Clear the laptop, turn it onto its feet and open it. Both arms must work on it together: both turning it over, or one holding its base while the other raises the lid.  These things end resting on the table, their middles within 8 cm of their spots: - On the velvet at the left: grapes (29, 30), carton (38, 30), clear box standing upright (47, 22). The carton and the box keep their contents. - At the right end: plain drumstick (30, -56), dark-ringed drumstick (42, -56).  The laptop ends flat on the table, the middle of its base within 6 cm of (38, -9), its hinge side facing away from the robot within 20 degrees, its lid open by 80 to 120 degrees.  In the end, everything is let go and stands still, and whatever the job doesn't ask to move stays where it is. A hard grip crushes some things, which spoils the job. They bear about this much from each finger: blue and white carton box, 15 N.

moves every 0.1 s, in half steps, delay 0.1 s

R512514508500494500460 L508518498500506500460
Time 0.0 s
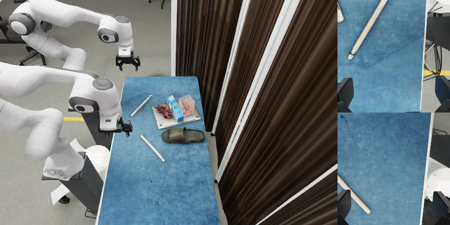C550 R439714389498600499400498497085e322628386 L436717515496600502400496496085e321628511

R522530516500488500460 L516536498500514500460
R538552528500480500460 L526562496498524500460
R548574538500474502474 L532586494498530500475
R548584540500472504490 L530596494498530502490
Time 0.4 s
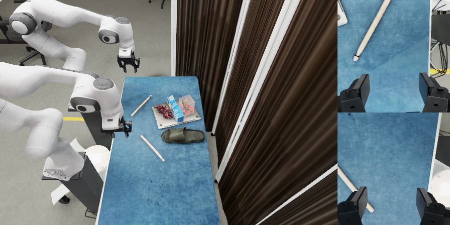C550 R442716390501600499400501492048e324627386 L439719515498600502400498502048e323627511

R550592542500472506500 L532602492498532504500
R552592542500470506500 L532602492500534504500
R556592542500470506500 L536602492500536504500
R540570532500476506500 L526578496502526504500
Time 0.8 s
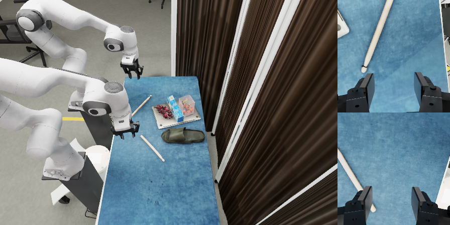C550 R449726396501600499402501479042e336623385 L444732514499600501401499517042e333623512

R544568534500476506500 L526578496500526504500
R550566536502474506500 L528580496500530502500
R558572540502472504500 L534588496500534500500
R546560534500478504500 L524572498502526502500
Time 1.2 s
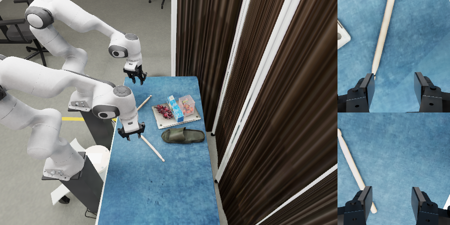C550 R455735400501600499405501468042e347621386 L448742513500600500405500530042e345621513

R548568536500478506500 L520578498502526504500
R552572538500474506500 L522582496502530502500
R560578542500470504500 L528586496500534502500
R548564532500478504500 L522570498500526502500
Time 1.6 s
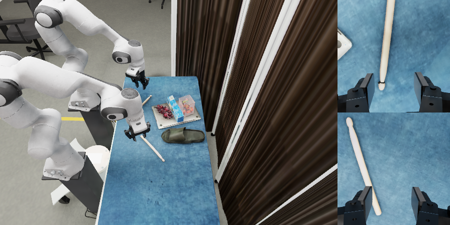C550 R462744406501600500410501456042e361620388 L453753512501600500410501545042e357620513

R550572534500476504500 L518572498500518504500
R552576534500474504500 L518570498500514504500
R556580538500470502500 L520572496500512502500
R544568530500476504500 L518560496500508502500
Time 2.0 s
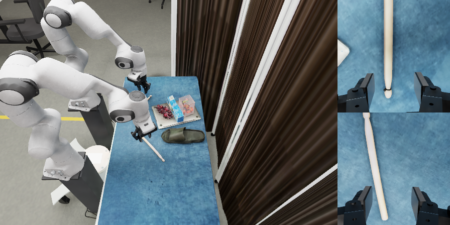C550 R467751410501600500415501447042e371621390 L454761513501600500414500551042e366621513

R538570526500482504500 L514552494
R532566520500486504500 L510544496
R528564518500488502500 L508536496
R524558516500488502500 L508532496
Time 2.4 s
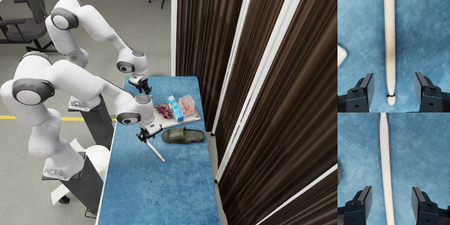C550 R472759413501600501419501441042e382624392 L455767512501600501415500553042e373622512

R522552514498490502500 L506528496
R516540512498492502500 L506524494
R514536508498494502500 L506520494
R512534506498494502500 L504516494
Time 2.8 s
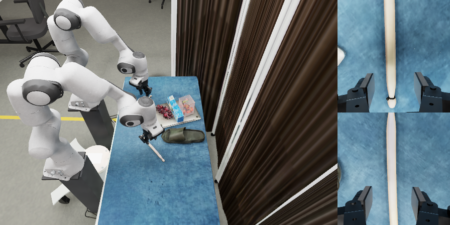C550 R474765414500600501421501438042e387626393 L455769513501600501415500553042e376623512

R510534504 L504514494
R508536504 L504514494
R508538504 L504512496
R508534504 L504510498
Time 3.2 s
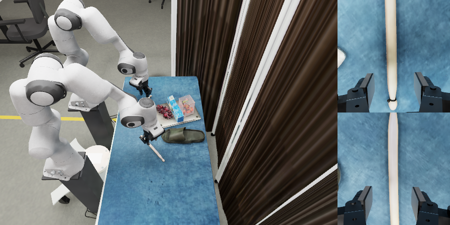C550 R474767415500600501422501438042e390627394 L456770512500600501415500553042e377623512

R508528504 L502506500
R508522504
R508518504
R508518504
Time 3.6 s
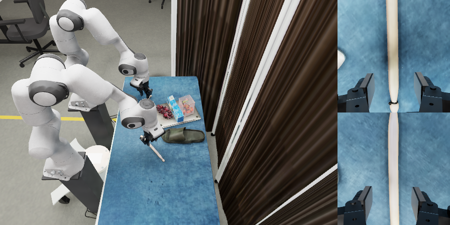C550 R474769415500600500422500438042e391628394 L456771512500600501415499553042e379624511

R506516504 L498496500
R504514502 L498496500
R502508500 L498496500
L498496500
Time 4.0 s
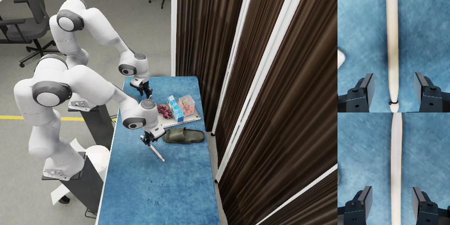C550 R475771415499600500423500437042e393629394 L456771512500600501415499553042e379624511

L498496500
R500494498 L498496500
R498494498 L498496500
R498496498 L498496500
R498496498 L498496500
R498496498 L498496500
R496496498 L498496500
R496496500
R496496500
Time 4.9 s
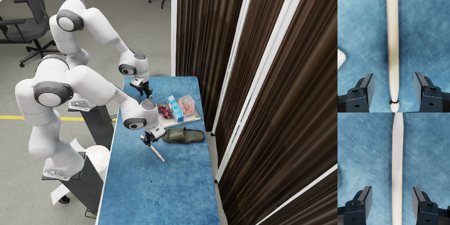C550 R476772415499600500423499437042e394629394 L456771512500600500415500553042e379624511

R496496500
R496496500 L496500500
R496496498 L496502500
R496496498 L494502500
R496498498 L494502500
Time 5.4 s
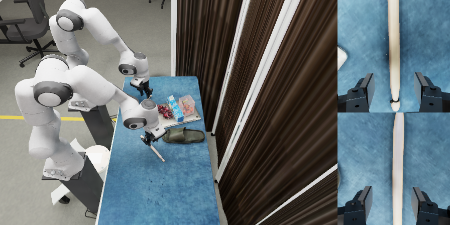C550 R476771415500600500423500436042e394629395 L457771512500600500415500553042e379623511

R494500498 L496502500
R494500498
R494500498
R494500498
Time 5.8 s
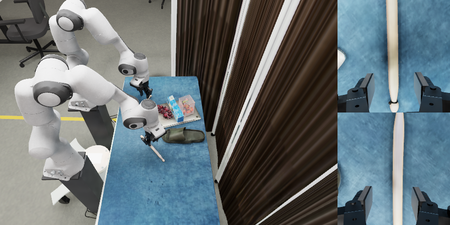C550 R476771415500600500423500436042e394629394 L456771512500600500415500553042e379623511

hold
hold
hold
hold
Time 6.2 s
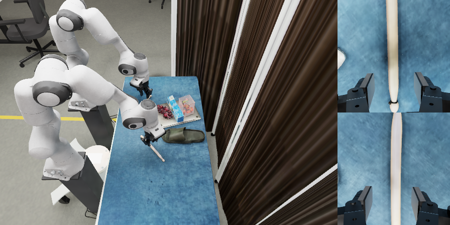C550 R475771415500600500423500436042e393629394 L456771512500600500415500553042e379623511

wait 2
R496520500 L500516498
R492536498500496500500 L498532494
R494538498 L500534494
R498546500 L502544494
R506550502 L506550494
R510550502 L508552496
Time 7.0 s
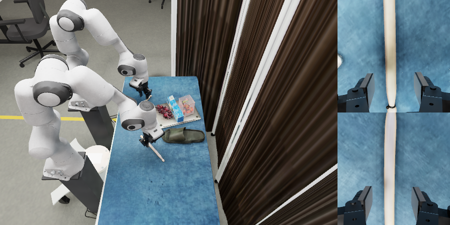C550 R472774414499600499424499435042e394629394 L455773512500600500415500553042e380624511

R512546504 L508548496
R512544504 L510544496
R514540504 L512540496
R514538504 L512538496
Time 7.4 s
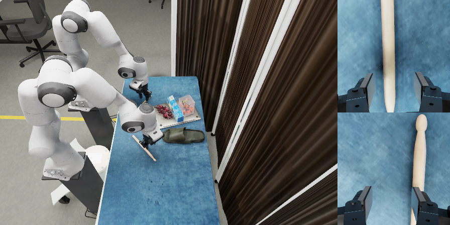C550 R472778414499600499424499435042e397631395 L454778511500600500415500553042e384625511

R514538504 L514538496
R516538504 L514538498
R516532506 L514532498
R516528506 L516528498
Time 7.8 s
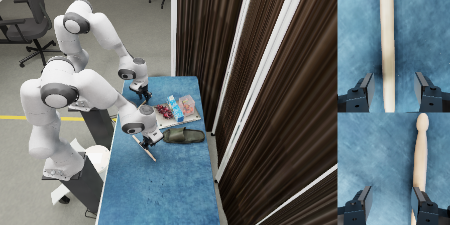C550 R471780414499600500424499435042e398632395 L454780511500600500415500553042e387626510

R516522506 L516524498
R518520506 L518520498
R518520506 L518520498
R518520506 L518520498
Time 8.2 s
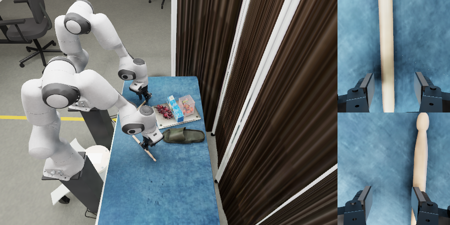C550 R471781414499600500424499435042e399632395 L454781511500600500415500553042e388627510

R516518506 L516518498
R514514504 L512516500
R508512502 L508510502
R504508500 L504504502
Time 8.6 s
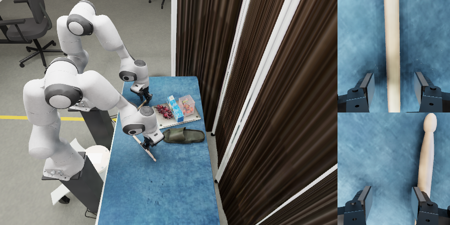C550 R473783415500600500424500435042e401633396 L456783511500600500416500554042e391628510

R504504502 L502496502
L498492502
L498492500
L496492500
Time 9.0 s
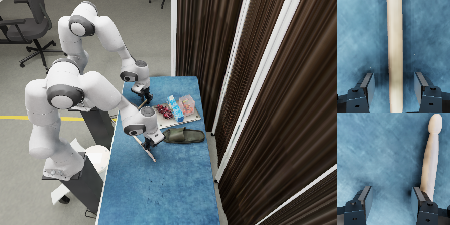C550 R474784415500600500424500435042e402634396 L456784511500600501415499553042e392629510

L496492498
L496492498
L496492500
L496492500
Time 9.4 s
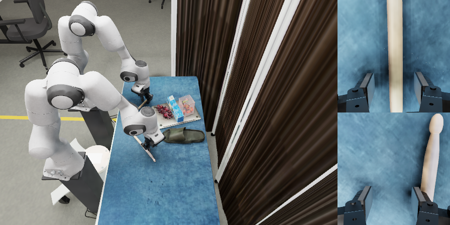C550 R474784415500600500424500435042e402634396 L457784511500600500415500553042e392629510

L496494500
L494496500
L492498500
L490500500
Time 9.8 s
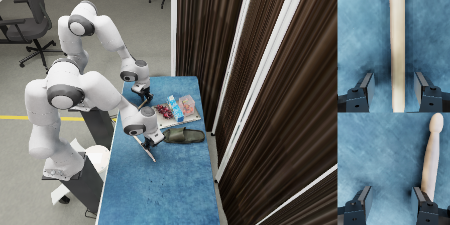C550 R474784415500600500424500435042e402634396 L457783511500600500415500553042e392628510

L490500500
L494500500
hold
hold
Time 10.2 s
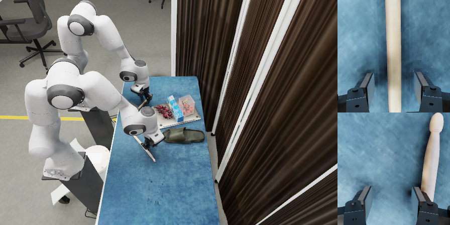C550 R474784415500600500424500435042e402634396 L456783511500600500415500553042e391628510

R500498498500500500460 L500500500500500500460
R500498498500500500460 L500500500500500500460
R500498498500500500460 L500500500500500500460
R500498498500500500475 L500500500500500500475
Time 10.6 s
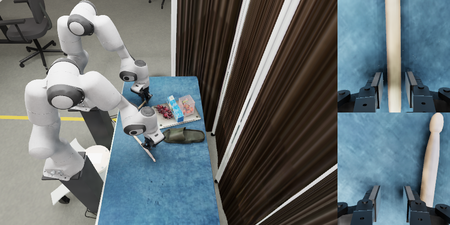C550 R474784415500600500424500435010e402634396 L456783511500600500415500553013e391628510

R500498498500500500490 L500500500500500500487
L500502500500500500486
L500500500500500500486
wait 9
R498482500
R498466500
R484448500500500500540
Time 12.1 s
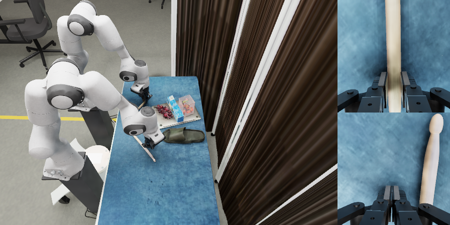C550 R474783415500600500424500435002e401634396 L456783511500600500415500553014e391628510

R466436500500502502540
R450448502502504502540
R438464502502504502527
R436482504502506502514
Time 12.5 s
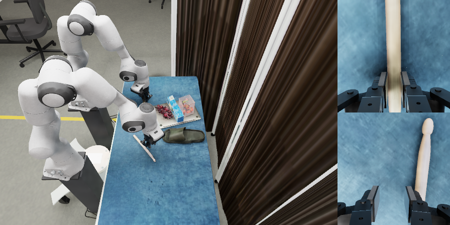C550 R473776414501600499424500435034e396630395 L456783511500600500415500553014e391628510

R440494506502506502500
R452498506502506502500
R460500508
R466498510
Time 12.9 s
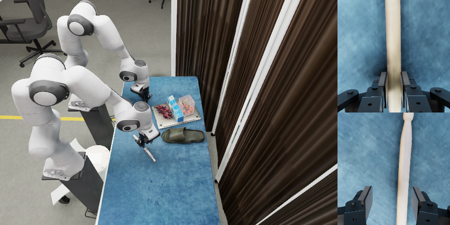C550 R467774414500600499423499436042e391627394 L456783511500600500415500553014e391628510

R466498510
R466498510
R470498510
R476498510
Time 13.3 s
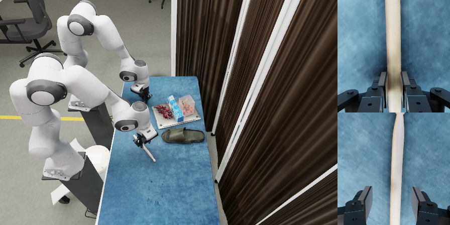C550 R464774414499600499423498437042e389627394 L456783511500600500415500553014e391628510

R482498510
R484500512
R486500512
R486500510
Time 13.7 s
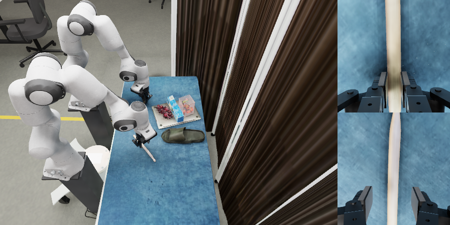C550 R462774414499600499423499437042e388626394 L456783511500600500415500553014e391628510

R490500508
R496498504
hold
hold
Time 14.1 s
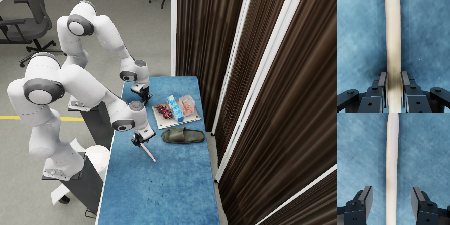C550 R461774415500600500422500438042e387626394 L456783511500600500415500553014e391628510

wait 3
R502516500
R502528500
R502530500
R502540500
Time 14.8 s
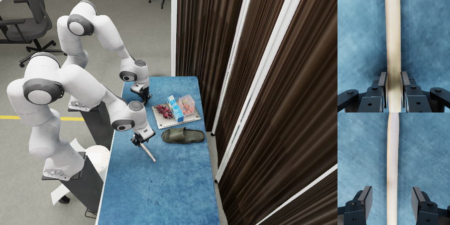C550 R461774415500600500422500438042e387626394 L456783511500600500415500553014e391628510

R504544500
R504544500
R506542500
R506538498
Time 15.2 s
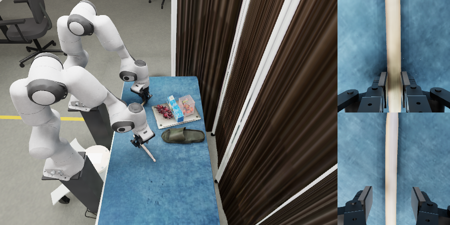C550 R460778415500600501422501438042e390627395 L456783511500600500415500553014e391628510

R508536498
R510536498
R510536498
R510530498
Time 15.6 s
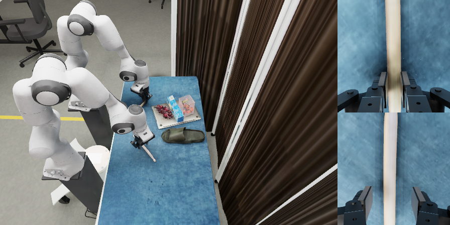C550 R460780416500600501422501438042e392628395 L456783511500600500415500553014e391628510

R512526498
R512520498
R514518498
R514516498
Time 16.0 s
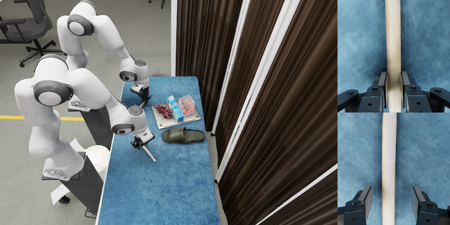C550 R459781416500600501422501438042e394629395 L456783511500600500415500553014e391628510

R514518498
R514516498
R512514498
R508510500
R504504500
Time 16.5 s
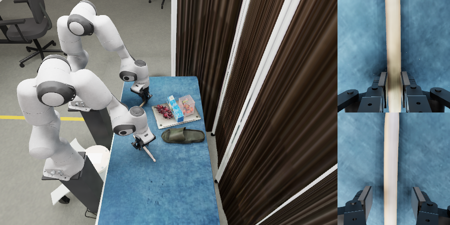C550 R461784415500600500422500438042e396630396 L456783511500600500415500553014e391628510

hold
R500494500
R498494500
R498494500
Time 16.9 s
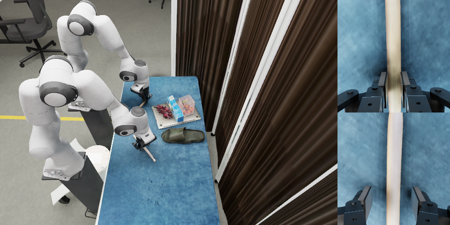C550 R461784415499600500422500438042e397631396 L456783511500600500415500553014e391628510

R498494500
R498494498
R498494498
R498494498
R498494498
R496494498500500500460
R496494498500500500460
R496496498500500500460
R494498498500500500475
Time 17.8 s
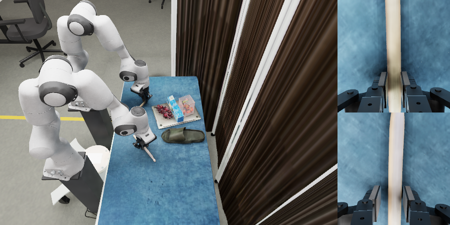C550 R462784415500600500422500438019e397631396 L456783511500600500415500553014e391628510

R492500498500500502487
R492500498500500502486
R494500498500500502486
R496500498
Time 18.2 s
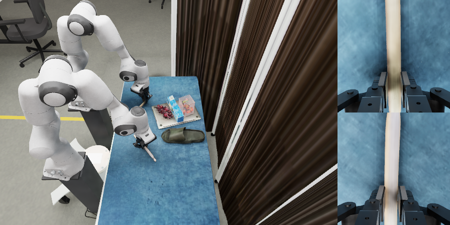C550 R462784415500600500422500438014e396630396 L456783511500600500415500553014e391628510

R496500498
hold
hold
hold
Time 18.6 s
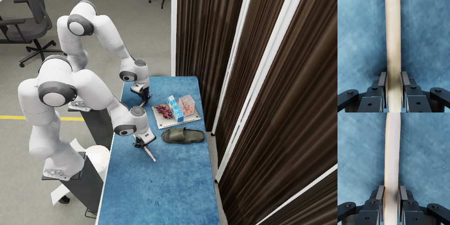C550 R461784415500600500422500438014e396630396 L456783511500600500415500553014e391628510

hold
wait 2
R500480498
R500462496
R490450472500506498490 L500484500
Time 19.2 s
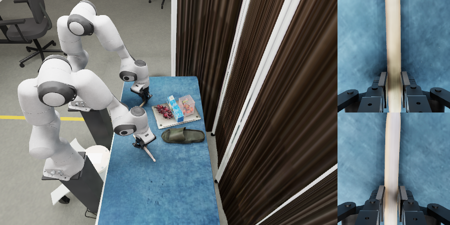C550 R461783415499600500422499438014e394629395 L456783511500600500415500553014e390628510

R482444448502512498490 L500468500
R476454444502514498490 L500462500
R468470428502516500490 L500450498
R466484420502518500490 L498442494
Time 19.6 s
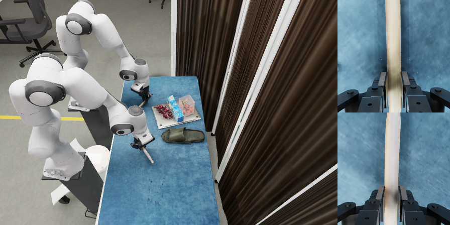C550 R459776409499600499418499442014e388626393 L456780511500600500415500553014e388627510

R464496414502518500490 L496440492
R464500410502520498490 L494450478
R466500410502520498490 L492462464502496502490
R468498412502520496490 L490474452502494502490
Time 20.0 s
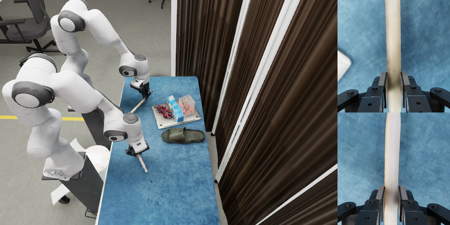C550 R454775396498600499412498452014e383624389 L457772509500600499416501554014e381624511

R470496412502520494490 L490488440502492502490
R472496412502520494490 L490496436504492502490
R472496412502518494490 L492500436504492502490
R472496410502518494490 L494502436504494502490
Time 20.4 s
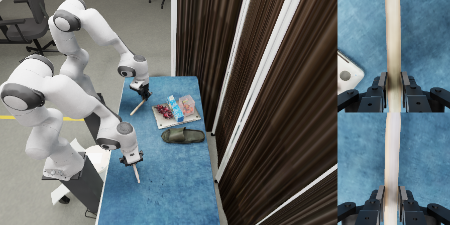C550 R448775382497600499407497462014e379623386 L457769501500600499414501551014e378623509

R474498410502520494490 L496502438502494500490
R474498410500520494490 L498502438502494500490
R474498410500520494490 L500502438502492500490
R475498408500520494490 L502502436502492500490
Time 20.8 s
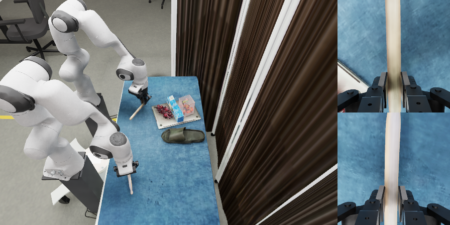C550 R443775368497600500404497474014e376622382 L456769493500600499412501548014e377623508

R475498408500518494490 L504504436504492502490
R473498406498518494490 L504504436504492502490
R473498406498518494490 L504508436504492502490
R473498406498518496490 L506510436504494502490
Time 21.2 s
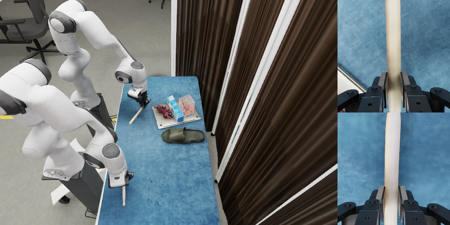C550 R438775355498600501401498485014e375622379 L456768484501600499411501545014e377623506

R473504404498518496490 L506514432504492502490
R475510404498520496490 L506516426504492502490
R484512420498516496490 L506518436504494504490
R494528438498510496490 L506520428502492504490
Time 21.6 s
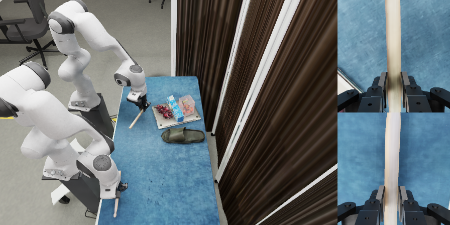C550 R431775341499600502400499498014e374622376 L456767474501600499409502542014e378624504

R504544454 L508520422504492504490
R508554468 L508520412504490502490
R510562474494496502490 L507520404504490502490
R512550478494496502490 L507520402504490502490
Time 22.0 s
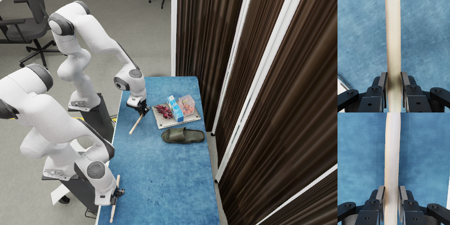C550 R430778338501600503400501501014e376623375 L456767464501600499408501539014e380624501

R516538478494496502490 L507520404504490504490
R516526476 L509520406504490504490
R518516476 L511522406504490502490
R516514476496498500521 L511522406504490502490
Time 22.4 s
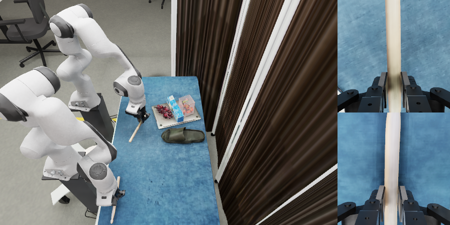C550 R430782338499600502400499500014e382625374 L456767451500600499406501534014e383626497

R516514478496498500521 L509524406504490502490
R512514480498498500521 L509524404504490502490
R508514486498498500512 L509522404504490502490
R504490490 L509522404504490502490
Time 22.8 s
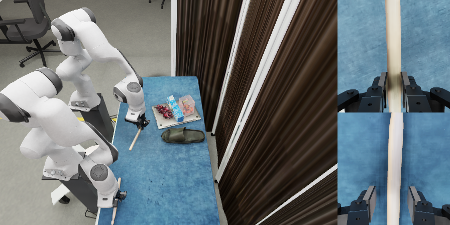C550 R431783336500600501400500500035e384626373 L456767438500600498405501530014e386628493

R504466492 L509522404504490502490
R508432488 L510524410506490500490
R510406488 L510524418506490500490
R510394496 L508524430506492500490
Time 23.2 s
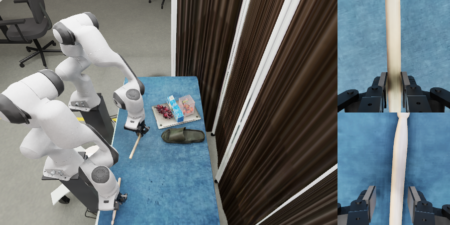C550 R432781332499600499400499498035e383626373 L456767425500600498403500526014e389631488

R518386494 L508524434506492500490
R522388490 L508524438506492500490
R526392480 L508524436506492500490
R528400470 L508524434504492500490
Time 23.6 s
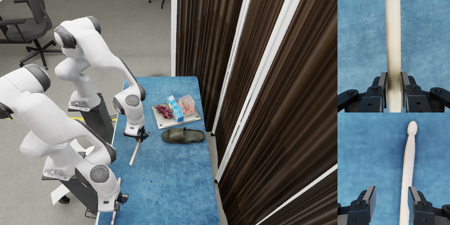C550 R437768328500600500400500497035e373622375 L456767416499600498403500522014e391633484

R528406464 L508524432504494500490
R526410460 L508524432506494498490
R512432472 L508524448506494498490
R510432472 L506524448506494498490
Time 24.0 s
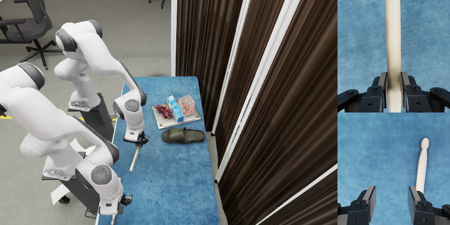C550 R445755321502600500400502498035e368622376 L457767406499600498402500519014e393636481

R510428468 L508524446506494498490
R516418462 L508524442506492498490
R508432470 L508524454506494498490
R510428468 L508526450506494498490
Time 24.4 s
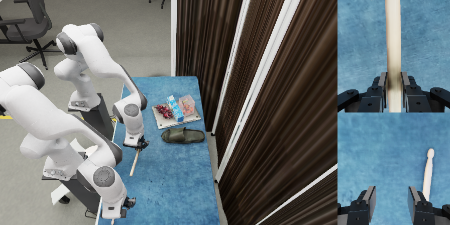C550 R449748317502600500400502499035e368622376 L457767401499600498401499517014e394638478

R512428466 L508526448506494498490
R516420458 L508526440506494498490
R510436468 L508524452506494498490
R512436464 L508526444506494498490
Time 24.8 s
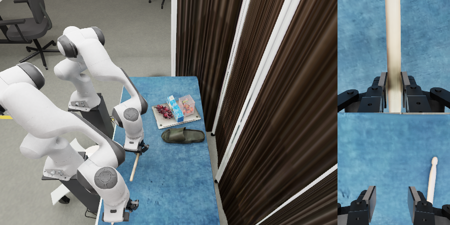C550 R454739312502600500400502499035e368622376 L457767394498600498401499515014e396641475

R516438460 L510526438506492498490
R516442462502502506500 L510526440506494496490
R516444464504502504500 L510526428506492496490
R512448468504502504500 L508528418506492496490
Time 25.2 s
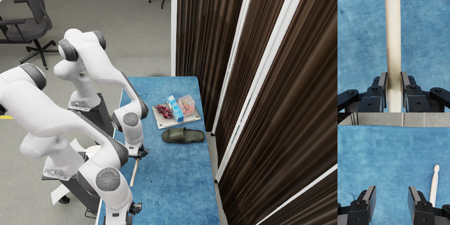C550 R458731306501600499400501498035e370622375 L457766387498600497401498512014e397644471

R502464480 L511528408506490496490
R494474488 L513528402506490496490
R486484496 L515530400508490496490
R482488500 L517532400508488496490
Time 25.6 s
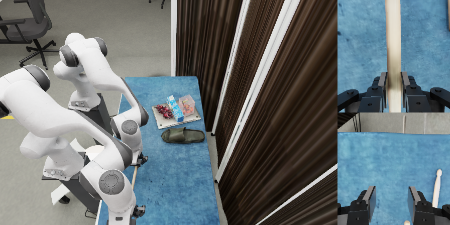C550 R462727303501600499400501498035e373623374 L456766375497600497400497508014e398650466

R480486502 L517536402508488494490
R482484502 L517540400506488494490
R484484502 L516556410506490494490
R490486504 L514566424506492494490
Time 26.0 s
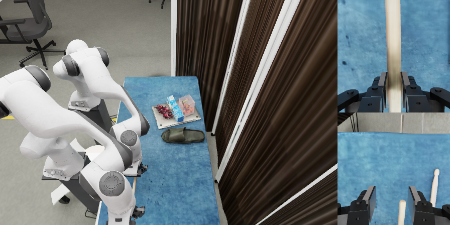C550 R460727302499600500400499499035e373623374 L456766362496600497400497503014e400658458

R494490506 L514568440506494492490
R496492510 L514570460506494492490
R498494510 L512564474508496492490
R498498508 L510558484508498492490
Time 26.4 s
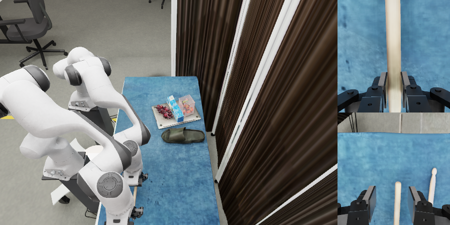C550 R460725302499600500400499499035e372623374 L457773355496600497400496501014e401667453

R498502508 L510550488508498492490
R498504506 L508542490506498492490
R498506506 L506540490506498492490
R498506504 L504540492506498492490
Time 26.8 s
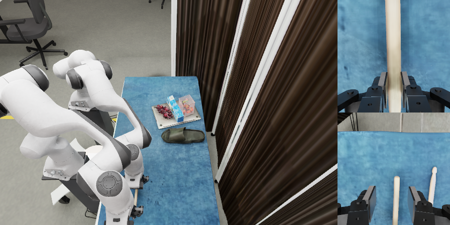C550 R460725303500600501400500499035e372622374 L458777354496600498400496500014e402671451

R498504502 L504542492506498492490
R498500498 L504544490506498492490
L504540490506498490490
R502498496 L506536490504500490490
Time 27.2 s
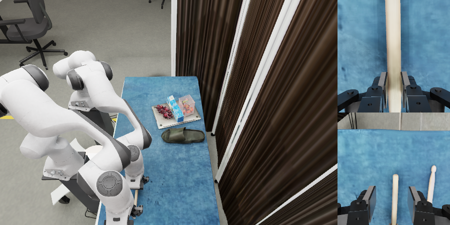C550 R459725303499600501400499499035e372622374 L457779354495600498400495500014e402673451

L506532490504500490490
L506528488504500490490
L506526488504500490490
L506526488504500490490
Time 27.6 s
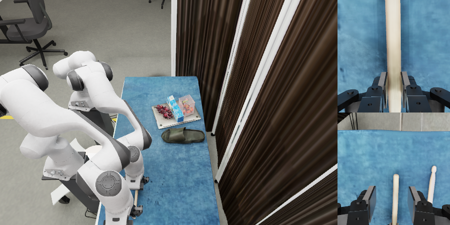C550 R459725303500600501400500499035e371622374 L458780354496600499400496500014e402674450

L504526488502498492490
L502520490
L502512494
L504502500
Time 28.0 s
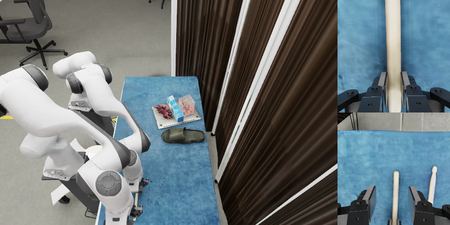C550 R459725303500600501400500499035e371622374 L458783353499600500400499500014e401676449

L504500504
L502500506
L502500504
L500500504
L500500504
L500500504
L500500504
L500500504
L500500504
hold
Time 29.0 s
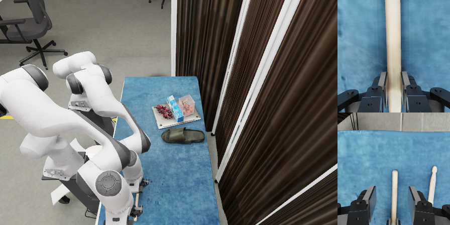C550 R459725303500600501400500499035e371622374 L458783353500600500400500499014e401676449

hold
L496500502
L496500502
L494500502
L494500502500502502518
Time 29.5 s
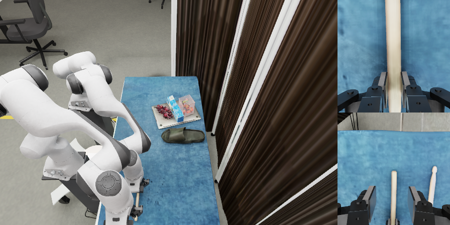C550 R459725303500600501400500499035e371622374 L459783353500600500400500499014e401676449

L494500502500502502518
L494500502500502502518
L496498500500502500509
L498496498
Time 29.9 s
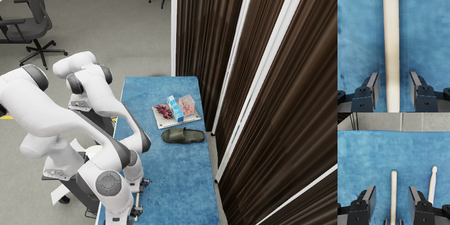C550 R459725303500600501400500499035e371622374 L458784353499600500400499499032e401676449

L500494498
L502494498
L502494500
L502494500
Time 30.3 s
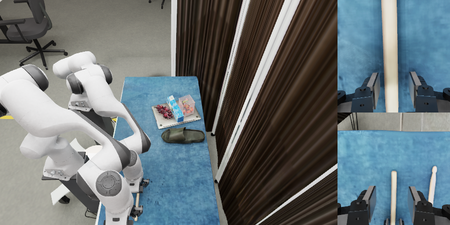C550 R459725303500600501400500499035e371622374 L458784353499600500400499500032e401676449

L502494500
L502496502
L502476502
L500458504
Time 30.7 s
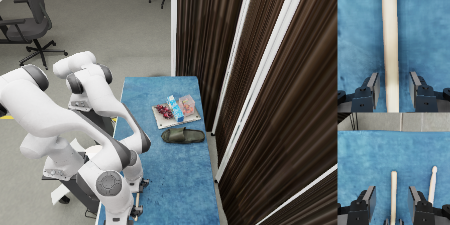C550 R459725303500600501400500499035e371622374 L458783353500600499400500500032e401676449

L506424516
L510398530
L518394556504484502540
L524400576504468504540
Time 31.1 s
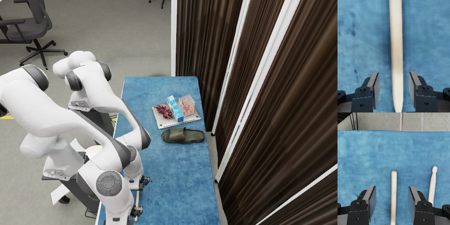C550 R459725303500600501400500499035e371622374 L461771353502600498400502500033e401669452

L527426592504458506540
L527448598504454506539
L520468590502458508527
L518476586502458508515
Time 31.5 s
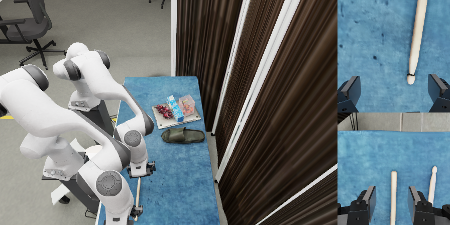C550 R459725303500600500400500499035e371622374 L467761364503600500401503484076e400660457

L518476582500458506500
L520474576498458506500
L522470576496456504500
L526468578496456504500
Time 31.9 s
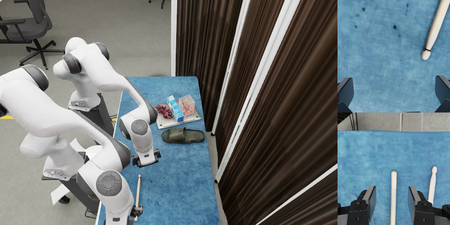C550 R459725303500600500400500499035e371622374 L472757376502600502406502467085e400653463

L524470574496458504500
L526470576496458504500
L526470576496456504500
L526472570494458504500
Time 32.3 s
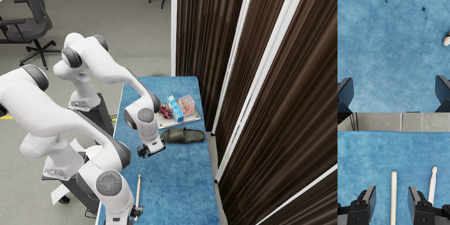C550 R459725303500600500400500499035e371622374 L478752389501600502413502450085e399648468

L526474572494456504500
L528474574494456504500
L526476570494458504500
L528478570494456504500
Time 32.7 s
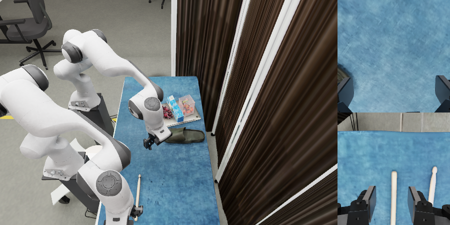C550 R460725303500600500400500499035e371622374 L484748401501600502424502435085e399644473

L530480572494456504500
L528482568494458502500
L530484570494458502500
L530484570494458502500
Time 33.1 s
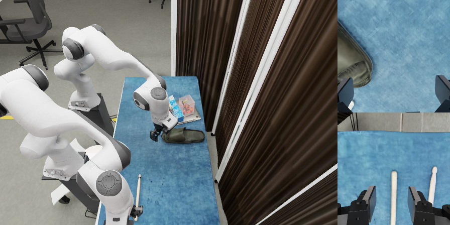C550 R460725303500600500400500499035e371622374 L490746413501600503437503422085e399641478

L532486572494458504500
L520490548494468504500
L522492550494470504500
L524492554494468504500
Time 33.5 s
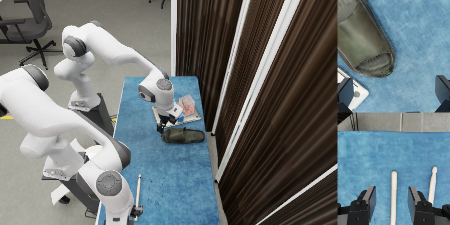C550 R459725303500600500400500499035e371622374 L496744424501600503450503413085e399639481

L530492564494462502500
L522492550494470502500
L524494554494468502500
L526496554492466502500
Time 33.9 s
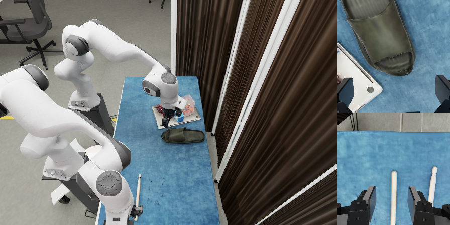C550 R459725303500600500400500499035e371622374 L501743435501600503461503408085e400639484

L532498564492462502500
L526498546492470502500
L528498550494468502500
L532498552494466502500
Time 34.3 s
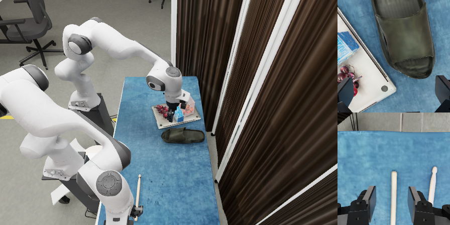C550 R460725303500600500400500499035e371622374 L506743445501600503474503403085e401639486

L536500560494462502500
L530500544494470502500
L534502548494470502500
L538504550494466502500
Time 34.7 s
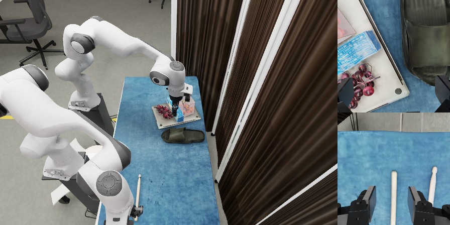C550 R460725303500600500400500499035e371622374 L510743457501600503488503401085e402639489

L546504560494462502500
L540504542494470502500
L546506546494470502500
L552506546494468502500
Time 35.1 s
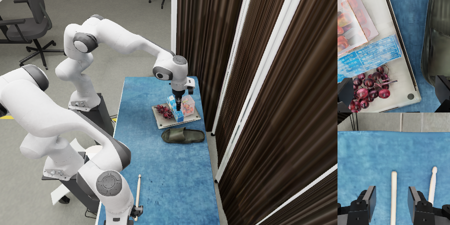C550 R460725303500600500400500499035e371622374 L514742467501600502502502400085e404639491

L558508554494464502500
L550508540496470502500
L548508536496472504500
L544506528496474504500
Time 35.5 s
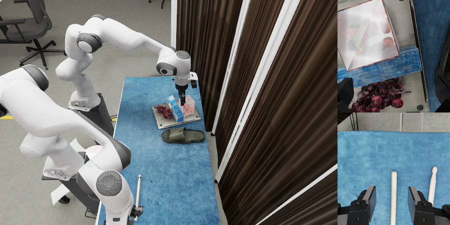C550 R460725303500600500400500499035e371622374 L519743476501600502514501401085e406640493

L544504524496474504500
L542504522496476502500
L538504516496480502500
L532506506496484502500
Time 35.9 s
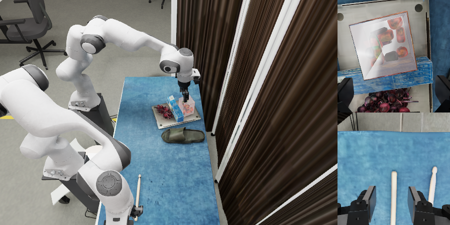C550 R460725303500600500400500499035e371622374 L522743483501600502523502403085e408642494

L528504502494486504500
L528504498494486504500
L528504500496486504500
L528504502496486502500
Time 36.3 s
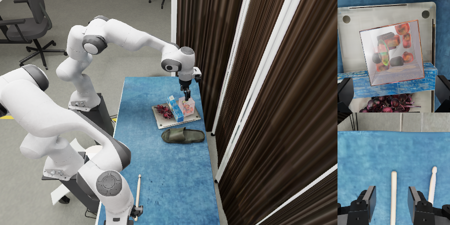C550 R459725303500600500400500499035e371622374 L524743486501600502527501404085e410643495

L528504502496486502500
L526504500496488502500
L524504494496490502500
L522504490496490504500
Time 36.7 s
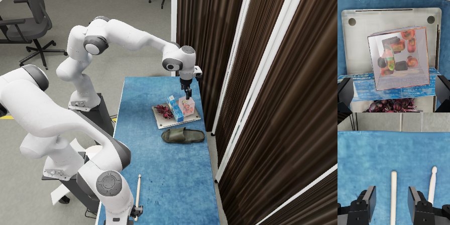C550 R459725303500600500400500499035e371622374 L525743488501600502530502405085e410643495

L520504486494492504500
L518504484494492504500
L518504486494494502500
L518504486496494502500
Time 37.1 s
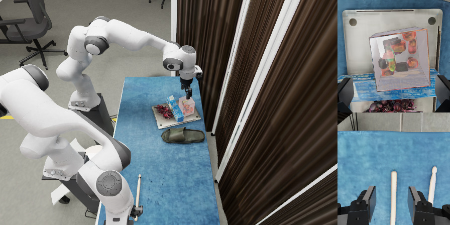C550 R459725303500600500400500499035e371622374 L526743488501600501531501405085e411644495

L518502488498494502500
L518498490
L514494492
L508494496
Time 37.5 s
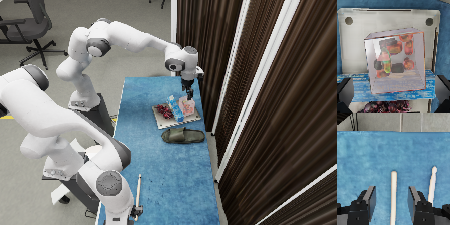C550 R459725303500600500400500499035e371622374 L527744487499600500533500406085e413646494

L502494498
L496496500
L494498500
L494498500
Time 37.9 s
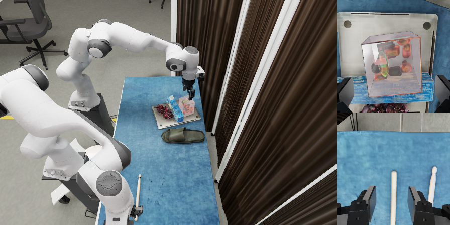C550 R459725303500600500400500499035e371622374 L529744487499600500534500406085e414647494

L494498498
L494498498
L494500500
L494500502
L494500502
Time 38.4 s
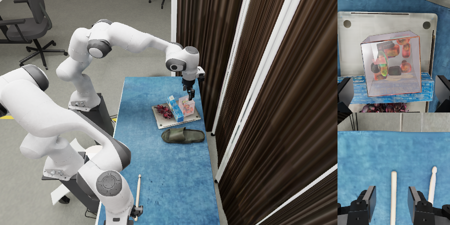C550 R459725303500600500400500499035e371622374 L528744487499600500534501406085e414647494

L494500502
L494500502
L494500500
L494498500
L496498500
L498496500
hold
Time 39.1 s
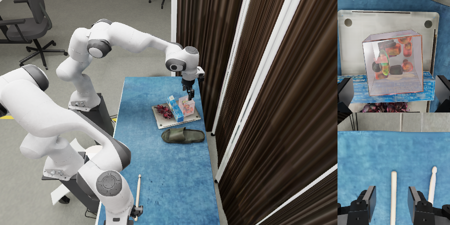C550 R459725303500600500400500499035e371622374 L528744487499600500534501406085e413647494

hold
hold
hold
hold
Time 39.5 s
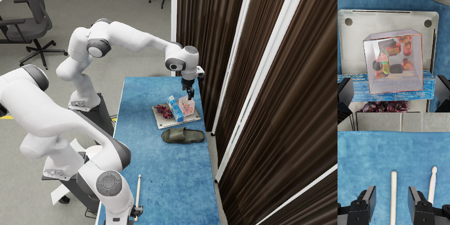C550 R459725303500600500400500499035e371622374 L528743487499600500534500406085e413646494

hold
L504516500500496498500
L508528500500492498500
L508528500500492498500
L508532500500492500500
L512532498500494500500
L514534498500494498500
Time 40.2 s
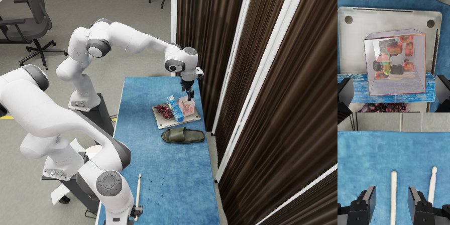C550 R459725303500600500400500499035e371622374 L527746487499600500537500407085e413646494

L516532498500494498500
L514532498
L514532498
L514532498
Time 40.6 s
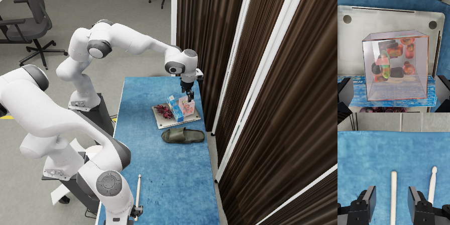C550 R459725303500600500400500499035e371622374 L527749487499600500538500408085e414647494

L514528496
L514522496
L512516496
L512512496
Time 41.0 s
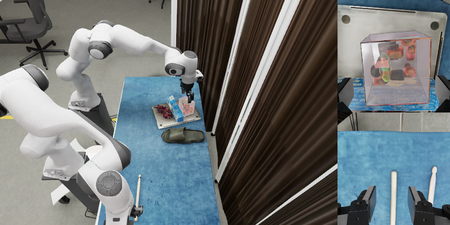C550 R459725303500600500400500499035e371622374 L527751487499600500539500408085e415648493

L512510496
L512510496
L510508498
L510504500
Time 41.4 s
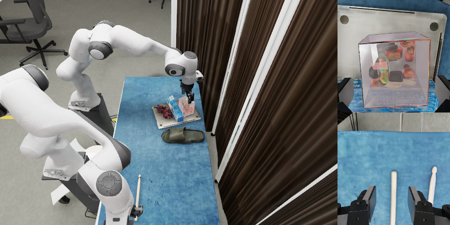C550 R459725303500600500400500499035e371622374 L528753487500600500539500408085e415649493

L510500500
L508496500
L506496502
L502498502
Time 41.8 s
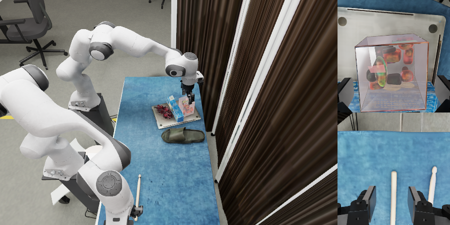C550 R459725303500600500400500499035e371622374 L529753486500600500539500408085e416649493

hold
L498500504
hold
hold
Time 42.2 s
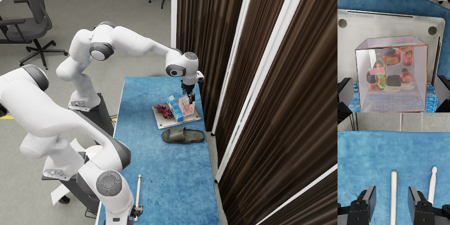C550 R459725303500600500400500499035e371622374 L529753487501600500539500408085e416650493

hold
L496500498
hold
hold
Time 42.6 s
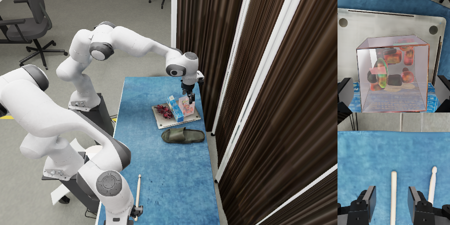C550 R459725303500600500400500499035e371622374 L529753487500600500540500408085e416650493

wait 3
L500506500
L500516500
L500524500
L500530500500502500500
L502534500
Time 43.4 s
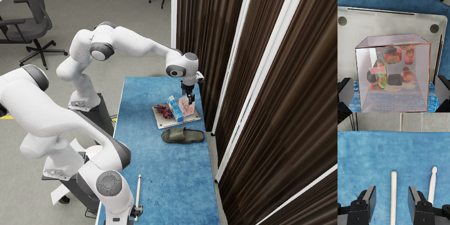C550 R459725303500600500400500499035e371622374 L528755487499600500540500408085e417650493

L504534500
L508530500
L508524500
L508520500
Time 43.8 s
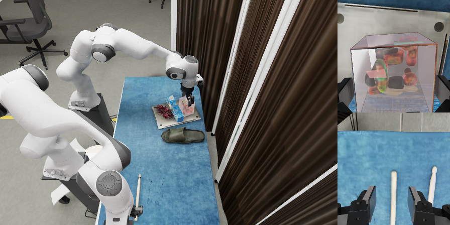C550 R459725303500600500400500499035e371622374 L528759487498600500540501408085e418652493

L508518500
L508520500500504496500
L508520500500504496500
L508516500498504496500
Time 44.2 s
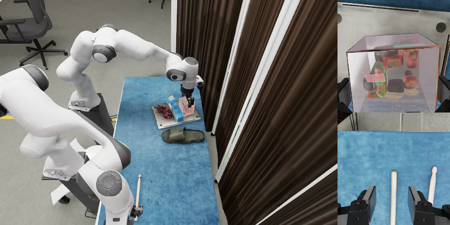C550 R459725303500600500400500499035e371622374 L528762487498600500540501408085e419653492

L508510500498504494500
L508506500498504494500
L508502500
L506502500
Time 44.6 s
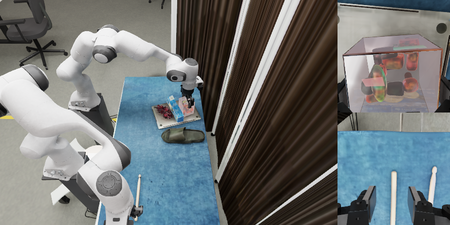C550 R459725303500600500400500499035e371622374 L528763487498600500540501408085e419654492

L504502500
L502504500
L498504502
L496504500
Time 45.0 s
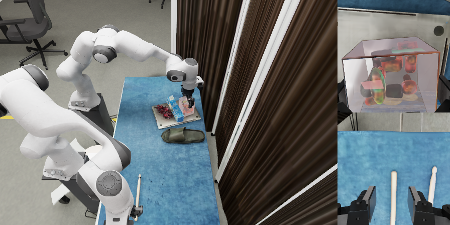C550 R459725303500600500400500499035e371622374 L529763487500600499538500408085e419654492

L496504500
L496502500
L496498500
L498498500
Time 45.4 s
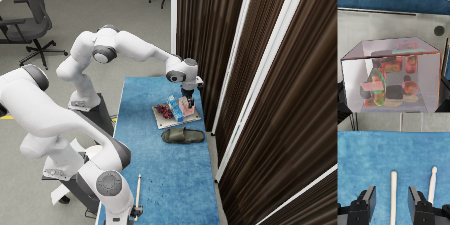C550 R459725303500600500400500499035e371622374 L529764487500600499538499408085e419654492

L498496500
L498496500
L498496500502500500464
L498496500502500500464
L498496500502500500465
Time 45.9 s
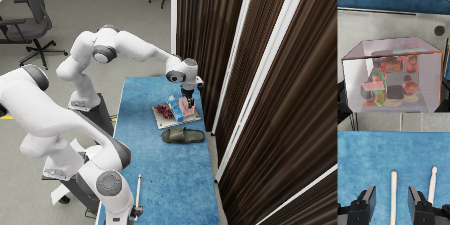C550 R459725303500600500400500499035e371622374 L529763487500600499538499408080e419654492

L498500500502500502470
L498500500502500502470
L498498500502500500470
hold
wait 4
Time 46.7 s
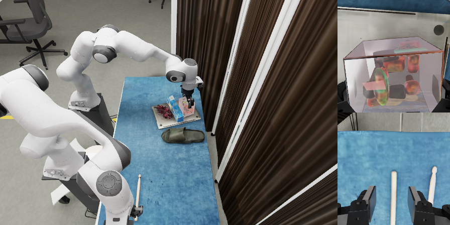C550 R459725303500600500400500499035e371622374 L529763486500600499538499407078e419653492

L500498504
L500498506
L500498506
L500498506
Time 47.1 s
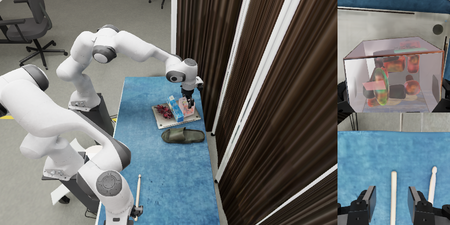C550 R459725303500600500400500499035e371622374 L529763486500600499538499407078e419653492

hold
hold
hold
hold
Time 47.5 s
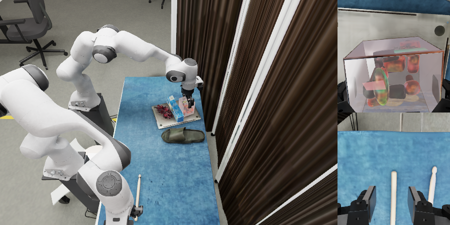C550 R459725303500600500400500499035e371622374 L529763487500600500538500407078e419653492

hold
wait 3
L498480500
L498460500
L498420500
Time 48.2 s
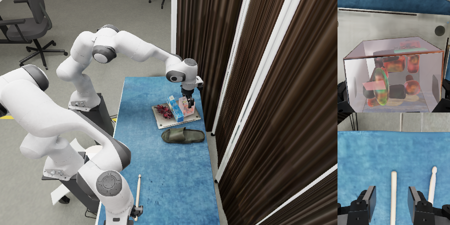C550 R459725303500600500400500499035e371622374 L529763487500600500538500408078e418653492

L498386500
L480382524498504500490
L462388548498510500490
L446430566498516500490
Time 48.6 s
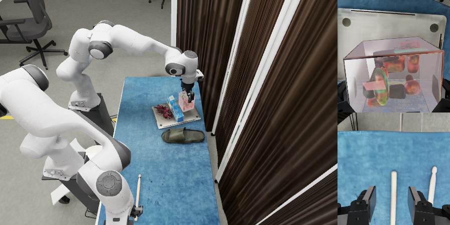C550 R459725303500600500400500499035e371622374 L528749489500600501538501407078e414647494

L430468576498520502490
L424496578496520502490
L444506554496516500490
L450506552496518498490
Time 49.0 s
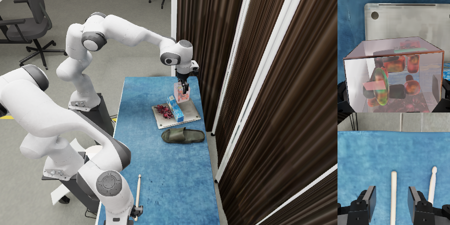C550 R459725303500600500400500499035e371622374 L519741500499600501532502405078e407639498

L452502554498520496490
L446500564498522496490
L460498550496516496490
L456494554496516496490
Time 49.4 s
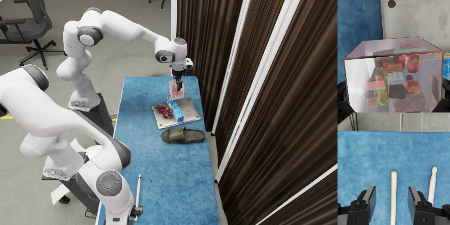C550 R459725303500600500400500499035e371622374 L511743508498600501525502403078e402635502

L454494558496518494490
L448494566498520494490
L460494552498516494490
L458492554496516494490
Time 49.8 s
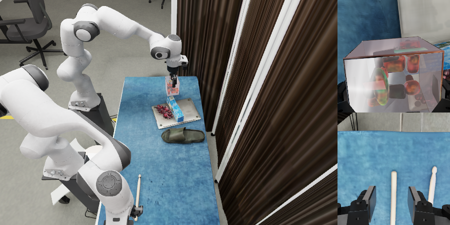C550 R459725303500600500400500499035e371622374 L504743517497600501519501402078e396631505

L456492558496518494490
L450494568498522494490
L462494554498518494490
L460500554498518494490
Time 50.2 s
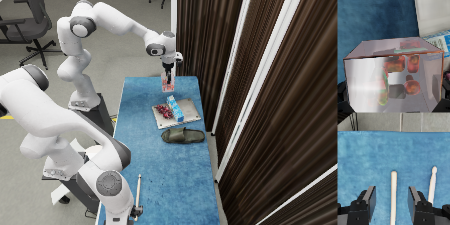C550 R459725303500600500400500499035e371622374 L495743527497600500511501401078e391628509

L458506556498520494490
L458510558498520494490
L464532554498516494490
L470552548500512494490
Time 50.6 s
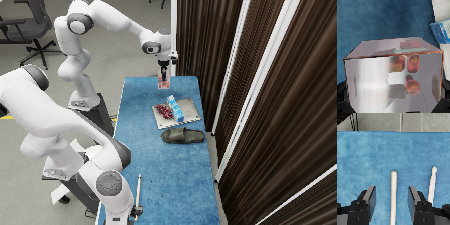C550 R459725303500600500400500499035e371622374 L489745533497600500505500400078e387626512

L486568530500510494490
L498572516500508496490
L510568508498506496490
L520552504
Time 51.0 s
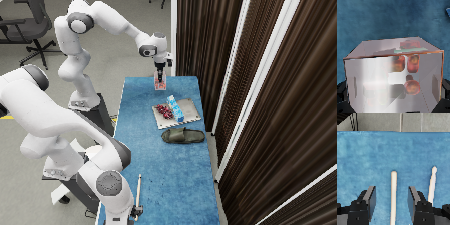C550 R459725303500600500400500499035e371622374 L483754538498600501501501400078e388627513

L526546502498502496490
L526540502496502494490
L526536502496500494490
L524534504496500494490
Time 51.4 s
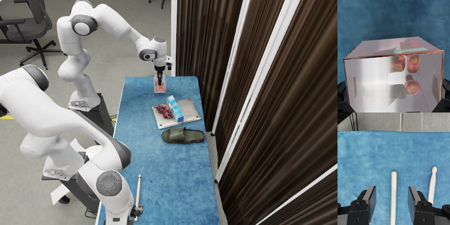C550 R459725303500600500400500499035e371622374 L483759538497600502501502400078e391628512

L522528504496502494490
L522528504496502494490
L522526502496502494490
L522528502496502494490
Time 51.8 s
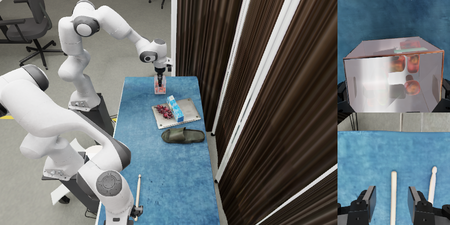C550 R459725303500600500400500499035e371622374 L483762538498600502501502400078e394629511

L522528502494502496490
L522524502494500496490
L522518504496500496490
L526514504496500494490
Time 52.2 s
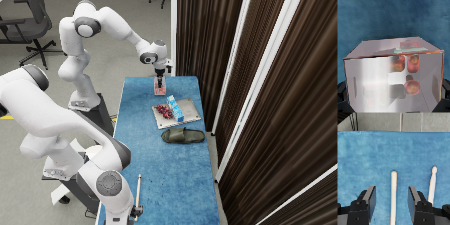C550 R459725303500600500400500499035e371622374 L483765537497600501501501400078e395630511

L526510504496502494490
L526510504496502494490
L526510504496502494490
L522510504
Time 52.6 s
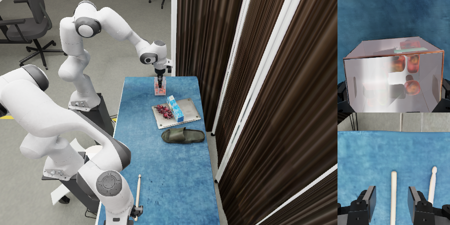C550 R459725303500600500400500499035e371622374 L483765537498600501500501400078e395630511

L518508504
L514504502
L510500500
L506498498
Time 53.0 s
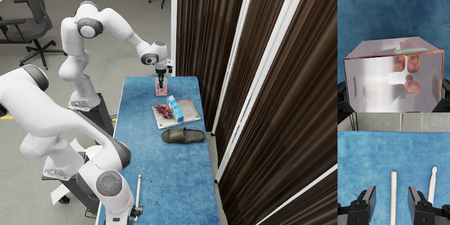C550 R459725303500600500400500499035e371622374 L486766538500600500500500400078e397631512

hold
L498496500
L496496500
L494498500
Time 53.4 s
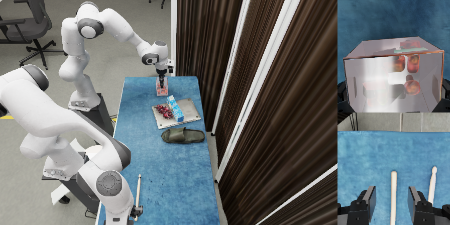C550 R459725303500600500400500499035e371622374 L487766538500600500500500400078e398632511

L494498500
L494498500
L494498500
L494498500
L494498500
L494498500500498500514
L494498500500498500507
L494498500500500500507
L496498498
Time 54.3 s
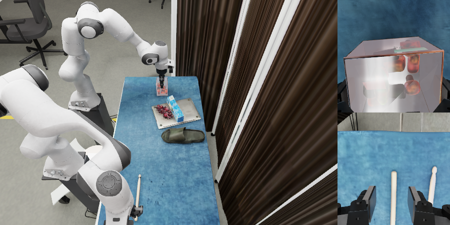C550 R459725303500600500400500499035e371622374 L487766538500600500500500400085e398632511

L496498496
L496498496
L496498496
L496498496
L496498496
L498498498
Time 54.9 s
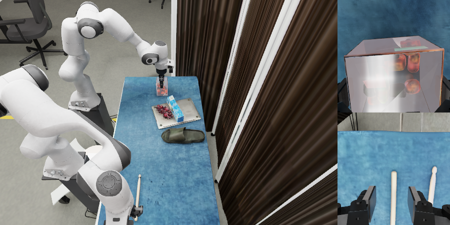C550 R459725303500600500400500499035e371622374 L486766538500600500500500400085e397631511

hold
L500478498
L500456498
L500428498
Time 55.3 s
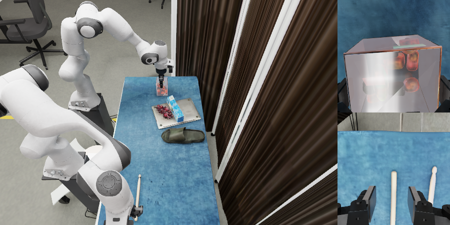C550 R459725303500600500400500499035e371622374 L486765538500600499500499400085e396631512

L502404502
L508402494502506500500
L516408484504514500500
L526438468506528502500
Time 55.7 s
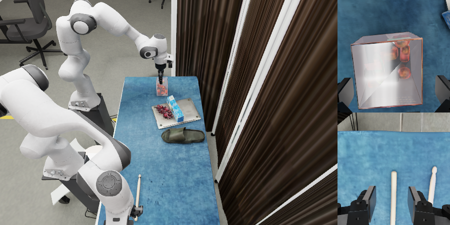C550 R459725303500600500400500499035e371622374 L486753536501600497498497400085e389627513

L534466458508542502500
L542490448508552502500
L546504444508556502500
L550508444508556502500
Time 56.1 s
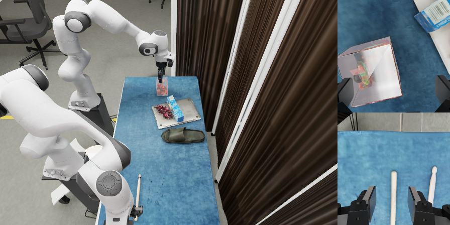C550 R459725303500600500400500499035e371622374 L488746528501600496478497402085e385625512

L554512448508556502500
L558514448508556502500
L560514448508556502500
L560516446508556502500
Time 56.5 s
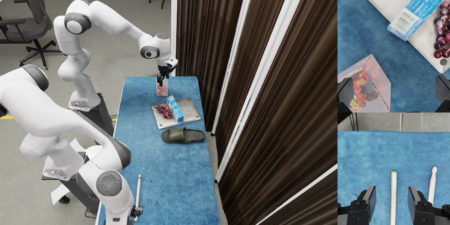C550 R459725303500600500400500499035e371622374 L493745516501600496449498414085e387626510

L562516444508556502500
L562516444508556502500
L562516442508556502500
L560516446508556502500
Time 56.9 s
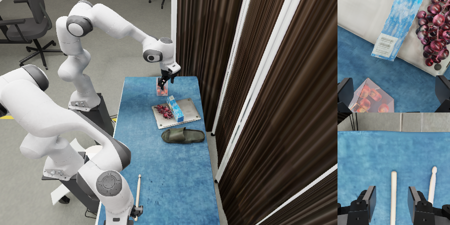C550 R459725303500600500400500499035e371622374 L497745507501600497429498430085e391628508

L556518452508554502500
L548518470508540502500
L544520478508538502469
L542520484508536502469
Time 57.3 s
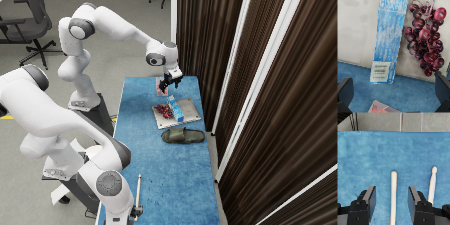C550 R459725303500600500400500499035e371622374 L502746498500600497414499449084e394630505

L540520486508536500471
L536522488508524500486
L534526492508514502500
L534528496508508502500
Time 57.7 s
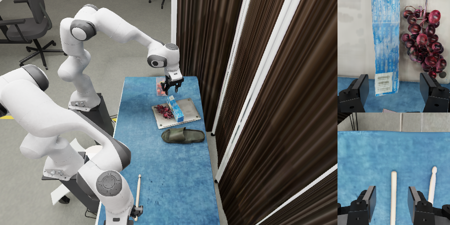C550 R459725303500600500400500499035e371622374 L503746495500600497407499462054e396631504

L534530498506506502500
L534532498506504500500
L532528498506504500500
L530524500506502500500
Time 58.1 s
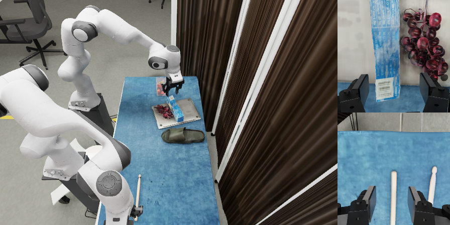C550 R459725303500600500400500499035e371622374 L504748493499600497407498464054e398632504

L530520502506502500500
L530518504506502498500
L528516504506502498500
L528516504506502498500
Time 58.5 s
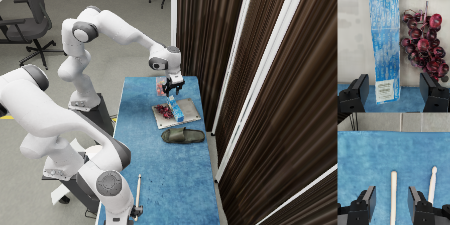C550 R459725303500600500400500499035e371622374 L505749493499600498407498464054e399633503

L526516504
L520514502
L514510502
L506502502
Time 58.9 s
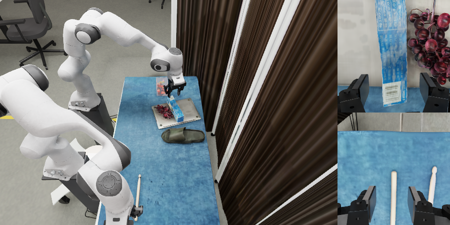C550 R459725303500600500400500499035e371622374 L508751493499600500406499466054e401635502

L500496502
L496492502
L494492502
L494494502
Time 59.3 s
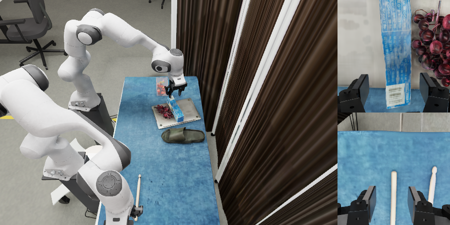C550 R459725303500600500400500499035e371622374 L509752493500600500406500465054e403635502

L494494502
L492494502
L492494502
L492496500
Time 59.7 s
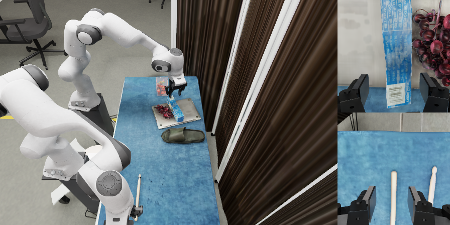C550 R459725303500600500400500499035e371622374 L509751494500600500406500465054e402635502

L492498500
L490500500
L490502500
L492502500
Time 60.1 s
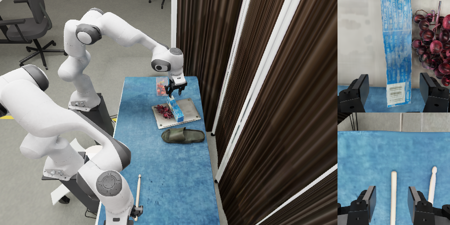C550 R459725303500600500400500499035e371622374 L509751493500600500406500465054e402635503

L496502500
hold
hold
hold
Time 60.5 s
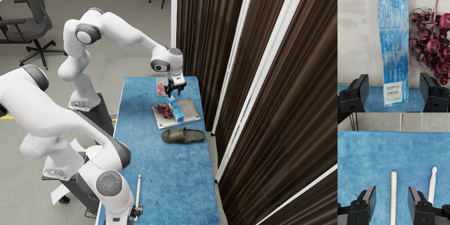C550 R459725303500600500400500499035e371622374 L508751493500600500406500465054e402635502

hold
L504514490
L508528482
L512548468
L516564460
L518560466
L520564470
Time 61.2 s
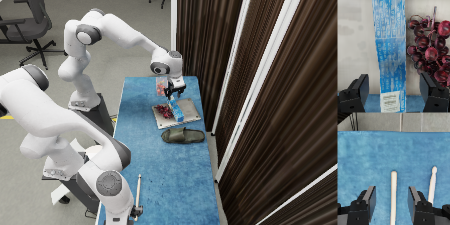C550 R459725303500600500400500499035e371622374 L508755490500600500406500465054e403636502

L522558476
L522546482
L522542486
L522538488
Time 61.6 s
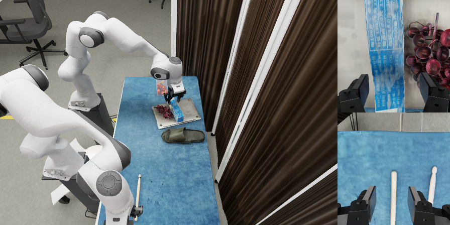C550 R459725303500600500400500499035e371622374 L507762487500600500406500465054e406638500

L522536490
L522532490
L522532490
L522532490
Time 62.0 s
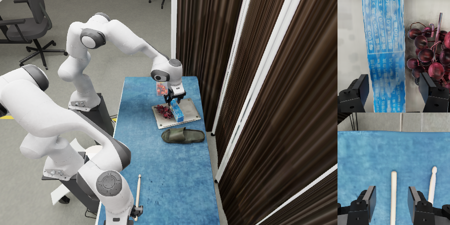C550 R459725303500600500400500499035e371622374 L508765487500600500406500465054e408640500

L522532490
L522534490
L522528490
L522524490
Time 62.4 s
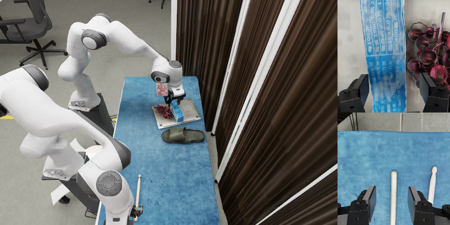C550 R459725303500600500400500499035e371622374 L508767487500600500406500466054e409641500

L522518490
L522516490
L522514490
L520514490
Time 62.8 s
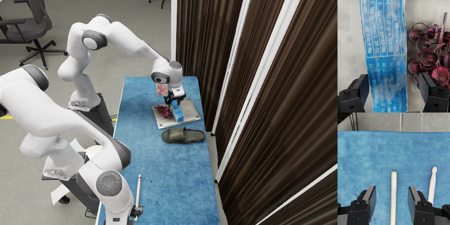C550 R459725303500600500400500499035e371622374 L508768487500600500406500465054e409641499

L514512492
L508508494
L504502498
hold
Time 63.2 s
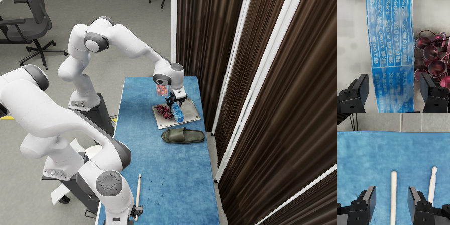C550 R459725303500600500400500499035e371622374 L510770485500600500406500465054e411643498

L498494504
L496494504
L494496502
L494496500
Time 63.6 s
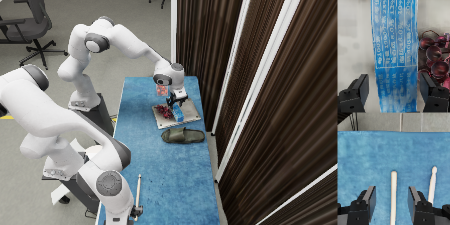C550 R459725303500600500400500499035e371622374 L511770486500600500407500464054e412644498

L494496500
L494496500
L494496500
L494496500
L494496500500502502488
L494496500500502502488
L492496500500502502490
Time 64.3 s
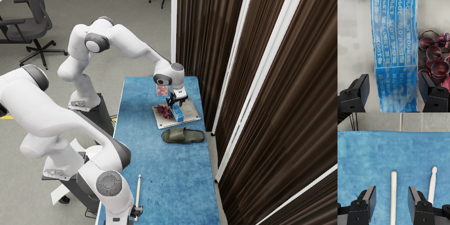C550 R459725303500600500400500499035e371622374 L511770486500600500406500465047e412644498

L494498502
L494498502
L496498502
L496498502
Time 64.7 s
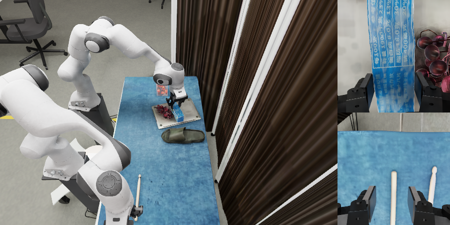C550 R459725303500600500400500499035e371622374 L510770486499600500406500465043e412644498

hold
hold
hold
hold
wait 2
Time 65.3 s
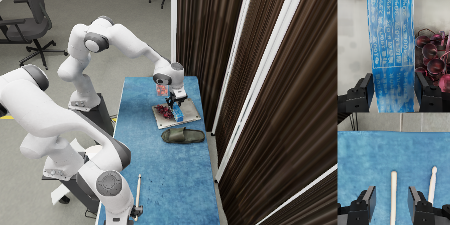C550 R459725303500600500400500499035e371622374 L510770486499600500406499465043e411643498

hold
L502492500
L502484500
L502472500
L502460500
L502458500
L502458502
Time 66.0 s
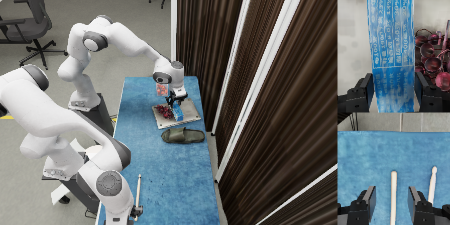C550 R459725303500600500400500499035e371622374 L510766485499600500406499465043e410642499

L502472504
L502486504
L502498504
L502504504
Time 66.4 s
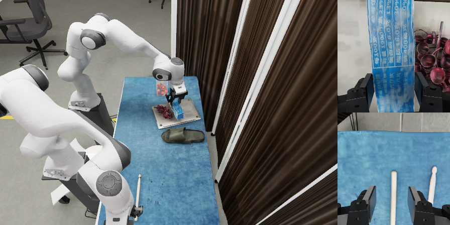C550 R459725303500600500400500499035e371622374 L510761485499600499406499465043e408640499

L502504504
L504504504
L504502504
L504502504
L504502502
L504502502
L504502500
L504502500
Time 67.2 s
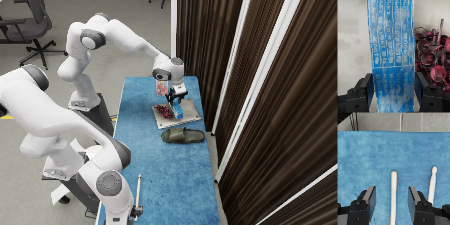C550 R459725303500600500400500499035e371622374 L510762486499600500406499466043e407640499

L504502498
L504480498
L504458498
L480432506500500500500
L456410512500502500500
L426422520498506498500
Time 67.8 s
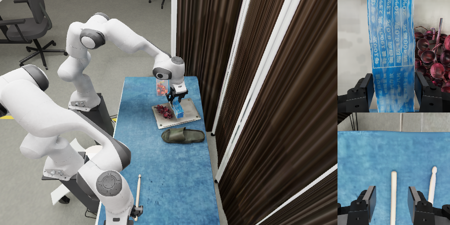C550 R459725303500600500400500499035e371622374 L510758486499600501406499466043e406639500

L402444525498508498500
L388468527498508500500
L382486529498510500500
L384492529498512496500
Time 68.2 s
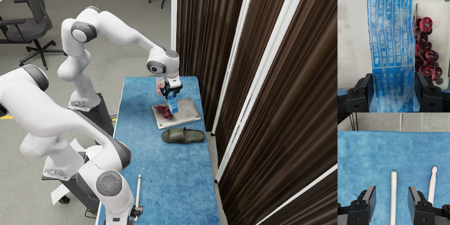C550 R459725303500600500400500499035e371622374 L500751490498600501405498468043e397632503

L394494527498512494500
L392492527496512494500
L392488527496512494500
L398486527496512494500
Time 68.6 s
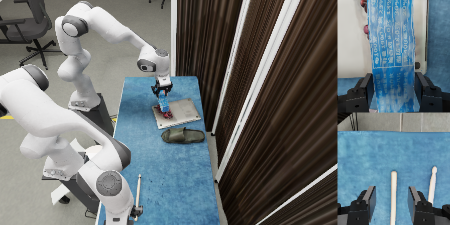C550 R459725303500600500400500499035e371622374 L486752494497600501404498472043e387627506

L398486531496512494500
L396486535496514494500
L402486537498512494500
L406486547498514494500
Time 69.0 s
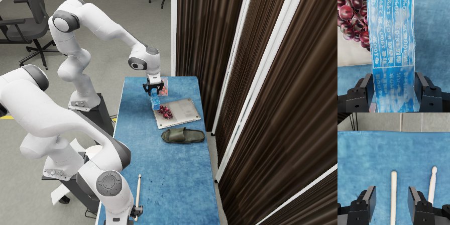C550 R459725303500600500400500499035e371622374 L472751498497600501403497477043e376623509

L410486558496514492500
L420488560496514492500
L430488572496512492500
L440490580496512492500
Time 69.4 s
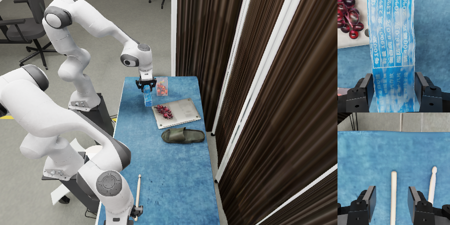C550 R459725303500600500400500499035e371622374 L461751506496600501402497482043e366621513

L450490580496512492500
L464490586498512492500
L472492588498512494500
L480492584498512494500
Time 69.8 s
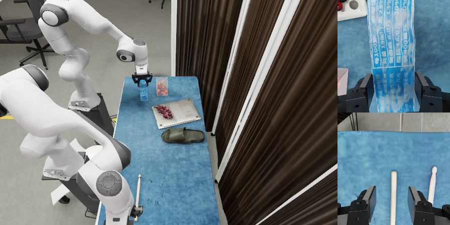C550 R459725303500600500400500499035e371622374 L454751518497600501401497486043e359620516

L486492588498512494500
L488494590498512494500
L490492586498512494500
L494494588498512494500
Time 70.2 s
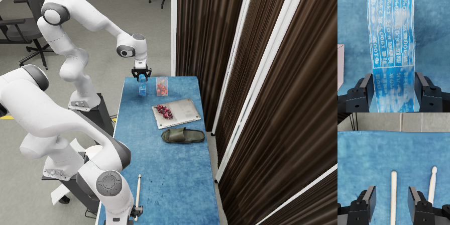C550 R459725303500600500400500499035e371622374 L452751534497600501400497492043e358620519

L497494592498512494500
L502496588500512494500
L504518584500512494500
L506542578502510496500
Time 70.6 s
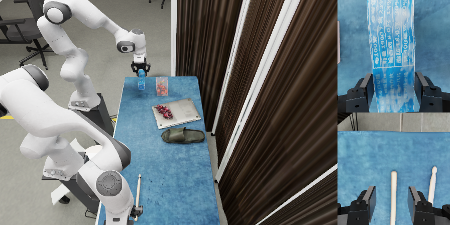C550 R459725303500600500400500499035e371622374 L450750545498600499400498496043e358621520

L508548558502508498500
L510566538
L512572520
L516572510
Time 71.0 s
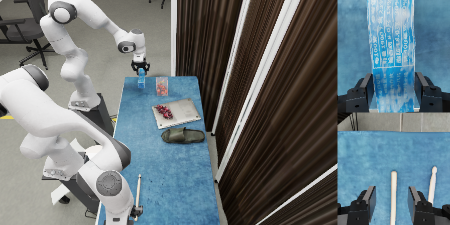C550 R459725303500600500400500499035e371622374 L449758553499600501400499499043e364621521

L514552506
L514546504
L514536500
L518532496
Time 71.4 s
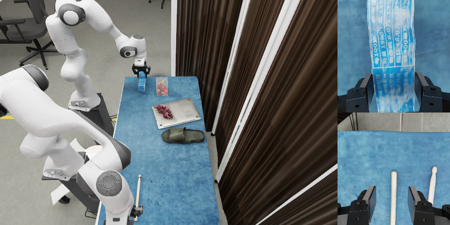C550 R459725303500600500400500499035e371622374 L449765555498600501400498499043e373622520

L516530496
L516526494
L516524494
L516524494
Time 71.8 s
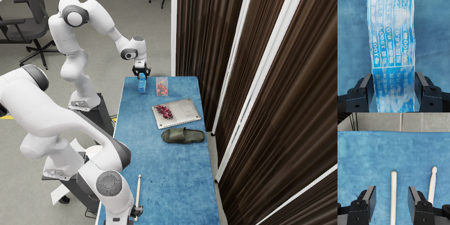C550 R459725303500600500400500499035e371622374 L449768555498600501400498499043e376623520

L516524494
L516526496
L516520496
L516514496
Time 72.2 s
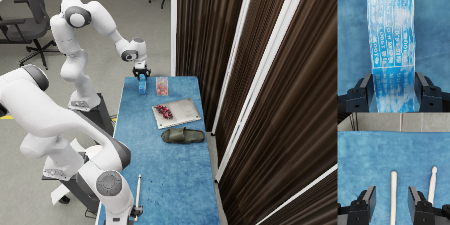C550 R459725303500600500400500499035e371622374 L449771554498600501400498500043e379624520

L516510496
L516506496
L516504496
L514504496
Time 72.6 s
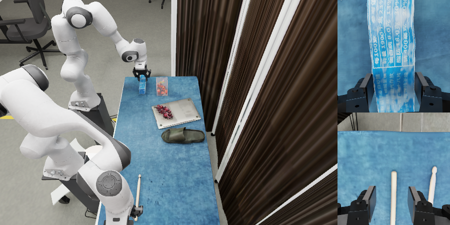C550 R459725303500600500400500499035e371622374 L449772554498600501400498500043e381624520

L512504498
L508504498
L504504500
hold
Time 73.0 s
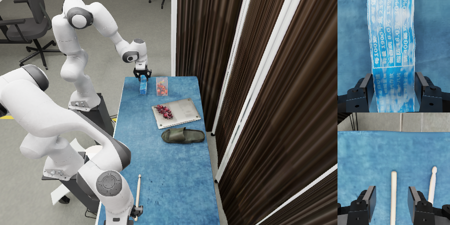C550 R459725303500600500400500499035e371622374 L451772554499600500400499500043e381625519

hold
hold
hold
hold
L500498500500500500512
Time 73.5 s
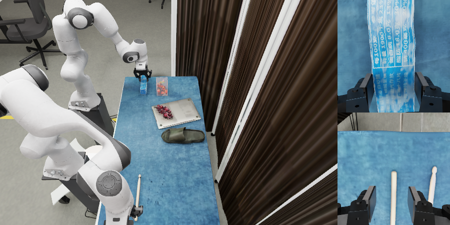C550 R459725303500600500400500499035e371622374 L451773554499600500400499500043e382625519

L500498500500500500512
L500498500500500500511
hold
hold
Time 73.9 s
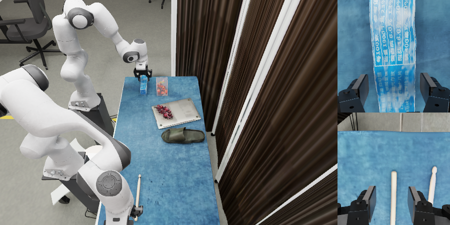C550 R459725303500600500400500499035e371622374 L451772554500600501400500500054e382625519

L496500498
L496500498
L496500498
L496500498
L496500498
L496478498
L496458500
L496420486500498500500
L498386472498494500500
L500396444498486498500
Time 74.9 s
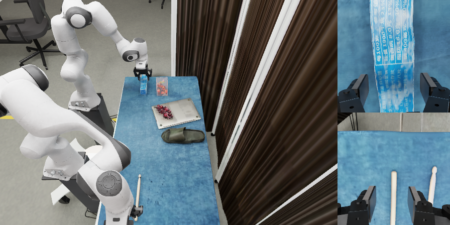C550 R459725303500600500400500499035e371622374 L451769553498600501400498500054e378624519

L500420422498480496500
L497454406500478498500
L488482424502484500500
L486498424504482502500
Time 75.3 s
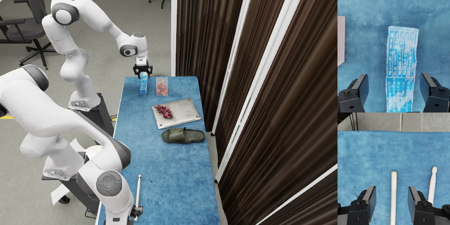C550 R459725303500600500400500499035e371622374 L454757543501600498400500491054e366621519

L488500424504480502500
L492498416504478502500
L492494434504484500500
L498490430504482498500
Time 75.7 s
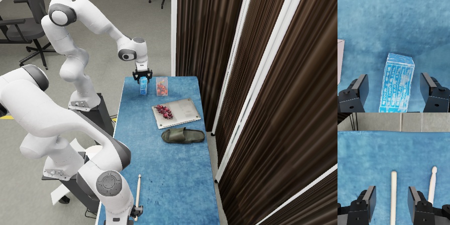C550 R459725303500600500400500499035e371622374 L454758531499600499402499482054e365621517

L504490428502478498500
L510490418502476498500
L508490434502480498500
L520490434500480498530
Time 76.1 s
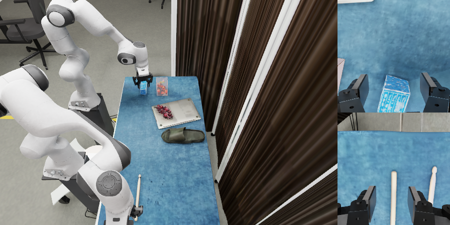C550 R459725303500600500400500499035e371622374 L455758520499600500404499473054e366621515

L532492434500476498530
L546492426500472498529
L542496442500478500516
L554502442500478502500
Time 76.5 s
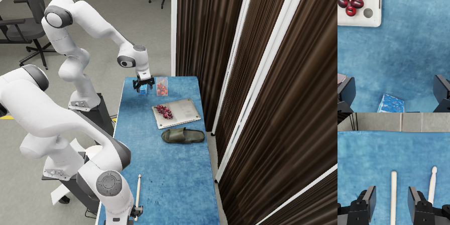C550 R459725303500600500400500499035e371622374 L459756508501600500407501462084e367621513

L562508444500476502500
L574508442502474504500
L562510454502478504500
L568510452502478504500
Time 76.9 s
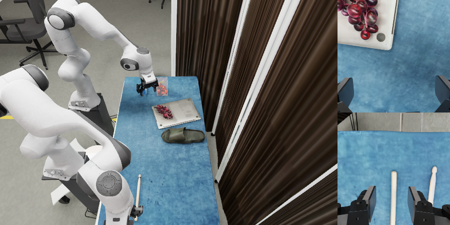C550 R459725303500600500400500499035e371622374 L466756501502600499411501454084e372622511

L572510450500478504500
L580508446500474504500
L568506456500480504500
L566506458500480504500
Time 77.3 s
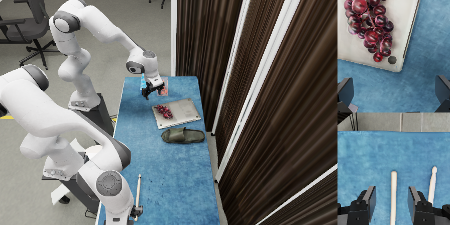C550 R459725303500600500400500499035e371622374 L475756494502600500416501446084e380624508

L560508464500482504500
L556506468500482504500
L550506470500484504500
L544504474500484504500
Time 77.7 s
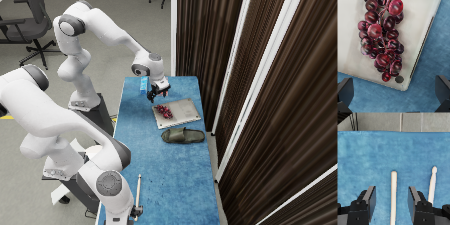C550 R459725303500600500400500499035e371622374 L483757488501600500420501440084e387627505

L532504480500488504500
L528504484500490504500
L524504486500490504500
L524502486500490504500
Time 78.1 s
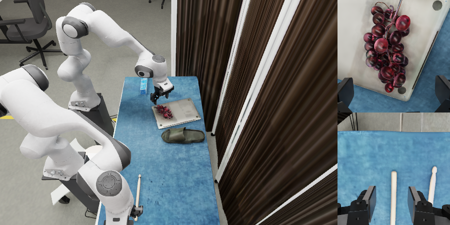C550 R459725303500600500400500499035e371622374 L487757485501600500422501437084e390628503

L524502486500490504500
L524502486500490502500
L522502486500490502500
L518504490500492502500
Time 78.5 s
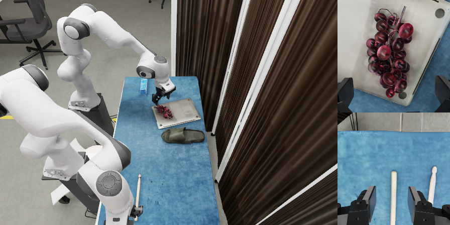C550 R459725303500600500400500499035e371622374 L489757484501600500424501435084e392629503

L512504494500494504500
L510502498500494504500
L508502498500494504500
L508502498500494502500
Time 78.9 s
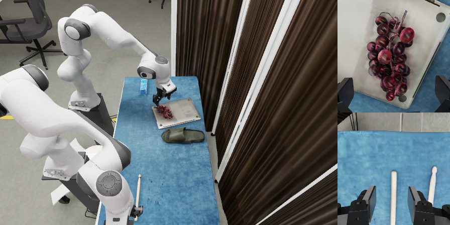C550 R459725303500600500400500499035e371622374 L490757483501600500424500435084e393629502

L508502498500494502500
L508502500
L506502500
L504502500
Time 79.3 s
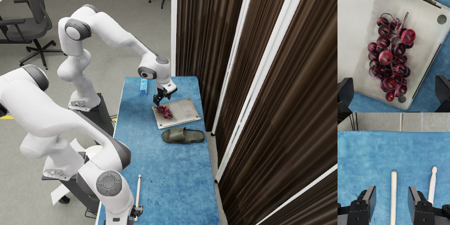C550 R459725303500600500400500499035e371622374 L491757483500600500426500433084e393630502

hold
hold
hold
L498498504
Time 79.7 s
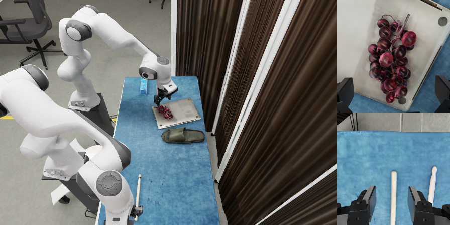C550 R459725303500600500400500499035e371622374 L491758482500600500426500433084e394630502

L498498504
L498498502
hold
hold
hold
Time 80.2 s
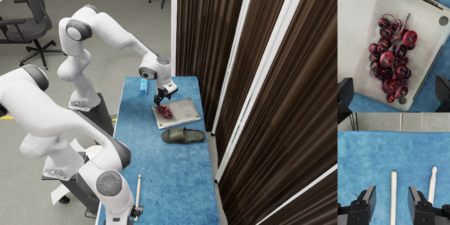C550 R459725303500600500400500499035e371622374 L491758483499600500426500433084e394630502

L502518498500504500500
L506536498500506500500
L510560496500510500500
L516580494500512498500
L518584496500510498500
L516580496500508498500
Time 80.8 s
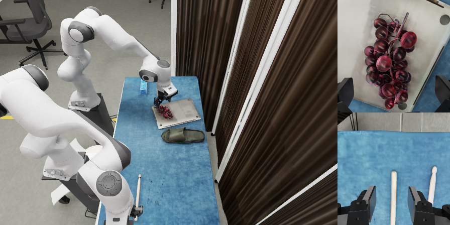C550 R459725303500600500400500499035e371622374 L491765482499600500424499435084e398633501

L516556498498506498500
L516544498498504496500
L516534500498504496500
L514530500498504496500
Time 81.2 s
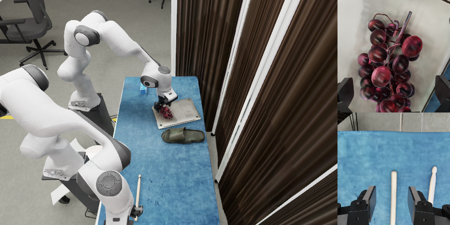C550 R459725303500600500400500499035e371622374 L491773482498600500424499435084e403636499

L514528498
L514526498498504496500
L514526498500504496500
L514528498500504496500
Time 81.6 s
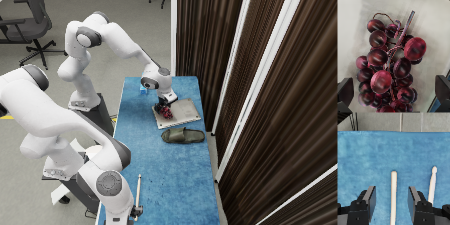C550 R459725303500600500400500499035e371622374 L491776482498600500424499435084e405637499

L514528498
L514526498500504496500
L512520498
L512514498
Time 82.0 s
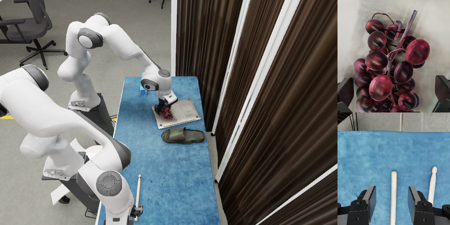C550 R459725303500600500400500499035e371622374 L491779482498600500424499435084e406639498

L512510498
L514508498498504496500
L514506498498504496500
L510508498
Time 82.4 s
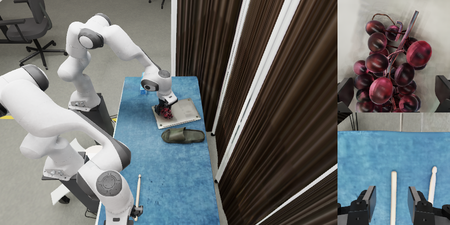C550 R459725303500600500400500499035e371622374 L492779482499600500424499436084e407639498

L506506500
L504504500
hold
hold
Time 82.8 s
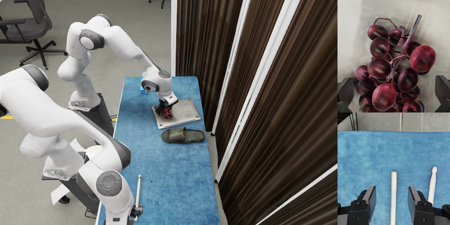C550 R459725303500600500400500499035e371622374 L493780482500600500423500437084e408640498

hold
hold
hold
hold
L496498500500500500460
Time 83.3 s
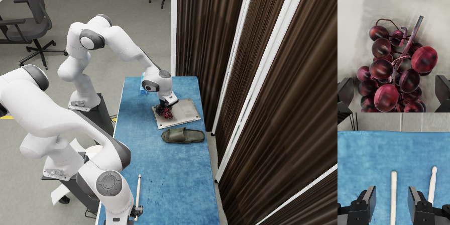C550 R459725303500600500400500499035e371622374 L493780482500600500423500437084e408640498

L496498500500500500460
L496498500500500500460
L496500500500500500460
L494502500502500502461
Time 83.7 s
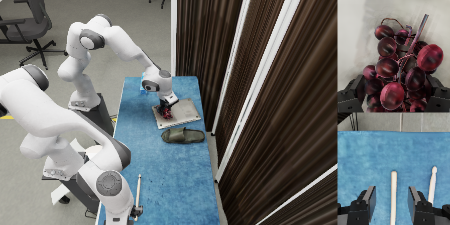C550 R459725303500600500400500499035e371622374 L494780482500600500423500437058e408640498

L494502500502500502460
L494502502502500502460
L494502502
L494502502
L494502502
L494502502
L494502502
L496502502
L496502502
L496502502
L496502502
L496502502
L496502502
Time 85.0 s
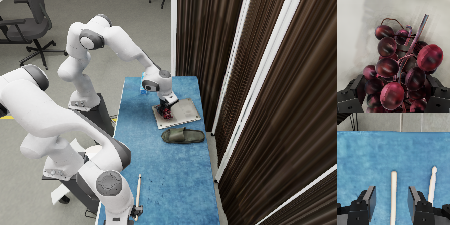C550 R459725303500600500400500499035e371622374 L493780482500600500423500437058e408640498

hold
hold
hold
hold
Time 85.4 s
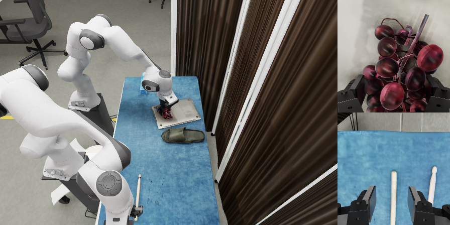C550 R459725303500600500400500499035e371622374 L493780482500600500422500437058e407640498

L496480502
L496460502
L472448512500506500490
L456436522498510496490
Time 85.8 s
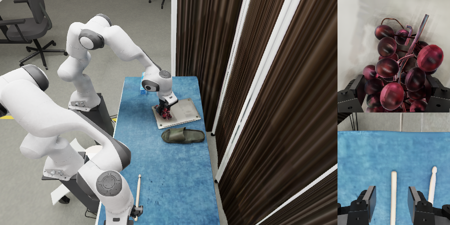C550 R459725303500600500400500499035e371622374 L491780482497600501423498437058e407639498

L454434524498512492490
L436440532496516492490
L426450538496518490490
L420462542496520490490
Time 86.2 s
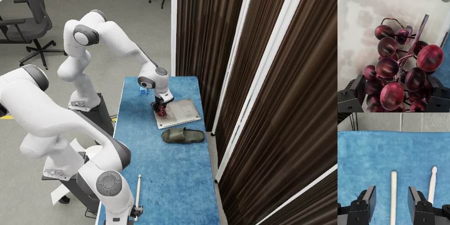C550 R459725303500600500400500499035e371622374 L483775485495600502420497440058e401635500

L444468534496516488490
L446472534496516488490
L446472536494518486490
L438472540494520486490
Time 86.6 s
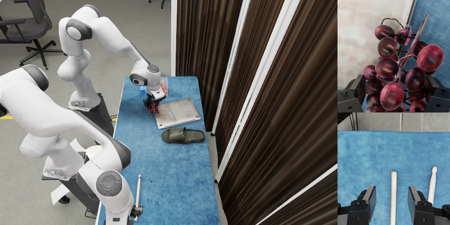C550 R459725303500600500400500499035e371622374 L471774489493600502416496446058e393630503

L456472534494516486490
L450470534496516486490
L448468536496518486490
L438470540496520486490
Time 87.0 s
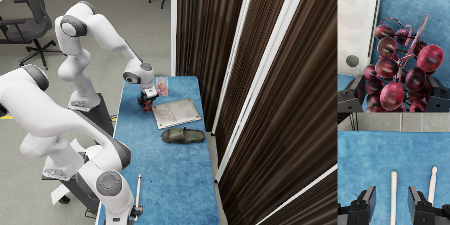C550 R459725303500600500400500499035e371622374 L459775494493600502412495452058e386626505

L456470532496516486490
L454470536496516484490
L450470540496518484490
L440472544494522484490
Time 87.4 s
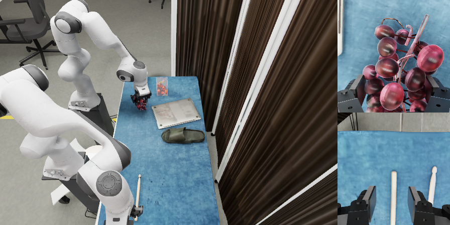C550 R459725303500600500400500499035e371622374 L450774498493600502409494458058e380624508

L458472536494516486490
L458472546496518484490
L460470554496518484490
L456472564496522484490
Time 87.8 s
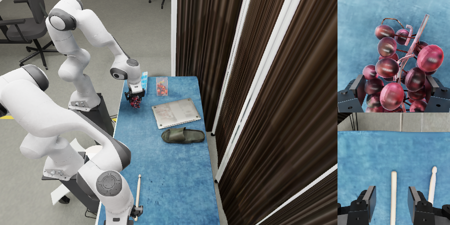C550 R459725303500600500400500499035e371622374 L439774503493600501406494465058e372622511

L470474552496516484490
L478474560496516484490
L482474568496518484490
L482474584496522484490
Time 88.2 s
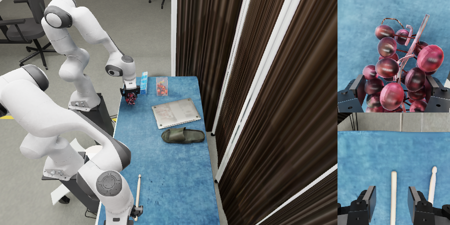C550 R459725303500600500400500499035e371622374 L431774511493600501404493473058e365621514

L492476566496516484490
L500476572498516484490
L506476578498518484490
L507478592498520484490
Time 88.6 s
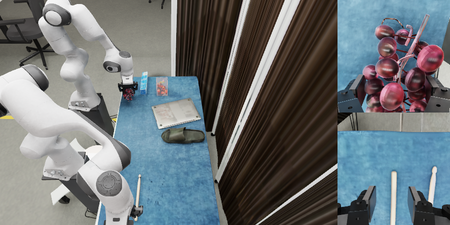C550 R459725303500600500400500499035e371622374 L427773521493600500402493480057e360620517

L512480574498516484490
L512480578498516484490
L516480582500518484490
L517480594500520484490
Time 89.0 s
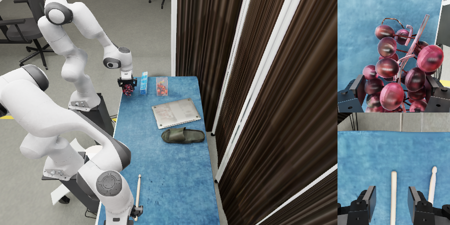C550 R459725303500600500400500499035e371622374 L424773532493600499401493488057e359621519

L522480578502514486490
L526492580502514486490
L528502574502514488490
L526512574504514488490
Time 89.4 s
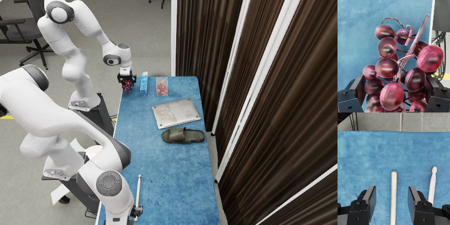C550 R459725303500600500400500499035e371622374 L423773542495600498400495495057e359621521

L526514564504510490490
L528522550504506490490
L530526538504504492490
L532526530504502492490
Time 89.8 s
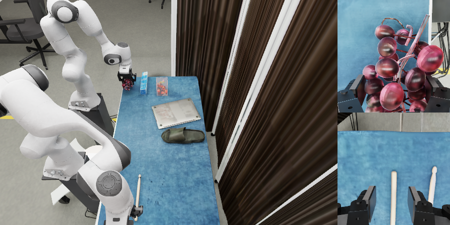C550 R459725303500600500400500499035e371622374 L422776547496600498400496499057e363621522

L532524526504502492490
L534516524504502492490
L534514524506502490490
L534512524506502490490
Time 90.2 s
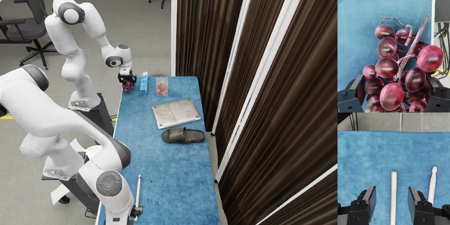C550 R459725303500600500400500499035e371622374 L422780547495600498400495499057e370622522

L532514524506502490490
L530514522506502492490
L532508522506502492490
L532504522506504492490
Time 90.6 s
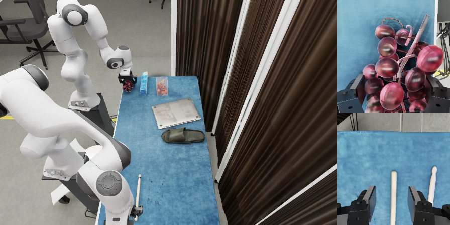C550 R459725303500600500400500499035e371622374 L422782548496600497400496498057e374623521

L534500520506504490490
L534496520506502490490
L534496520506502490490
L534496520506502490490
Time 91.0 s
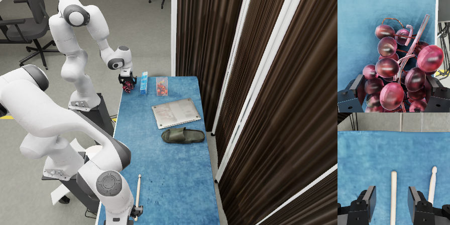C550 R459725303500600500400500499035e371622374 L423783548496600498400496499057e377623521

L528496518506502492490
L516500514
L506500508
L498500504
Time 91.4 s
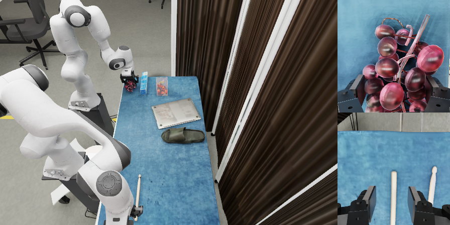C550 R459725303500600500400500499035e371622374 L426782550500600500400500500057e378624521

hold
hold
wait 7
L498498498
L500498496
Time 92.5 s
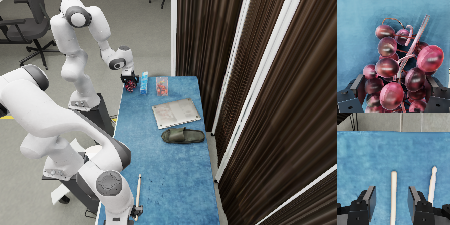C550 R459725303500600500400500499035e371622374 L426783551500600501400500500057e379624521

L500498496498500500516
L500498496498500500516
L500498496498500500516
L500498496498500500511
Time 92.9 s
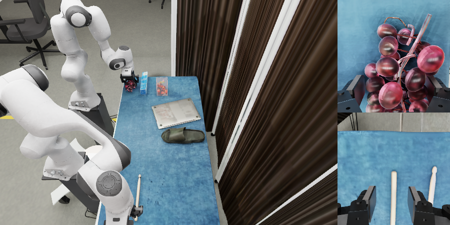C550 R459725303500600500400500499035e371622374 L426783551500600501400500500073e379624521

L500498496
L500498496
L500498496
L498498496
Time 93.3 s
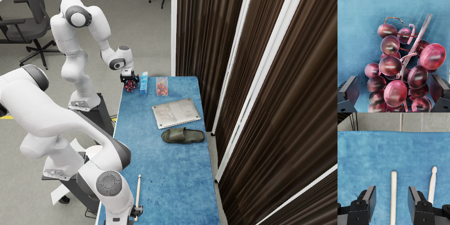C550 R459725303500600500400500499035e371622374 L426782551500600500400500500073e378624521

hold
hold
hold
L498480500
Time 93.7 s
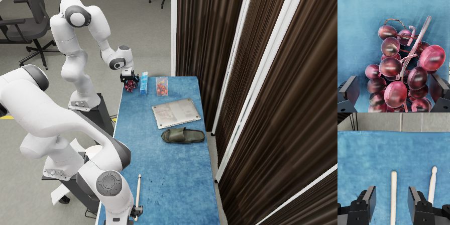C550 R459725303500600500400500499035e371622374 L426782550500600500400500500073e377624521

L498460500
L500422500
L504388498
L516392474500504494512
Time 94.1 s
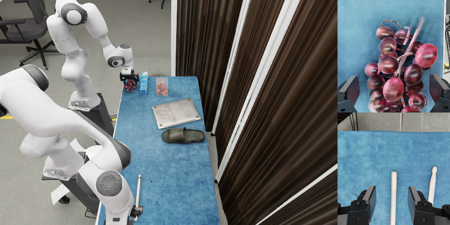C550 R459725303500600500400500499035e371622374 L426778550497600500400497501073e369622522

L530406452502510494512
L534434434502516494511
L534470420504520498500
L536494414504522502500
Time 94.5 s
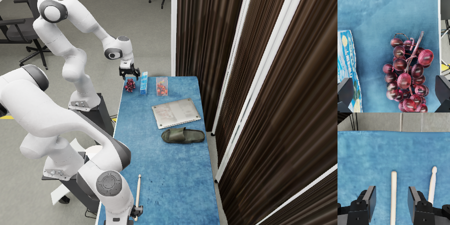C550 R459725303500600500400500499035e371622374 L430763544501600498400501507085e349621521

L541508408504522504500
L532512430504514504500
L536512430504514504500
L540514430502514504500
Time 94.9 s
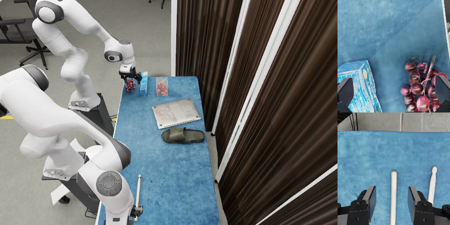C550 R459725303500600500400500499035e371622374 L434761532501600499402502519085e348621520

L550514422502518504500
L544516440502514504500
L558516442504516504500
L568518444504518504500
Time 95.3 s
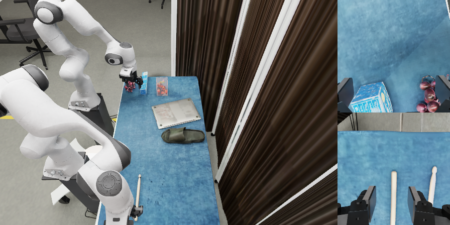C550 R459725303500600500400500499035e371622374 L437761522502600498404502527085e350621520

L580518436504522504500
L594520437506526504500
L604524443506528504500
L610526449506530504500
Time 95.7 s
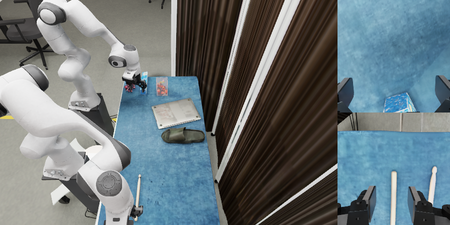C550 R459725303500600500400500499035e371622374 L447760512502600498408503539085e359621517

L614528461506528506500
L618528471506528506500
L620528477506526506500
L592528485506518506500
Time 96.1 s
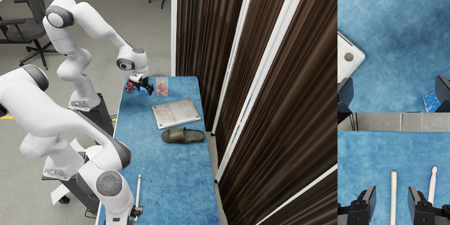C550 R459725303500600500400500499035e371622374 L459760507502600498414503551085e369621514

L592530487506518504500
L594530487506520504500
L606526485504524504500
L586526486504516504500
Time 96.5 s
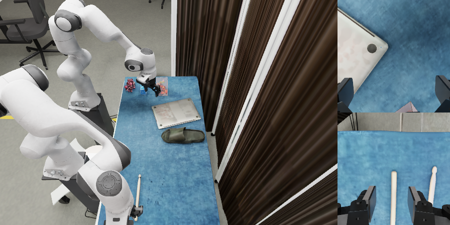C550 R459725303500600500400500499035e371622374 L471760506502600498419503559085e379624510

L592528487506518504500
L598530489506518504500
L608530489506522504500
L590530492504516504500
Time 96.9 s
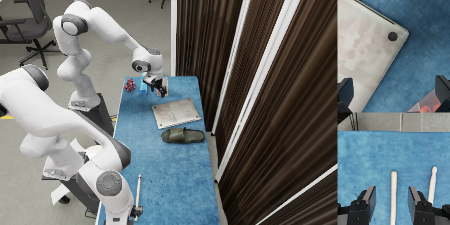C550 R459725303500600500400500499035e371622374 L482759504502600498426502567085e387626507

L594534493504516504500
L598536493504518504500
L610534491504522504500
L590532492504516504500
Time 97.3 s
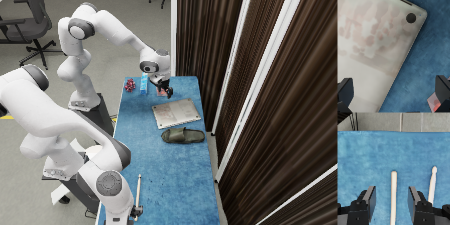C550 R459725303500600500400500499035e371622374 L493759502502600499432502574085e394630505

L596534491504516504500
L598536491504518504500
L610536489504522504500
L590536490502516504500
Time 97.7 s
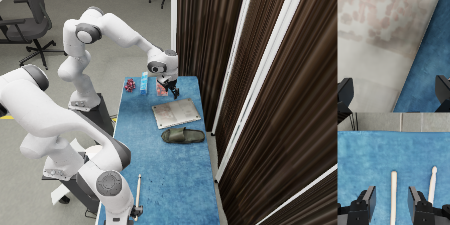C550 R459725303500600500400500499035e371622374 L504759501501600499440501580085e402635503

L596538491502518504500
L600540489502520502500
L610538487502522502500
L590538488504516502500
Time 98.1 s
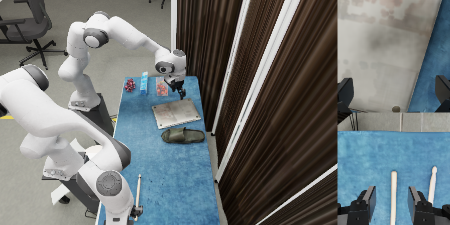C550 R459725303500600500400500499035e371622374 L517759500501600499449502586085e410641503

L594540489504516502500
L600540489504518504500
L608540489504522504500
L592540491504516502500
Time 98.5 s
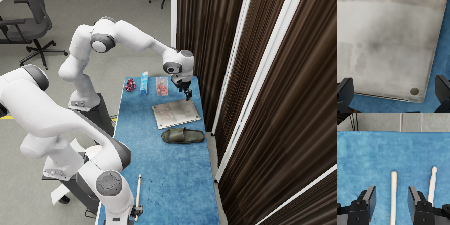C550 R459725303500600500400500499035e371622374 L526758499501600498456502590085e416648503

L588544492504518502500
L578548492506518502500
L572546492506518502500
L568544494506516500500
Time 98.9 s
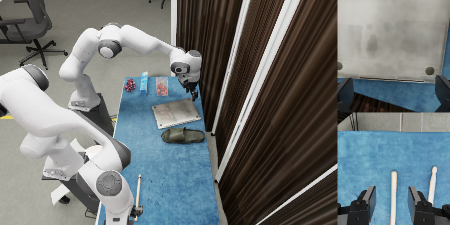C550 R459725303500600500400500499035e371622374 L536759497500600497464502593085e423656503

L560544496506514500500
L550542498508510502500
L542546500508506502500
L536548500508504502500
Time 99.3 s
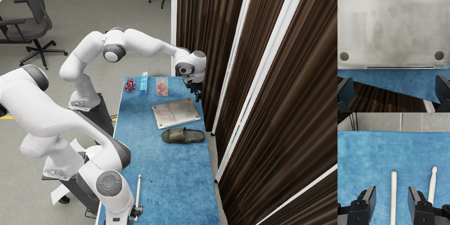C550 R459725303500600500400500499035e371622374 L543759497500600497470503595085e427662504

L534550500508504500500
L532552500508502500500
L532552500508502502500
L526548500508502502500
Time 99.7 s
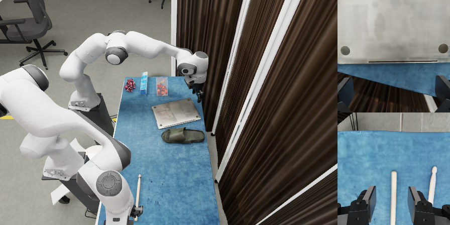C550 R459725303500600500400500499035e371622374 L546761496500600497471503596085e429667504

L522544500508502502500
L518542500508502500500
L514540500508502500500
L512540500508502500500
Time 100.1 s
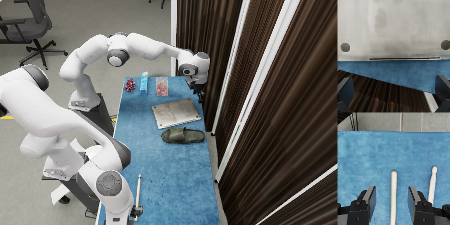C550 R459725303500600500400500499035e371622374 L547761496500600497471503596085e430670504

L510540502508502500500
L510538502508500500500
L510530500506500500500
L510518500
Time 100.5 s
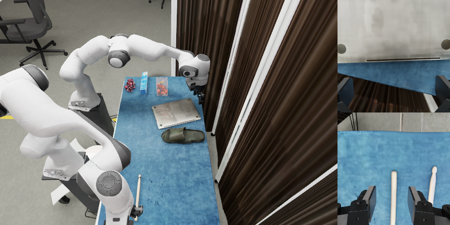C550 R459725303500600500400500499035e371622374 L547765497499600499472501596085e431672504

L508506498
L504496498
L500492498
L496492500
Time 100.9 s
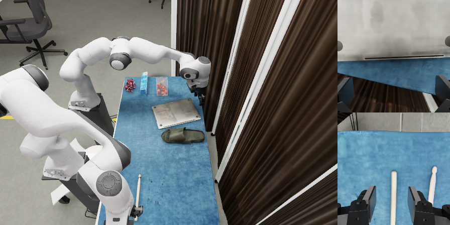C550 R459725303500600500400500499035e371622374 L549767497500600500472500596085e433675503

L494494500
L492496500
L492498500
L492498500
L492498500
L492498500
L498516502
L504534504
L512558506
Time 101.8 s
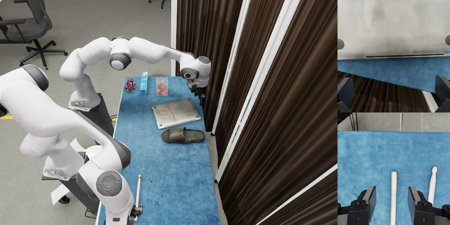C550 R459725303500600500400500499035e371622374 L549767496500600500472500596085e433675503

L520574508
L526572508
L532568508
L534558508
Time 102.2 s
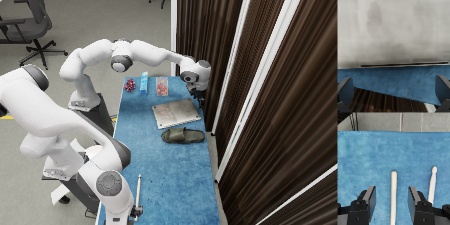C550 R459725303500600500400500499035e371622374 L548776496497600501472499596085e434680503

L534548510
L530540508500498494500
L528536508498498494500
L524532506498498494500
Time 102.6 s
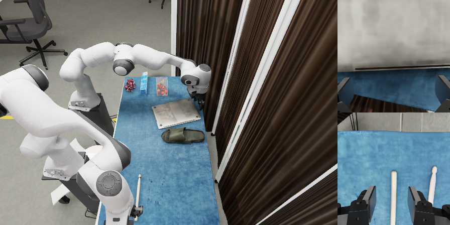C550 R459725303500600500400500499035e371622374 L549781497497600501472498596085e435685503

L524530506498498494500
L520528504498498494500
L518528504498500494500
L516528504498500494500
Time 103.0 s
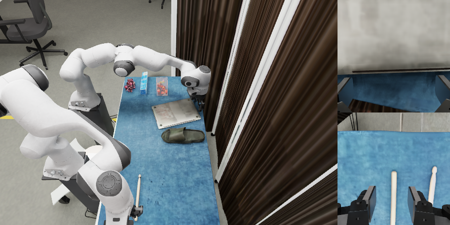C550 R459725303500600500400500499035e371622374 L549784497497600501471498596085e436687503

L516524504498500494500
L516520502
L516516502
L514514502
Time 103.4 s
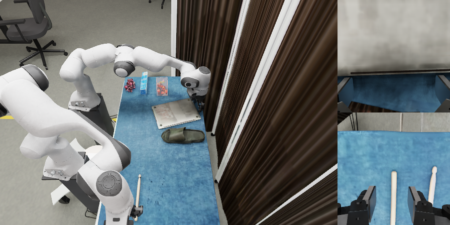C550 R459725303500600500400500499035e371622374 L549785497498600501471498596085e436688503

L514514502
L514514502
L512514502
L510512502
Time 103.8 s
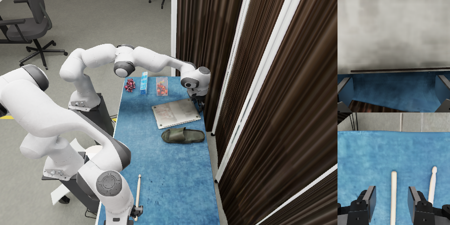C550 R459725303500600500400500499035e371622374 L550786497499600501471499596085e436688503

L508506502
L508500502
L506496500
L504496500
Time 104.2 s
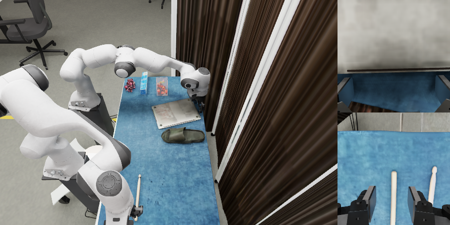C550 R459725303500600500400500499035e371622374 L551787497500600500470500596085e436689504

hold
hold
L496500500
L496500500
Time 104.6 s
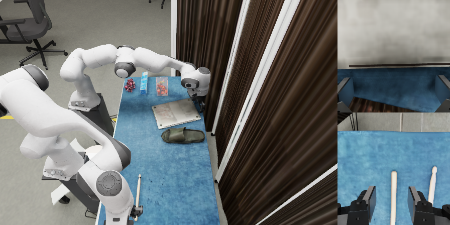C550 R459725303500600500400500499035e371622374 L552787497500600500470500596085e436690504

L496500500
L496500500
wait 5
L494498498
L490500498
L486500496
L482500494
L476498494
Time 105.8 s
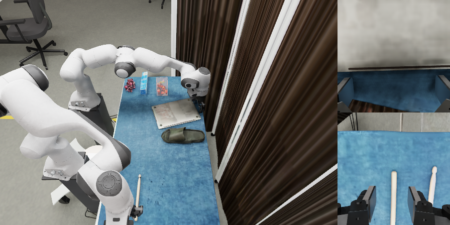C550 R459725303500600500400500499035e371622374 L551787497500600500471500596085e436690504

L474496494
L472494494
L468494494
L464494492
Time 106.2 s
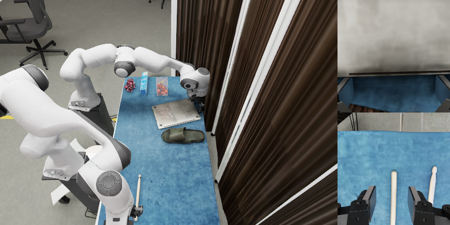C550 R459725303500600500400500499035e371622374 L550787497500600500471500596085e436688504

L460494492
L452492490
L442492486
L432492484
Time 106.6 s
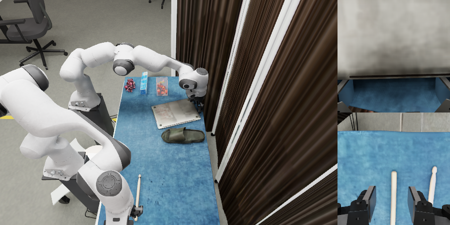C550 R459725303500600500400500499035e371622374 L549787496502600500471501596085e435684503

L424492482
L418492482
L414494482
L410494482
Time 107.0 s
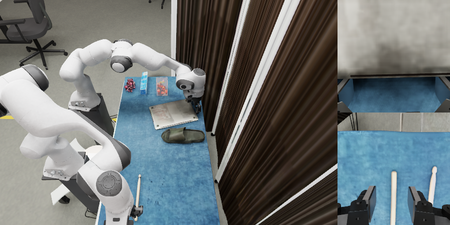C550 R459725303500600500400500499035e371622374 L544787494502600500472501596085e433678502

L408496481
L406496483
L406496483502496504500
L406496483502494504500
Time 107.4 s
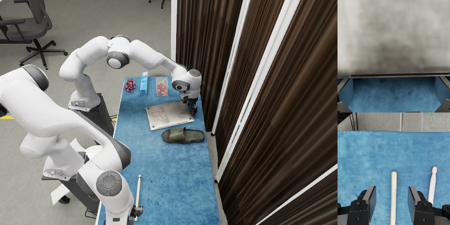C550 R459725303500600500400500499035e371622374 L537787491501600500474501596085e430670501

L406496485502494504500
L406496485502494502500
L406496485502494502500
L404496485500494502500
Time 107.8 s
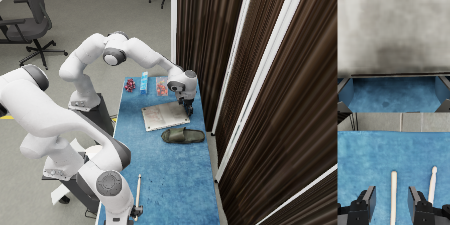C550 R459725303500600500400500499035e371622374 L530786489501600500474500597085e427664500

L404496487500492504500
L404498487500492504500
L404496487502492502500
L406496487502494502500
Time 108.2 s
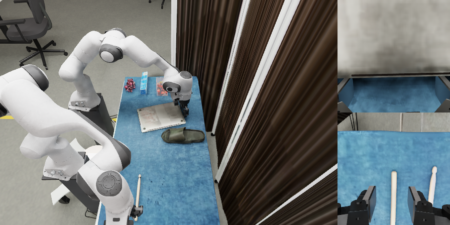C550 R459725303500600500400500499035e371622374 L523787487501600500474501597085e425659499

L404496487502494502500
L404494487502494502500
L404494489502492502500
L404494489502492502500
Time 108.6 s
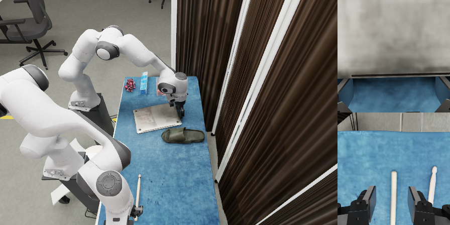C550 R459725303500600500400500499035e371622374 L516787484501600500474500597085e422655498

L404496489502492502500
L404496489502492502500
L402496489502494502500
L402496489500494502500
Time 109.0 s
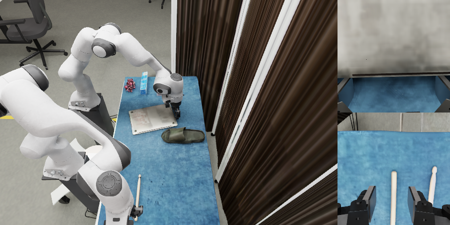C550 R459725303500600500400500499035e371622374 L508786482500600500474500597085e418651498

L402496489500494502500
L404494491500492500500
L404494493502492500500
L404494491502492500500
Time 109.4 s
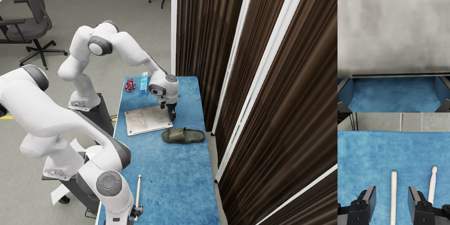C550 R459725303500600500400500499035e371622374 L502787480500600500474501597085e415648497

L402494491502492502500
L402494491502492502500
L404494493502492502500
L404494493502492500500
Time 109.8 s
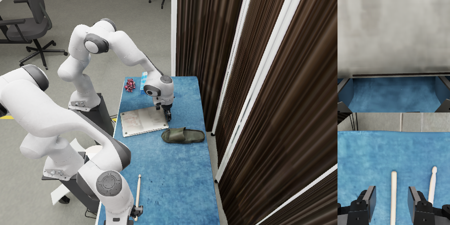C550 R459725303500600500400500499035e371622374 L495787477500600500474500597085e412644496

L404494493500492500500
L404494493500492500500
L406496495500492502500
L416496498502492502500
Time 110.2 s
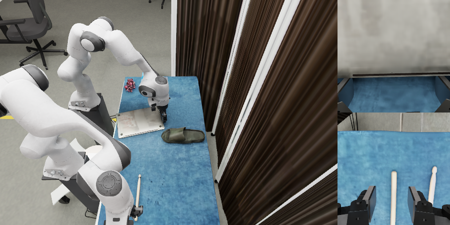C550 R459725303500600500400500499035e371622374 L487787475500600500474500597085e409642496

L424494500502492502500
L432494502502494500500
L434494504502494500500
L436494504500492500500
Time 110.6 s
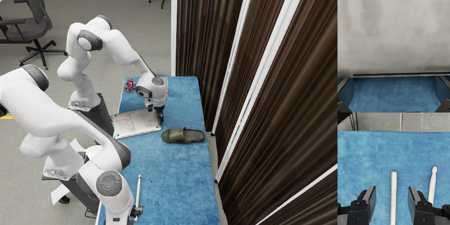C550 R459725303500600500400500499035e371622374 L483787474500600500474500597085e407640495

L436496506500492500500
L438496506500492500500
L438498504502492500500
L442498506502492500500
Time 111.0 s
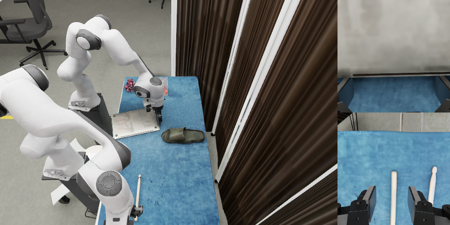C550 R459725303500600500400500499035e371622374 L480786473500600500474500597085e406639495

L446498506502492500500
L450498508502492500500
L454498510500492502500
L456498510500492502500
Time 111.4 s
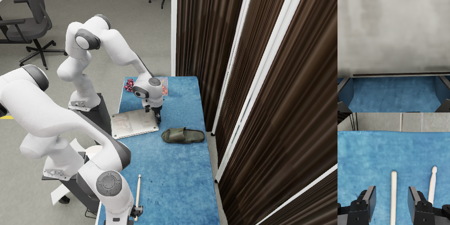C550 R459725303500600500400500499035e371622374 L479787473500600500474500597085e405639495

L456498510500492502500
L458498510500494502500
L462498508
L470500508
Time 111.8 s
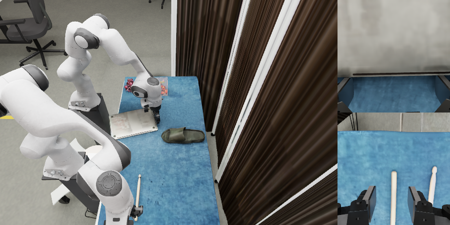C550 R459725303500600500400500499035e371622374 L477786473501600500472500596085e404638496

L480502506
L492504504
L500506502
L504506502
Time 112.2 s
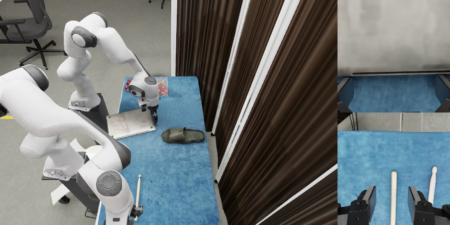C550 R459725303500600500400500499035e371622374 L473785474500600500471500596085e402636496

L504506502
L504506502
L504506502
L504506502
L504506502
L504506500
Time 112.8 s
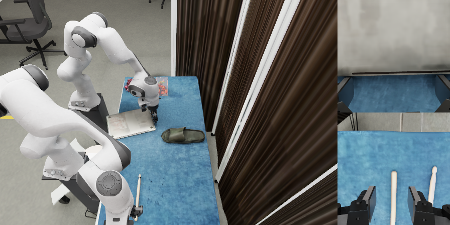C550 R459725303500600500400500499035e371622374 L473785474500600500471500596085e402636496

L504506500
L504504498
L506504498
L506504498
R502504522500492500540 L508484498
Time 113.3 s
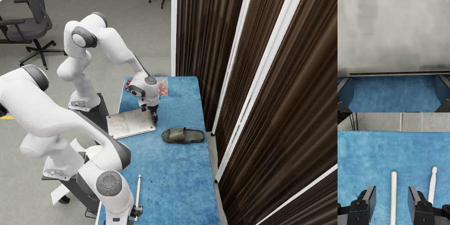C550 R459725303500600500400500499035e372622374 L473786474500600500471500596085e402636496

R504508542500486502540 L510464498
R508514570500474502540 L508440498498492496500
R510514590500468502536 L506418496496484490500
R507510594500466500524 L500406498494478488500
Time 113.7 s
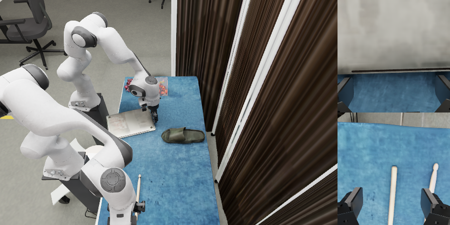C550 R461727308499600501400499492068e371622375 L474784474500600500471500596085e401635496

R503508596500464500511 L480406496494472484500
R499506596500464500500 L460414496492468484500
R499506596500464500500 L448424496492466482500
R499506596500462500500 L442438494490466480500
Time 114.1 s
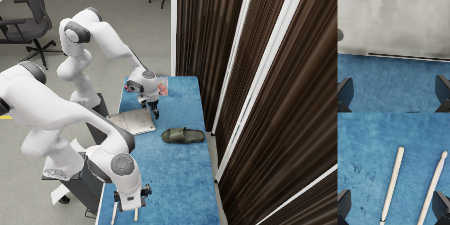C550 R464731324497600502404498473085e369622377 L474773472507600497459505591085e393630498

R501508598500462500500 L438450494490464480500
R501508596500462502500 L436460494490466480500
R501508596500462502500 L434466492490466478500
R501510594500462502500 L432468490490466478500
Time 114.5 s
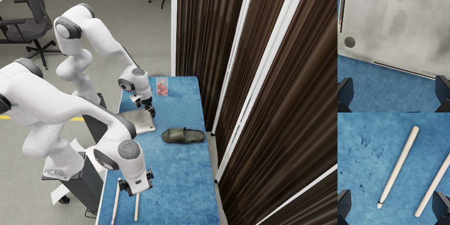C550 R465733337496600503409497458085e367621379 L468770471514599495446512583085e385627500

R501510592500462500500 L430470490488466478500
R501510592500462500500 L428470488488468478500
R501510594500462500500 L428470488486468478500
R501508594500462500500 L430470486486466478500
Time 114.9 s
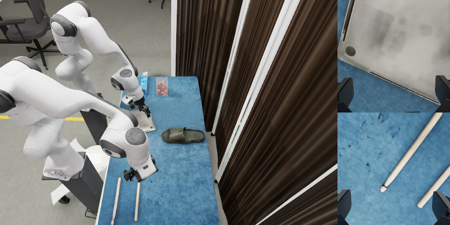C550 R467736351493600503419496442085e367621381 L460769469524597495436520574085e380625502

R503508596500462500500 L428470484484464478500
R505508596502462500500 L424470484484462476500
R505508594502462500500 L420472484482460476500
R505510594502462500500 L420472488482456474500e436484526
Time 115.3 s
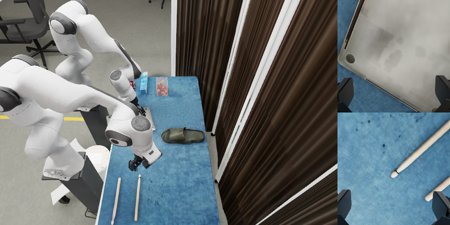C550 R468738366492600501431495427085e368621383 L452768466531595495429526565085e378623505

R507514596504464500500 L422470490482454472500e426482524
R509516596504464502500 L424470490484454470500e418482524
R511518598504464502500 L424468488484454468500e408482525
R513522598504464502500 L422468486484456466500e402482527
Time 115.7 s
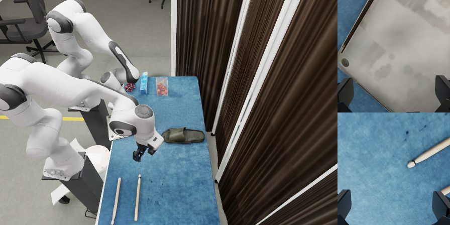C550 R469739380491600500447495416085e368621385 L444768464538592496421535551085e374622505

R515524598506466504500 L422468486486460468500
R517526598506466504500 L426470488486464470500
R521524598506464504500 L434472494488468472500
R525522598506464504500 L440476498488468474500
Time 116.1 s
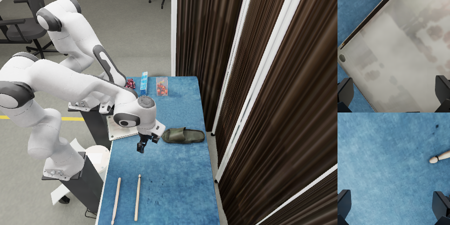C550 R469742394490600499463495407085e371621387 L433767460549587500418546532085e366621506

R529520602506464504500 L438480498488468474500
R529520602506464504500 L432484494488466476500
R529520602504466504500 L430486492486468476500
R529522604504466506500 L430490492486468476500
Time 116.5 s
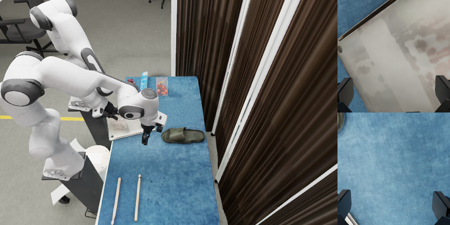C550 R471745410490599498484496401085e376622390 L423767457557582507418556515085e359620506

R529522604504466506500 L432492492486468474500
R529522604506464506500 L434494494486468474500
R529522602506464506500 L436498492486468476500
R527524602506464506500 L436504492486468476500
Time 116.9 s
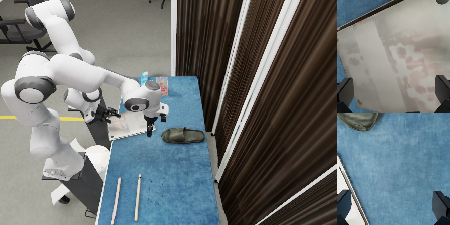C550 R473748422489599497500497400085e381624394 L414767455563577512423563502085e356620505

R527524602504466506500 L440510492488468478500
R523528602504466506500 L448522492490474482500
R521530602504468506500 L456532488492478484500
R521532596502470506500 L464538486492480488500
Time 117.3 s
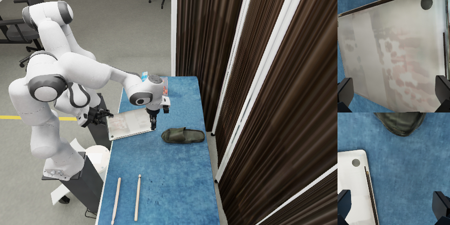C550 R474751436488599496517498402085e388627398 L405768454568571517430570488085e355621500

R519536594502478506500 L476542486494484492500
R519540592500486504500 L484546488496490494500
R518538582500492502500 L492542490496492494500
R518542582 L498528490496496494500
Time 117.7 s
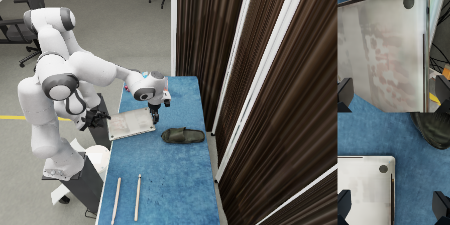C550 R475756450487599497528501404085e394631403 L401773454568570522432572483085e360623491

R516546584 L502514486494500494500
R516544578 L506504482492502494500
R514544574 L508496482492504492500
R514540566 L510494482490504492500
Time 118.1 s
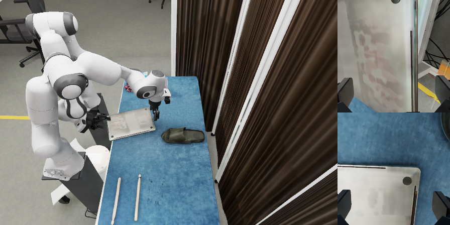C550 R474762461486599497530501405085e399635407 L399777455567570525432571482085e363625486

R516534558 L510494484492504492500
R516528550 L506494488492504494500
R516522544 L504496492496502496500
R516512532 L502498496
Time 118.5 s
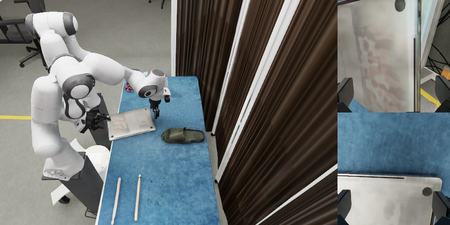C550 R474768468486599497530501405085e403638411 L400776453570569521434573481085e363625486

R516510528
R516508526
R514510528
R514512528
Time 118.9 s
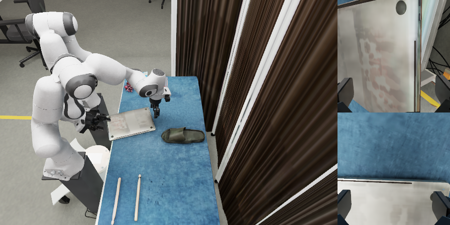C550 R474769471486599497530501405085e404640413 L400776452570568520434573481085e363625486

R512512530
R514512528
R514508524
R514506518
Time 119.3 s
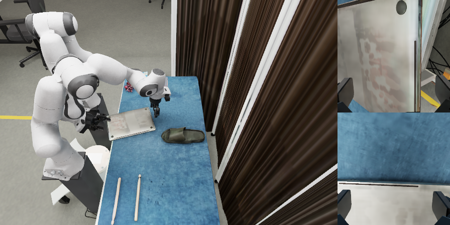C550 R474771473486599497530501405085e405641414 L400776452570568520435573481085e363625486

R514502514
R514502512
R514500512
R514500512
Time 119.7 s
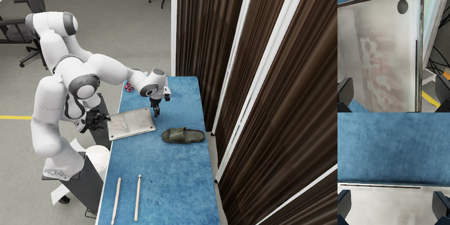C550 R474771473486599497530501405085e406642414 L401776453570568521435573481085e363625486

R512502512
R506502508
R502502502
hold
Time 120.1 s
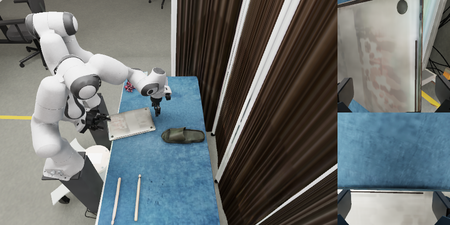C550 R476771475487599496529500404085e406643415 L401776453570568521435573481085e363625486

R498498496
R498496494
R498496494
R498496496
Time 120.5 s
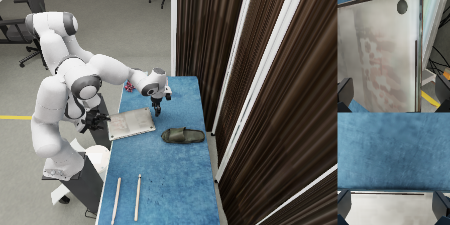C550 R476772475487599496529500404085e407643415 L401776453570568521435573481085e363625486

R498496496
R498496498
R498496498
hold
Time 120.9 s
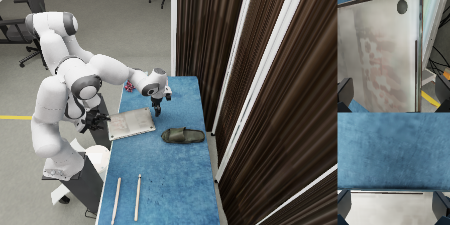C550 R476772475487599496528500404085e407643415 L401776453570568521434573481085e363625486

R498514500 L508510502
R498532500 L514520504
R500552500 L520528508
R500570502 L522534510
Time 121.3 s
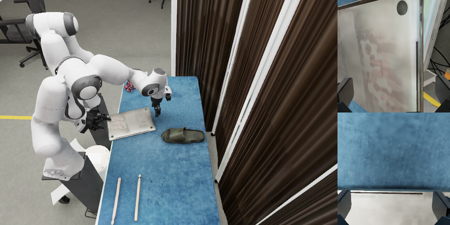C550 R476772475486599496529500404085e408644415 L402777453571568520434573483085e364625485

R502564504 L518528508498494500500
R504560504 L516526504498494500500
R506552504 L516520502496494500500
R508546504 L518518502496496498500
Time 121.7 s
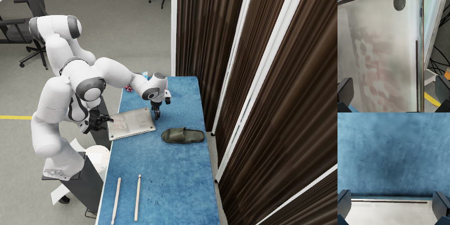C550 R474780474485599495529500404085e410647416 L404780454570568520434573483085e368627482

R508542504 L520516504496496498500
R510534504 L514514504
R510526504 L516514504
R510518504 L516514502
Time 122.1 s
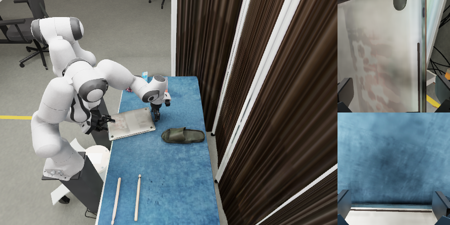C550 R474785474485599495529500404085e412649417 L406783455570569520433573483085e371628480

R510514504 L514512502
R508512502 L514512502
R504512502 L516514502
R504512502 L514512502
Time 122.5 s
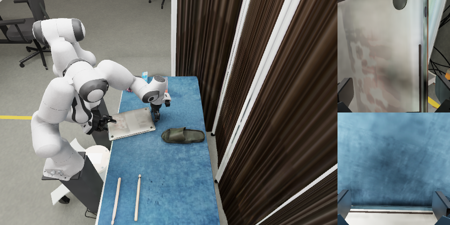C550 R474785474485599495529500404085e412649417 L408784455570569520433573483085e373629479

R500514500 L512510502
R496514500 L508506502
R496514500 L508502500
R496514500 L506500500
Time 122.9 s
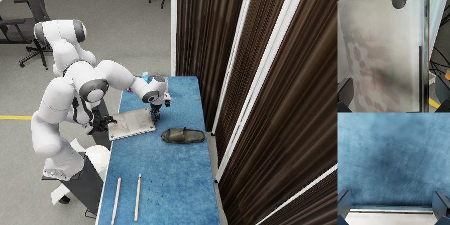C550 R474785474485599495529500404085e412649417 L408785455569569520433572483085e374630478

R496514500 L506500500
R496514500 L506500500
R496512498
R496508498
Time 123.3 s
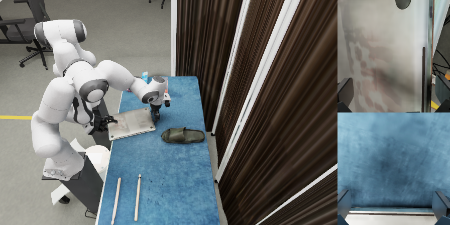C550 R473787474486599496529500404085e412649417 L409785456570569521434573481085e374630478

hold
hold
R502496500
R502496500
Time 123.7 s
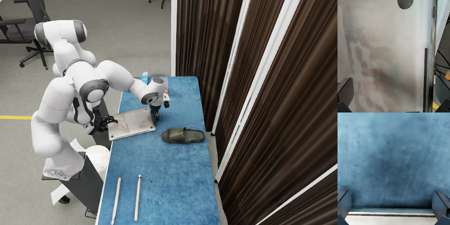C550 R473787474486599496529500404085e412649418 L410785456570568521434573481085e374630477

R502496500
R502496500
R502496500
R502496500
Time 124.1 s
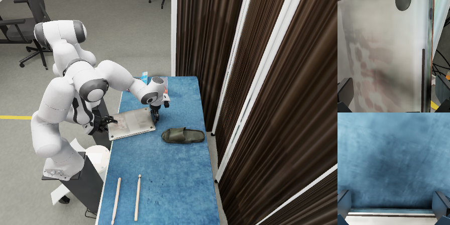C550 R473788474487599496529500404085e412649418 L409785455570568520434573481085e374630477

R502496500
R502496500
R502496500 L502494502
R500496500 L504488502
L508484502
R498500500 L510478502
L512466502
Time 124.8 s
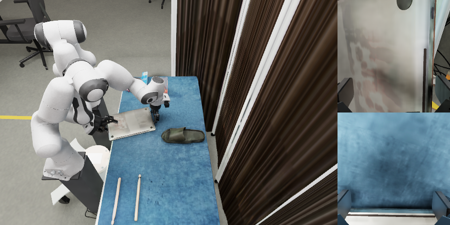C550 R473787474487599496529500404085e412649418 L410785455570568521435573481085e374630477

L512454504
R496502500 L514438504502500498500
R496504500 L512428510
R496504500 L510420516
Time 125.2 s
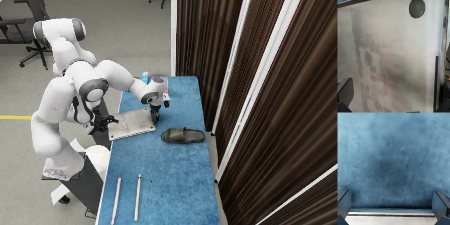C550 R473787474487599496529500404085e412649418 L411782454571567520435574481085e372629480

R496504500 L512412520502500496500
R496504498 L516404520
R498504498 L520398522500500494500
R496504498 L524394522500500494500
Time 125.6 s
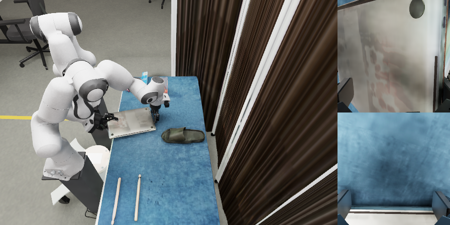C550 R473787474487599496529500404085e412649418 L412775454571567522435574481085e366625488

R496504498 L528390524500502492500
R496502498 L532388524500502492500
R496502500 L536388526500500492500
R494502500 L540388528500500492500
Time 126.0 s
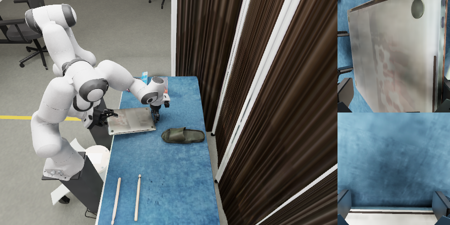C550 R474787474487599496529500404085e412649418 L414766454571567521436574482085e359622498

R494502500 L544392530500498494500
R494502500 L538412528
R494502500 L534422528
R494502500 L528432526
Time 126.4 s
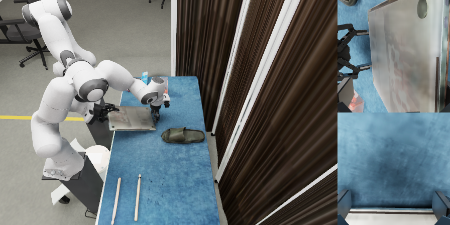C550 R474787474487599496528500404085e412649418 L418756455572566521437575482085e351620509

R494500500 L528436526
R492500500 L528440526
R492500500 L526444526
R492500500 L524448526
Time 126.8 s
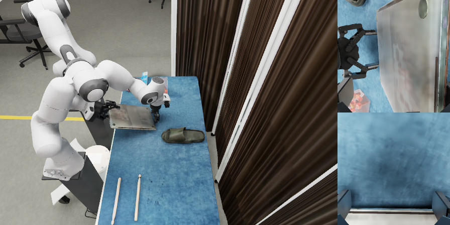C550 R474787474488599496528500404085e412649418 L420751456572566521437575482085e347621515

R492500500 L522450524
R492500500 L520450524
R492500500 L520450524
R492500500 L520454524
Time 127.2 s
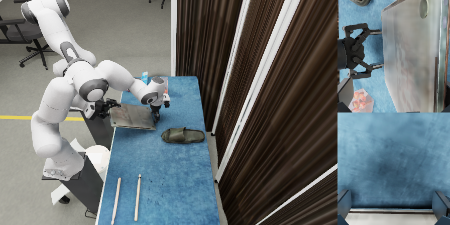C550 R474787474488599496528500404085e412649418 L422748457572566521437575482085e345621518

R492500500 L518460522
R492500500 L514464522
R492500500 L512468522
R492500500 L512470522
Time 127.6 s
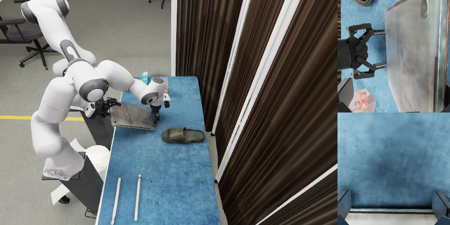C550 R474787474488599496528500404085e412649418 L423746457573566521437576482085e344621520

R492500500 L512470522
R492500500 L512470520
R492500500 L512474518
R492500500 L512478516
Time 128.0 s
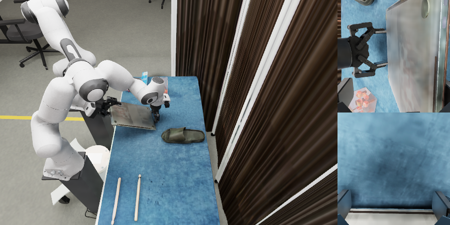C550 R474787474488599496528500404085e412649418 L423745457572566521437575481085e342622522

R492500500 L510484516
R492500500 L508488514
R492500500 L506494512
R492500500 L504498508
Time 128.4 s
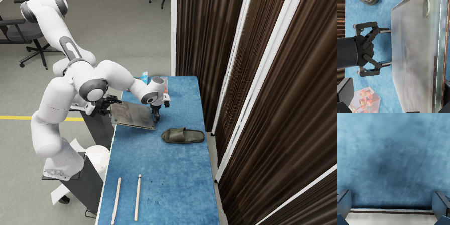C550 R474787474488599496528500404085e412649418 L424743459573565521438576482085e340623525

R494500500 L504500506
R494500500
R494500498
R494500498
R494500498
R494500498 L498498500
R494500498 L494496498
R494500498 L490492496500500502488
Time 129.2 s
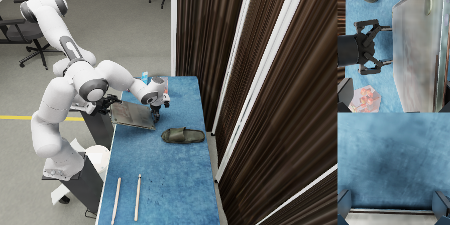C550 R474787474488599496528500404085e412649418 L424743460573565522438576481085e339623525

R494500498 L486490494500502502488
R494500498 L484486490498502502476
R494500498 L482486488498502500487
R496500498 L482488488498502500476
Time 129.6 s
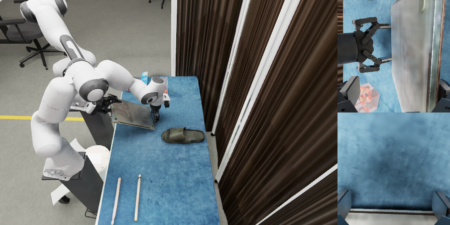C550 R473787474487599496528500404085e412649418 L423742460571567522436575481066e339623527

R496500498 L484488488498504500488
R496500498 L488490490498504500477
R496500498 L490492490498502502488
L490494492498502502477e514502520
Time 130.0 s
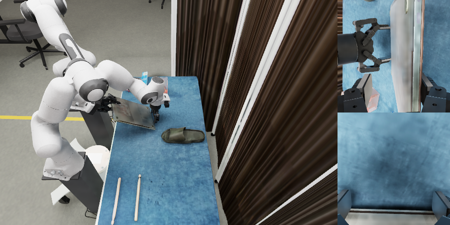C550 R473787475487599496528500404085e412649418 L422740460571567522435574481036e337624529

L490496492498502502488e516500518
L490498492498502502465
L492498492498502502476
L494500490500502500477
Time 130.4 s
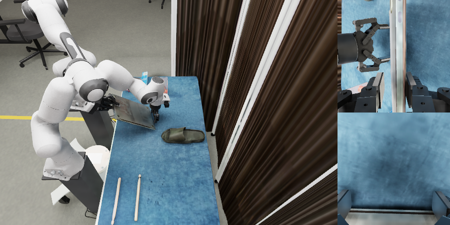C550 R473787475487599496528500404085e412649418 L422740460570568521435573481018e338625531

L494500492498502500487
L494500490498500500487
L494500490498500500487
L496502490
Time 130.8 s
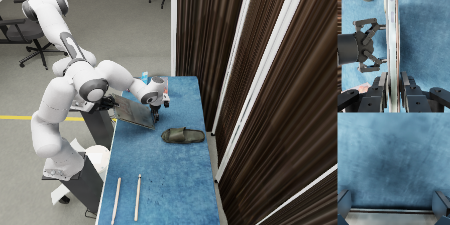C550 R473787475487599496528500404085e412649418 L421740460570568521435573481013e338625532

L496502490
L498502492
R504500498 L498502492
R504500498 L498502492
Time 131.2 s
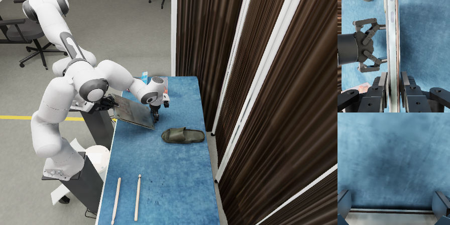C550 R472788474486599496529500404085e412649418 L421740460570568521435573481013e339625532

R504500498 L498502492
R504500498 L498502492
R504500498 L498502492
R504500498 L498502492
R504500500 L498502492
R506498500 L500502492
R506498500 L500502494
R506498500 L500500494
R506498500 L500500494
R506498500 L500500494
R506498502 L500500494
R504498504 L500500494
R504498504 L500500496
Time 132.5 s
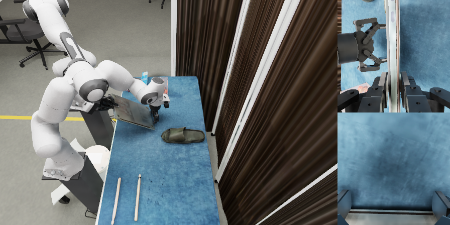C550 R472788474486599495529500404085e412649418 L421740459570568521435573480013e339625532

R504498504 L500500496
R504498504
R504498504
R502498502
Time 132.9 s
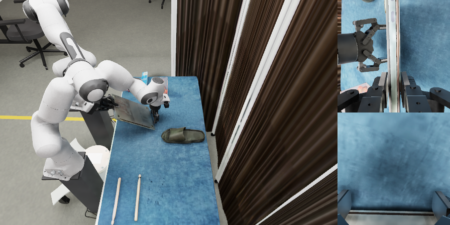C550 R473788474486599496529500404085e412649418 L421740459570568521435573480013e339624532

hold
hold
R510480504
R520462506
R520436500
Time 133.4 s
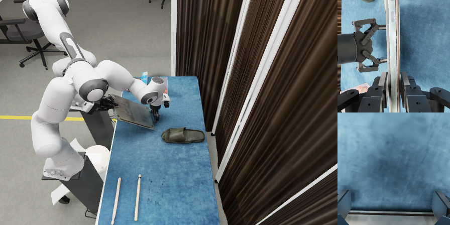C550 R473787474487599496529500404085e412649417 L421740459570568521435573480013e339624531

R518414494
R514406490
R508402484
R500402480
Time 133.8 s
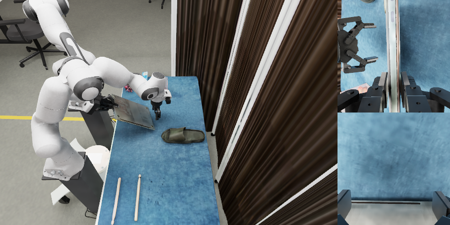C550 R477776473489599496528499404085e408644415 L421740459570568521435573480013e339624531

R496406476500500506500
R490434480500500508500
R486452460504500508500 Le510500506
R480466440508502508500 Le512500508
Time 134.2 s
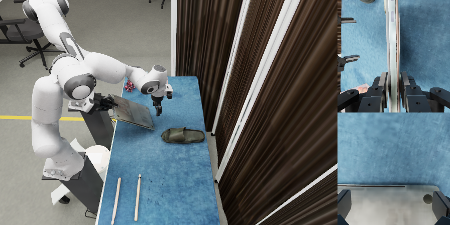C550 R479762469489599496528499404085e403638411 L421740458570568521435573480013e339624531

R478472420510502506500
R479478406512502506500
R481482404514502504500
R481486406514504502500
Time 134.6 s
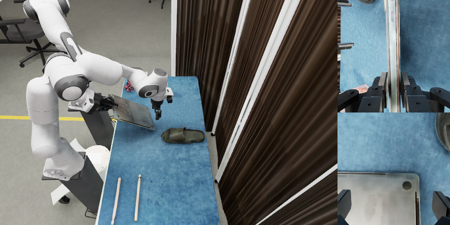C550 R478759458486599499527503404085e399634405 L421740458570569520434573480013e340624532

R480492436510502500500
R480492438510502500500 L506492504500500504490
R482492438512502502500 L512484506500500508490
R482492426514502502500 L518476508498500510490
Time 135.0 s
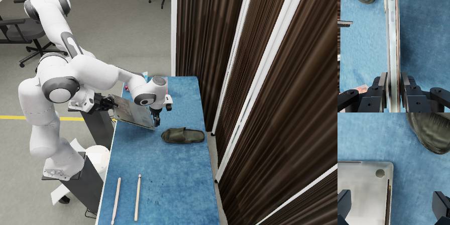C550 R476757445486599504526508404085e395630399 L421739458569569520434572480013e341624533

R488494438510502500500 L516476510498500510490
R490492432510502500500 L522466516496502516490e490520554
R488492430512502500500 L526454520496502520490e486526566
R488492422514502500500 L532444524494500526490
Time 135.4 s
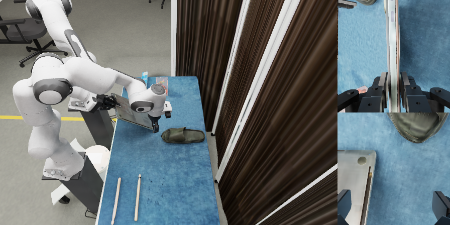C550 R475757434486599509525512404085e391628396 L425737458566572520431569479013e342625535

R490492438510502500500 L522452522494500520490
R490492434510502500500 L524446522494500522490
R490490434512502500500 L528442522492498524490
R490490424514502500500 L536432522492496530490
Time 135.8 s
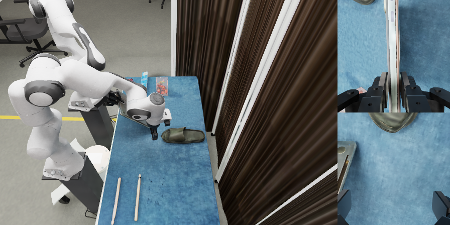C550 R474756422486598513524517404085e388626392 L430732459558580517424560476013e343626540

R492492440510502500500 L528440522492496524490
R486492436510504502500 L532436522492496524490
R480492436512502502500 L532434520492494524490
R474492428514502502500 L538424520490492528490
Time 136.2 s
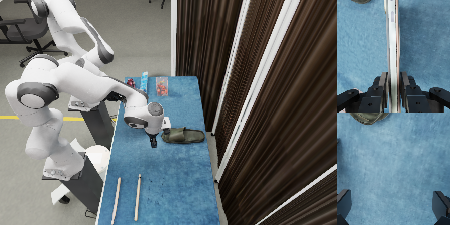C550 R473756409487597518523521405085e385625389 L437726462544588515416547472013e345627543

R478490444512502502500 L530432514492494522490
R466492442514502504460 L534430508492494522490
R458492444516502504460 L538426502490492524490
R454494448516502504460 L540424496490492524490
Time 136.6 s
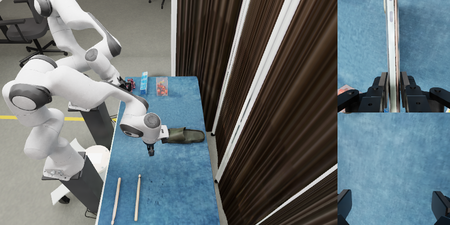C550 R471756399487596523521525406076e383624387 L441721464533594513413535466013e347628545

R442494448528506504467 L550416492488482524490
R432496452540508502483 L556412486486474524490
R420498460548510502492 L552414478484468526490
R412500462550510502500 L548416468484466528490
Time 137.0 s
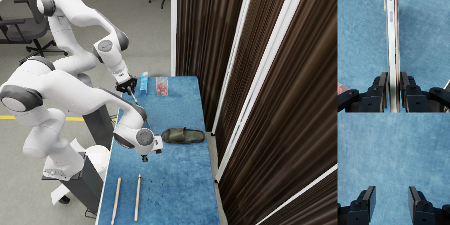C550 R461757390486591539517541410035e380623384 L447715465517598509414519452013e353626541

R434498478538508502500 L534430470488476520490
R434498490536508502500 L526436454490474516490
R432498500538508502500 L520440440490472514490
R438496506536506500500 L510444440488472512490
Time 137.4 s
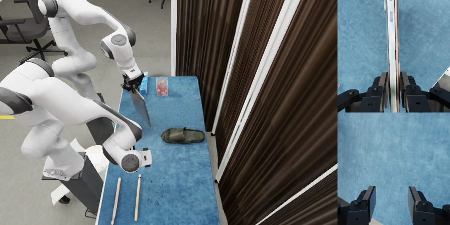C550 R451758385487583554513555418035e378623381 L452711462507600506420510441013e358623534

R432498500538508500500 L506448422490470510490
R428498498538510500500 L502452410490468506490
R434498498536510500500 L498454410490468506490
R446498500532508500500 L495454400490468506490
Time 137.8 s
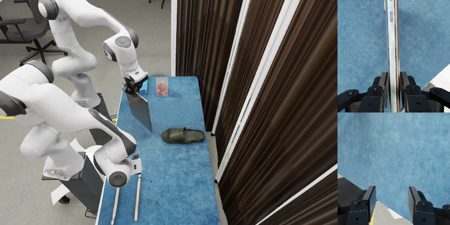C550 R440759384488573567510568428035e377623378 L454709453503600504430505429013e362622526

R458498500528506500500 L493456396490466506490
R472500502524504500500 L493456402490468504490
R488500504516504500500 L493458400490466504490
R500502504512502500500 L491460396490462502490
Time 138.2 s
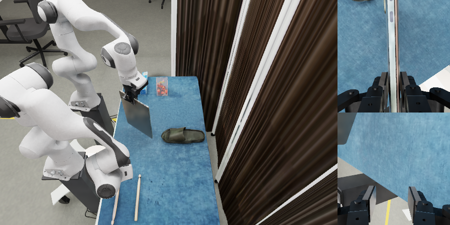C550 R431759383491565575508576435035e376623376 L453709440501600504442504418013e365621517

R506502506508502500500 L493460404490464502490
R508502506508500500500 L491462400490464502490
R508502504508500500500 L491462396490462502490
R508502504508500500500 L493462404488464502490
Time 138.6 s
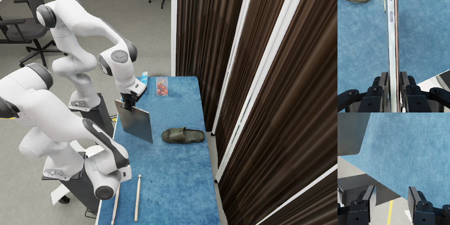C550 R431759383491564576507577436035e376623376 L452710427501600504458504409013e367621507

R508504502506500502500 L493464402488462502490
R508504498 L495466402488458502490
R508502496 L496466420484460504490
R508500494 L498468436482466504490
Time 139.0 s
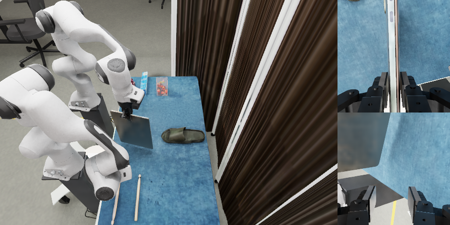C550 R431759384491562578507578438035e378623375 L450712413501600503479503402013e369622498

R506498496 L502470474476472504490
R504498498 L506472504474476506490
L506474534470480506490
L504478554466482506490
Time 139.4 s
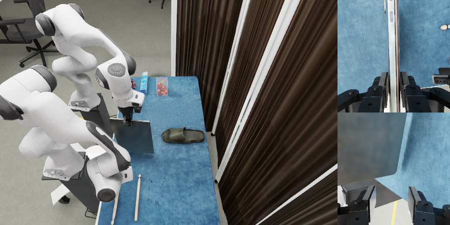C550 R432759383491562578507579439035e379624375 L452715409501600498491498400013e370623496

L496480568462488506490
L486480574458494506490
L478478578456498506490
L474484582456500506490
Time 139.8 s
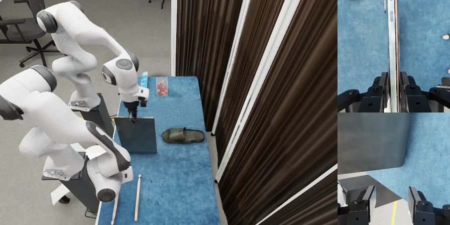C550 R432759383491562578507579439035e379624375 L456718418501599487496487401013e369622503

L474494586454502506490e449492616
L476504590452502506490e449496610
L474500572460502504490
L474508570462502502490
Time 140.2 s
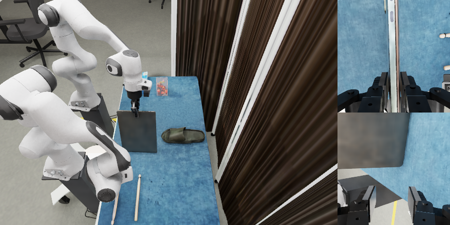C550 R432759383491562578507579439035e379624375 L457721429499596472497472404013e367621513

L474516570462502502490
L474516564464502502490
L474524570460502502490
L474532574458500502490
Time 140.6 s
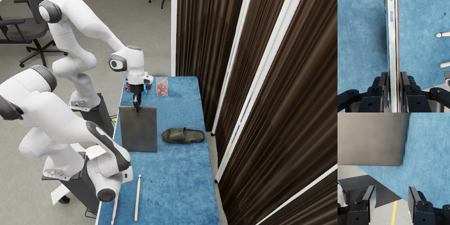C550 R432759383491562578507579439035e379624375 L457724439499591458497458409013e365621521

L474532570460500502490
L474540570458500502490
L474540562456500502490
L472536552458500502490
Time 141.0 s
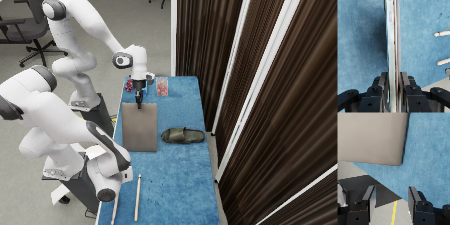C550 R432759383491562578507579439035e379624375 L457731450498583444497444417013e365622528

L472532542460500502490e504512548
L472522528464500502490e504510538
L474514516468502502490
L478508508472504502490
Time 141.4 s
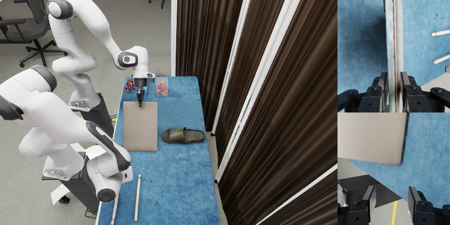C550 R432759383491562578507579439035e379624375 L457739460498573432498432427014e368624532

L480504502474504502490
L482498494478504500490
L482496492480504500490
L484496492480504500490
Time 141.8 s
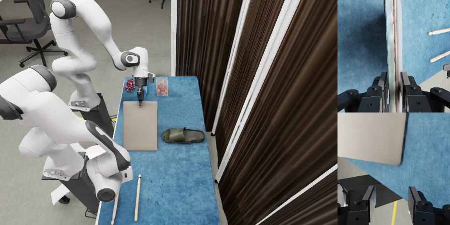C550 R432759383491562578507579439035e379624375 L456741463498570428499428430014e369624533

L484496494480504500490
L484498496480504500490
L484496494480504500490
L486492490482504500490
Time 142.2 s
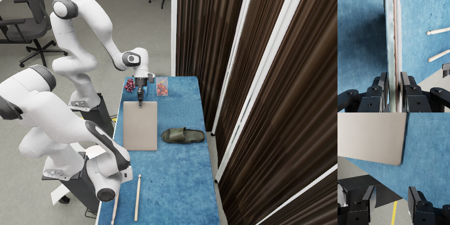C550 R432759384491562578507579439035e378624375 L456743464498567426499426433014e370624533

L486488486484504500490
L488486482486504500490
L488484482488504498490
L488484482488504498490
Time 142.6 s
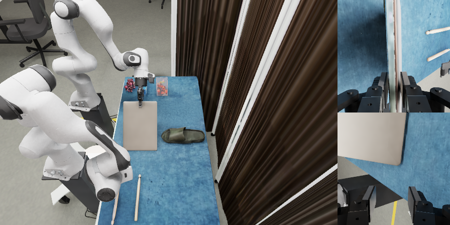C550 R432759384491562578507579439035e378624375 L456744465498565424499424435013e371625533

L488486482490504500490
L488490486492504500490
L486494488494504502490
L488494490
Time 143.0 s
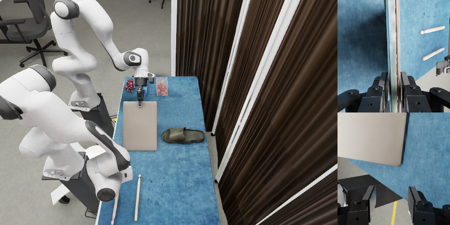C550 R432759384491562578507579439035e378624375 L455743464498563422498422437013e371624533

L492496494
L496496496
L498496498
hold
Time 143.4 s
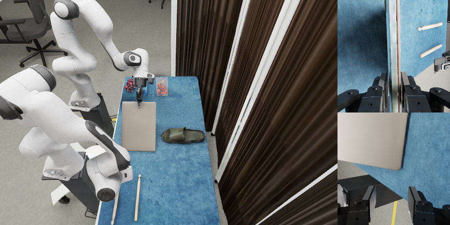C550 R432759384491562578507579439035e378624375 L454742463496562422497421438013e371624533

hold
hold
hold
L502514498496498500514
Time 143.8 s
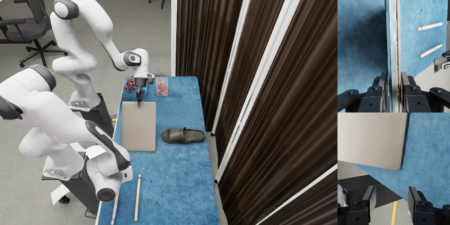C550 R432759384491562578507579438035e378624375 L454742463496562422497421438013e371624532

L502528496494500500514
L504548506494500500530
L508566520498502500522
L510582528506502498526
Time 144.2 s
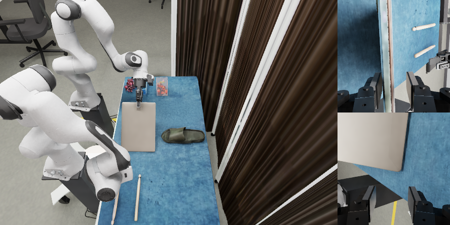C550 R432759384491562578507579438035e378624375 L453745463497556417499417444032e374625532

L516586530510504498516
L518584528508502496518
L520586530506502496508
L520586528502502496510
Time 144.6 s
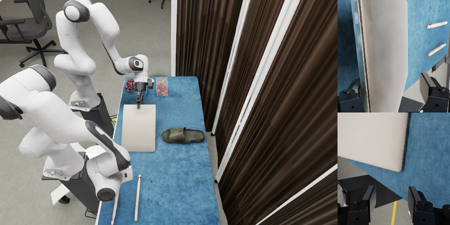C550 R432759384491562578507579438035e378624375 L452756467496558419499418442057e382628533

L524590530
L524586528502500496506
L526582526
L524572520506502496505
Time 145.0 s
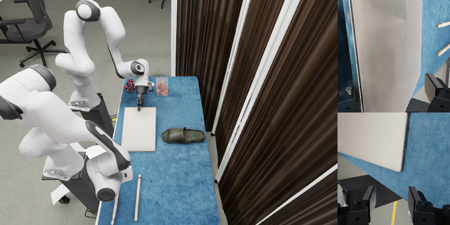C550 R432759384491562578507579438035e378624375 L452768471496555417500417444067e391636546

L524566518508502494500
L524552520510504494500
L526542524512504494500
L526532532512504494500
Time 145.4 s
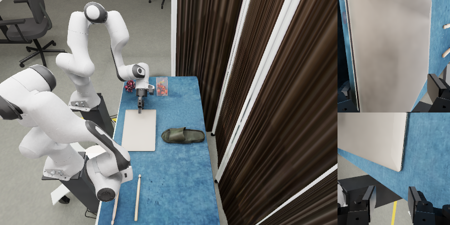C550 R432759384491562578507579438035e378624375 L452773471496554416500416446069e395642552

L526526538512504494500
L526522544512502494500
L526520548512502494500
L524514558512502494500
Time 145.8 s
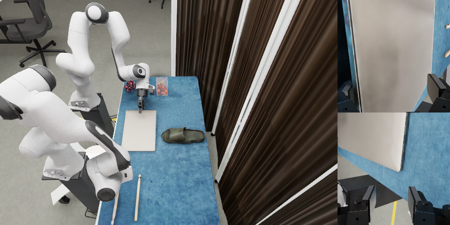C550 R432759384491562578507579438035e378624375 L452774473496554416500416446069e395643553

L524506568512504494500
R498514512 L512502576512506494500
R498526526500502500500 L500498582514506494500e468476494
R498544544500504500500 L472498586516512496500
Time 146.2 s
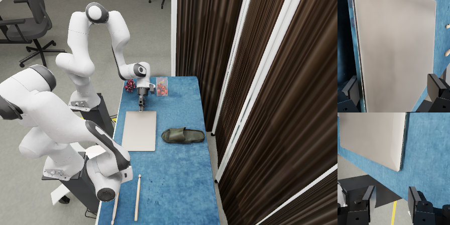C550 R432760384491562578507578438035e379624375 L453774477495554416499416446069e394643554

R502554556502506498500 L452500584518516496500
R504546548504506498500 L450502570520514496500
R504544544504504496500 L442512564524514496466
R508538536504504494500 L440518558526514496466
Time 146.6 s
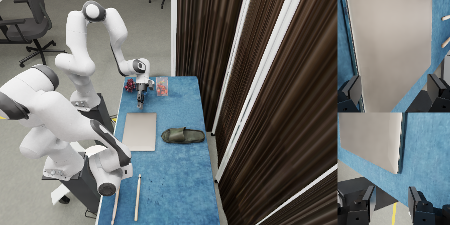C550 R430765390491563577504578437035e382624376 L449771484493552415496415448068e389641554

R510534532504506494500 L440520556524514496468
R510532528504504494500 L446522556524512496483
R510526522504504494500 L458522552522510496500
R510522520504504492500 L464522550522508498500
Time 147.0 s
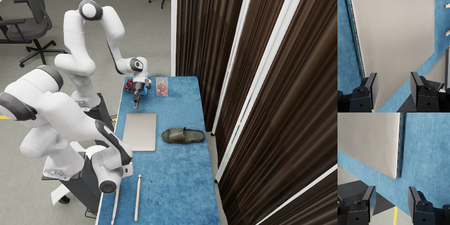C550 R430770394492563577502578437035e385626376 L443771486490554416494416446035e386637551

R510518518504504492500 L468522548520506498500
R510518518504502492500 L468520548520506498500e480480482
R508518518502502494500 L468520548520506496500
R510518518502502494500 L468520548518506496500
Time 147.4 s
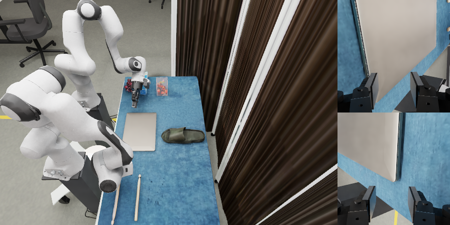C550 R430772396492562578502578437035e387626376 L440771487489555417493416446035e385636550

R510518516502502494500 L470522548518504496500
R510514514504502492500 L476524546518506498500
R510510510504502492500 L480524542520506498500
R510508506504502492500 L484522538520506498500
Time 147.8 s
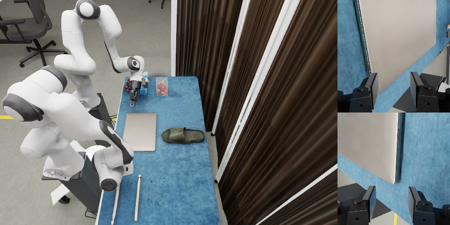C550 R430773398492563578502578437035e388627376 L438771489489554417493416446035e383635551

R510508506504504494500 L486522538520506498500
R510506506504504494500 L486522538520506498500
R508506504502502494500 L486522538520506498500
R504506502 L490520536518504498500
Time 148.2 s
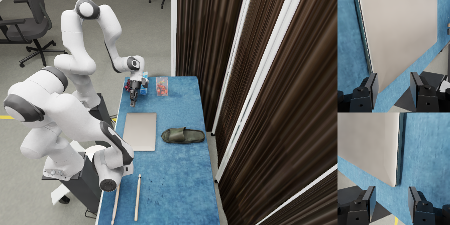C550 R431774399495562578503579438035e389627376 L437772490488556418491417444035e382635550

R504502500 L492518528514500500500
L496512516508500500500
L498508506
R502498498 L502504498
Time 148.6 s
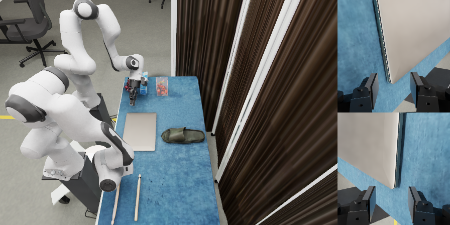C550 R431774399495562578504579438035e390628376 L435773494488562422490421439035e382633547

L504502494
L504500494
L504500492
L504500492
L504500492
L504500494
L504500494
L506500494
L506500496
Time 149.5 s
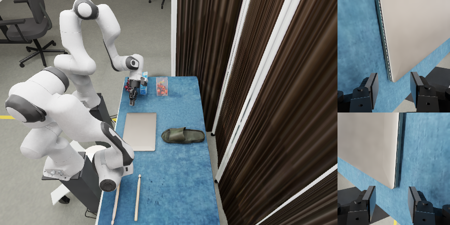C550 R431774399495562578504579438035e390628376 L435774494487562422490421439035e382633547

L506500498
L506500500
L506500502
L506500502
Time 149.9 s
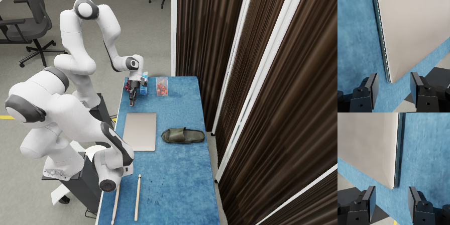C550 R431774398495562578504579438035e390628376 L435774493488561422491421440035e382634548

L506498502
L504498502
hold
hold
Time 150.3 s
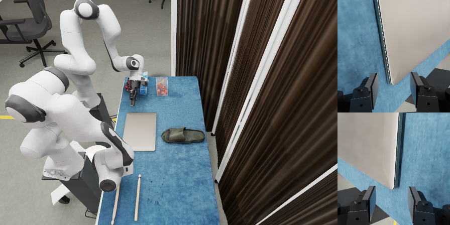C550 R431774399495562578504579438035e390628376 L436774494488561422490421440035e382634549

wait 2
R502504514500498500500 L492508488500498502500
R504512528500496500500 L486514476500494502500
R506518538500494500500 L482520466500492500500
R504522540500492502500 L478522462500492500500
R502528536498492502500 L478520462500490500500
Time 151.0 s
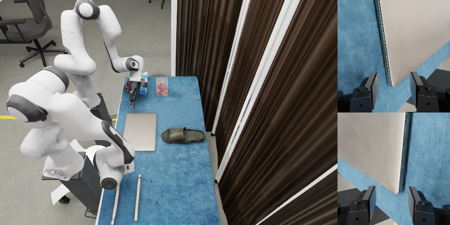C550 R432774403495561579506579439035e391628377 L435776491488562422492421439035e383635550

R500528526498494502500 L484512470500492498500
R500530522498494502500 L488510474500492498500
R500530518 L492508478500494496500
R502528514 L492506484
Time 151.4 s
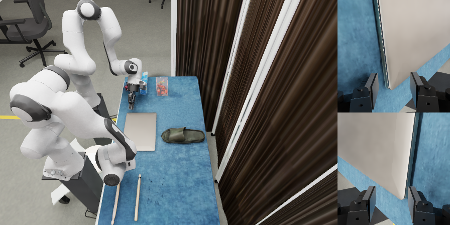C550 R432775406493561579507579439035e392628378 L433778488489561422494421439035e384636552

R502528514 L494506484
R502528514 L494506484
R500528516 L494508482
R500528516 L494508480
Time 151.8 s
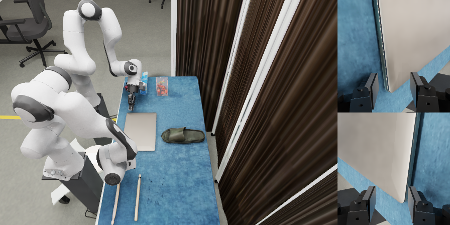C550 R432777407493561579507579439035e393629378 L433779487490562422494421439035e385638553

R500526512 L492506484
R500524510 L492504488
R500522506 L492504492
R500520506 L492502496
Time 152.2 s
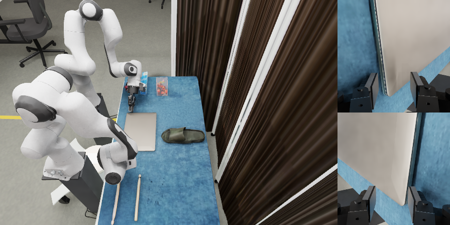C550 R432777408493561579507579439035e394629378 L433779485490561422494421439035e386638553

R500520504 L492502496
R500518504 L492502496
R500518504 L494500498
R500514502
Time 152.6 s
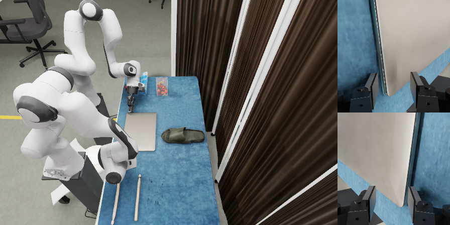C550 R432779409492562578507579439035e396630378 L432780484492561421494421439035e386638553

R500508500
L502496502
R500498496 L502498504
R500494496 L502498504
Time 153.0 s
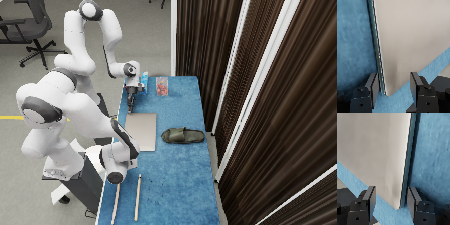C550 R432781409491562578507579439035e398631378 L432780484492561421493421439035e386638553

R500494496 L500498506
R500494496 L500498506
R500494498 L500498504
R500494498 L500498504
R500494500 L500498504
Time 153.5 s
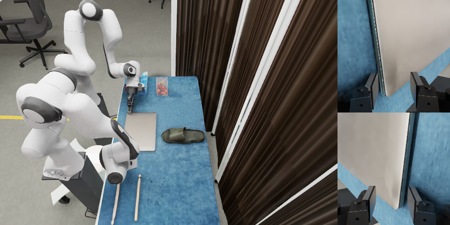C550 R432780409491562578507579439035e398631378 L432780484492561421493421439035e386638553

R500494500 L500498504
R500494500
R500494500
R500496500
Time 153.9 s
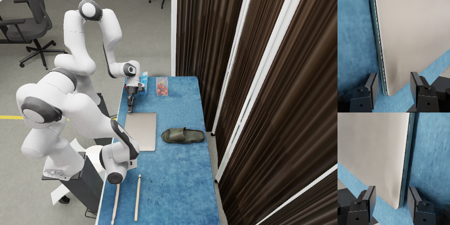C550 R432780409491562578507579439035e398631378 L433780485492562422493421438035e386638553

R500496500
R498496502
R496498502
R496498502
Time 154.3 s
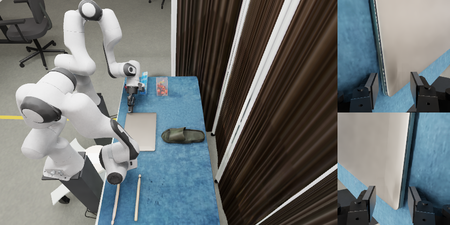C550 R433780408492562578507578438035e397631378 L433780485492562422493421438035e386638553

R496498504
R494500504
R494500504
R494500504
R496498508 L500500496
R496496512 L500500490
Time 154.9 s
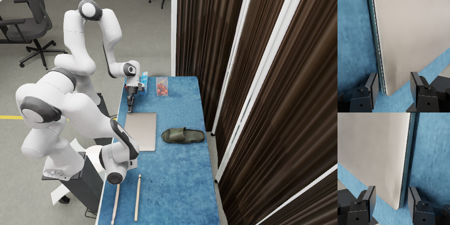C550 R433780409492562578507578438035e397631378 L433780484492562422493421439035e386638553

R498496516 L500500486
R498496516 L500500484
R500498516 L500502484
R502498516 L502504484
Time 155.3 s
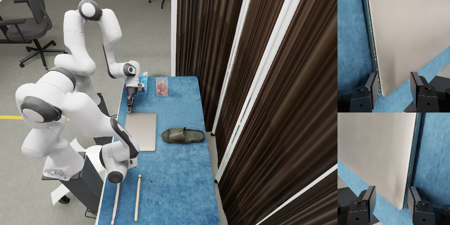C550 R432780410491562578508579439035e397631379 L432779483492561421494421439035e386638553

R502498518 L502504482
R502498522 L502504478
R502494522 L502504478
R502492522 L502504478
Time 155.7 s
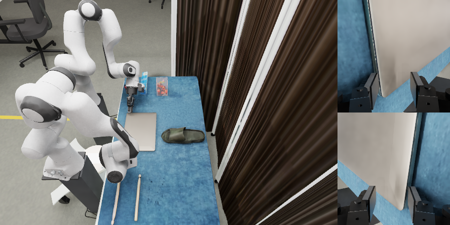C550 R432780410491562578508579439035e397631379 L432779483493562422494421439035e386638552

R502488522 L502502478
R502484522 L502502478
R502480522 L502502478
R502476522 L502502478
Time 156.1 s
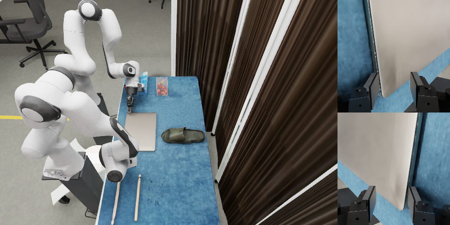C550 R432780410491562578508578438035e396630379 L432779483493562422494421438035e386638552

R504474522 L502502480
R504472522 L502500480
R504470522 L502500482e514504496
R504470522 L502498486e510502496
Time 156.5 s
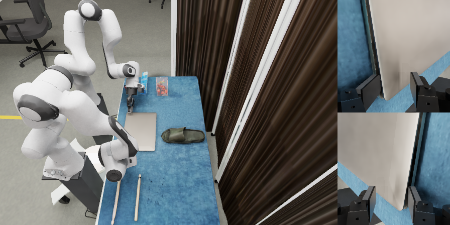C550 R432778410492563578509578438035e395629379 L432780482492563423494422437035e386638552

R504470522 L502494490
R504470522 L504490496
R504466526 L504482496
R504460530 L504476498
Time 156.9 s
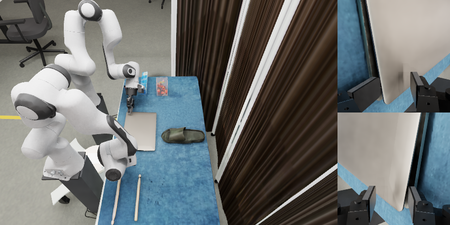C550 R432777410493563577508578438035e392628380 L432779480492563422494422438035e387637551

R500500500500500500500 L500500500500500500500
R500500500 L500500500
R498504500 L500512504
R498506500 L500512504
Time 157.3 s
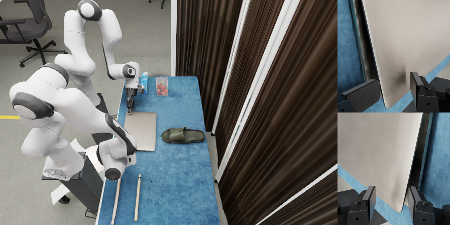C550 R432776411494563577508578437035e391628380 L432779479492562422494422438035e387637551

R498506500 L500510504e506508508
R498506500 L500504500e502502502
R498506500 L500500500e500500500
R498506500 Le500500500
R498506500
R498506500
R498504500
R500504500
R500504500
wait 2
R504500498
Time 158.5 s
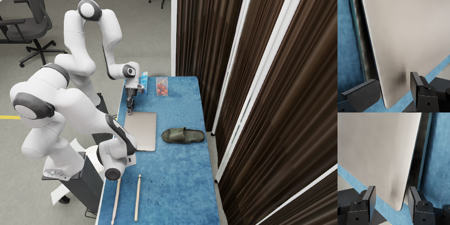C550 R432776411493563577508578438035e392628380 L432779479492562422494422438035e387637551

R506500498
R506500498
R506500500
R506500500
R504500500
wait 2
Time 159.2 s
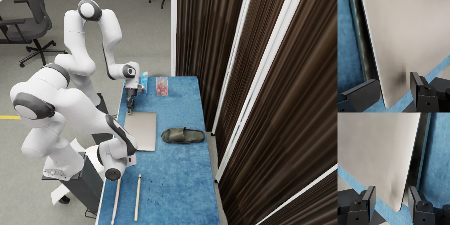C550 R432776410493563577508578437035e392628380 L432779479492562422494422438035e387637551

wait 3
R500498500e498498500
R502496500e494498502
R502494500e492496502
R500494500e492496502
R500494500
R498496500
R500496500
R500496498
R500496498
R500496498
R498496498
R498496500
R498496500
R498496500
R498496500
R498496500
R500496500
R500488508 L500492506498500500500
R500480516502500502500 L502482510
R500474522 L504472510
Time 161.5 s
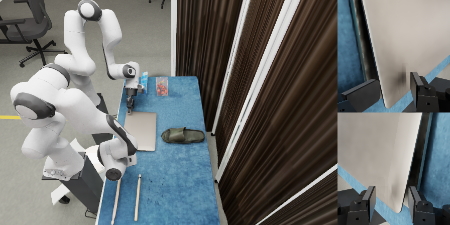C550 R433776411493563578508578438035e392628380 L432779479492562422494422438035e387637550

R500470528502500504500 L504462512
R498468530502500504508 L506456516
R496470530502498502508 L504454520
R494470532502498502516 L504454520
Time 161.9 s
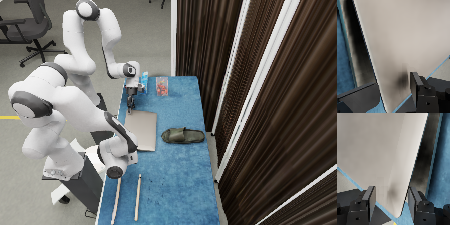C550 R434773413492562578507578438039e390627381 L433775478492561421493421439035e385635549

R490474528500500502509 L502454520
R490474526500500502517 L502456522
R490474524498500500509 L504458524
R490474522498500500516 L504460526
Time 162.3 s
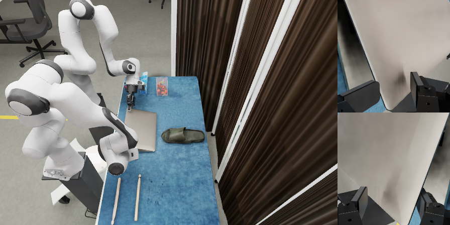C550 R434769416491561579507579439060e386625383 L435768478493561421492421440035e380630541

R490474522498502500508 L506462526
R490476524500502500516 L506468530
R490474526500502500509 L508476536504498504500e487472402
R492476524500500500516 L506490542506498504500e492478418
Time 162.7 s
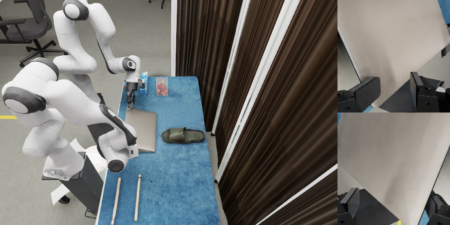C550 R434767418491561578507579439073e383624383 L435763477492559420492419442035e377626534

R496478518498502500509 L504500546508498502500
R496482516500500498508 L502506546510498502500
R496484512 L502508544510498500500
R496486510 L502510542510498500500
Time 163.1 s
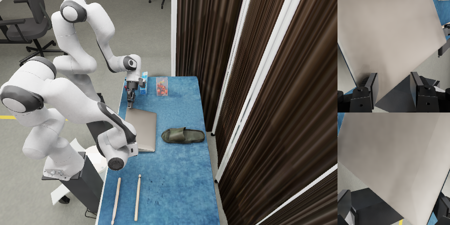C550 R434765419490561578506579439085e381624384 L436761477491558419493419442035e376625528

R496488510 L502510542510498500500e496494472
R496488510 L502510540510498500500
R498486510 L500510534508498500500
R498488510 L498508526506500500500
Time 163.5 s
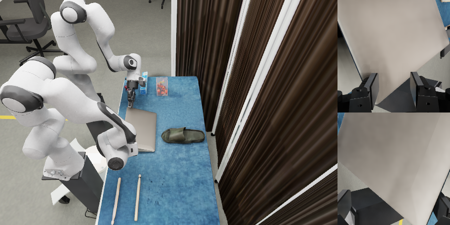C550 R434765419490562578507579439085e380623384 L436762480492560421494420440035e376624526

R500490508 L496504516
R502492508 L494500506
R502496506 L494498496
R504500504 L494496492
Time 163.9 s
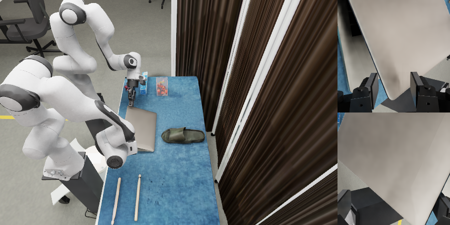C550 R433763420491562578508578438085e378623385 L436763483492563422494422438035e376624523

R504504502 L496496490
R504504500 L498496490
R504504500 L498498492
R504504500 L498498492
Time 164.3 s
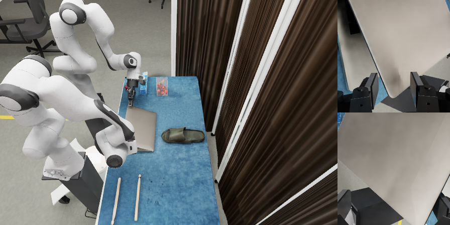C550 R433763420491562578507579439085e377623385 L436763483492562422494422438035e376624523

R504504500 L500498492
R504504500 L500498492
R504504500 L500498492
R504504500 L500498492
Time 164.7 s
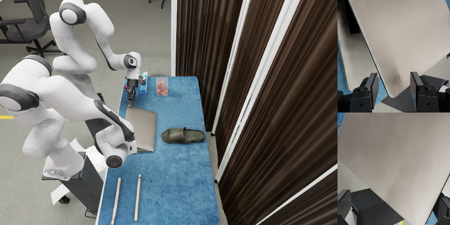C550 R433763420491562578507579439085e377623385 L436763483492562422493422438035e376624524

R502504500 L500498492
R502504500 L500498492
R502504500 L500498492
R502504498 L500498492
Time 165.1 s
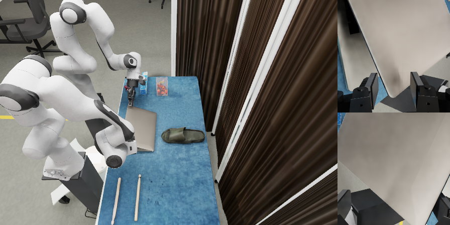C550 R433763420491562578507579439085e377623385 L436762483492562422494422438035e376624525

R502504498 L500498492
R502504498 L500498492
R502504498 L500498492
R502498500500500500500 L498502512
R502492504 L498504530498502500500
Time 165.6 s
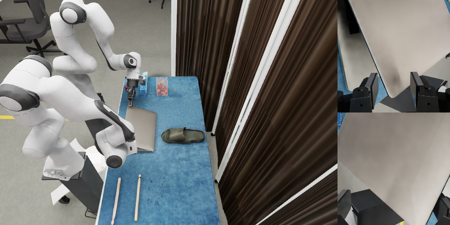C550 R433763421492561578506579439085e378623385 L436762483492562422494421438035e376624526

R502484506500504500500 L498512556498504500465
R502478508 L502518580500502498465
R500478508 L510538570498492498467
R500478508 L516556550496482498482
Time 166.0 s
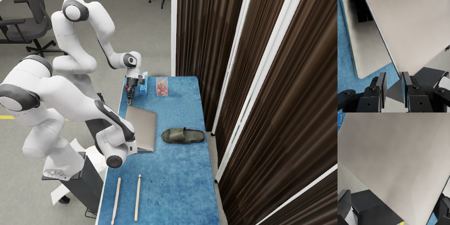C550 R433763421492561579506579439085e378623385 L433764489488561421493420440010e376626534

R500478508 L516566518496480498500
R500478508 L512570494496480500500
R500478508 L508556474498486500500
R500478508 L506540466502492498500
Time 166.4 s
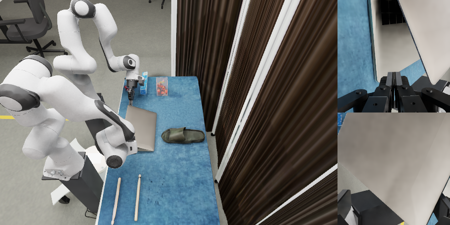C550 R434763421492561579506579439085e378623385 L433772491496557418498418443001e378633550

R498480506 L510526464506496498499
R494486504 L512520470510496498499
R490494504 L514516484512496498499
R488500502 L514516492512496498499
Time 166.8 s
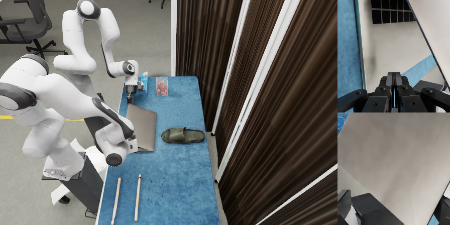C550 R435760421493562578506579439085e375622385 L432775482496554416499416446001e381640558

R490504502 L514518498512494498499
R492506502 L514520502510494498499
R494506502 L512522500508496498499
R494506500 L512522500508496498499e526500482
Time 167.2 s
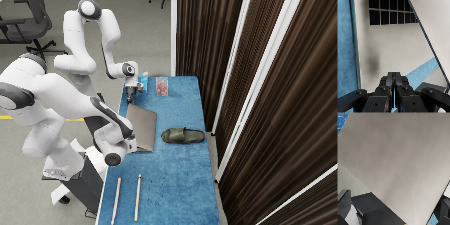C550 R434760422494561579506579439085e373622386 L433777480496556417499417444001e383641558

R494506500 L512522500506496498499e528500482
R496506500 L512522502508498496499
R496504500 L514522504508500496499
R498504500 L518520506508500494499
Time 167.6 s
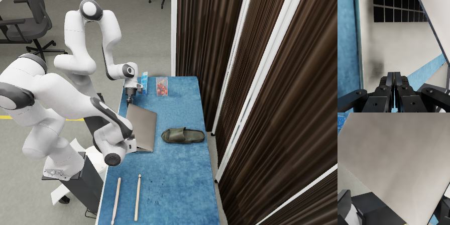C550 R434760422494561579505579439085e373622386 L432778479496556417501417444001e385642559

R498504500 L520520508506498494499
R498504500 L522520508506498494499
L522520508506498494499
L524518510506498494499
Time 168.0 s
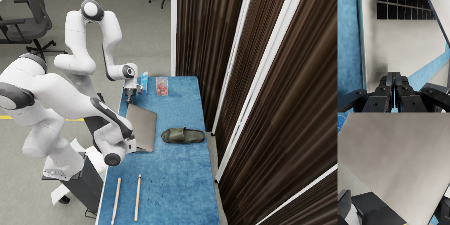C550 R433760422493561579505579439085e373622386 L431780479496556417500417444001e386643559

L526516512506498494499
L528514516506498494499
L528512518508498494499
R502504498 L528512518508498494499
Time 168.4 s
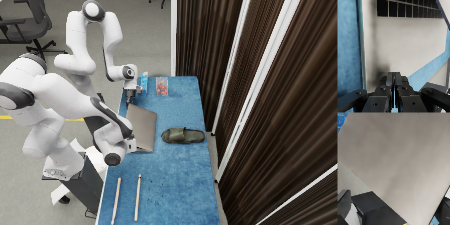C550 R433760422493561579505579439085e373622386 L430781478495555417501417445001e387644560

R502504498 L530510518508498494499
R502504498 L528510518508496494499
R502504498 L522506516506496496499
R502504498 L520506516506496496499
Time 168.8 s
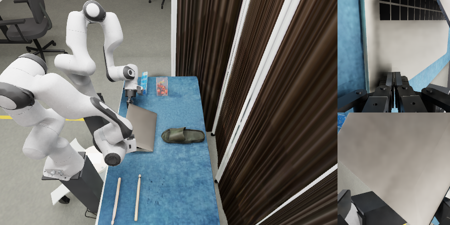C550 R433760422493561579505579439085e373622386 L431781478496556417499417444001e388644560

R500500500 L500500500500500500499
hold
hold
hold
Le500500500
Le500500500
Le500500500
Le500500500
hold
hold
hold
hold
Re500500500
Re500500500
Re500500500
Re500500500
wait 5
L500502500
L500504500
L500504500
L500506500
L500508500
L500508500
L500508500
L500508500
L500508500
L500508500
L500508500
L500508500
L500508500
L500508500
L500508500
L500508500
L500508500
L500508500
R506488502500504500500 L500508500
R510476506498508500500 L500508500
R520456506498508498500 L500508500
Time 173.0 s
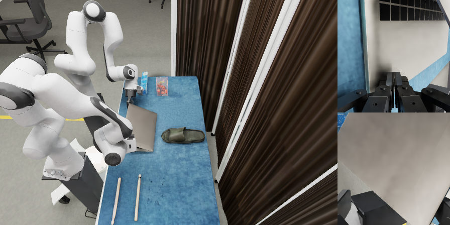C550 R433760422493561579504579439085e373622386 L432781478496556417499417444001e388644560

R530438504500506496500 L500508500
R544418504500504496500 L500508500
R554404502 L500508500
R564402502 L500508500
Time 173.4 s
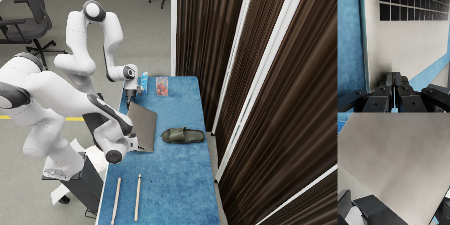C550 R437755422494563578502578437085e369621386 L432781478496556417499417444001e388644560

R568404502 L500508500
R570412500 L500508500
R572420500 L500508500
R578430498 L500508500
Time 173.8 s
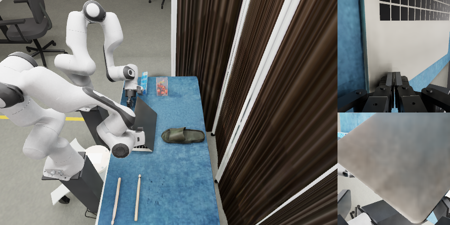C550 R449742422495563577503578437085e365621386 L432781478496556417499417444001e388644560

R584440496 L500508500
R588456492 L500508500
R590470490 L500508500
R586486488 L500508500
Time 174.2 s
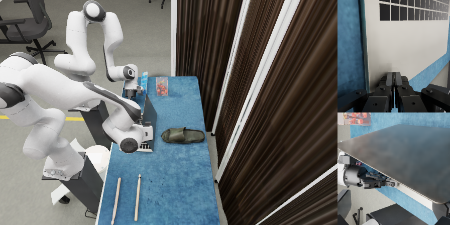C550 R460732423496562578503578438085e368621386 L432781478496556417499417444001e388644560

R578498486 L500508500
R572504484 L500508500
R566508484 L500508500
R548508486 L500508500
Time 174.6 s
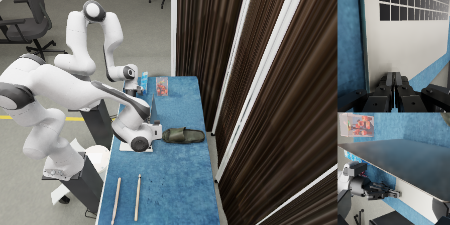C550 R469730422496562578503578438085e374622385 L432781478496556417499417444001e388644560

R542510486 L500508500
R536510486 L500508500
R532510486 L500508500
R530510486 L500508500
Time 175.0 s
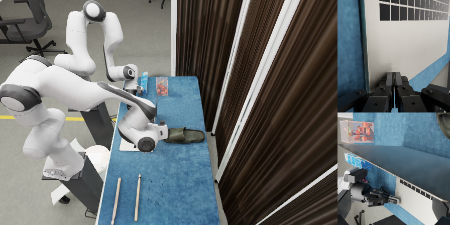C550 R475731422496562578503579438085e380623385 L432781478496556417499417444001e388644560

R524510486 L500508500
R524510486 L500508500
R524510486 L500508500
R524510486 L500508500
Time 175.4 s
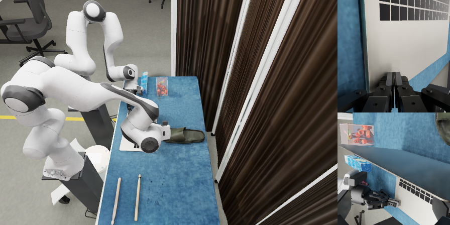C550 R478731422496562578503579438085e382624385 L432781478496556417499417444001e388644560

R522510486 L500508500
R518508486 L500508500
R514508486 L500508500
R510508486 L500508500
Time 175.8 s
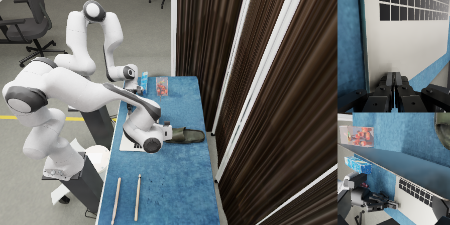C550 R480731422495562579503579438085e384625384 L432781478496556417499417444001e388644560

R508508486 L500508500
R506506486 L500508500
R506506486 L500508500
R506506488 L500508500
R504506488 L500508500
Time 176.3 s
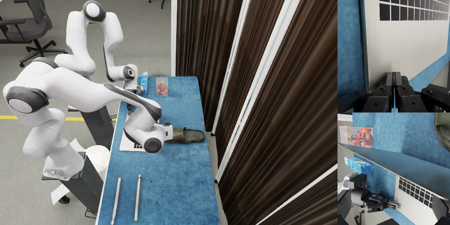C550 R480731422495562579503579438085e385625384 L432781478496556417499417444001e388644560

R502506488 L500508500
R500504488 L500508500
R500502492 L500508500
L500508500
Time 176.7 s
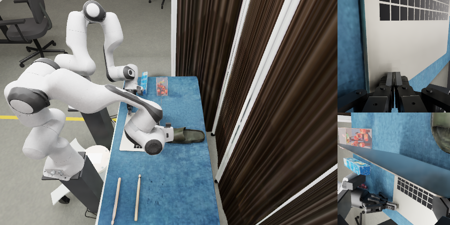C550 R481732420496562579502579438085e386625384 L432781478496556417499417444001e388644560

R498498504 L500508500
R496498506 L500508500
R496498506 L500508500
R496498506 L500508500
R498498504 L500508500
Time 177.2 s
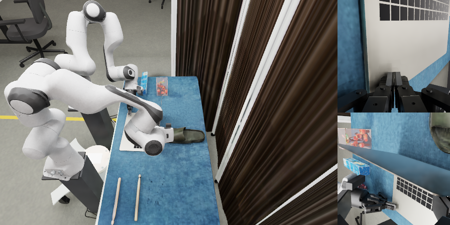C550 R481732420496562579502579438085e386625384 L432781478496556417499417444001e388644560

L500508500
L500508500
L500508500
L500508500
R480498498 L500492504
R464498498 L500476510
R452490474 L500448518
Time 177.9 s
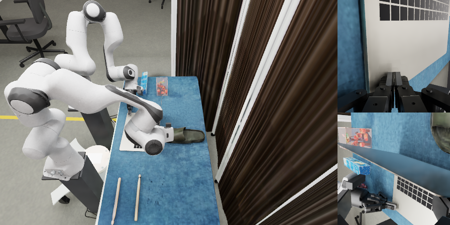C550 R481732420495562579503579438085e386625384 L432781478496556417499417444001e387644559

R442484450 L500420528
R442474424 L494410540502498502540
R446468410 L484414554508498504540
R452468410 L470434556512500508540e427390332
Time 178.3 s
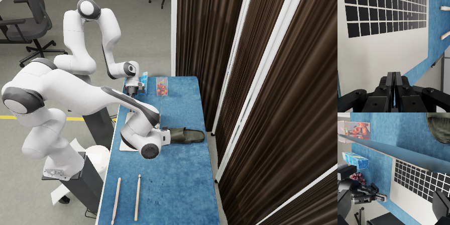C550 R476731414494562578503579438085e383624383 L436770477498551414496414449009e382638555

R456472416 L456440558514500510540
R460476426 L450446558516500512540
R464480438 L448452558516500514540e402452419
R470484454 L446462558514498516533e396478473
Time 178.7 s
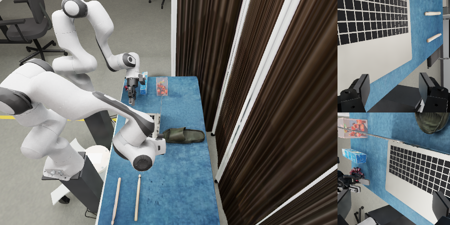C550 R472727400495562579503579438085e378623381 L438757481499552415493415448058e371627541

R476488468 L448462552508498516521e398496513
R480490480 L456464542502498512508
R484490486 L458468526498498510500
R486490488 L456478514498498510500
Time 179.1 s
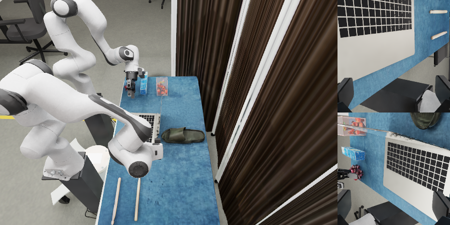C550 R469726394495562579502579438085e377623380 L438749489499557418495418443085e359625538

R488492492 L452492506498500512500
R490492494 L450498504500502512500
R490492496 L450504506502502514500
R490492498 L450504508502502514500
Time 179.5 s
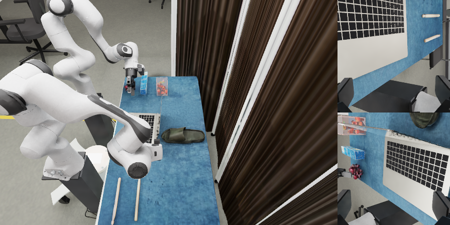C550 R469725393495562579502579438085e376623380 L438745489501555417495417445085e352626542

R490492498 L450502510502502514500
R492494498 L450504510502502514500
R494496500 L452508508502502514500
R494500502 L452514506502502514500
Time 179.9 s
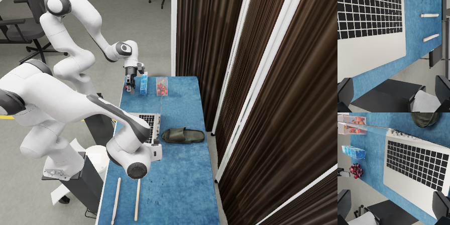C550 R468724393496562579503579438085e376622380 L438742490501555417495417445085e350626542

R494504504 L450518504502502514500
R494504504 L450522504502502516500
R496504502 L450522504502502516500
L458520506502502512500
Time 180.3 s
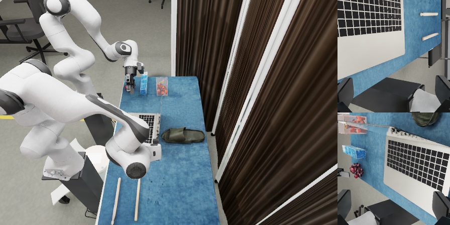C550 R468724393495561579503579439085e375622380 L435743490498555417497417445085e348627543

L472514506502500508500
L488508506
L498502502
hold
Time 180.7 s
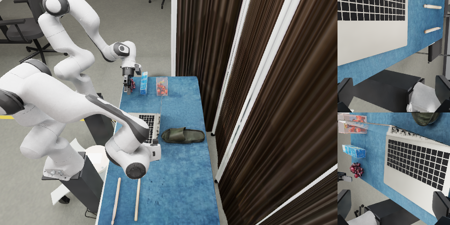C550 R467724393495561579503579439085e375622380 L431745491497556417500417444085e347626542

L504500500
L504500502
L504500502
L504500502
L504500502
L504500502
L504500502
L504500502
hold
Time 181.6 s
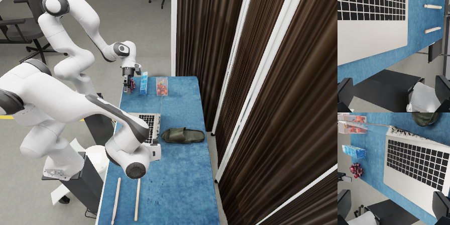C550 R468724393496562579503579438085e375622380 L432744491497556417500417444085e347626542

hold
hold
hold
hold
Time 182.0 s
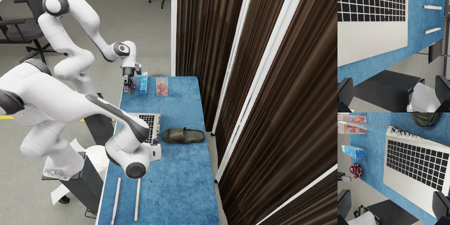C550 R468724393496562579503579438085e375622380 L432744491497556417500417444085e347626542

hold
hold
hold
hold
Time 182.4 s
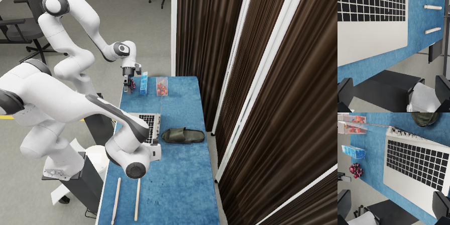C550 R468724393496562579503579438085e375622380 L432744491497556417499417444085e347626542

hold
hold
hold
hold
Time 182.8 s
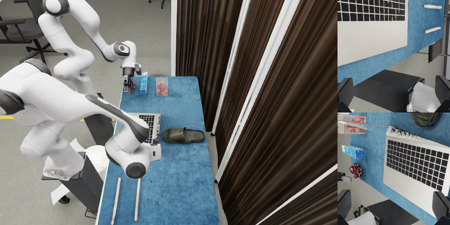C550 R468724393496562579503579438085e375622380 L432744490497556417499417444085e347626542

hold
hold
hold
hold
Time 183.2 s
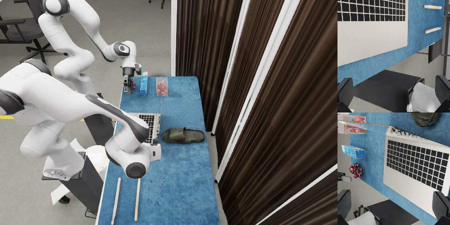C550 R468724393496562579503579438085e375622380 L432744491497556417500417444085e347626542

done
